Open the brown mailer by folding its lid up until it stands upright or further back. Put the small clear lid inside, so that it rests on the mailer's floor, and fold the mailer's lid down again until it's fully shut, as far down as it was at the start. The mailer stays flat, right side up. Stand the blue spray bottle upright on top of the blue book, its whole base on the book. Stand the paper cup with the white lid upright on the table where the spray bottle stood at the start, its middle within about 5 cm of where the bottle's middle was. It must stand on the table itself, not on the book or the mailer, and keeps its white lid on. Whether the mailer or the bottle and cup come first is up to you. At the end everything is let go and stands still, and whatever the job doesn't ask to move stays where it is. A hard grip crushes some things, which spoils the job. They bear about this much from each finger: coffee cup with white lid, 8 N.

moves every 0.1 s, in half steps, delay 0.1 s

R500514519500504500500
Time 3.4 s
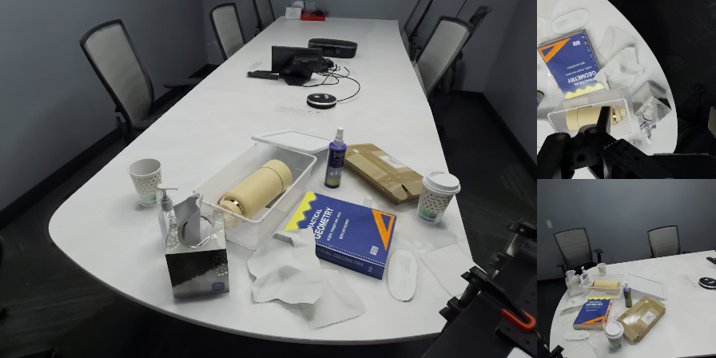C535 R549506338483598509433495426087e672455286

R500528540497508499500
R499542563497512499500
R499552582497516499500
R499556589497516499500
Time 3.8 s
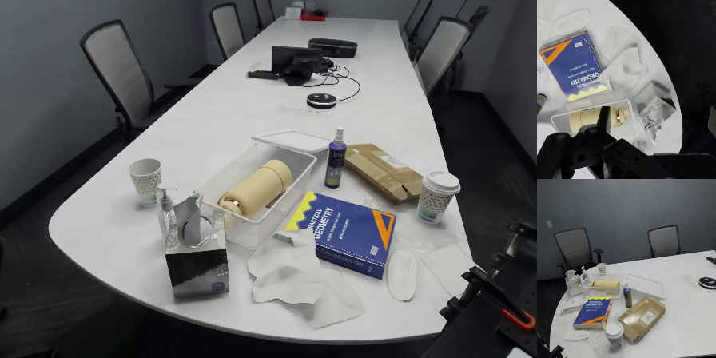C535 R550510342483598509430494429087e670454286

R500556592499516496500
R502556592499516496500
R502556592499516496500
R501540569501510497500
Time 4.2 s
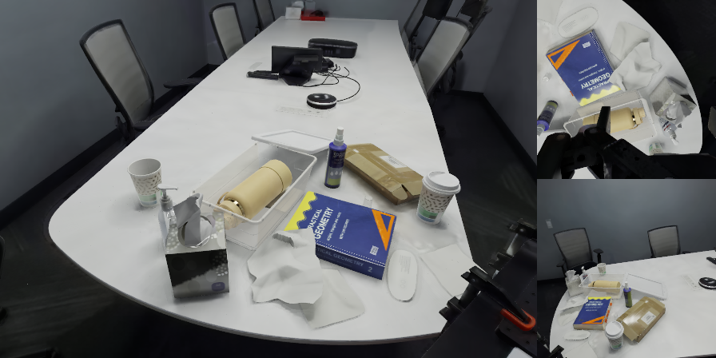C535 R550518354485599508424494436087e664450288

R501540569501510497500
R500540573501512497500
R501548584501514497500
R503538568499512498500
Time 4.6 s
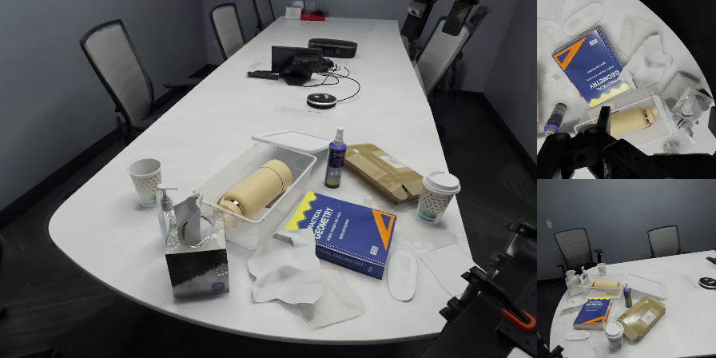C535 R549525363486599508420494440087e659447292

R502542571499512496500
R501544575499512496500
R500548586501514496500
R499538570501512497500
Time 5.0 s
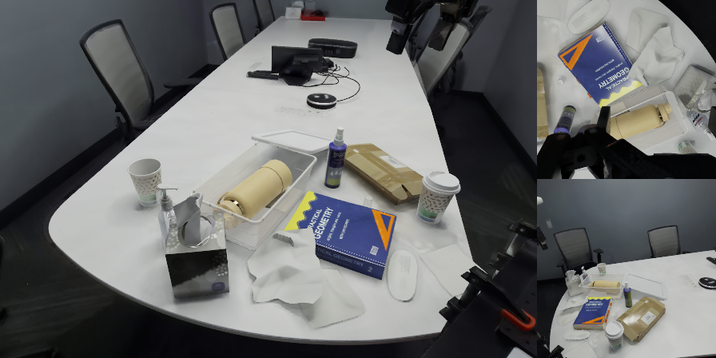C535 R550532373488599507416494446087e653445296

R497538570499514496500
R496540575499516496500
R496544585499518496500
R495534571499514498500
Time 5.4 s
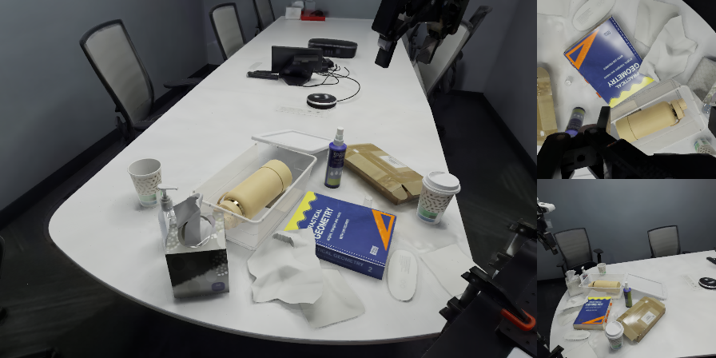C535 R550539382489599507413494451087e646442302

R495536575499514496500
R494540580499514496500
R494544588499516496500
R493536571499514496500
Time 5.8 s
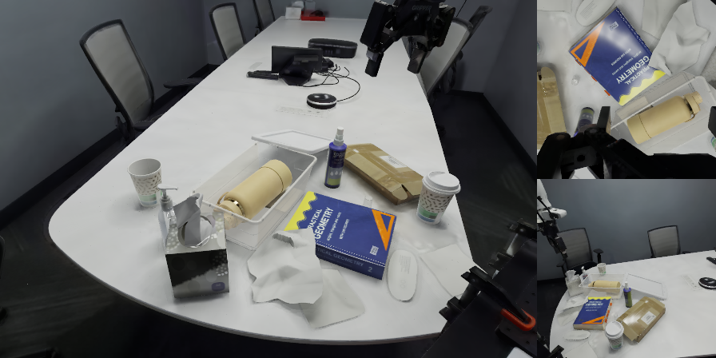C535 R551545391490599507410494457087e640441309

R495538575499514496465
R494542580499516496465
R495546590499516496468
R494536573499514498478
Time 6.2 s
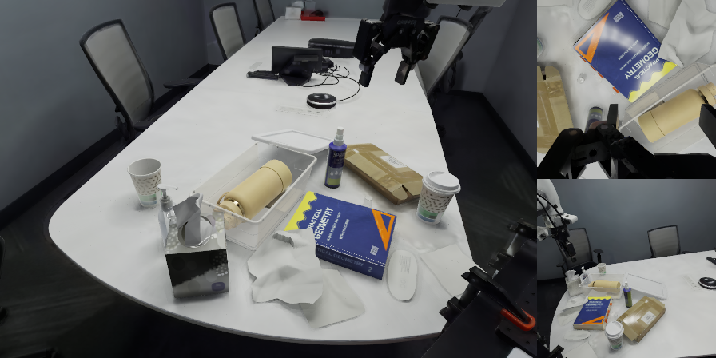C535 R551552400492600506407495463070e634441318

R493540578499514498487
R494542580501514496500
R495548590501516496500
R496538573501514496500
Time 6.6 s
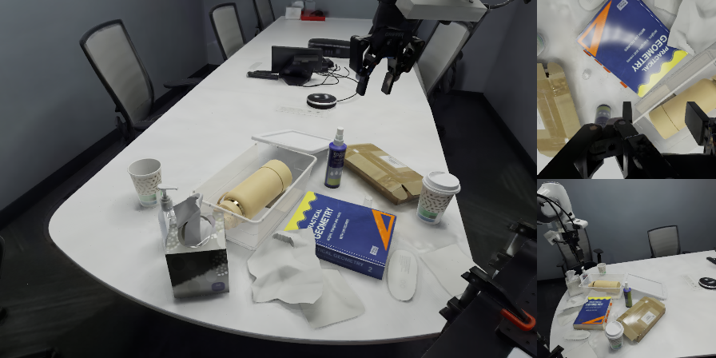C535 R551558410493600505405495469052e629442327

R495542577499514496500
R494544582499516496500
R494548592499518496500
R495538575499514498500
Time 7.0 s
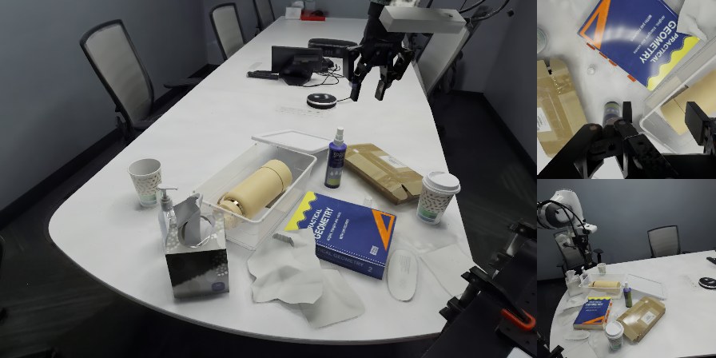C535 R551565419495600504403496476052e625444337

R494542580499514498500
R494546582501514496500
R496550592501516496500
R496540575501512496500
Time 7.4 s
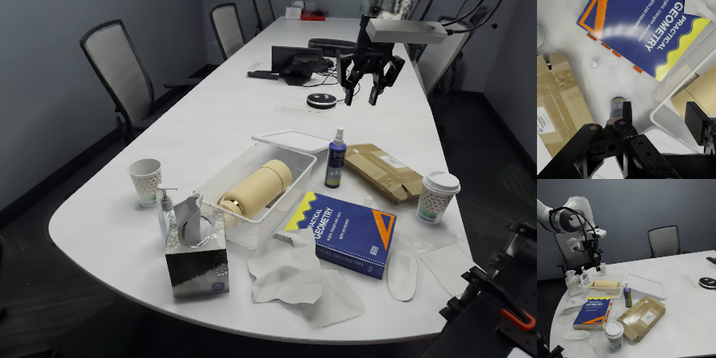C535 R551571428495600503402496483052e620448346

R496544579501514496500
R495546583501516496500
R496550592501518496500
R497540576501512497500
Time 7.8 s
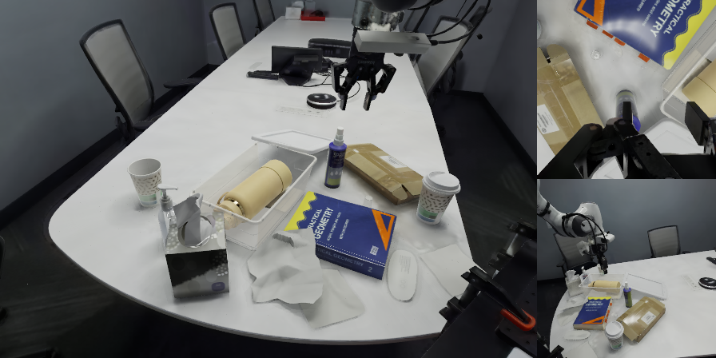C535 R551578437497600502401497489052e616453354

R498544578501514496500
R497546583501514496500
R497550591499516496500
R499538576499512496500
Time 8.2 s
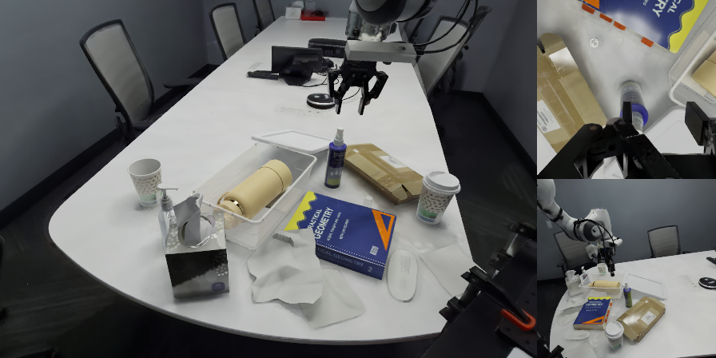C535 R550585447497600502400497496052e613459362

R500538571498512494500
R500534565498512494500
R499530561498512494500
R501526554498512494500
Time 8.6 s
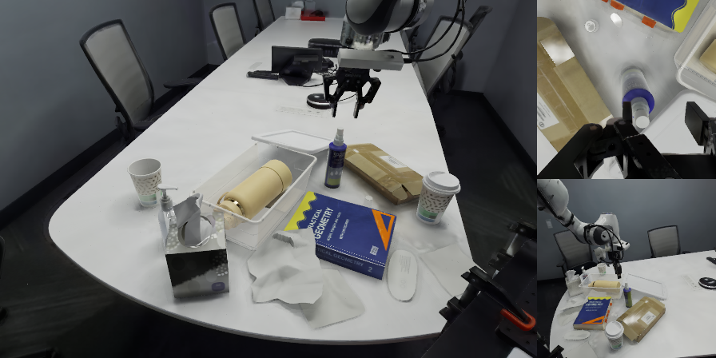C535 R550591456497600502400497501052e610466369

R501524548498510494500
R501516537496508495500
R502512533496508495500
R503508529498506494500
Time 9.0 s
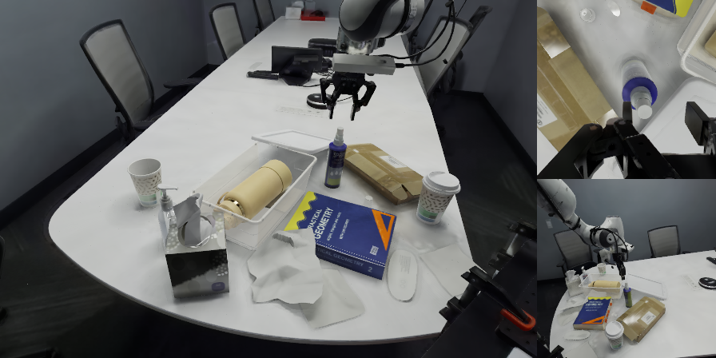C535 R550595461498600501400498505052e608471373

R504508526499506496500
R504508526499506496500
R506508525498506494500
R505508523496506495500
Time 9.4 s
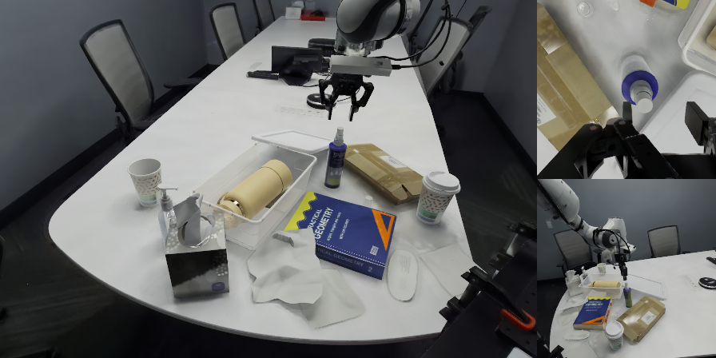C535 R550596464498600501400498507052e608473375

R504504518497506497500
R502502514499504496500
R503498510
R504496507
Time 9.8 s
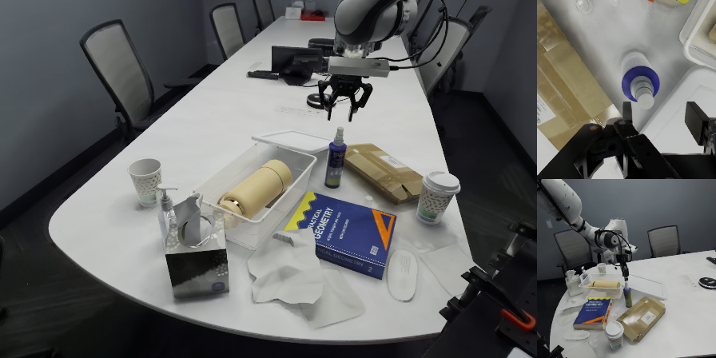C535 R550598466499600501400499508052e607475376

R504496507
R504496507
R504496507
R504498505
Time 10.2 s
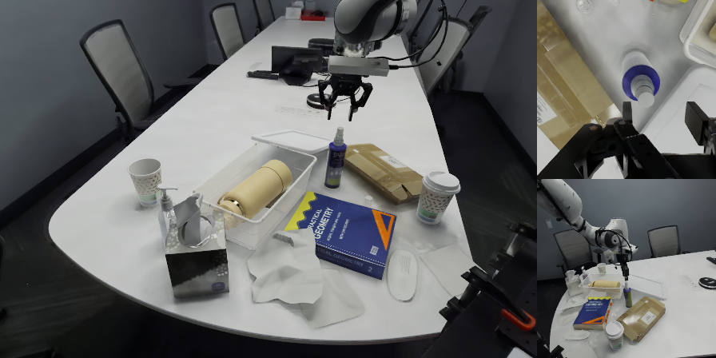C535 R550597466499600500400499509052e607476376

hold
hold
hold
hold
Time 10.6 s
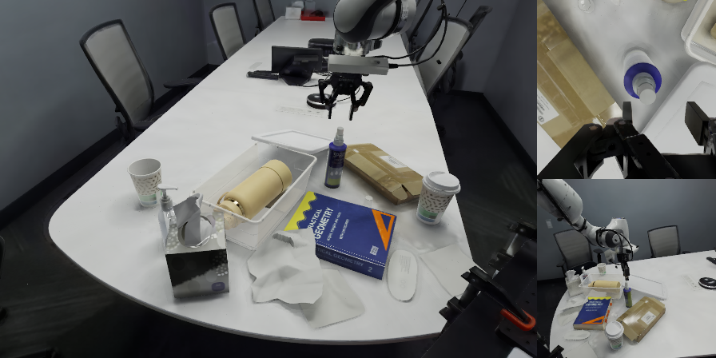C535 R550597467500600500400500509052e607476376

hold
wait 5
R505520496
R510538493
R508566493
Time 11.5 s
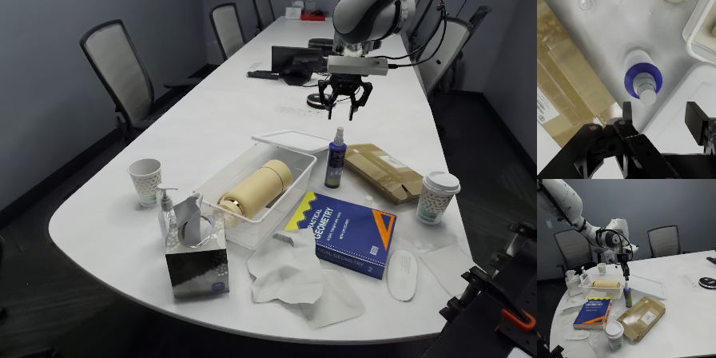C535 R551598467501600500400501509052e606477377

R505586496
R502582499
R499568503
R497548505
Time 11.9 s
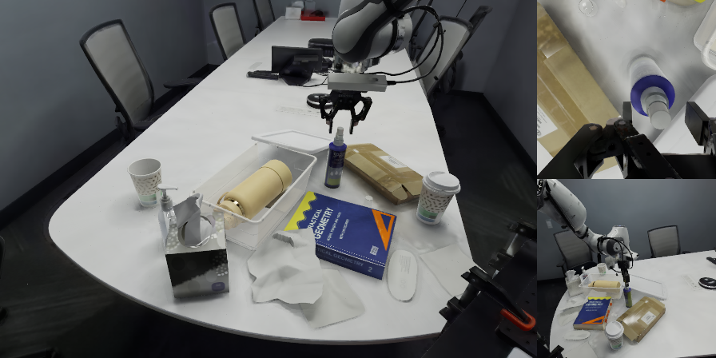C535 R552608465502600499400502509052e605481379

R494532508
R493516511
R493508511
R493504511
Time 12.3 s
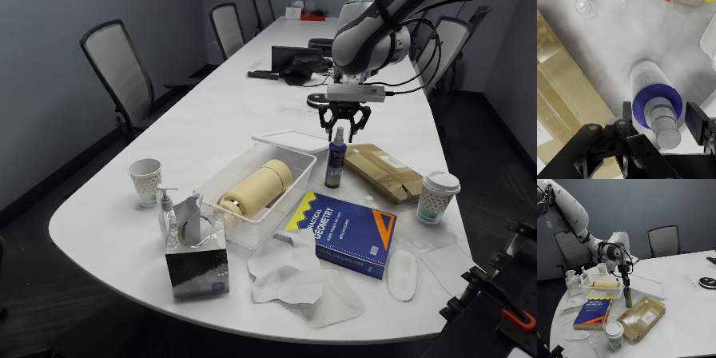C535 R552613465502600498400502509052e604483380

R494504508
R494504508503500503460
R494504508503500503460
R495504506503500503460
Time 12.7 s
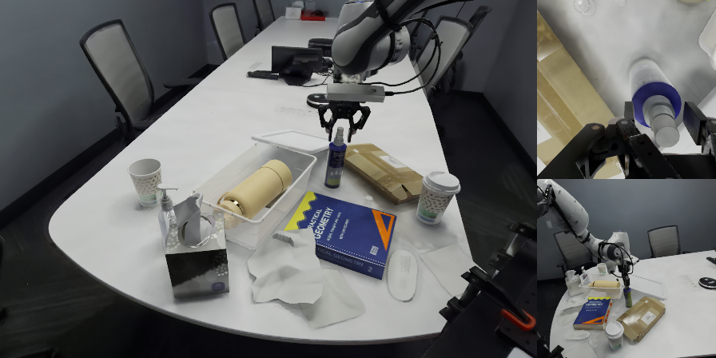C535 R552613465501600499400501509044e604484380

R497504503503500501460
R499502503501500502469
R500502500500500500472
R500502500500500500473
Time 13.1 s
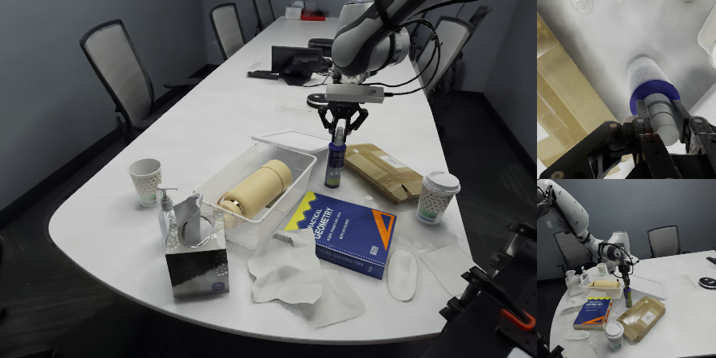C535 R552613466501600500400501509027e604484380

R500502500500500500473
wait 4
R500486500
R500470500
R500440500
R500412500
R501390497
R505380490
R507402483
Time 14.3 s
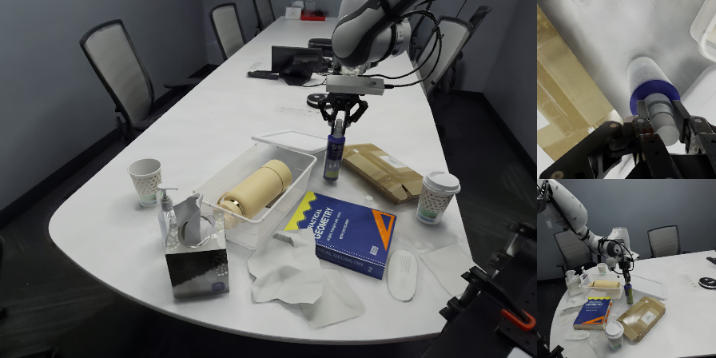C535 R551607468500600502400499509027e605481379

R510432478
R511458475493500498490
R510474474493500498490
R510478474493500498490
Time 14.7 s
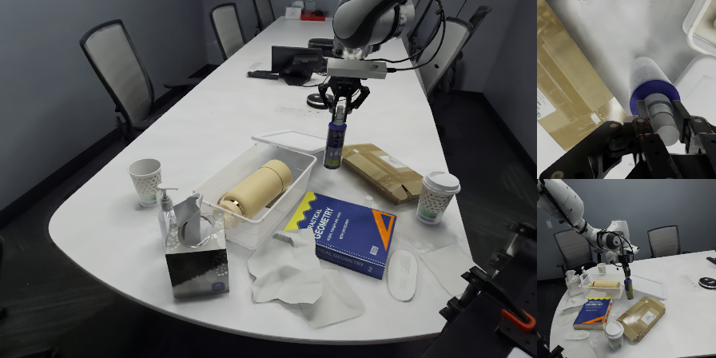C535 R550599469500600503400499509027e606477377

R509476476
R508474481
R503478484
R501486489
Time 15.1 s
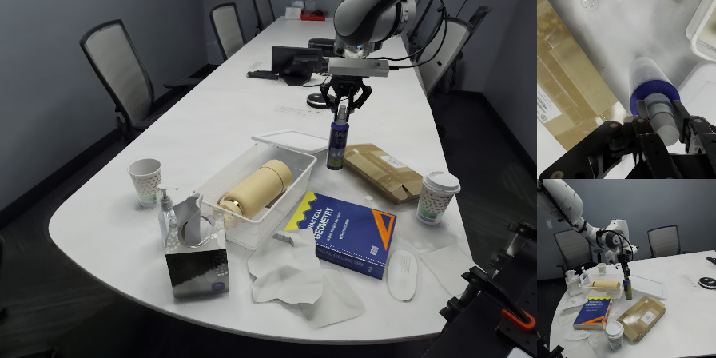C535 R552597467501600500400501509027e606476376

R500494494
hold
R498506501
R499506503
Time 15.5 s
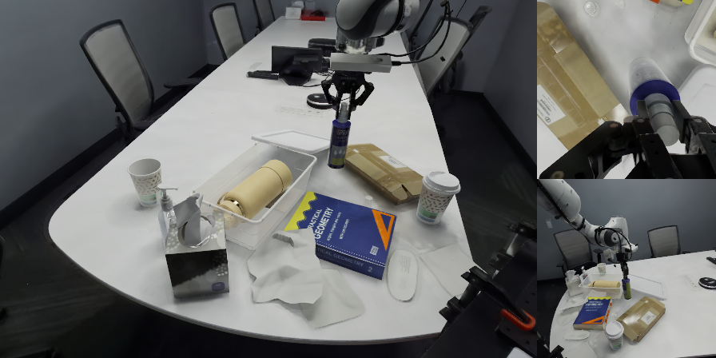C535 R552596465501600500400501510027e607474375

R497504505
R497504505
R498504507
R498504507
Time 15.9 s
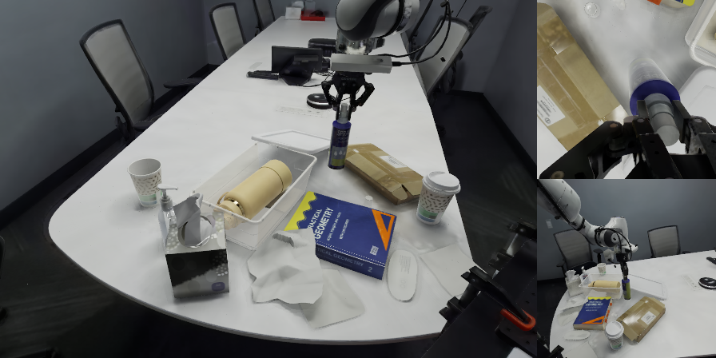C535 R552596465501600499400501509027e607474375

R498504507
R498504507
R500504481503506501490
R503502455503512501490
R506502427503520501490
R511496402502524499490
R515488388502526499490
R517482409502522499490
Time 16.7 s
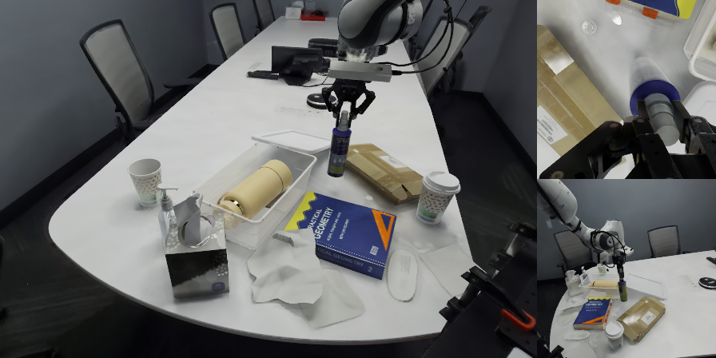C535 R551599457500600499401500516027e607471372

R521480407502524499490
R525480406502526499490
R525484395504528499490
R520484412504522499490
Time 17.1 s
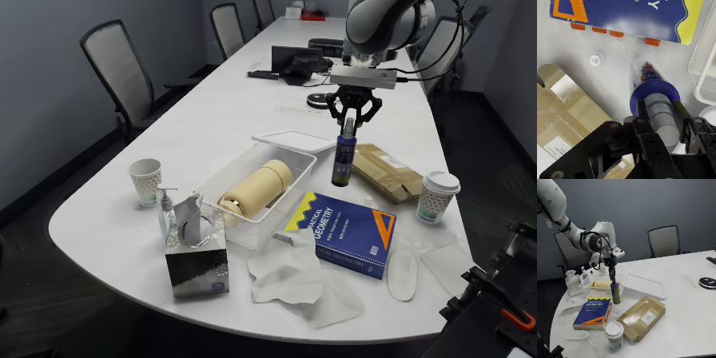C535 R553598445500600498403501526027e608464366

R518484406504522499490
R520484403504524501490
R522486397504526501490
R520486412503522501490
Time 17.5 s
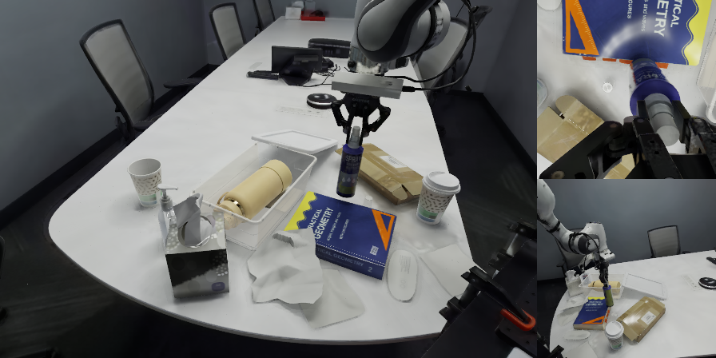C535 R554598433500600499406501535027e609459360

R520484410502522499490
R518482406503524501490
R520484397504528501490
R516484413504522501490
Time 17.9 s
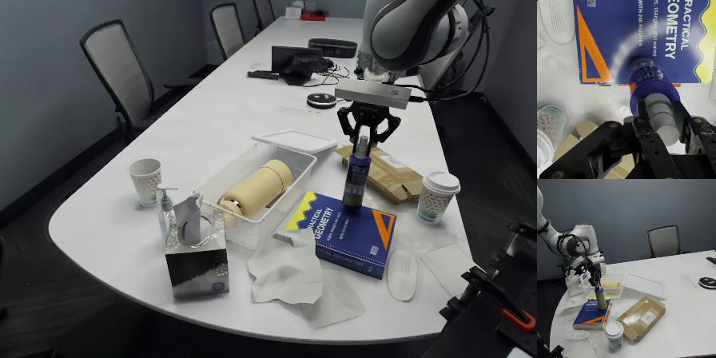C535 R556598421501600498411501545027e611455354

R518484410504522501490
R519484408504524501490
R520484405504524501490
R518484419504520501490
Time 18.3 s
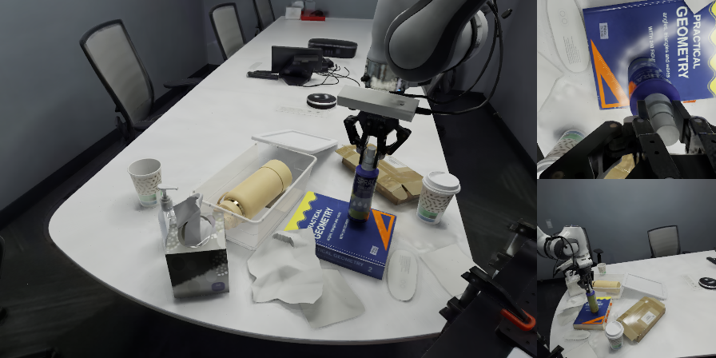C535 R557598409501600498416501554027e613451348

R517490429504518501490
R517496440504516501490
R515500449504514501490
R513502456504512501490
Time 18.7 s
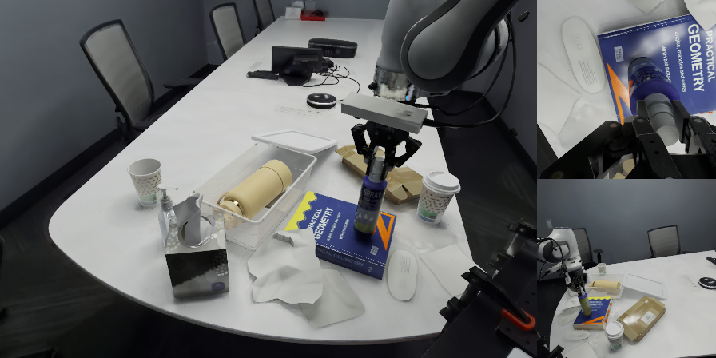C535 R558598398500600498421501561027e615448343

R511498467504508501490
R508500479504506501490
R505502488504504501490
R504506492
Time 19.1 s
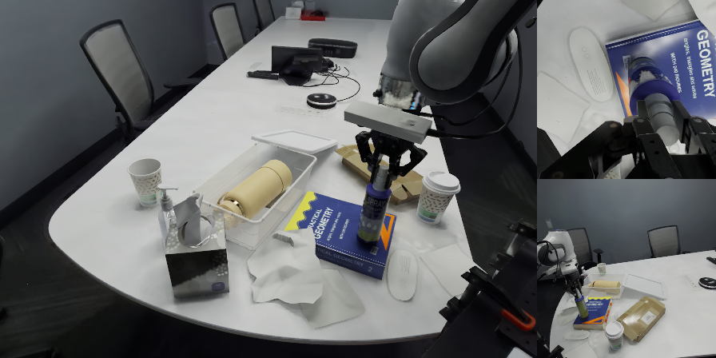C535 R560600394500600498423501564027e615448342

R502510493
R502516493
R500516494
R501514496
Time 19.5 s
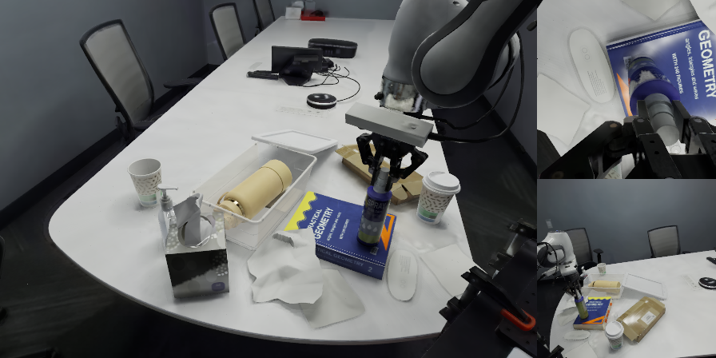C535 R560601394500600498423501564027e615448342

R499508496
R499504496
hold
hold
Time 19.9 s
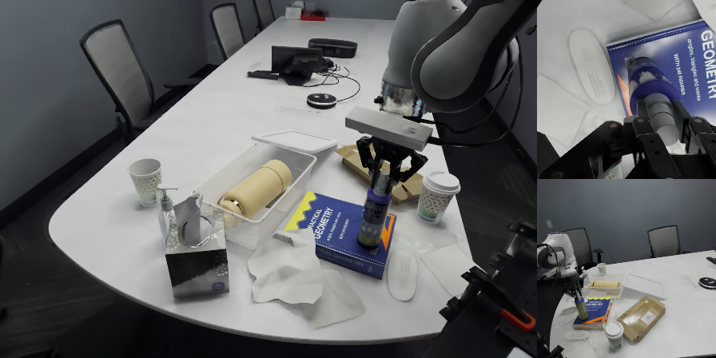C535 R560603394500600498423501564027e614449343

hold
hold
hold
hold
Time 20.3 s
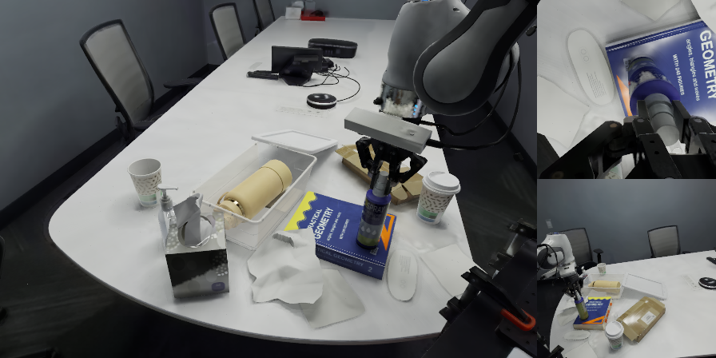C535 R560603393500600500424500564027e614449343

hold
hold
hold
hold
R500498500500500500530
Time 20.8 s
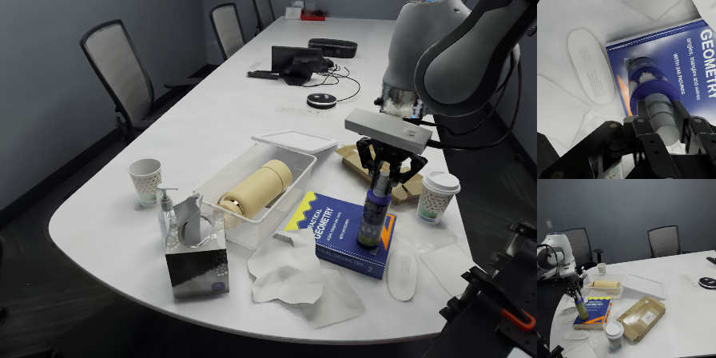C535 R560603393500600500424500565027e614449343

R500498500500500500530
R500498500500500500530
R500498500500500500521
R502500499499500498513
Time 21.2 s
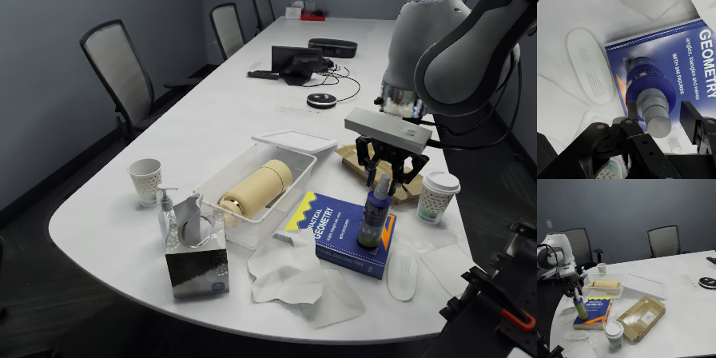C535 R560603393500600500424500565047e614449343

hold
hold
hold
hold
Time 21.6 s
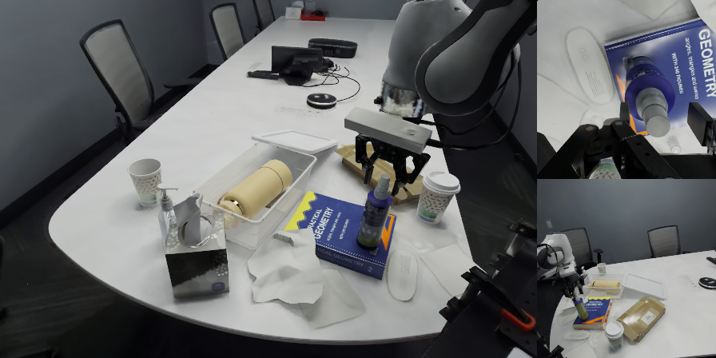C535 R560602393500600500424500565056e614449343

hold
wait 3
R500476500
R498450501
R499404504501502502500
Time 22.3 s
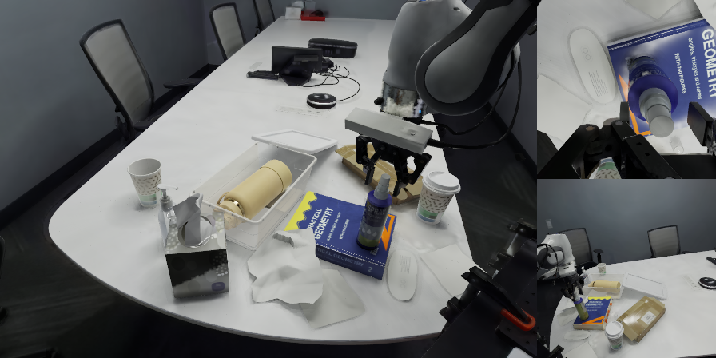C535 R560602393501600499424501565056e615448342

R501368504
R529392512499512517500
R554432517495522529500
R579482519491530537500
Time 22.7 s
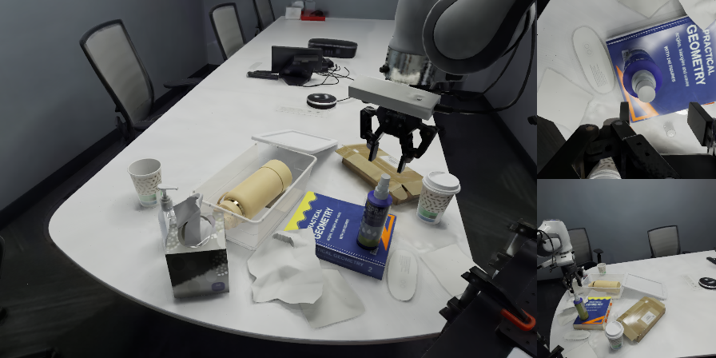C535 R561588395498600499426499567056e623444335

R593516523490532541500
R594532531492534542500
R593534535496534541500
R592534540498534539500
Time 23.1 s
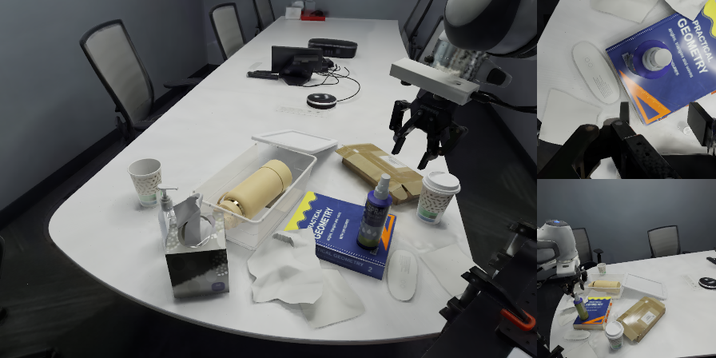C535 R572588397477597493441492580056e630443333

R592534544498534539500
R594536546497534537500
R594540544495534537500
R593540548495534537531
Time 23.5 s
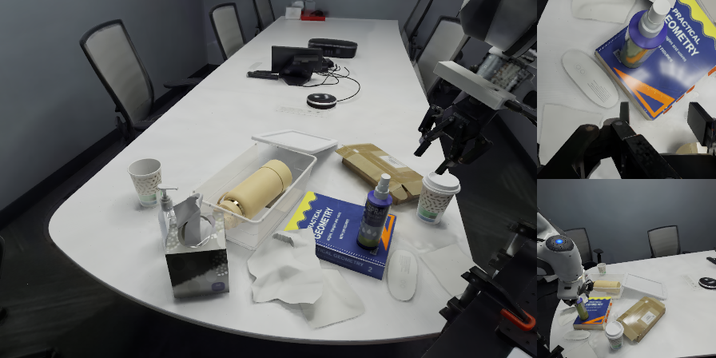C535 R585592401456590495459485590056e632443336

R592540553495536537531
R593542554495536537528
R595544556494536535519
R597548555494536535510
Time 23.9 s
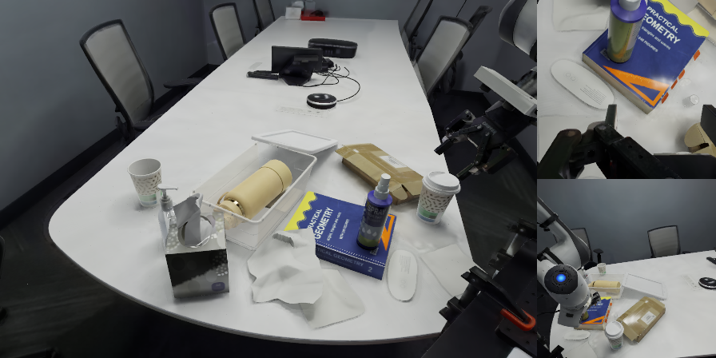C535 R597596406438578500480484597081e633446344

R597552553494538533500
R599556553494538533500
R600558550494538533500
R602560549492538534500
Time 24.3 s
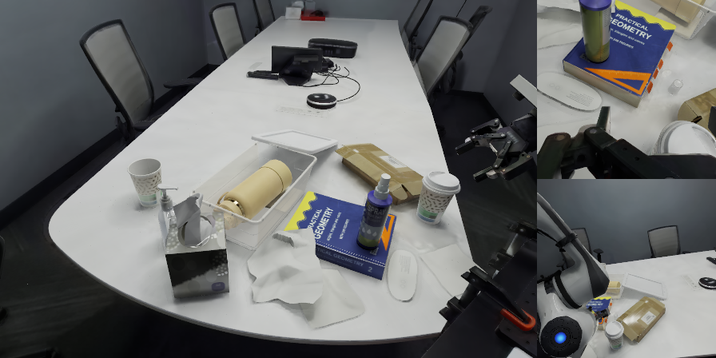C535 R609599412424564509501487599087e634451357

R602562549492538534500
R600572550492538534500
R595580547492538534500
R571572538495528523500
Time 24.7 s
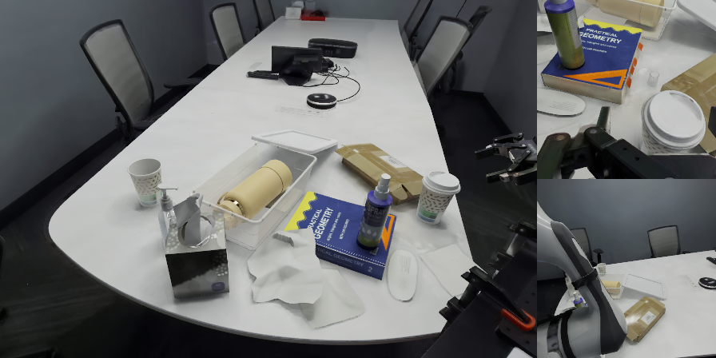C535 R622603417415549521521495598087e639462371

R543584530497520516500
R517588526499512509500
R503586524500510506500
R503582522501508504500
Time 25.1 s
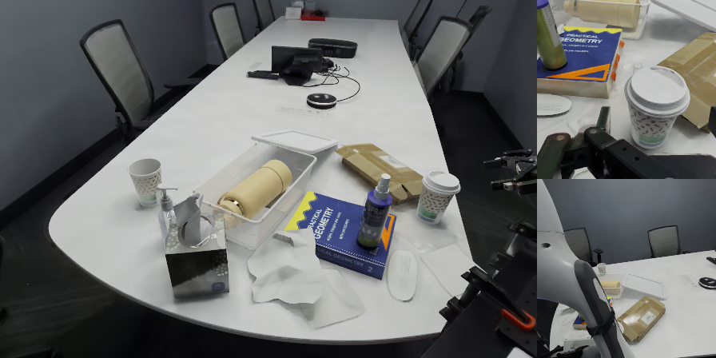C535 R629611420413541528531501595087e644473382

R506572519503508503500
R511558515503508501500
R511548513504508501500
R508542512504508501500
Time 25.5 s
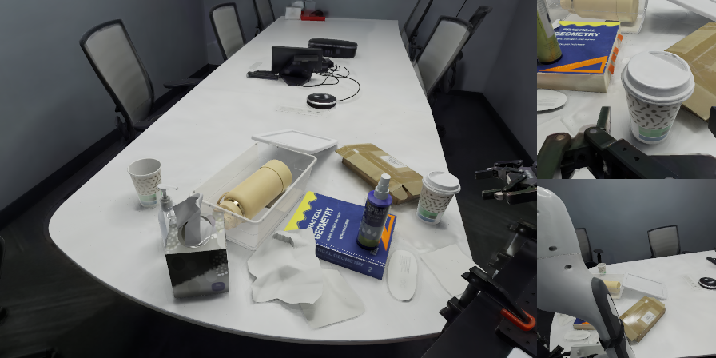C535 R628619422413540527531503595087e644481387

R506540513506508500500
R506542511504508499500
R506542511504508499500
R502544508504508499500
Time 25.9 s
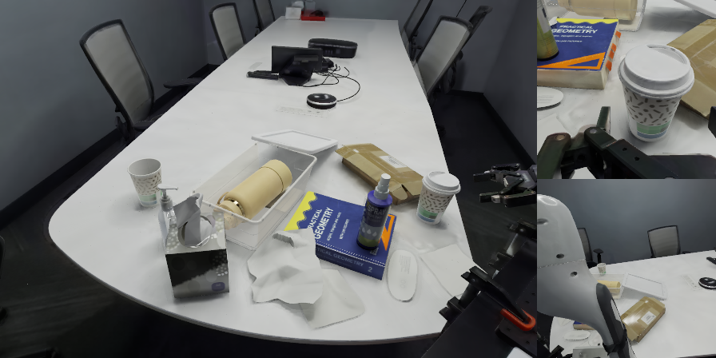C535 R628621423412539528531502595087e644483388

R502540506504508499500
R501538502504506499500
R500500500500500500500
R500500500
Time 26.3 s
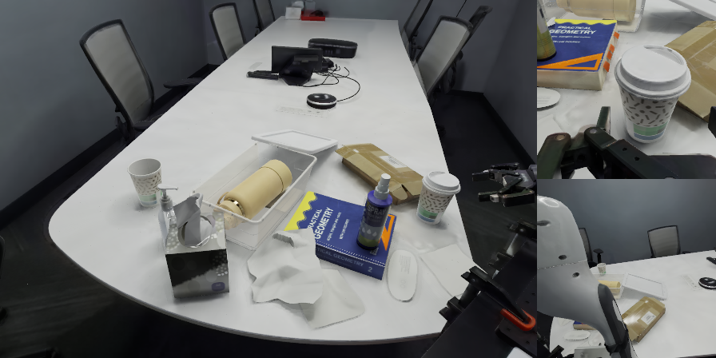C535 R628621424412539528531502595087e644484389

hold
R502502499
R506504498
R507506496
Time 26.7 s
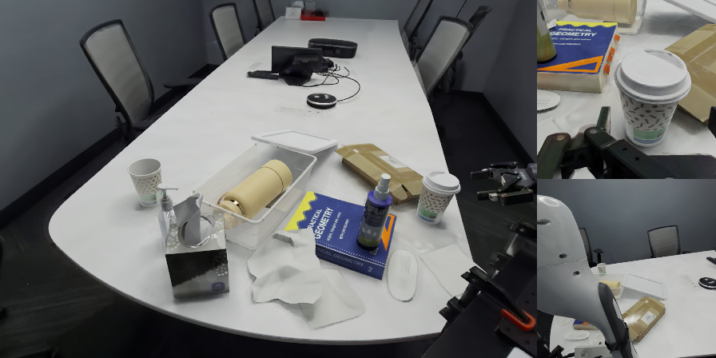C535 R627620424412538528531501595087e644484388

R507506496
R507506496
R509508501499494498500
R510508505499486498500
R514510517499474498500
R515512529501464497500
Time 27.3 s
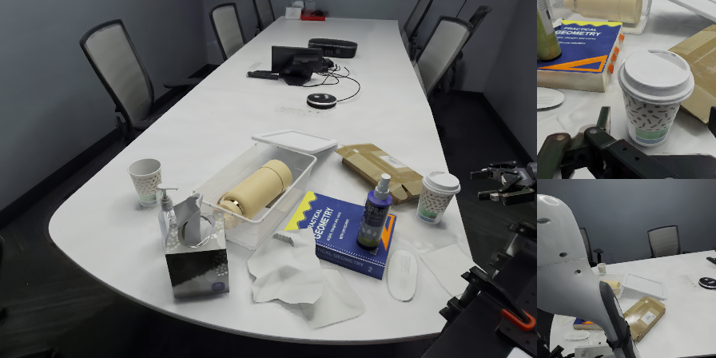C535 R627620424411539524526501596087e644484389

R517522534501456497500
R515530533500456500500
R512532525498466501500
R508538518499472503500
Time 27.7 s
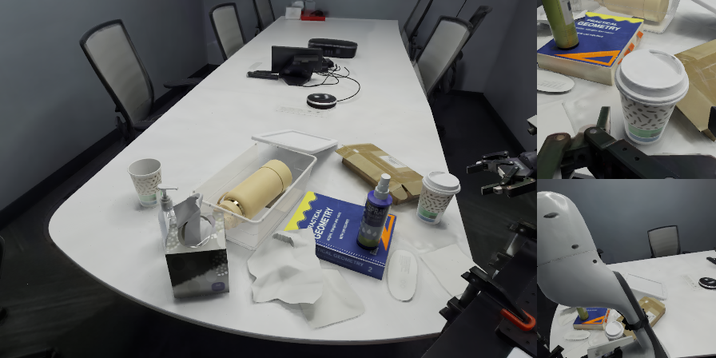C535 R629619428409541506506500600087e644486390

R506538513499476503500
R504536511499478503500
R502534514499478503500
R502526512499484504500
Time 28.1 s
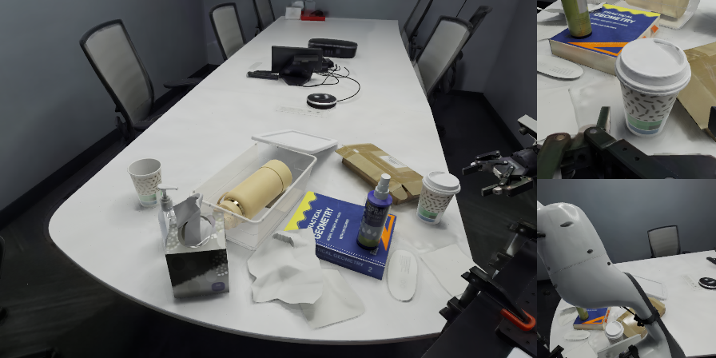C535 R630623430409541494494500600087e644492392

R500526513499484504500
R500526513499484504500
R499524511499488504500
R499520509499492504500
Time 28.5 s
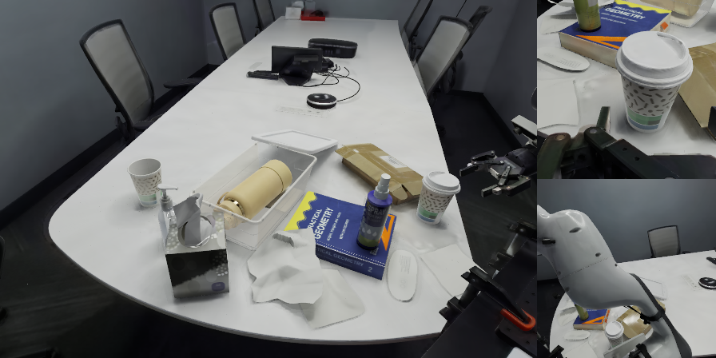C535 R630624431410542487486501599087e644496394

R495518506499496504500
R495514504497498505500
R494512502498500507500
R494510502
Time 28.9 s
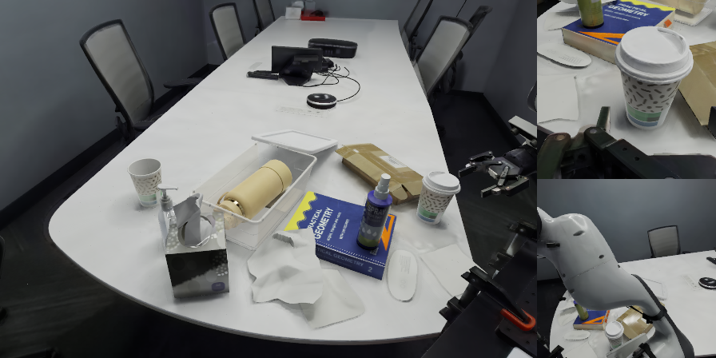C535 R630625431411542485483501599087e644498395

R497510503
R499508503
R501504502
hold
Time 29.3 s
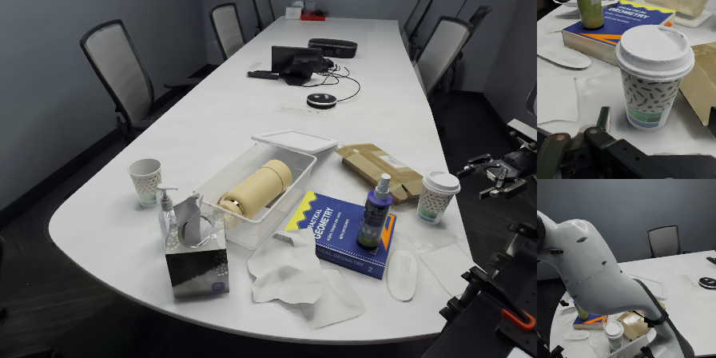C535 R630627431410540484483501599087e645500395

hold
R498496501
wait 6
R481512500
R466526498
R444542495
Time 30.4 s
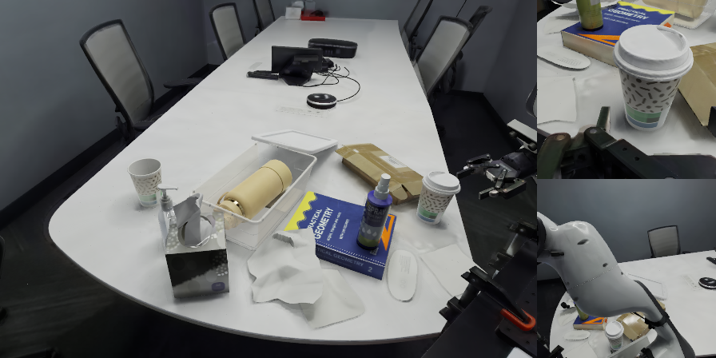C535 R629627432409538484483501599087e645501395

R431556493
R430558491
R436556489502502493500
R451542492502502493500
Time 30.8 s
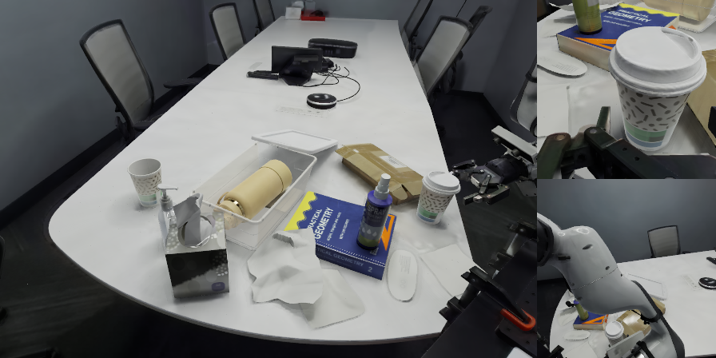C535 R619631430409537483482502598087e642502396

R465530494505504494500
R474522498505504494500
R478520497505506494500
R478518497505504496500
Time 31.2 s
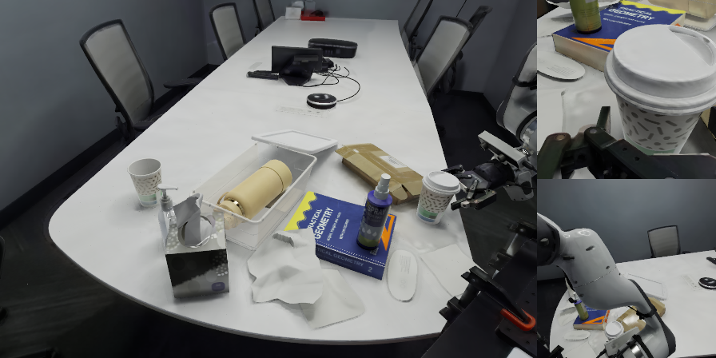C535 R613634429409538482481503598087e639503396

R477516495505504496500
R484514497505504494500
R491512499505504494500
R496512501505504494494
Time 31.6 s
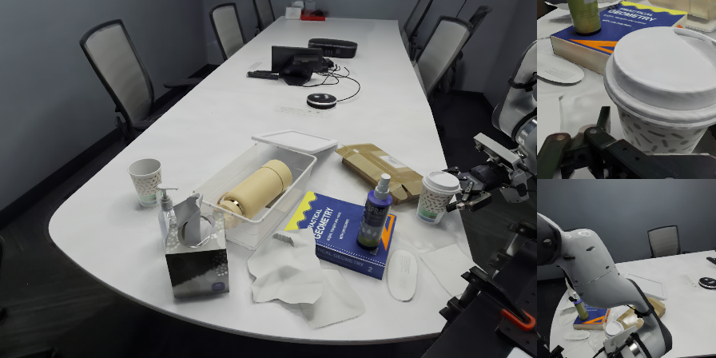C535 R610635428409537482481503598087e638503396

R499510503505504494494
R499510504505504494500
R499510504505504494500
R498506501505504496500
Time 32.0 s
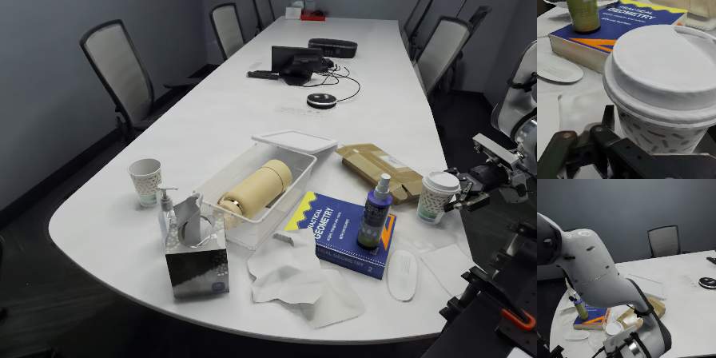C535 R610636429409538482482503598081e638503396

hold
hold
hold
hold
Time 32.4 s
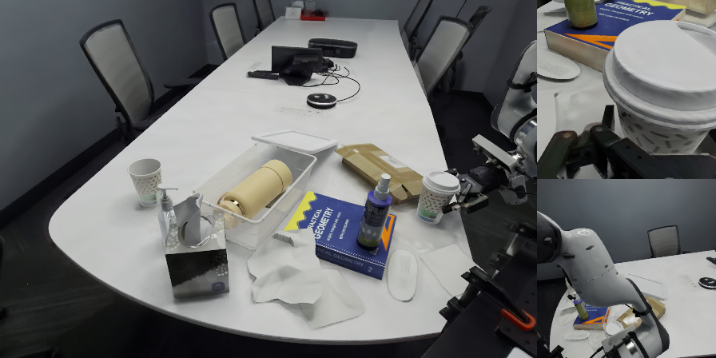C535 R609637428410540484483501599081e637503396

hold
R503492501
R504482499
R503474497
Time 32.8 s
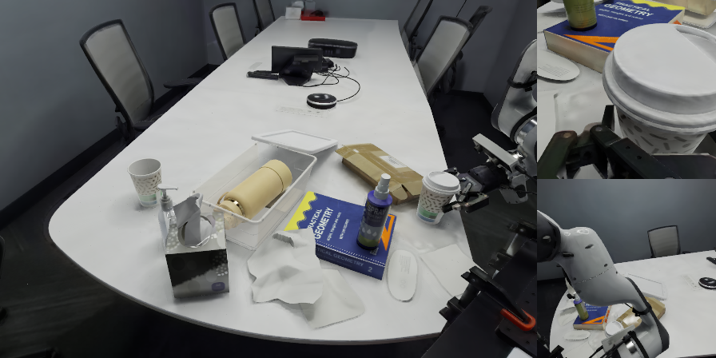C535 R609636429410540485484501599081e637502396

R503466495
R503458495
R502454493
R502430493
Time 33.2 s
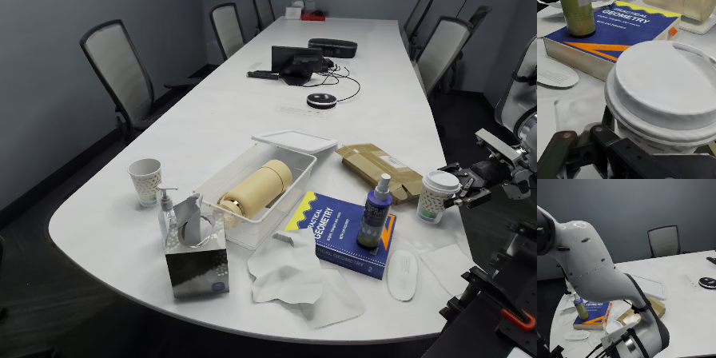C535 R609632429409540486485500599081e637498395

R502410493
R501390491
R501378489494496500500
R500406487494496500500
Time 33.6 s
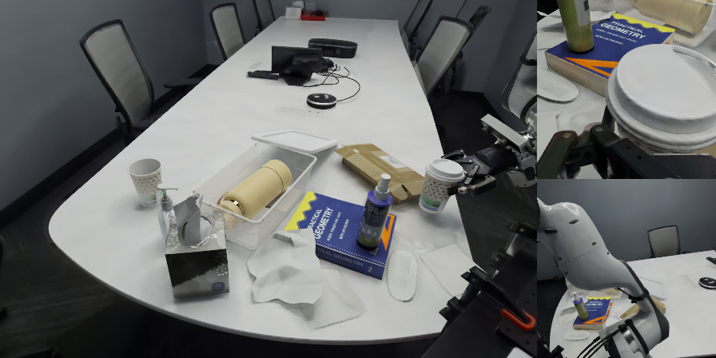C535 R609621430409540487485498599081e636489391

R501438485492496501500
R503470482492496501500
R503490482492496501500
R504498486492496501500
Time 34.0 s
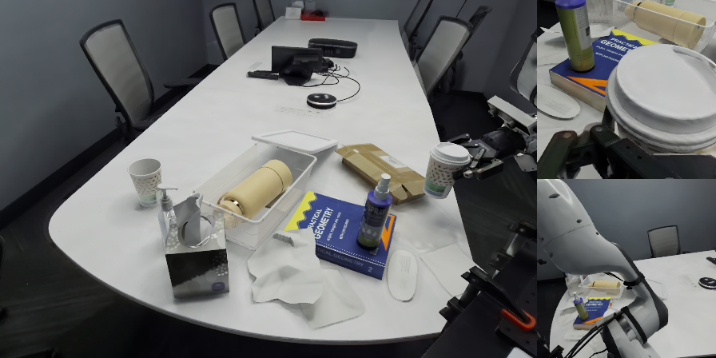C535 R609612430409540488485497599081e636481387

R505498490492496501500
R505496494494496500500
R504496499
R503496501
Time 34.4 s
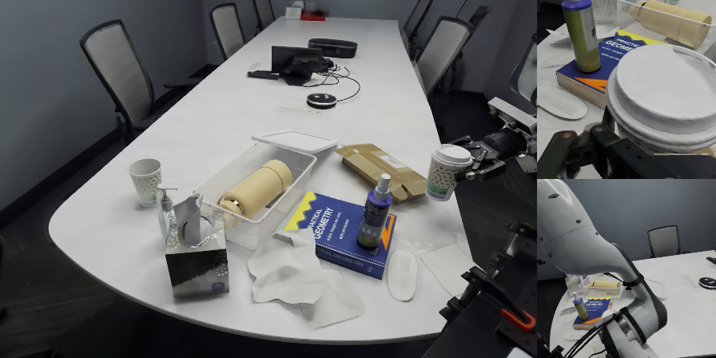C535 R609612428410540485484500599081e636481387

R501498504
R499500504
hold
hold
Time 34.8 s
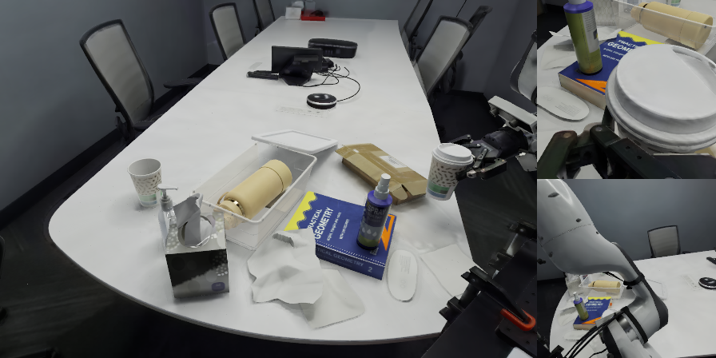C535 R609611428410540485484501599081e636481387

R500504500
R502504499
R502504499
R502504499
R485504511
R468504525501498502500
R444502541501496502500
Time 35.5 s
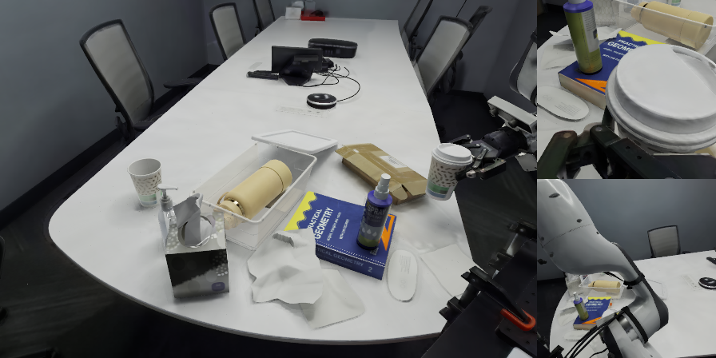C535 R609611429410540484483501599081e635481387

R423502554501494502500
R425504553
R422506558500498500500
R424510564502500499500
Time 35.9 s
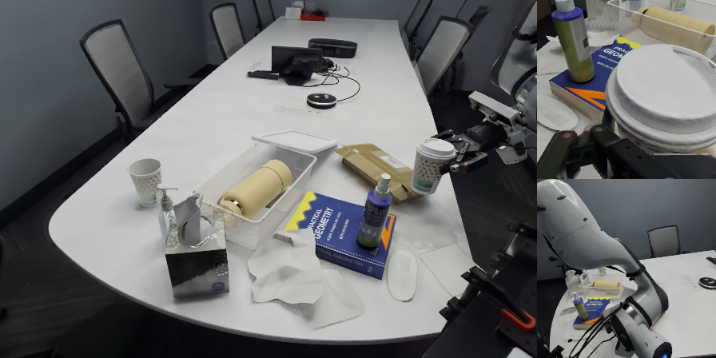C535 R600610434410539479478501598081e632483388

R428512565502500499500
R426512570
R422514571502500499500
R424514570
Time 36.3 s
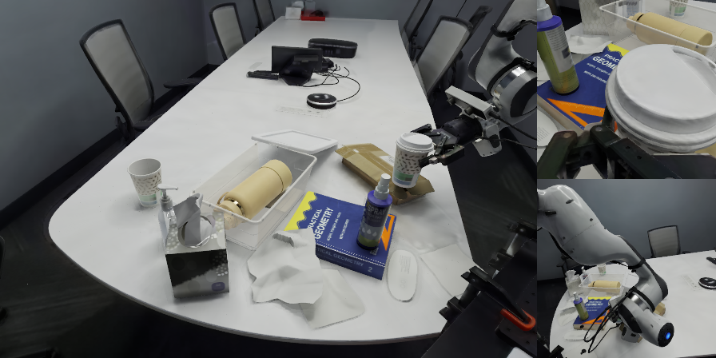C535 R589610441411539476474502597081e629486390

R421514574502500499500
R419514574
R422512573502502499500
R421512575502502499500
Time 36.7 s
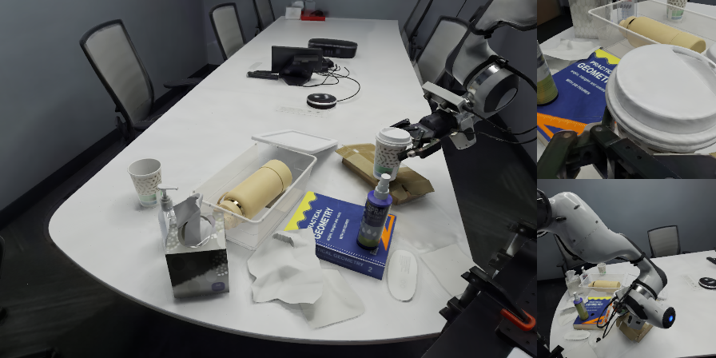C535 R578610448412539472471502596081e625491391

R420512578502500499500
R421512575
R420512578504502501500
R418512579504502501500
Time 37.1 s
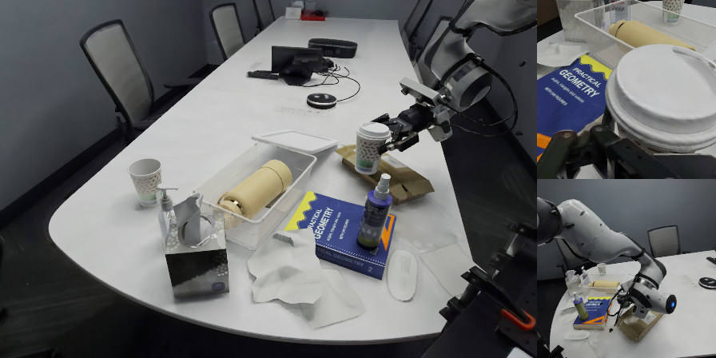C535 R567611456413540470468503595081e622497393

R422512577503502501500
R422522577503502501500
R424536577503500501500
R444562562
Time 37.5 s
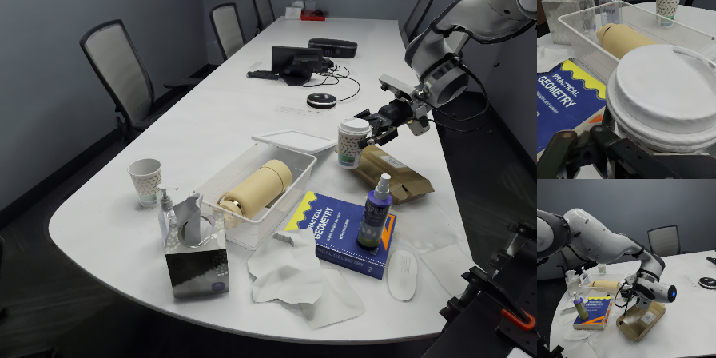C535 R556611464414540467465502594081e620506395

R466582546
R486572534
R495566531503506501500
R498552534503508503500
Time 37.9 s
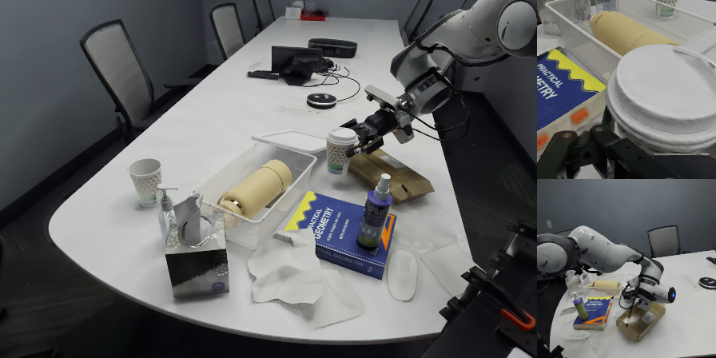C535 R551622466415540465463503593081e618519396

R499542536503508503500
R498536534503510503500
R498530532503510503500
R498524532503510503500
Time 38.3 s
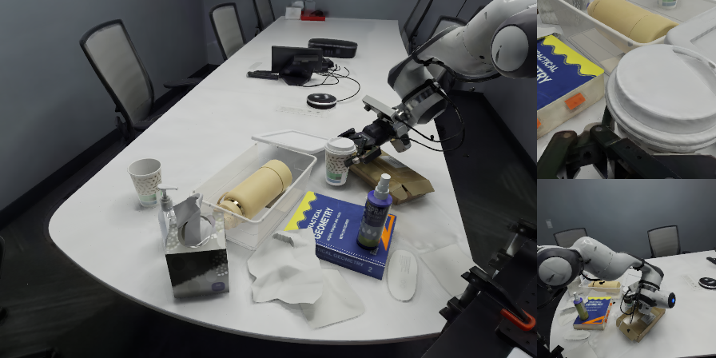C535 R551629466416541465463503593081e619527396

R498516532503508503500
R498514532503508503500
R497514530503508503500
R498516528503508503500
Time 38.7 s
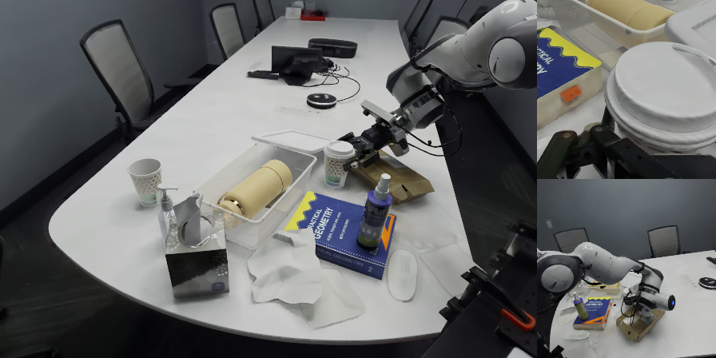C535 R551632467416541465463503593081e619531396

R500516527503508503500
R502510527503510503500
R503504529503510503500
R501498529503510503500
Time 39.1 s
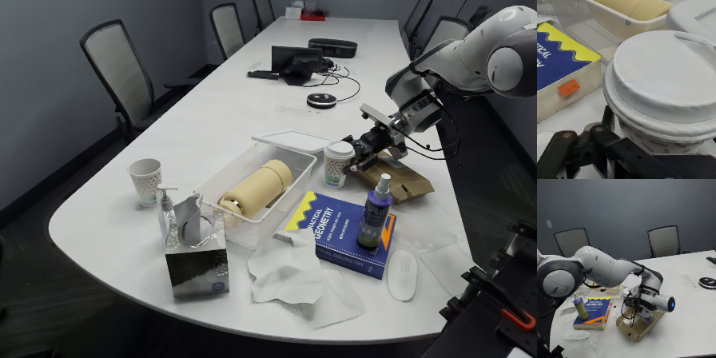C535 R551635467416541465463503593081e620534396

R501496529503508503500
R501496529503508503500
R500496527503508503500
R503498522501508504500
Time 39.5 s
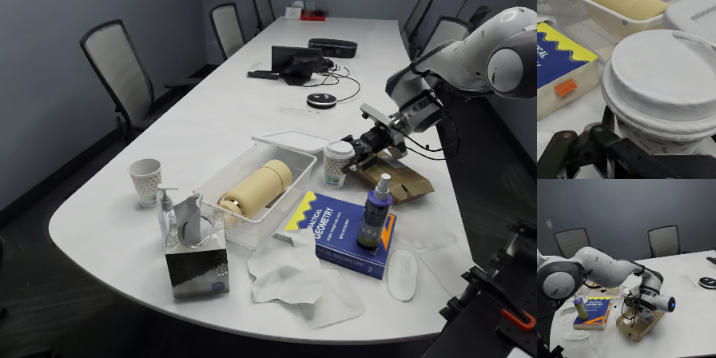C535 R550635468415540466464502593081e620535396

R502500514
R502500506
hold
R496500499
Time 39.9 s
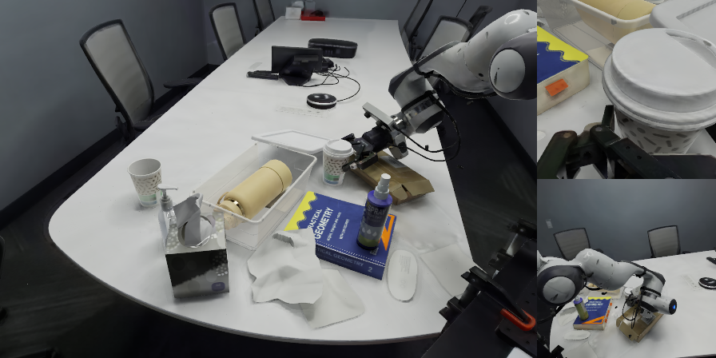C535 R551635471413539469467501594081e622536396

R495500497
hold
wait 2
R499502498499500498506
R499502498499500498506
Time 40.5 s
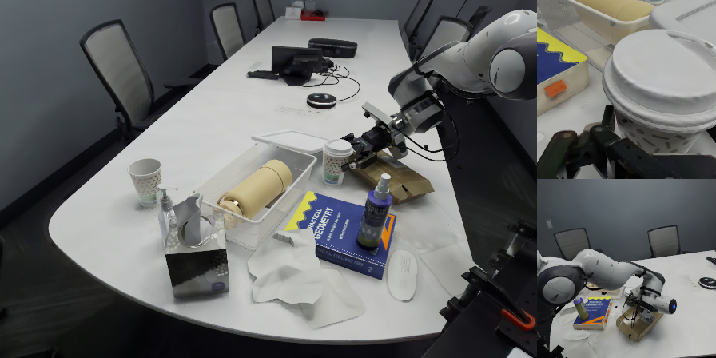C535 R551634471413539469467501594082e622536396

hold
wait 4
R504500499
hold
hold
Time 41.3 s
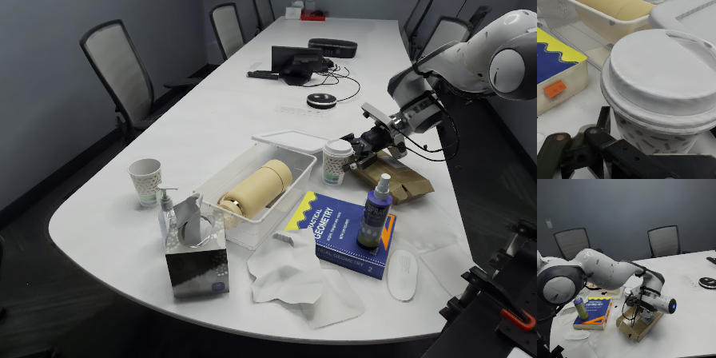C535 R550635471413539469467501594087e622536396

R515498501
R529494505
R541490510
R548484512
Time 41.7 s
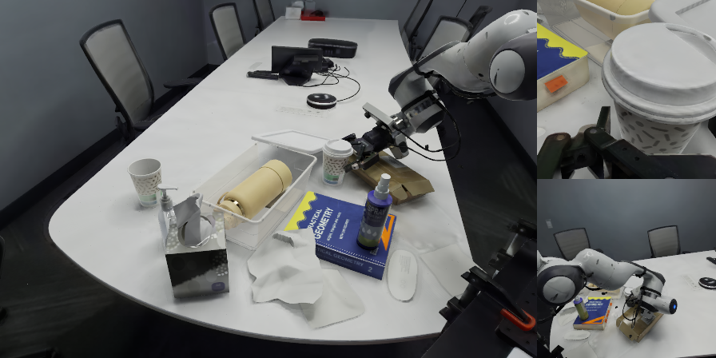C535 R553635471414541469467501594087e622536396

R562466518
R574450523
R563450520500496506500
R556418518499496504500
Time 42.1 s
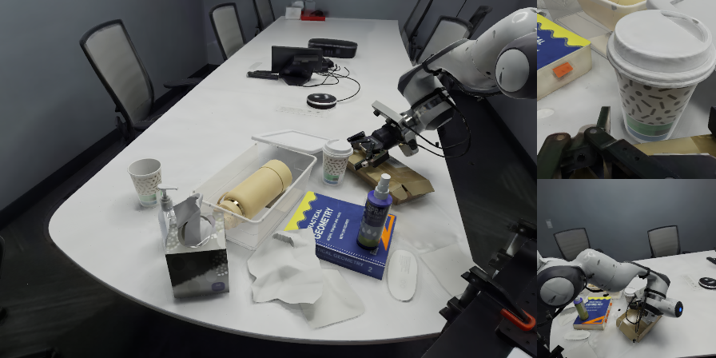C535 R561634474414542470468502595087e625535397

R549390514499496504500
R536390501503484495500
R527398487506472486500
R517422474508462479500
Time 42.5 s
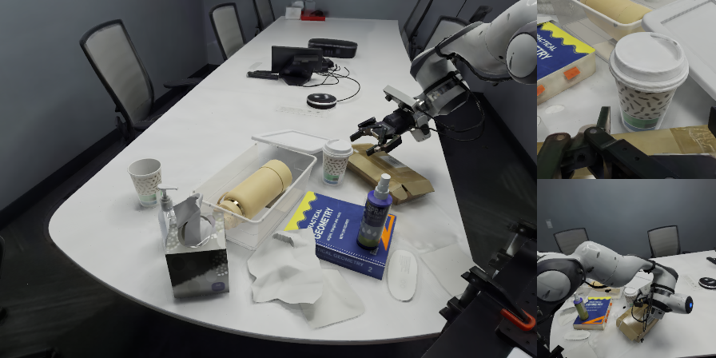C535 R568623477416544468464500593087e628529398

R509446468509458474500
R504464465510456472500
R505472469512456471500
R506474473512456471500
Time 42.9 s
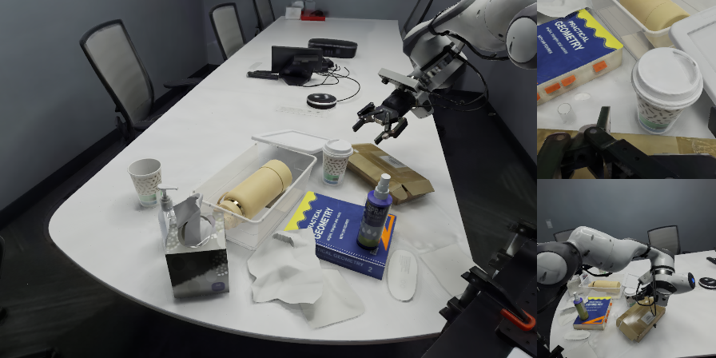C535 R570615474431557455447501585087e625522397

R509472474512456473500
R511470475510456474500
R513470475510454474500
R514470477512454473500
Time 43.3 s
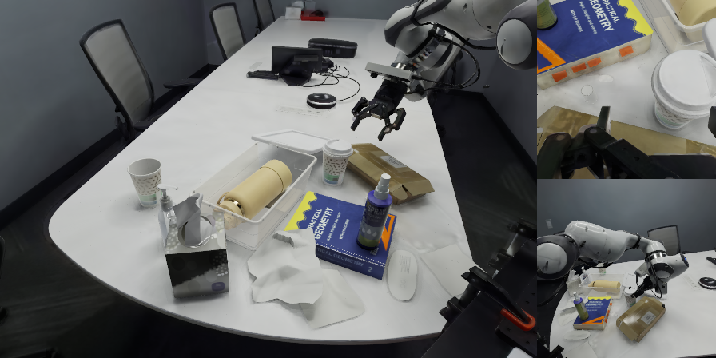C535 R570612471451570447431506572087e619521396

R514472477512452473500
R513474475512452473500
R515474474510450474500
R515476474510450474500
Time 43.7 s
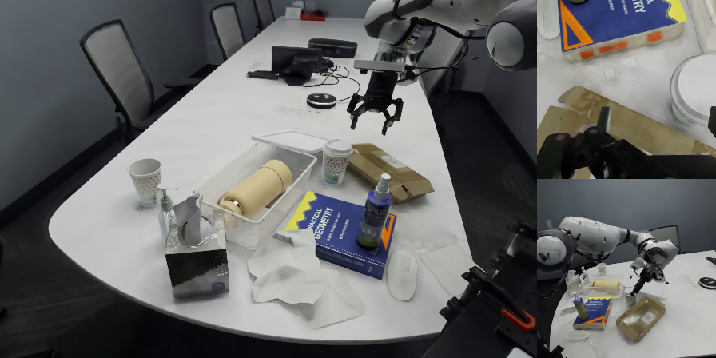C535 R571609468476580445419514557087e613519394

R517476474509452474500
R517478474509452474500
R518480471507452475500
R519482469507452475500
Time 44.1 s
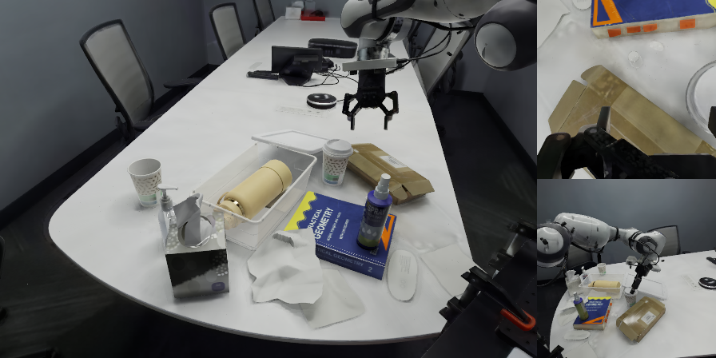C535 R572607466501586449411525539087e605517391

R518486471507454475500
R518490471507454475500
R518494469507454475500
R519498469507454475500
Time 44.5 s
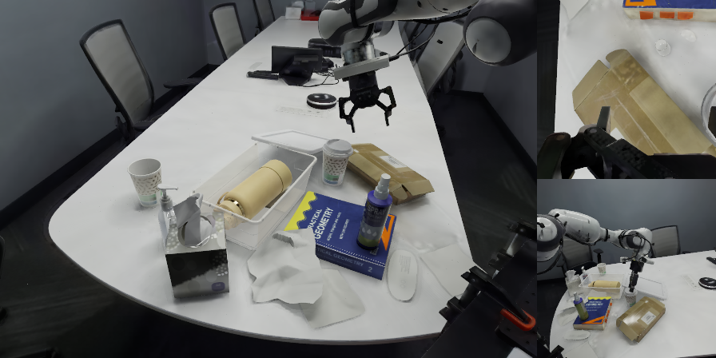C535 R574606464526587457410538521087e595512385

R519500467507454475500
R520500464507454475481
R520502464504454473481
R521502462504454473482
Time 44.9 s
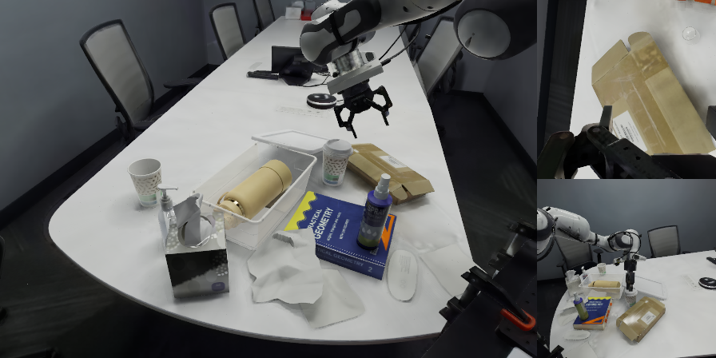C535 R575606462548583472414551505079e585507377

R521504462504454473491
R522504464504454473500
R521504462502454472500
R521504462502456472500
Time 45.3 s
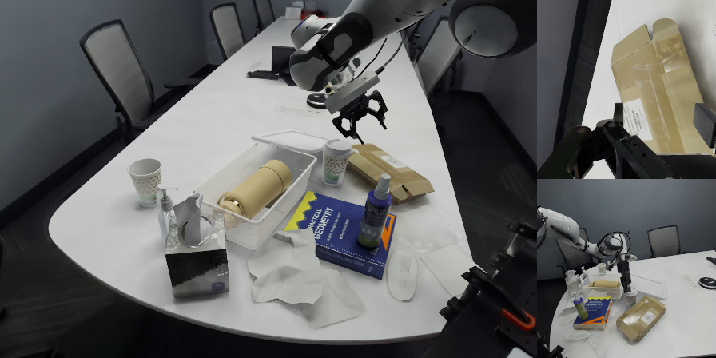C535 R575607460565576491424564491065e576504367

R522504464502456472500
R523516466504456472500
R523526466504456472500
R521548468502468479500
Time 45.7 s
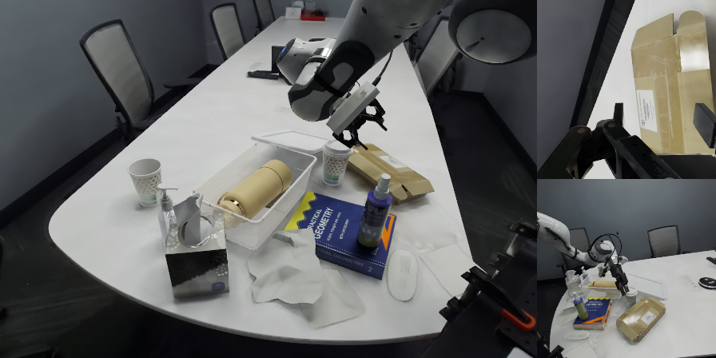C535 R576608457575565511438576480065e570503357

R519560475500480485500
R520564485497488490500
R520560496498492492500
R516554497496496495500
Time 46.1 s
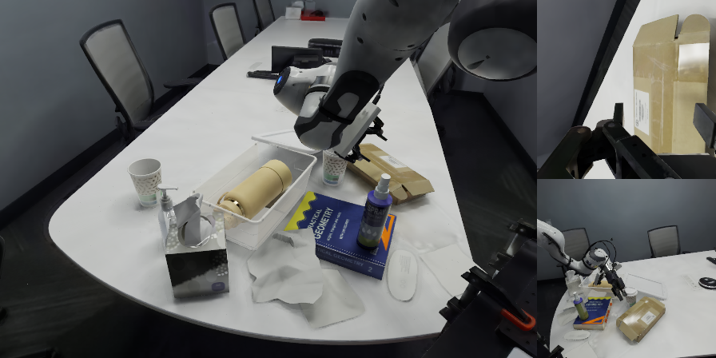C535 R577614454578559520446580475065e566505351

R509544495497496497500
R505540494
R500538494
R500538494
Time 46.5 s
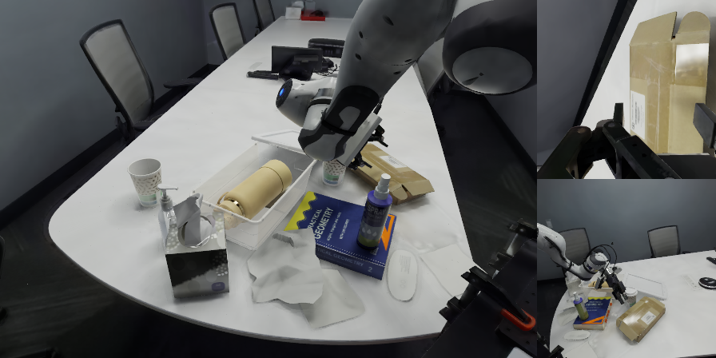C535 R579619454579557522448582475065e565508351

R498538494
R498540494493500498500
R499540496494500500500
R501536496494500500500
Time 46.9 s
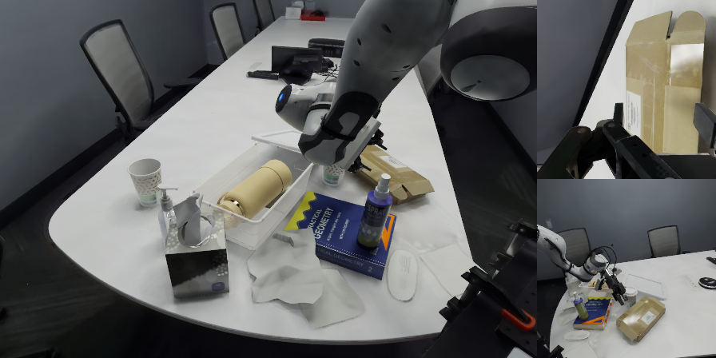C535 R579621454579557523448582475065e565510351

R503530495494502500500
R503526495494502500500
R501524496494502500500
R503524495492502501500
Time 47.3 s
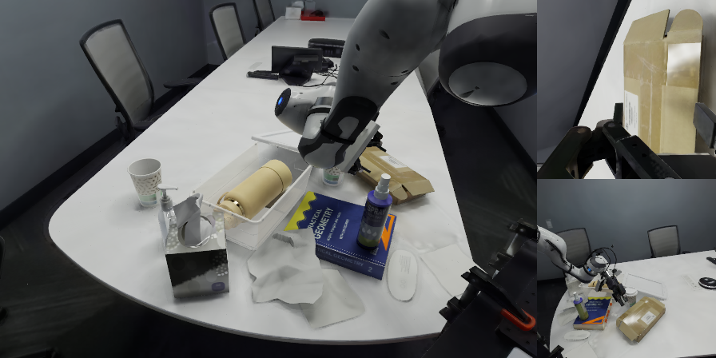C535 R579622454579556523449582475065e565511351

R502524493492502501500
R505520494494502500500
R503510497
hold
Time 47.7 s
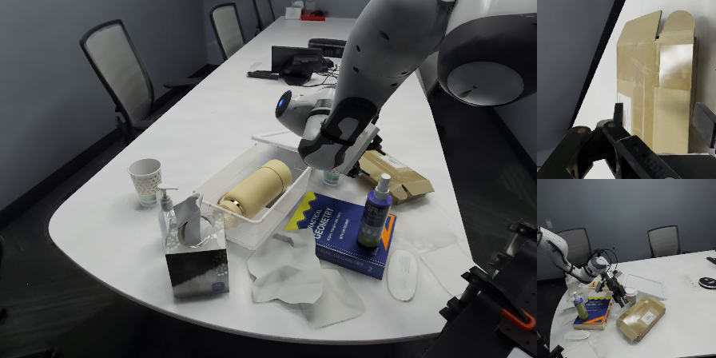C535 R579625454579558522448581474065e566512353

R499498496
R499496496
R499496498
hold
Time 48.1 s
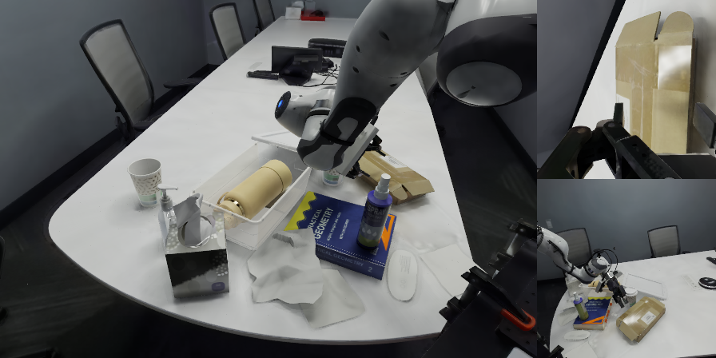C535 R579625454579557521448581474065e566512354

hold
hold
R508518499
R515538500
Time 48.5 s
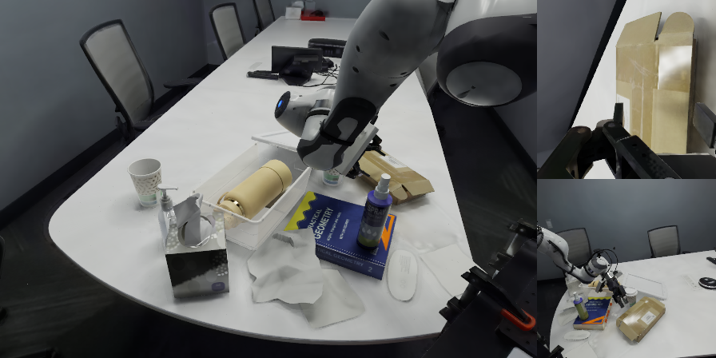C535 R579625454579557521448581473065e566513354

R528554504
R541564510
R546564519
R547558523
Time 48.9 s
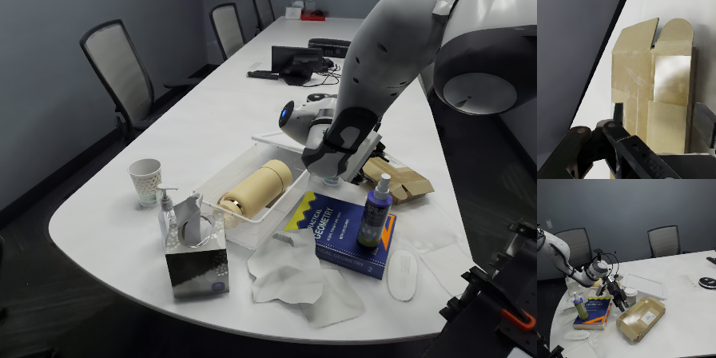C535 R584631453580556520450582472065e566516355

R540546521504500505500
R531536518504500505500
R514524512504500505500
R505516509504498505500
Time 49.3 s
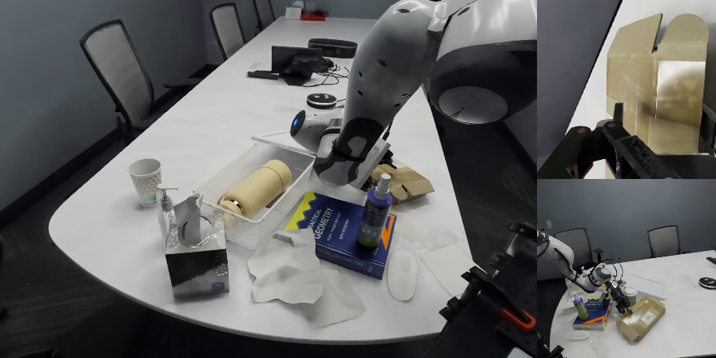C535 R591637455581556519450582472065e567519358

R498510507504498505500
R495508506504498505500
R495508506504500505500
R495508506504500505500
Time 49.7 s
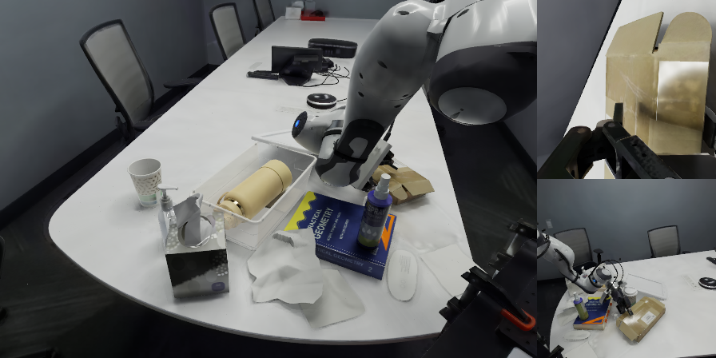C535 R591638456580556520450582471065e568520358

R499488504504500505500
R501466502
R504440501503502503485
R506418498503502501485
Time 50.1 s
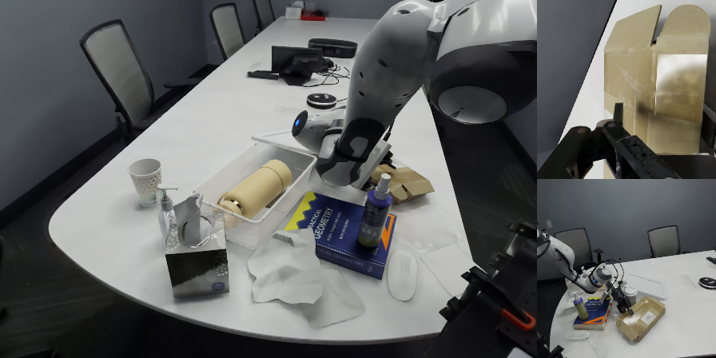C535 R590637457579557521449581472064e568519358

R510406499503502501472
R518400496500502500482
R525410494498500501472
R532420494497500499479
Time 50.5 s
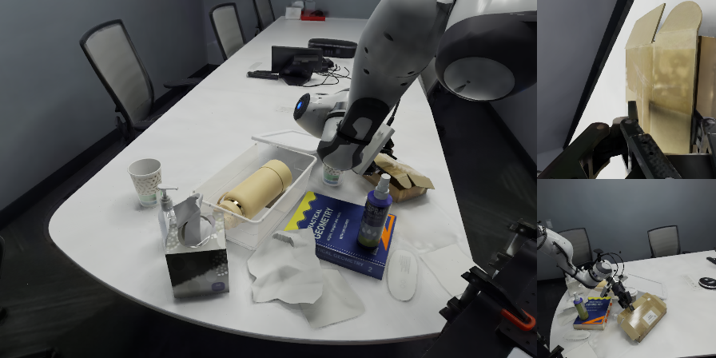C535 R591627459579557522448581474038e568512358

R536434495497500499477
R537442499497500499486
R538448501496498499478
R537448503496498499485
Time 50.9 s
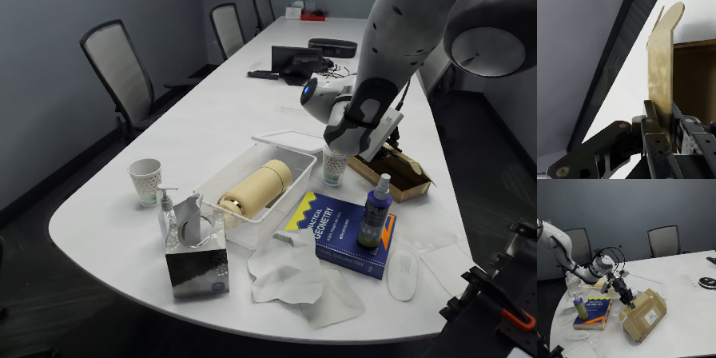C535 R595618461580557521448582475012e569505357

R534458500491498511490
R529470497488498521493
R536466501483500533493
R545462504477502541494
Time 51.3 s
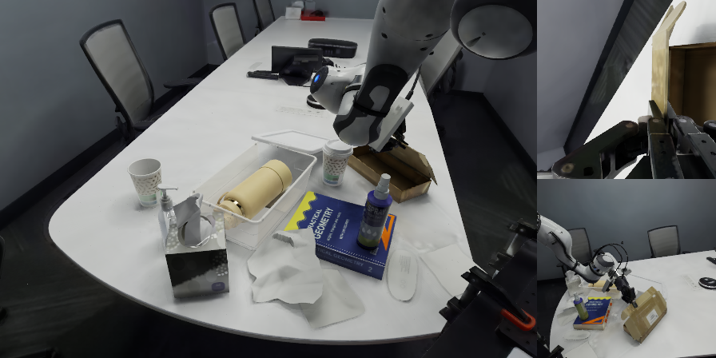C535 R599614463578559521447580472006e572500358

R550462505473504548494
R549466503470504551494
R542472501471504553494
R538476501471502555494
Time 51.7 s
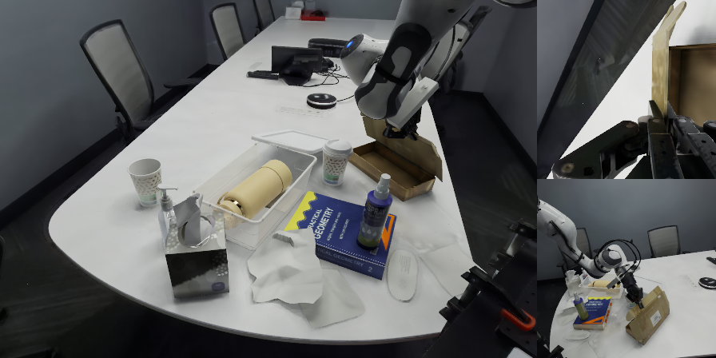C535 R608610468565575514433565465005e582489365

R535482499473502555494
R534486500475500552494
R532492502475500552494
R528496502477500547494
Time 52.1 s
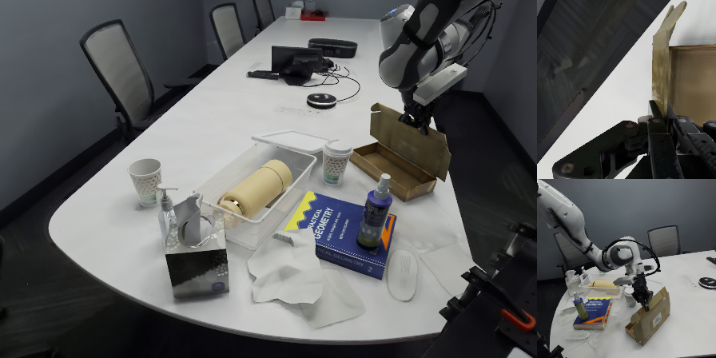C535 R616608471546589502419543459005e596480373

R518496503483498539494
R509498503485498532494
R503500501486498528494
R497502499485500526494
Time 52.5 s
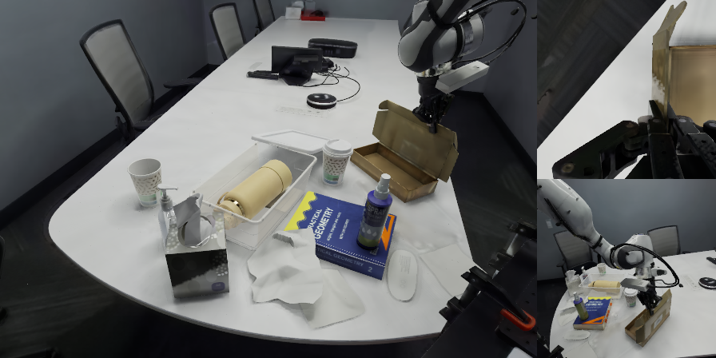C535 R622608473529595496414524456005e608477378

R497502499486500523494
R497502497488500521494
R497504497487500519494
R497504497487500519494
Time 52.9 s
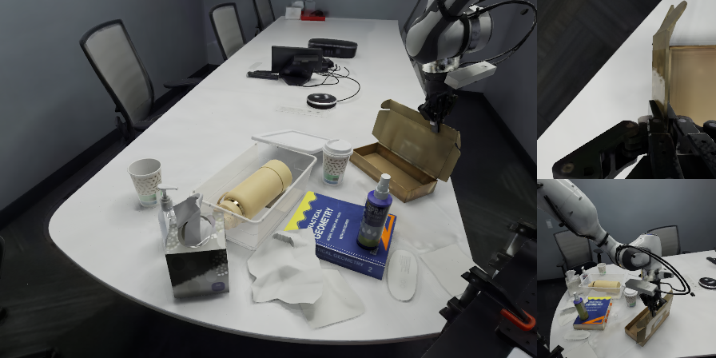C535 R624608474521597492412515455005e613477380

R497504497489500518494
R495504497492500513494
R492504496493500511494
R488504495494500508494
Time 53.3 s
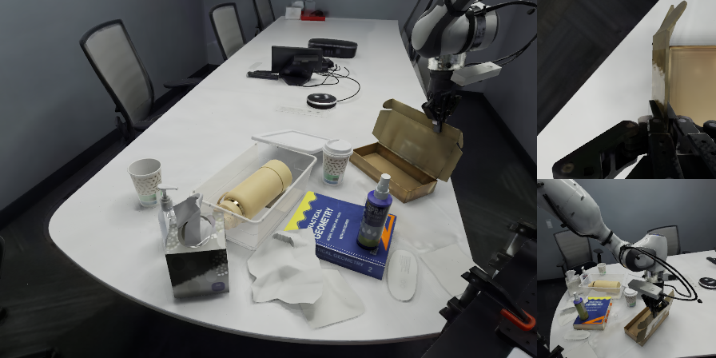C535 R626608474515598489411509455005e617478382

R486504494494500506494
R486504494494500506494
R487504494495500506494
R491504497
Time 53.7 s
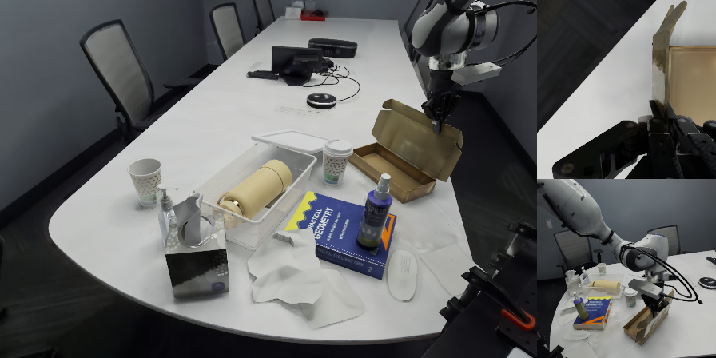C535 R625608474514598488411506455005e617478382

R496504499
hold
hold
hold
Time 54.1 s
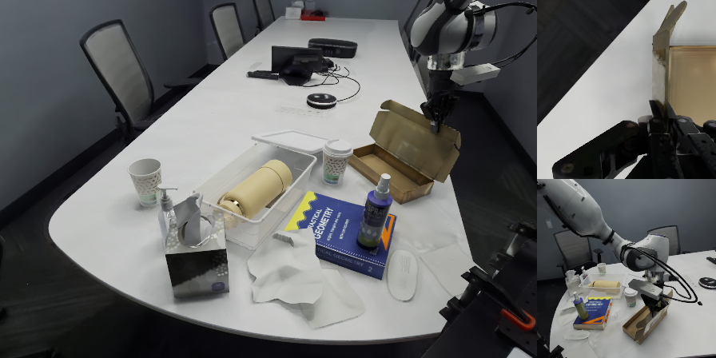C535 R624608474512598486411504454005e617478382

hold
hold
R502500499499500498540
R502500499499500498540
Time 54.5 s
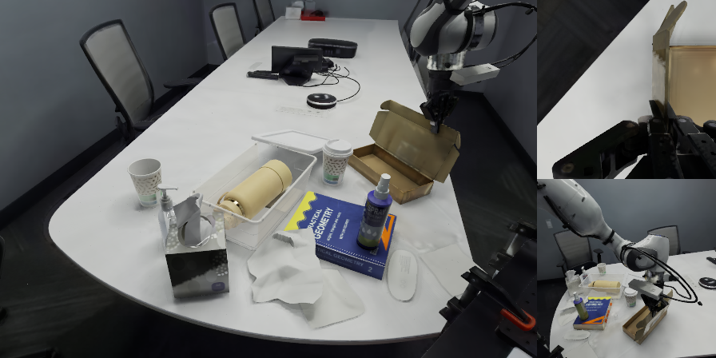C535 R623608474512598486411504454006e617478382

R502500499499500498538
R504500499499500498529
R504500499499500498521
R504500499499500498512
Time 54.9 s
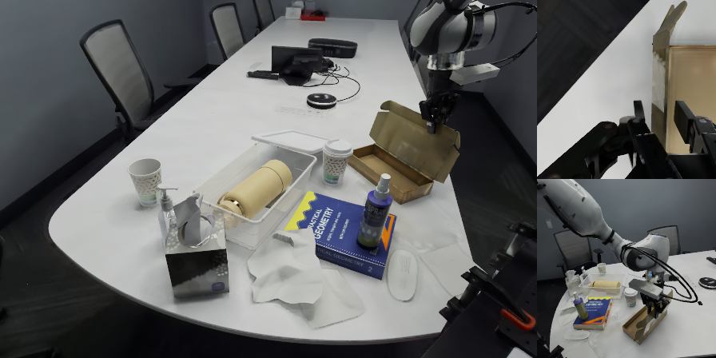C535 R624608474512598486411504454037e617478382

hold
hold
hold
hold
hold
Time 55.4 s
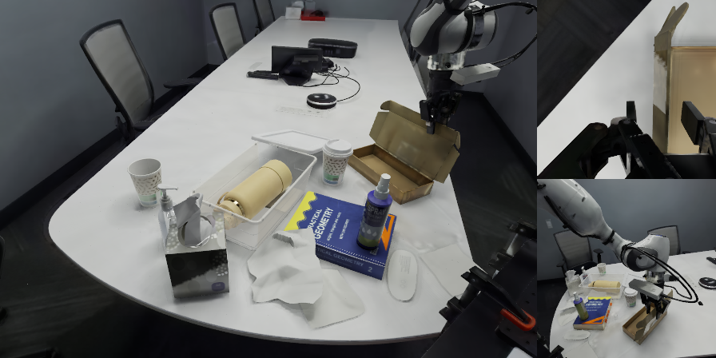C535 R624608474512598486411505454046e617479382

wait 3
R500476500
R500450500
R490420495
R479394486
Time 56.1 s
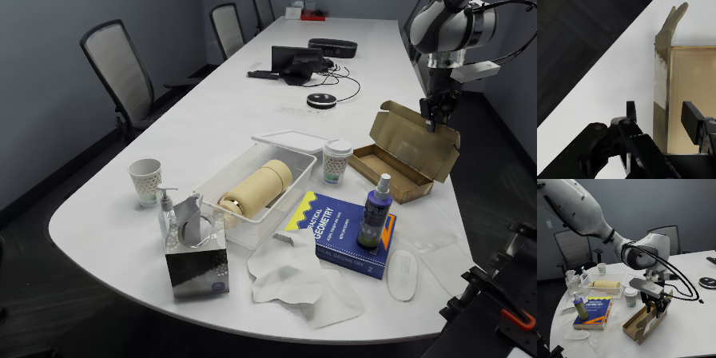C535 R624606474513598486411505454046e616478382

R455412470
R433442454501504502500
R420474441
R440494444
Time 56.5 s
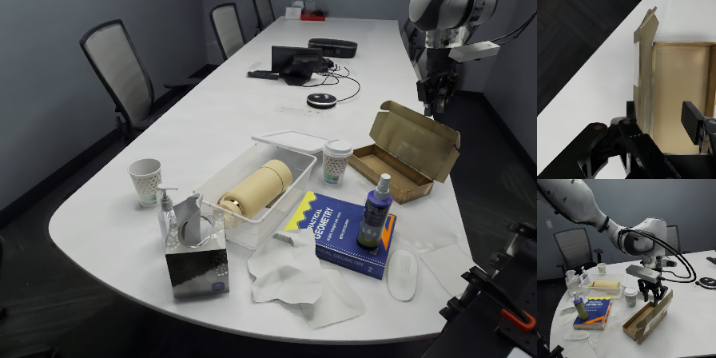C535 R617595473512598486411504454046e615472377

R441506441501514502500
R441510439503522503500
R439512440506528505500
R429516436507536510500
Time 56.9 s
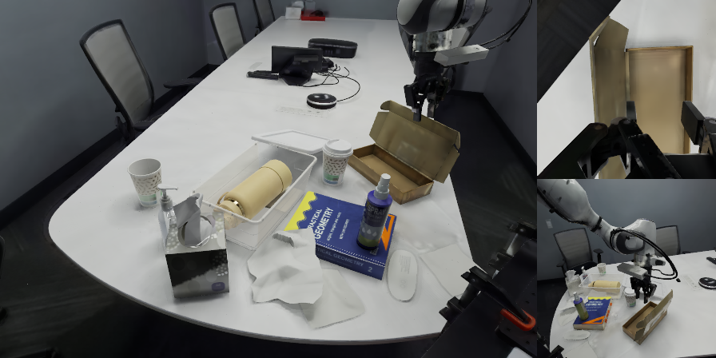C535 R608596466512598484409505459046e612470374

R422520433508544512500
R439514442506538513500
R439516440506540513500
R436518438507544515500
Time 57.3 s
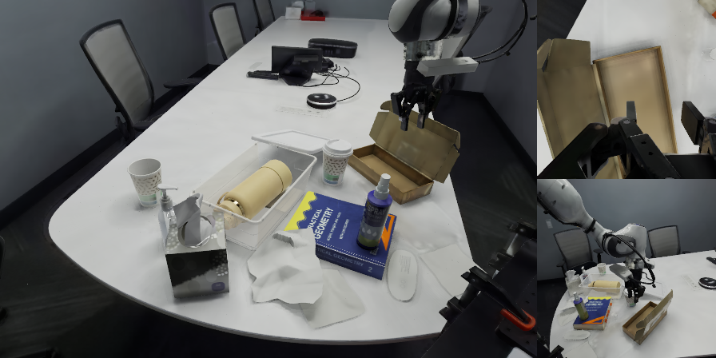C535 R598600459507598484403503476046e610469371

R446512448508536512500
R441514441508540512500
R434516437508544512500
R444512444506538511500
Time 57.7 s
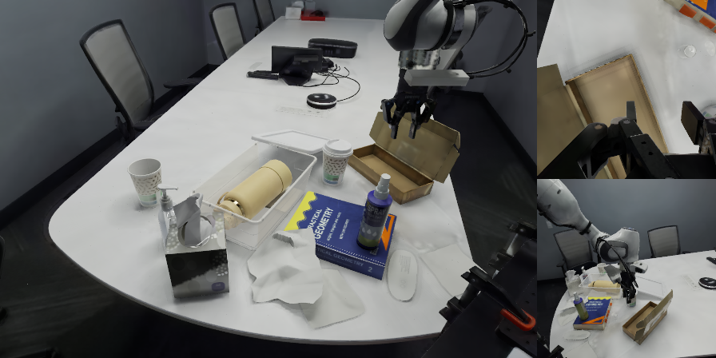C535 R590604453500599485400500494046e608467369

R441514441506540511500
R439518440506544513500
R449512447506538511500
R455530449505532509500
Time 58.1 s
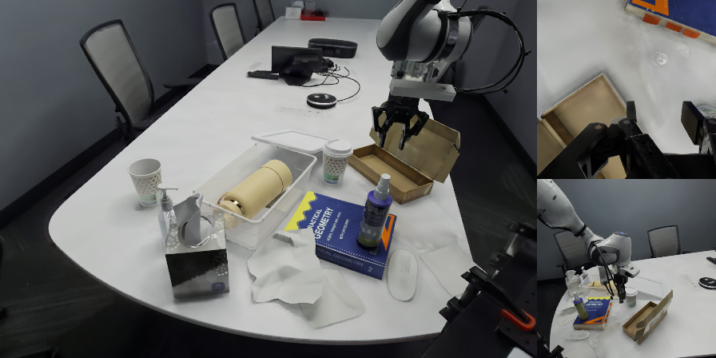C535 R581609446494599487401496513046e606466367

R458544455507530508500
R459560456507530508500
R470572465506524505500
R482576476503516503500
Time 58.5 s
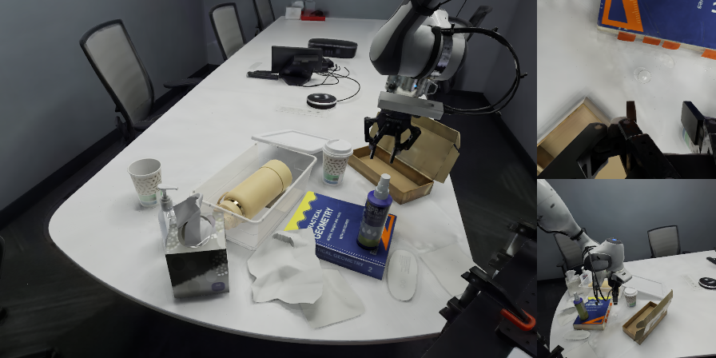C535 R575615440489599490404492526046e604468367

R492570488503510503500
R494558495503508503500
R494546502503506503500
R494530506504504505500
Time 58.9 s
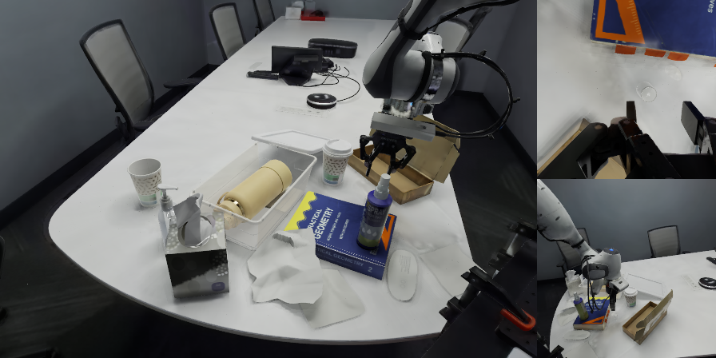C535 R574625437489599490405493530046e601473370

R492524507504504505500
R492520507504504505500
R494520506504502505500
R493520504506502505500
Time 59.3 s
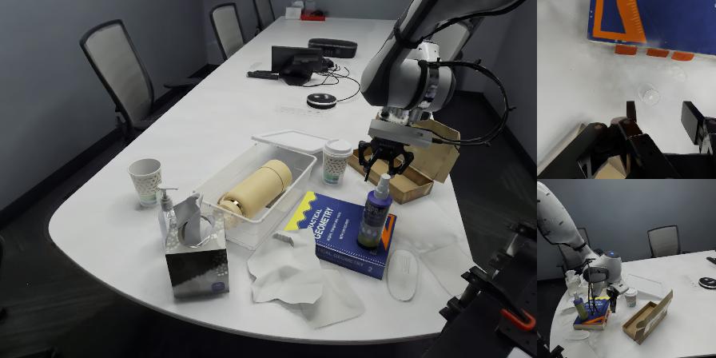C535 R574629437489599490405493531046e600475372

R493522504506502505500
R493522504504502505500
R493516504504500505500
R495508506504500505500
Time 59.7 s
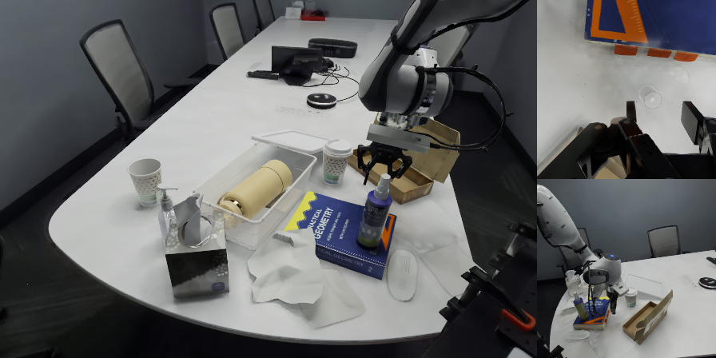C535 R573632437490599490405493531046e599477373

R495504506504502505500
R495500504504502505500
R495500504504502505500
R494500502504502505500
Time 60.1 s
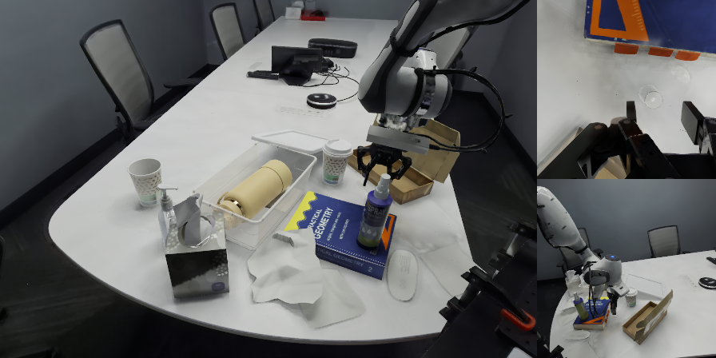C535 R573633437489599490405493531046e599478374

R496500501
hold
hold
R503500495
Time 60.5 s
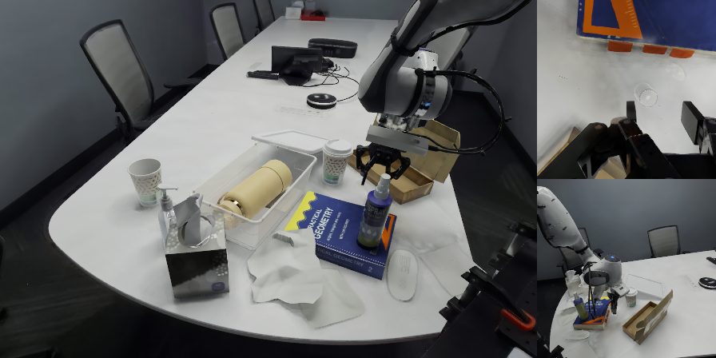C535 R572633438487599492406490532046e600478374

R502498493
R501498496
R501496497
R499496498
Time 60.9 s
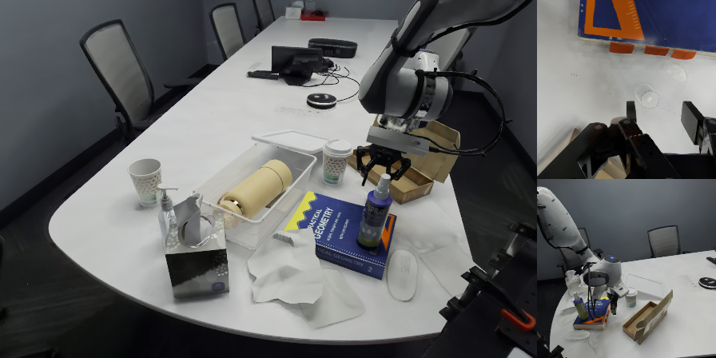C535 R573633438487599492406490532046e600479375

R499496498
R502516499
R504534499
R504560499
R503580501
R502580506
R497570511
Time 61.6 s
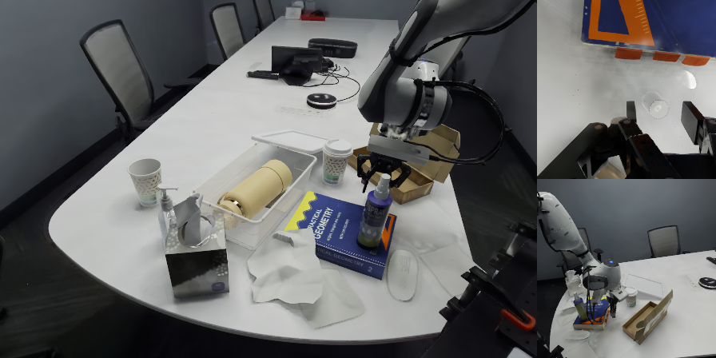C535 R574639436488599492406491532046e600481376

R495554516
R491542518
R491528518
R490520516
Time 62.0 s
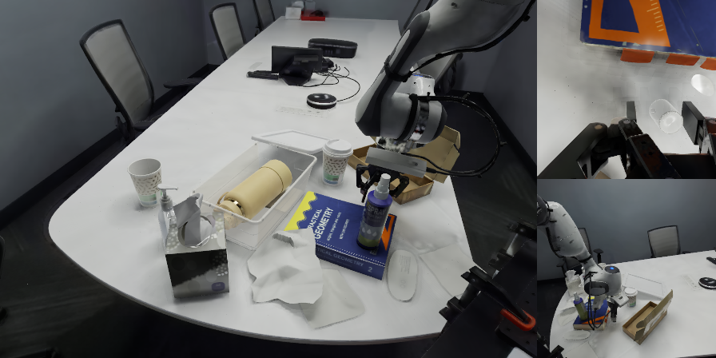C535 R574646436488599491406491532046e599487379

R492514515
R494512513
R497510509501500502460
R497508505500500500460
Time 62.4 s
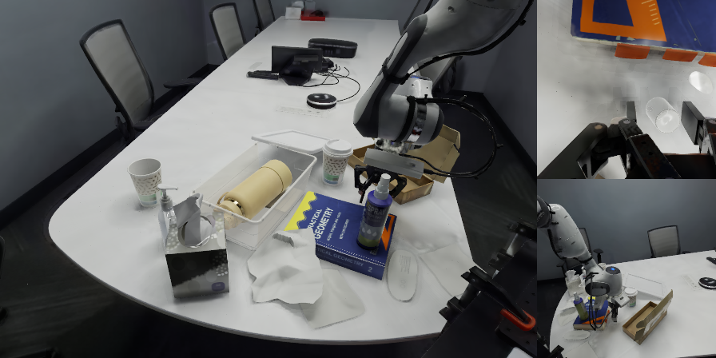C535 R573647437487599492406491532044e599489380

R499506503500500500460
R500502500500500500466
R500500500500500500475
R499498498500500500475
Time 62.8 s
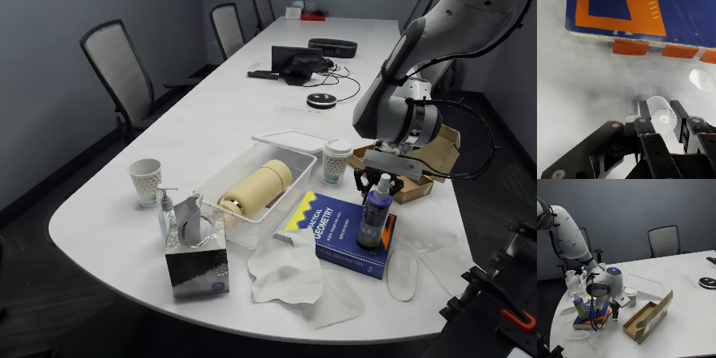C535 R573649438487599492406490532024e599490381

R501498497500500500475
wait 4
R502482499
R501468497
R501440497
R503416497
R506400492
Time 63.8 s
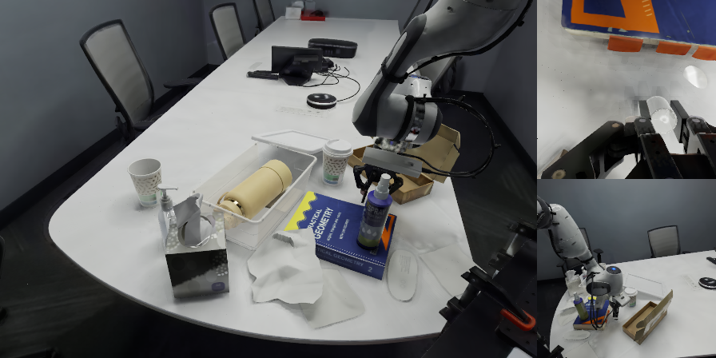C535 R572646439486599493406489532024e600488380

R508396485
R510420478494498495490
R511448475494500495490
R513472475494500494490
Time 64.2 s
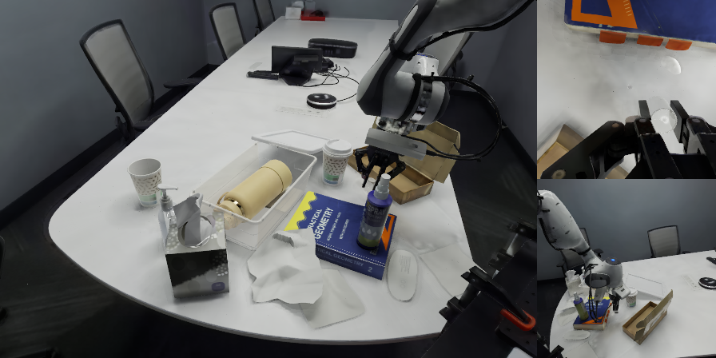C535 R571634441484599494406487531024e601480376

R516486476494500494490
R514490479494500494490
R511488482496500493490
R508486487496500495490
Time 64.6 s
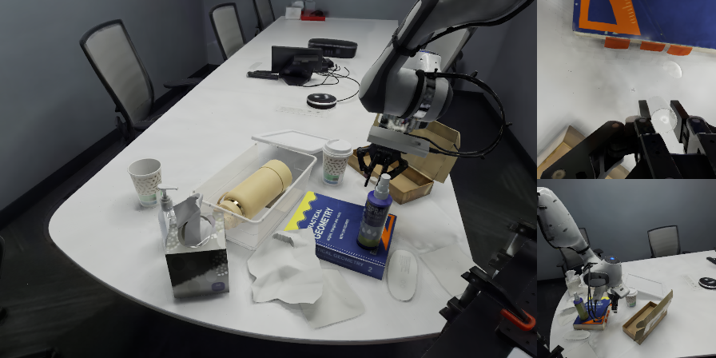C535 R572633439485599493406488531024e602478375

R503488491
R501492496
R502496499
hold
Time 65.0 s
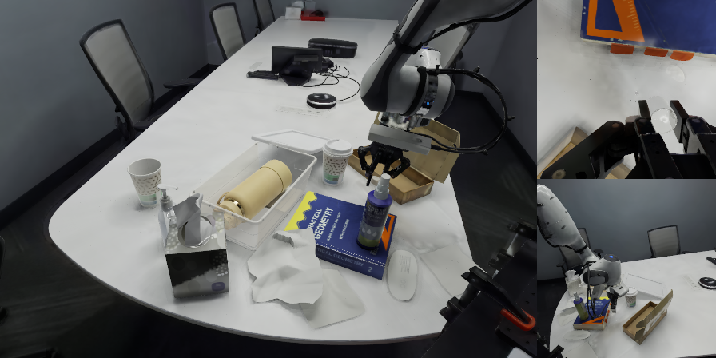C535 R573632437487599492406490531024e601477374

hold
hold
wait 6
R509504516502508499490
R518504530503514497490
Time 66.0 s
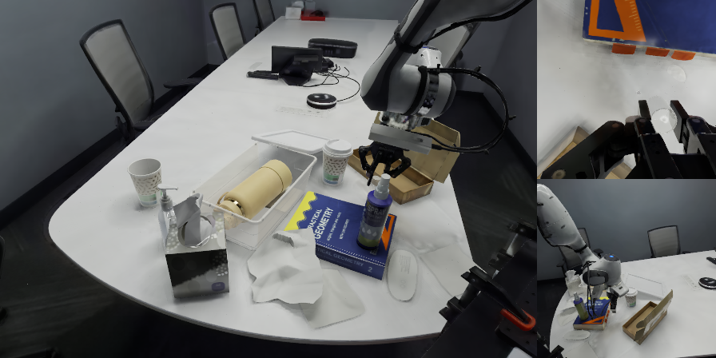C535 R573631437487599492406490532024e601477374

R534504554505526494490
R545504576506536494490
R536506566507530496490
R537510570506532494490
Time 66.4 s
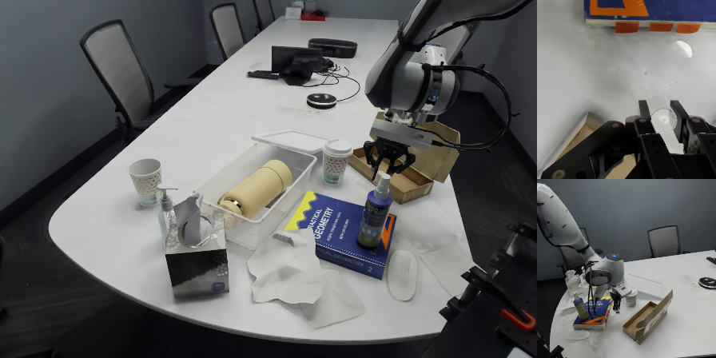C535 R579630444489599495410492543024e602477374

R538512574506536494490
R531514566505530496490
R535514571506532494490
R537514576506536494490
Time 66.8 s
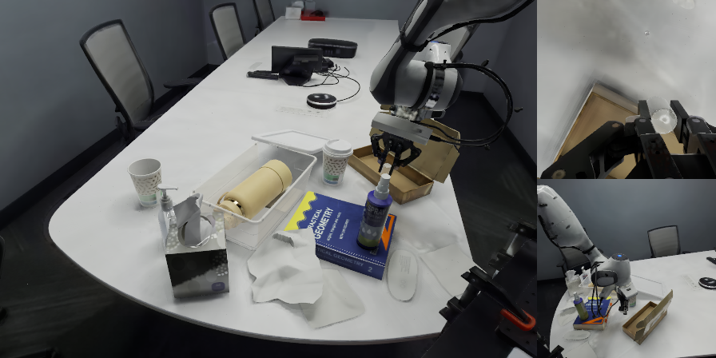C535 R585630453491600500417493556024e602479376

R529512566505532496490
R533512571505534496490
R535514577507538496490
R530514568505532496490
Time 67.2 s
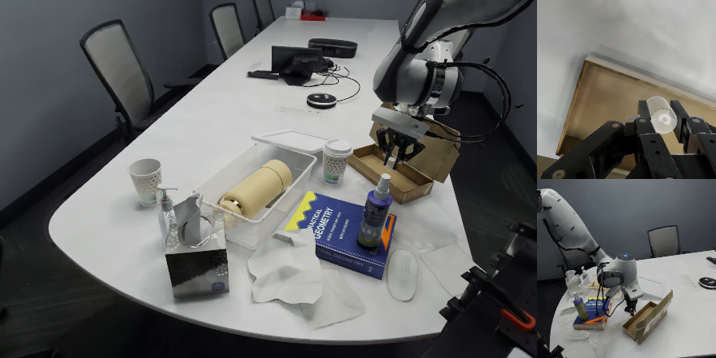C535 R592630462494600504428493569024e601483378

R523536558505526496490
R515556546503520497490
R507562536504516499490
R502566527502512499490
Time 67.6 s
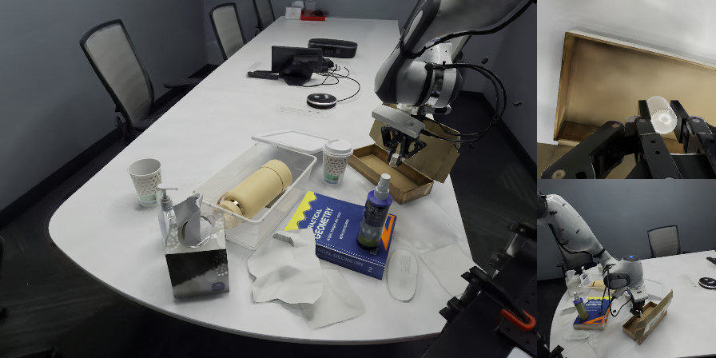C535 R597633469498600506436494577024e601488381

R499560523503508501490
R497552522504506501490
R496544520505504503490
R493538519506504505490
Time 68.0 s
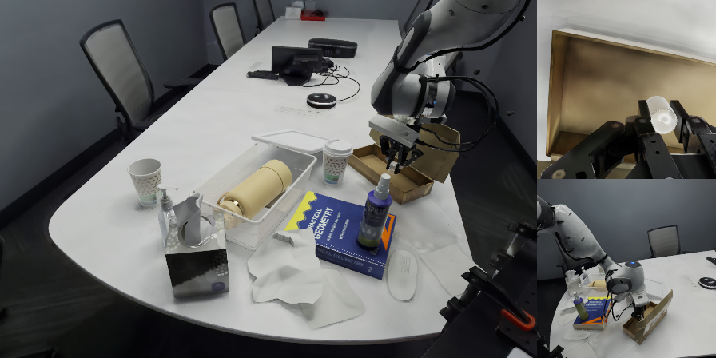C535 R598640470499600505438496579024e599494383

R493534519506504505490
R493534517506504505490
R493534517506504505490
R492534515506504505490
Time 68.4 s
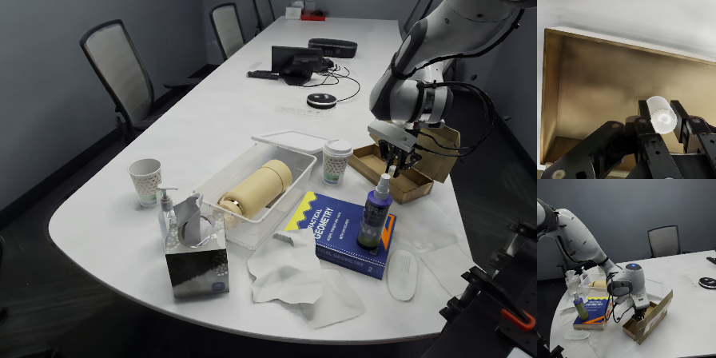C535 R598643470500600505438496579024e599497384

R490528516504504505490
R490522516504504505490
R490516516504504507490
R490514514504504507490
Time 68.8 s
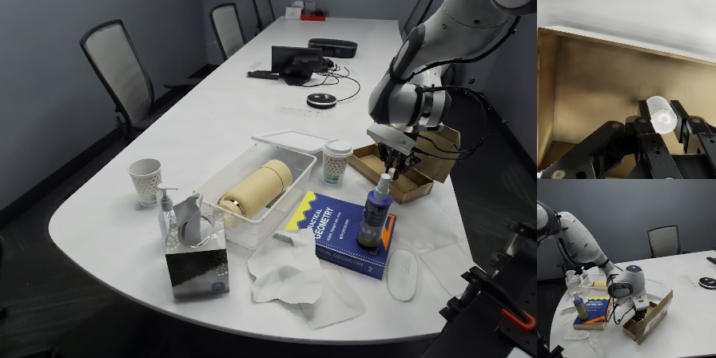C535 R598646470500600505438496579024e599499385

R491512511504504507490
R495512510504502505490
R496510508
R497506505
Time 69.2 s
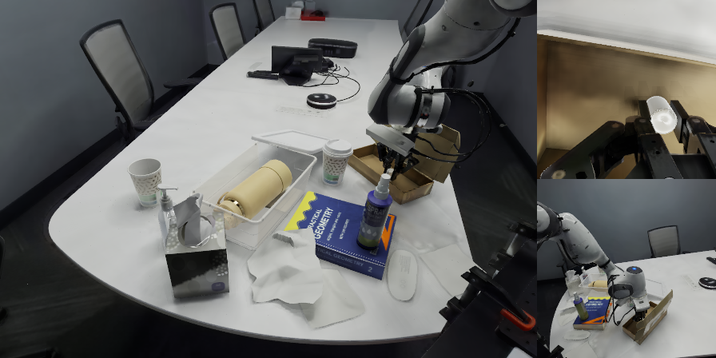C535 R597647471498600506441494580024e600500385

hold
hold
hold
hold
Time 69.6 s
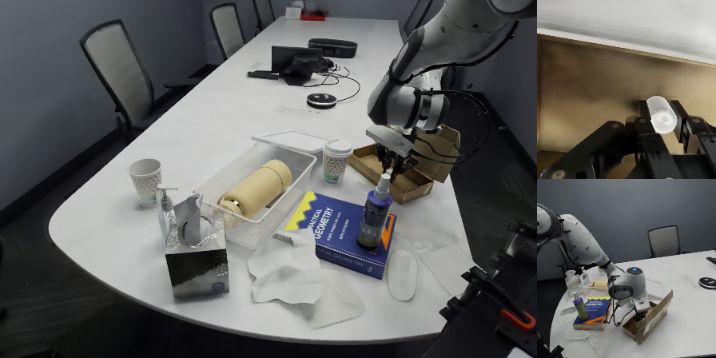C535 R597647472497600507440493580024e600501386

hold
hold
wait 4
R501498497499500498515
R501498497499500498515
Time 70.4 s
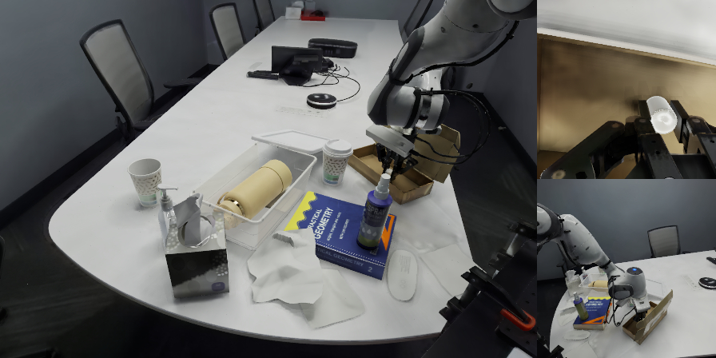C535 R597647472497600507440493580024e600501386

R501498497499500498515
R501498497499500498509
hold
hold
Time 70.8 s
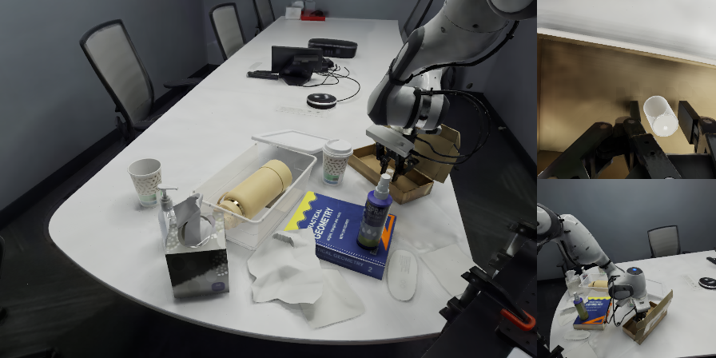C535 R596647472497600507440493579039e600501386

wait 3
R504498499
R504500499
R505476494
R504452492
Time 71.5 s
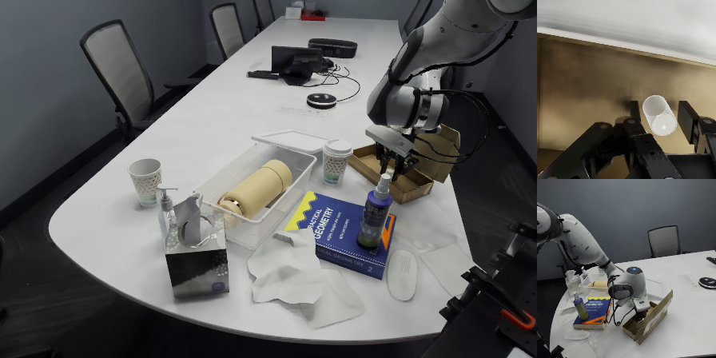C535 R597647472498600507439493579039e599500385

R503418491500492500500
R502392487498482501500
R503392482496468501500
R506404479494456500500
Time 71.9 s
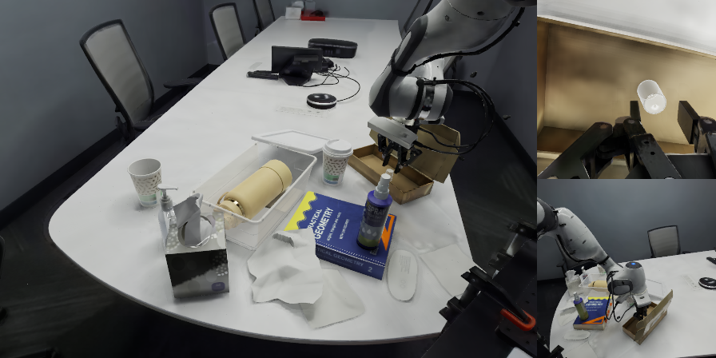C535 R597639474499600509436492577039e599495383

R510422480492448501500
R513434481493444498500
R514440483494444500500
R513440488494442500500
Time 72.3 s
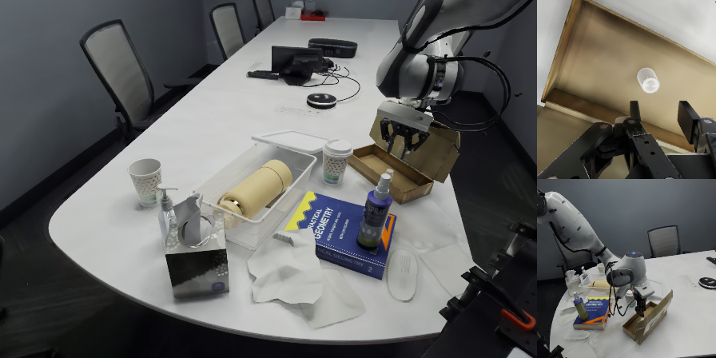C535 R598627473499600507420495559039e602486380

R511438488494442500500
R507436489494442502500
R505436490494442502526
R503436491494442502526
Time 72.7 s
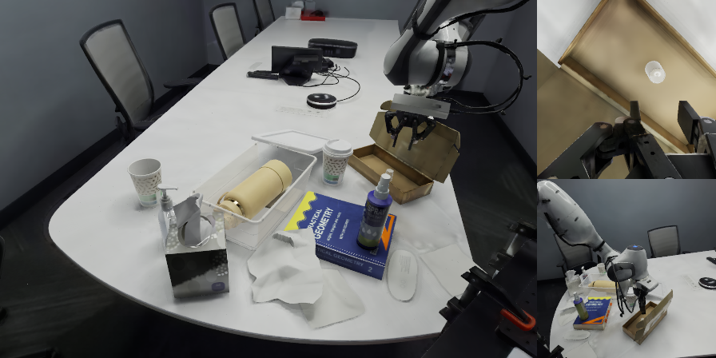C535 R601620472500600505407499536041e605480379

R503436491494442502523
R503436491495442504514
R504436492495442504505
R504436492495440504500
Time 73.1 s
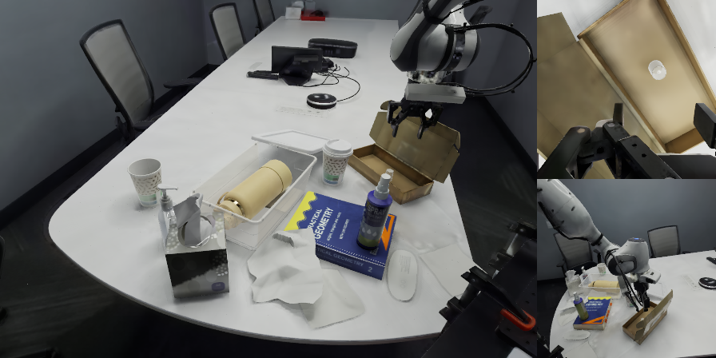C535 R602612472501600503400500509066e609475377

R506436492494440502500
R504434492496440501500
R510436497496442501500
R515436500496442501500
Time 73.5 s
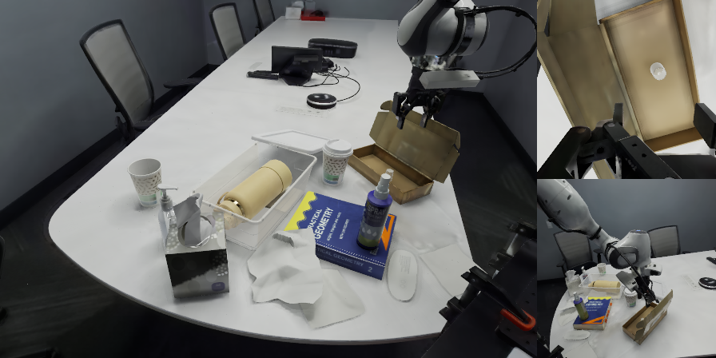C535 R604605472501600501402502481066e613471375

R537454511497454503500
R551468522497466503500
R557482526499476503500
R551488530499482503500
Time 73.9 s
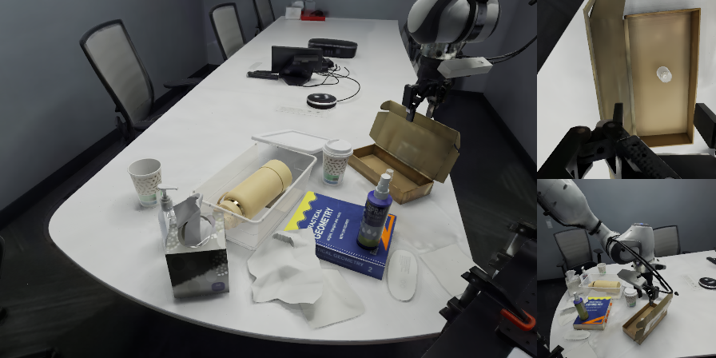C535 R609599473502600500408502462066e617468374

R534490527499486503500
R523494526499488503500
R515496527499490503500
R512500525501492502500
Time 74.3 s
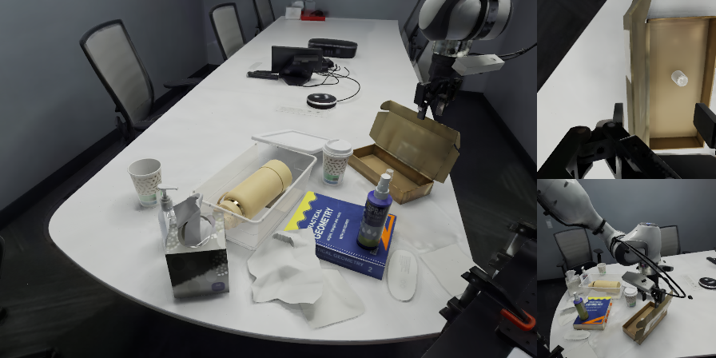C535 R616598475501600500409501458066e620468376

R512502525501494502500
R512502525501494502500
R513502527501494502500
R513502527501494502500
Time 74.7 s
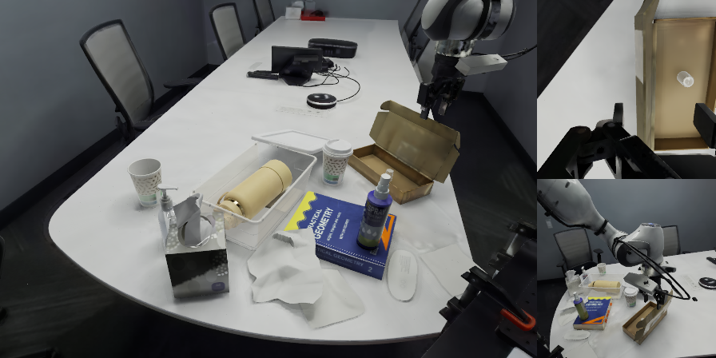C535 R619599476502600500409501457066e621469376

R510502526501494502500
R505500522499494503500
R500498519499494503500
R495498518499494503500
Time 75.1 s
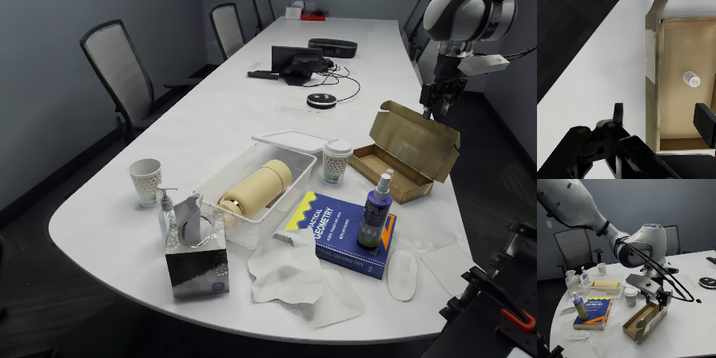C535 R621599477502600500410502457066e622470377

R495498518501494502500
R495498518501494502500
R499498515
R501500510
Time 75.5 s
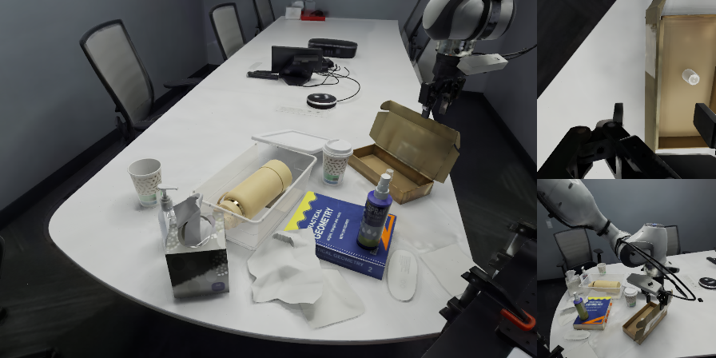C535 R620599479501600500410501456066e622470378

R502500506
hold
hold
hold
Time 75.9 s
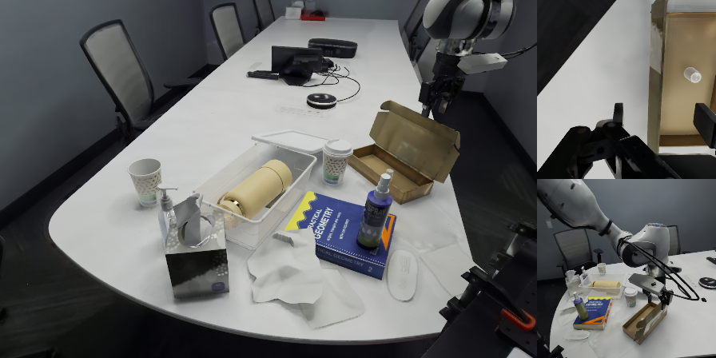C535 R621599480501600500411501455066e623471379

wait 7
R494520494
R489540491
R477560486
R468574485
R447554477
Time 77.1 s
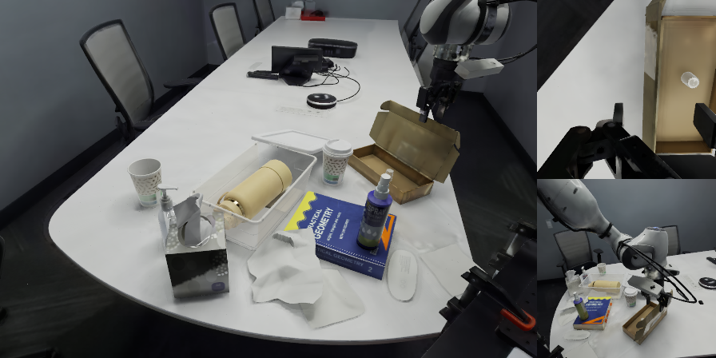C535 R619604478501600498411500454066e622473380

R430528470
R428504471505504503500
R422500466505504503500
R422504460505504503500
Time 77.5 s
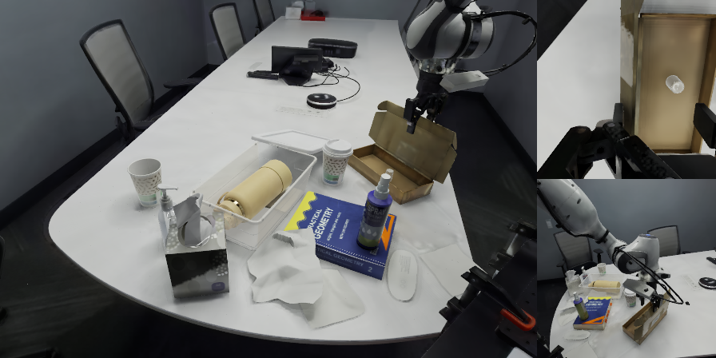C535 R610609474501600498412500453066e618475380

R430508457504506501500
R431524455504506501500
R434536456504506501500
R442540462504504501500
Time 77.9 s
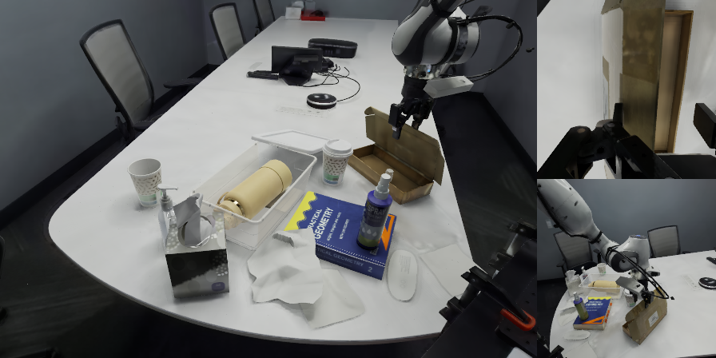C535 R598612469501600498412500453066e614474379

R448556468504504501500
R454570473504506501500
R460574479504506501500
R466576486504506501500
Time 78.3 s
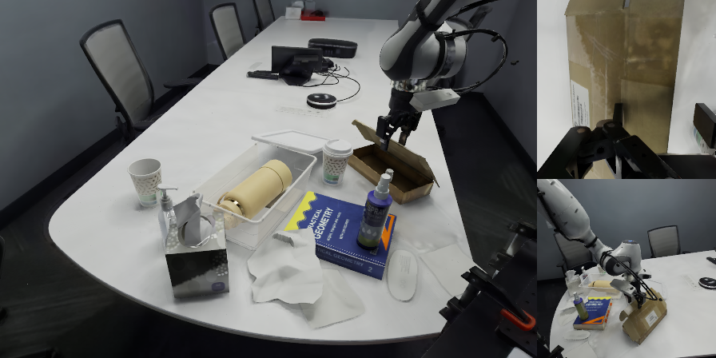C535 R590619463501600498412500452066e610477379

R472570492505506503500
R476562497505506503500
R480550502505506503500
R481542506505508503500
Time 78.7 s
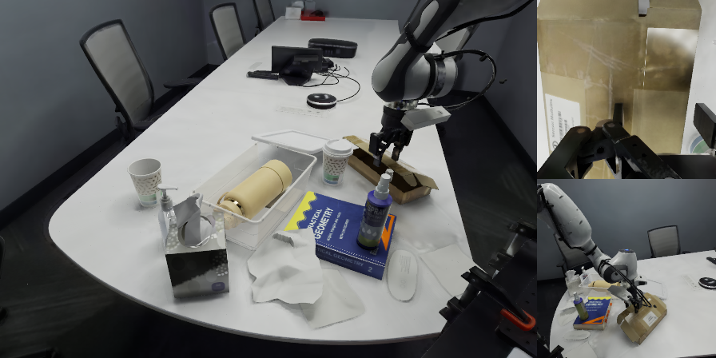C535 R587629460502600497412500452066e608482381

R484534509505508503500
R484530509505508503500
R487526511505506503500
R486524509505506503500
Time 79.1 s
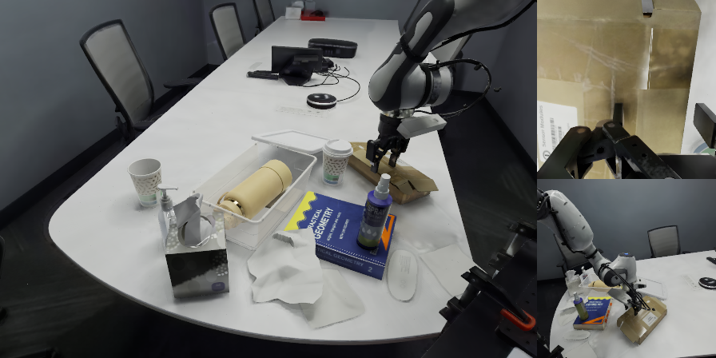C535 R586634459502600497412501452066e606485382

R486524509505506503500
R486526509505508503500
R488522508505508503500
R490516509505508503500
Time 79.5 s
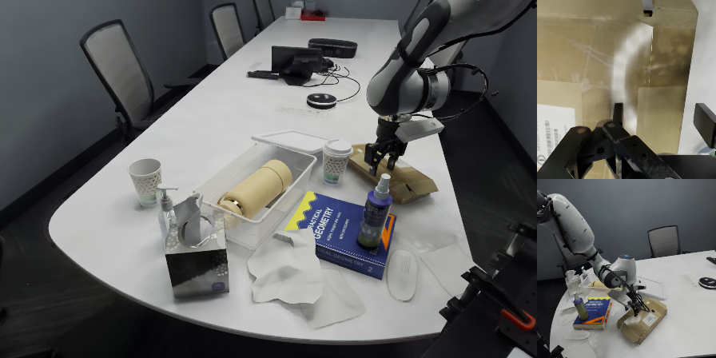C535 R585636459502600498412501452066e606487383

R490516507505506503500
R490516507505506503500
R490516507505506503500
R491516505503504503500
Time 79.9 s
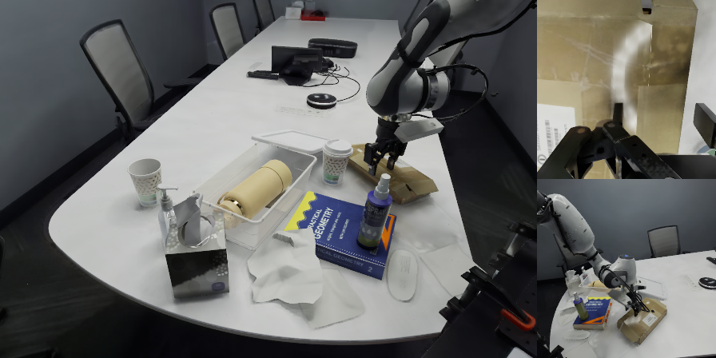C535 R585636460502600498412501453066e606487383

R491516505
R492516502
R492516502
R492516502
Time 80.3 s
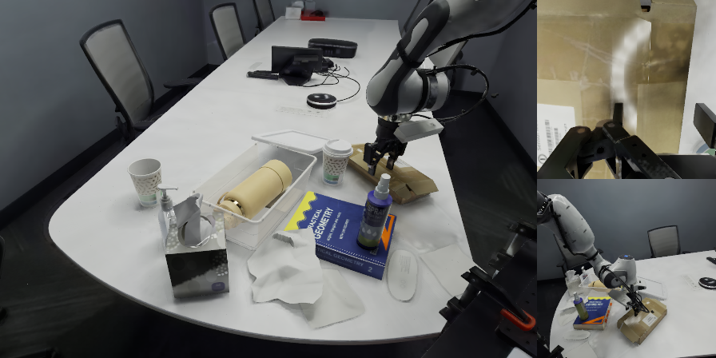C535 R585636460501600499411500454066e606487383

R492516502
R492516502
R492516502
R492516502
R492516502
R492516502
R492498502
R492480502
R492446502
R494414502
R499382498502502499521
R505358490499502498521
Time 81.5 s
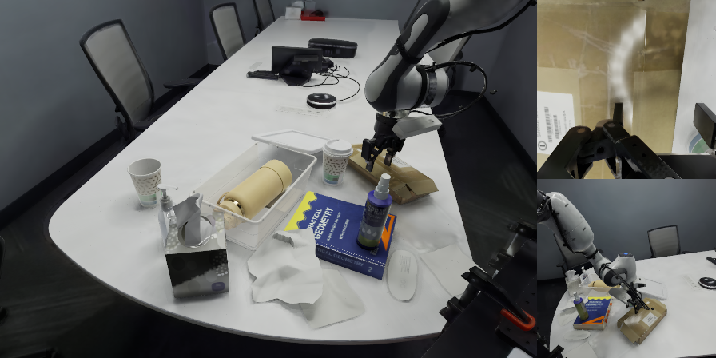C535 R583632462500600501411500454067e606485382

R512358479497502499518
R517368474495502497509
R522406470495502497500
R524442471496502495500
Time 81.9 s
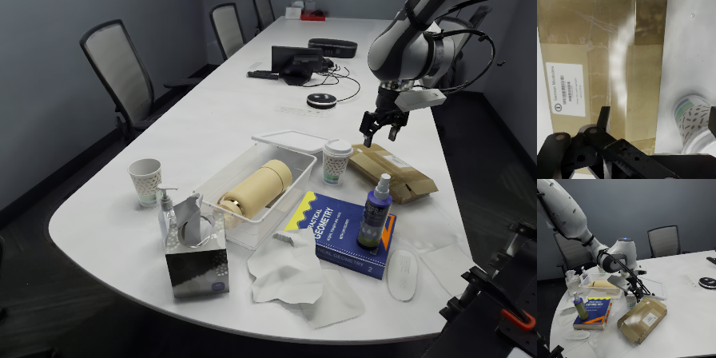C535 R581615464498600501411499454087e608476377

R524470471496500495500
R523484474496500493500
R522486476496500495500
R519484481498500494500
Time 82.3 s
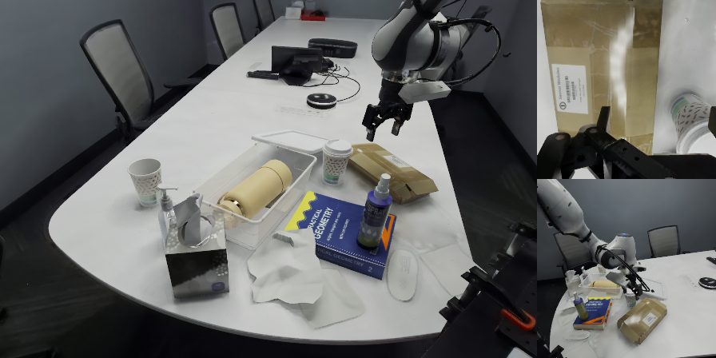C535 R582611463499600501411499454087e609472374

R516482484
R510484486
R505488490
R501494496
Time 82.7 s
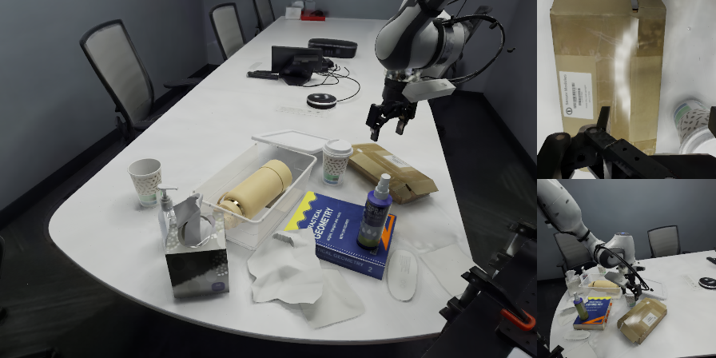C535 R584610461501600500411501455087e609470373

hold
R499504503
R499506504
R499504504
R499504504
R499504504
R499504504
R499504504
R499504504
R499504504
R499504504
R497504505
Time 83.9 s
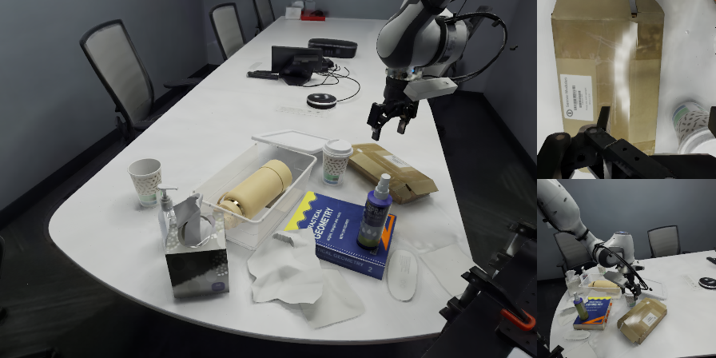C535 R584609460501600500411501455087e609469372

R498502507
R498500507
R497500505
hold
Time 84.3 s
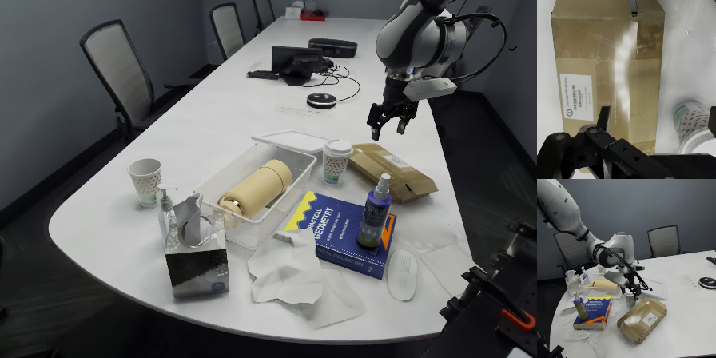C535 R584609460501600500411501454087e609470372

hold
hold
hold
hold
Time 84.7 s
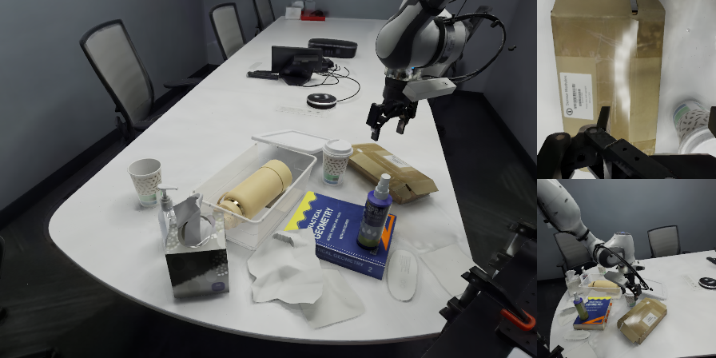C535 R584609461501600500411501454087e609470373

done
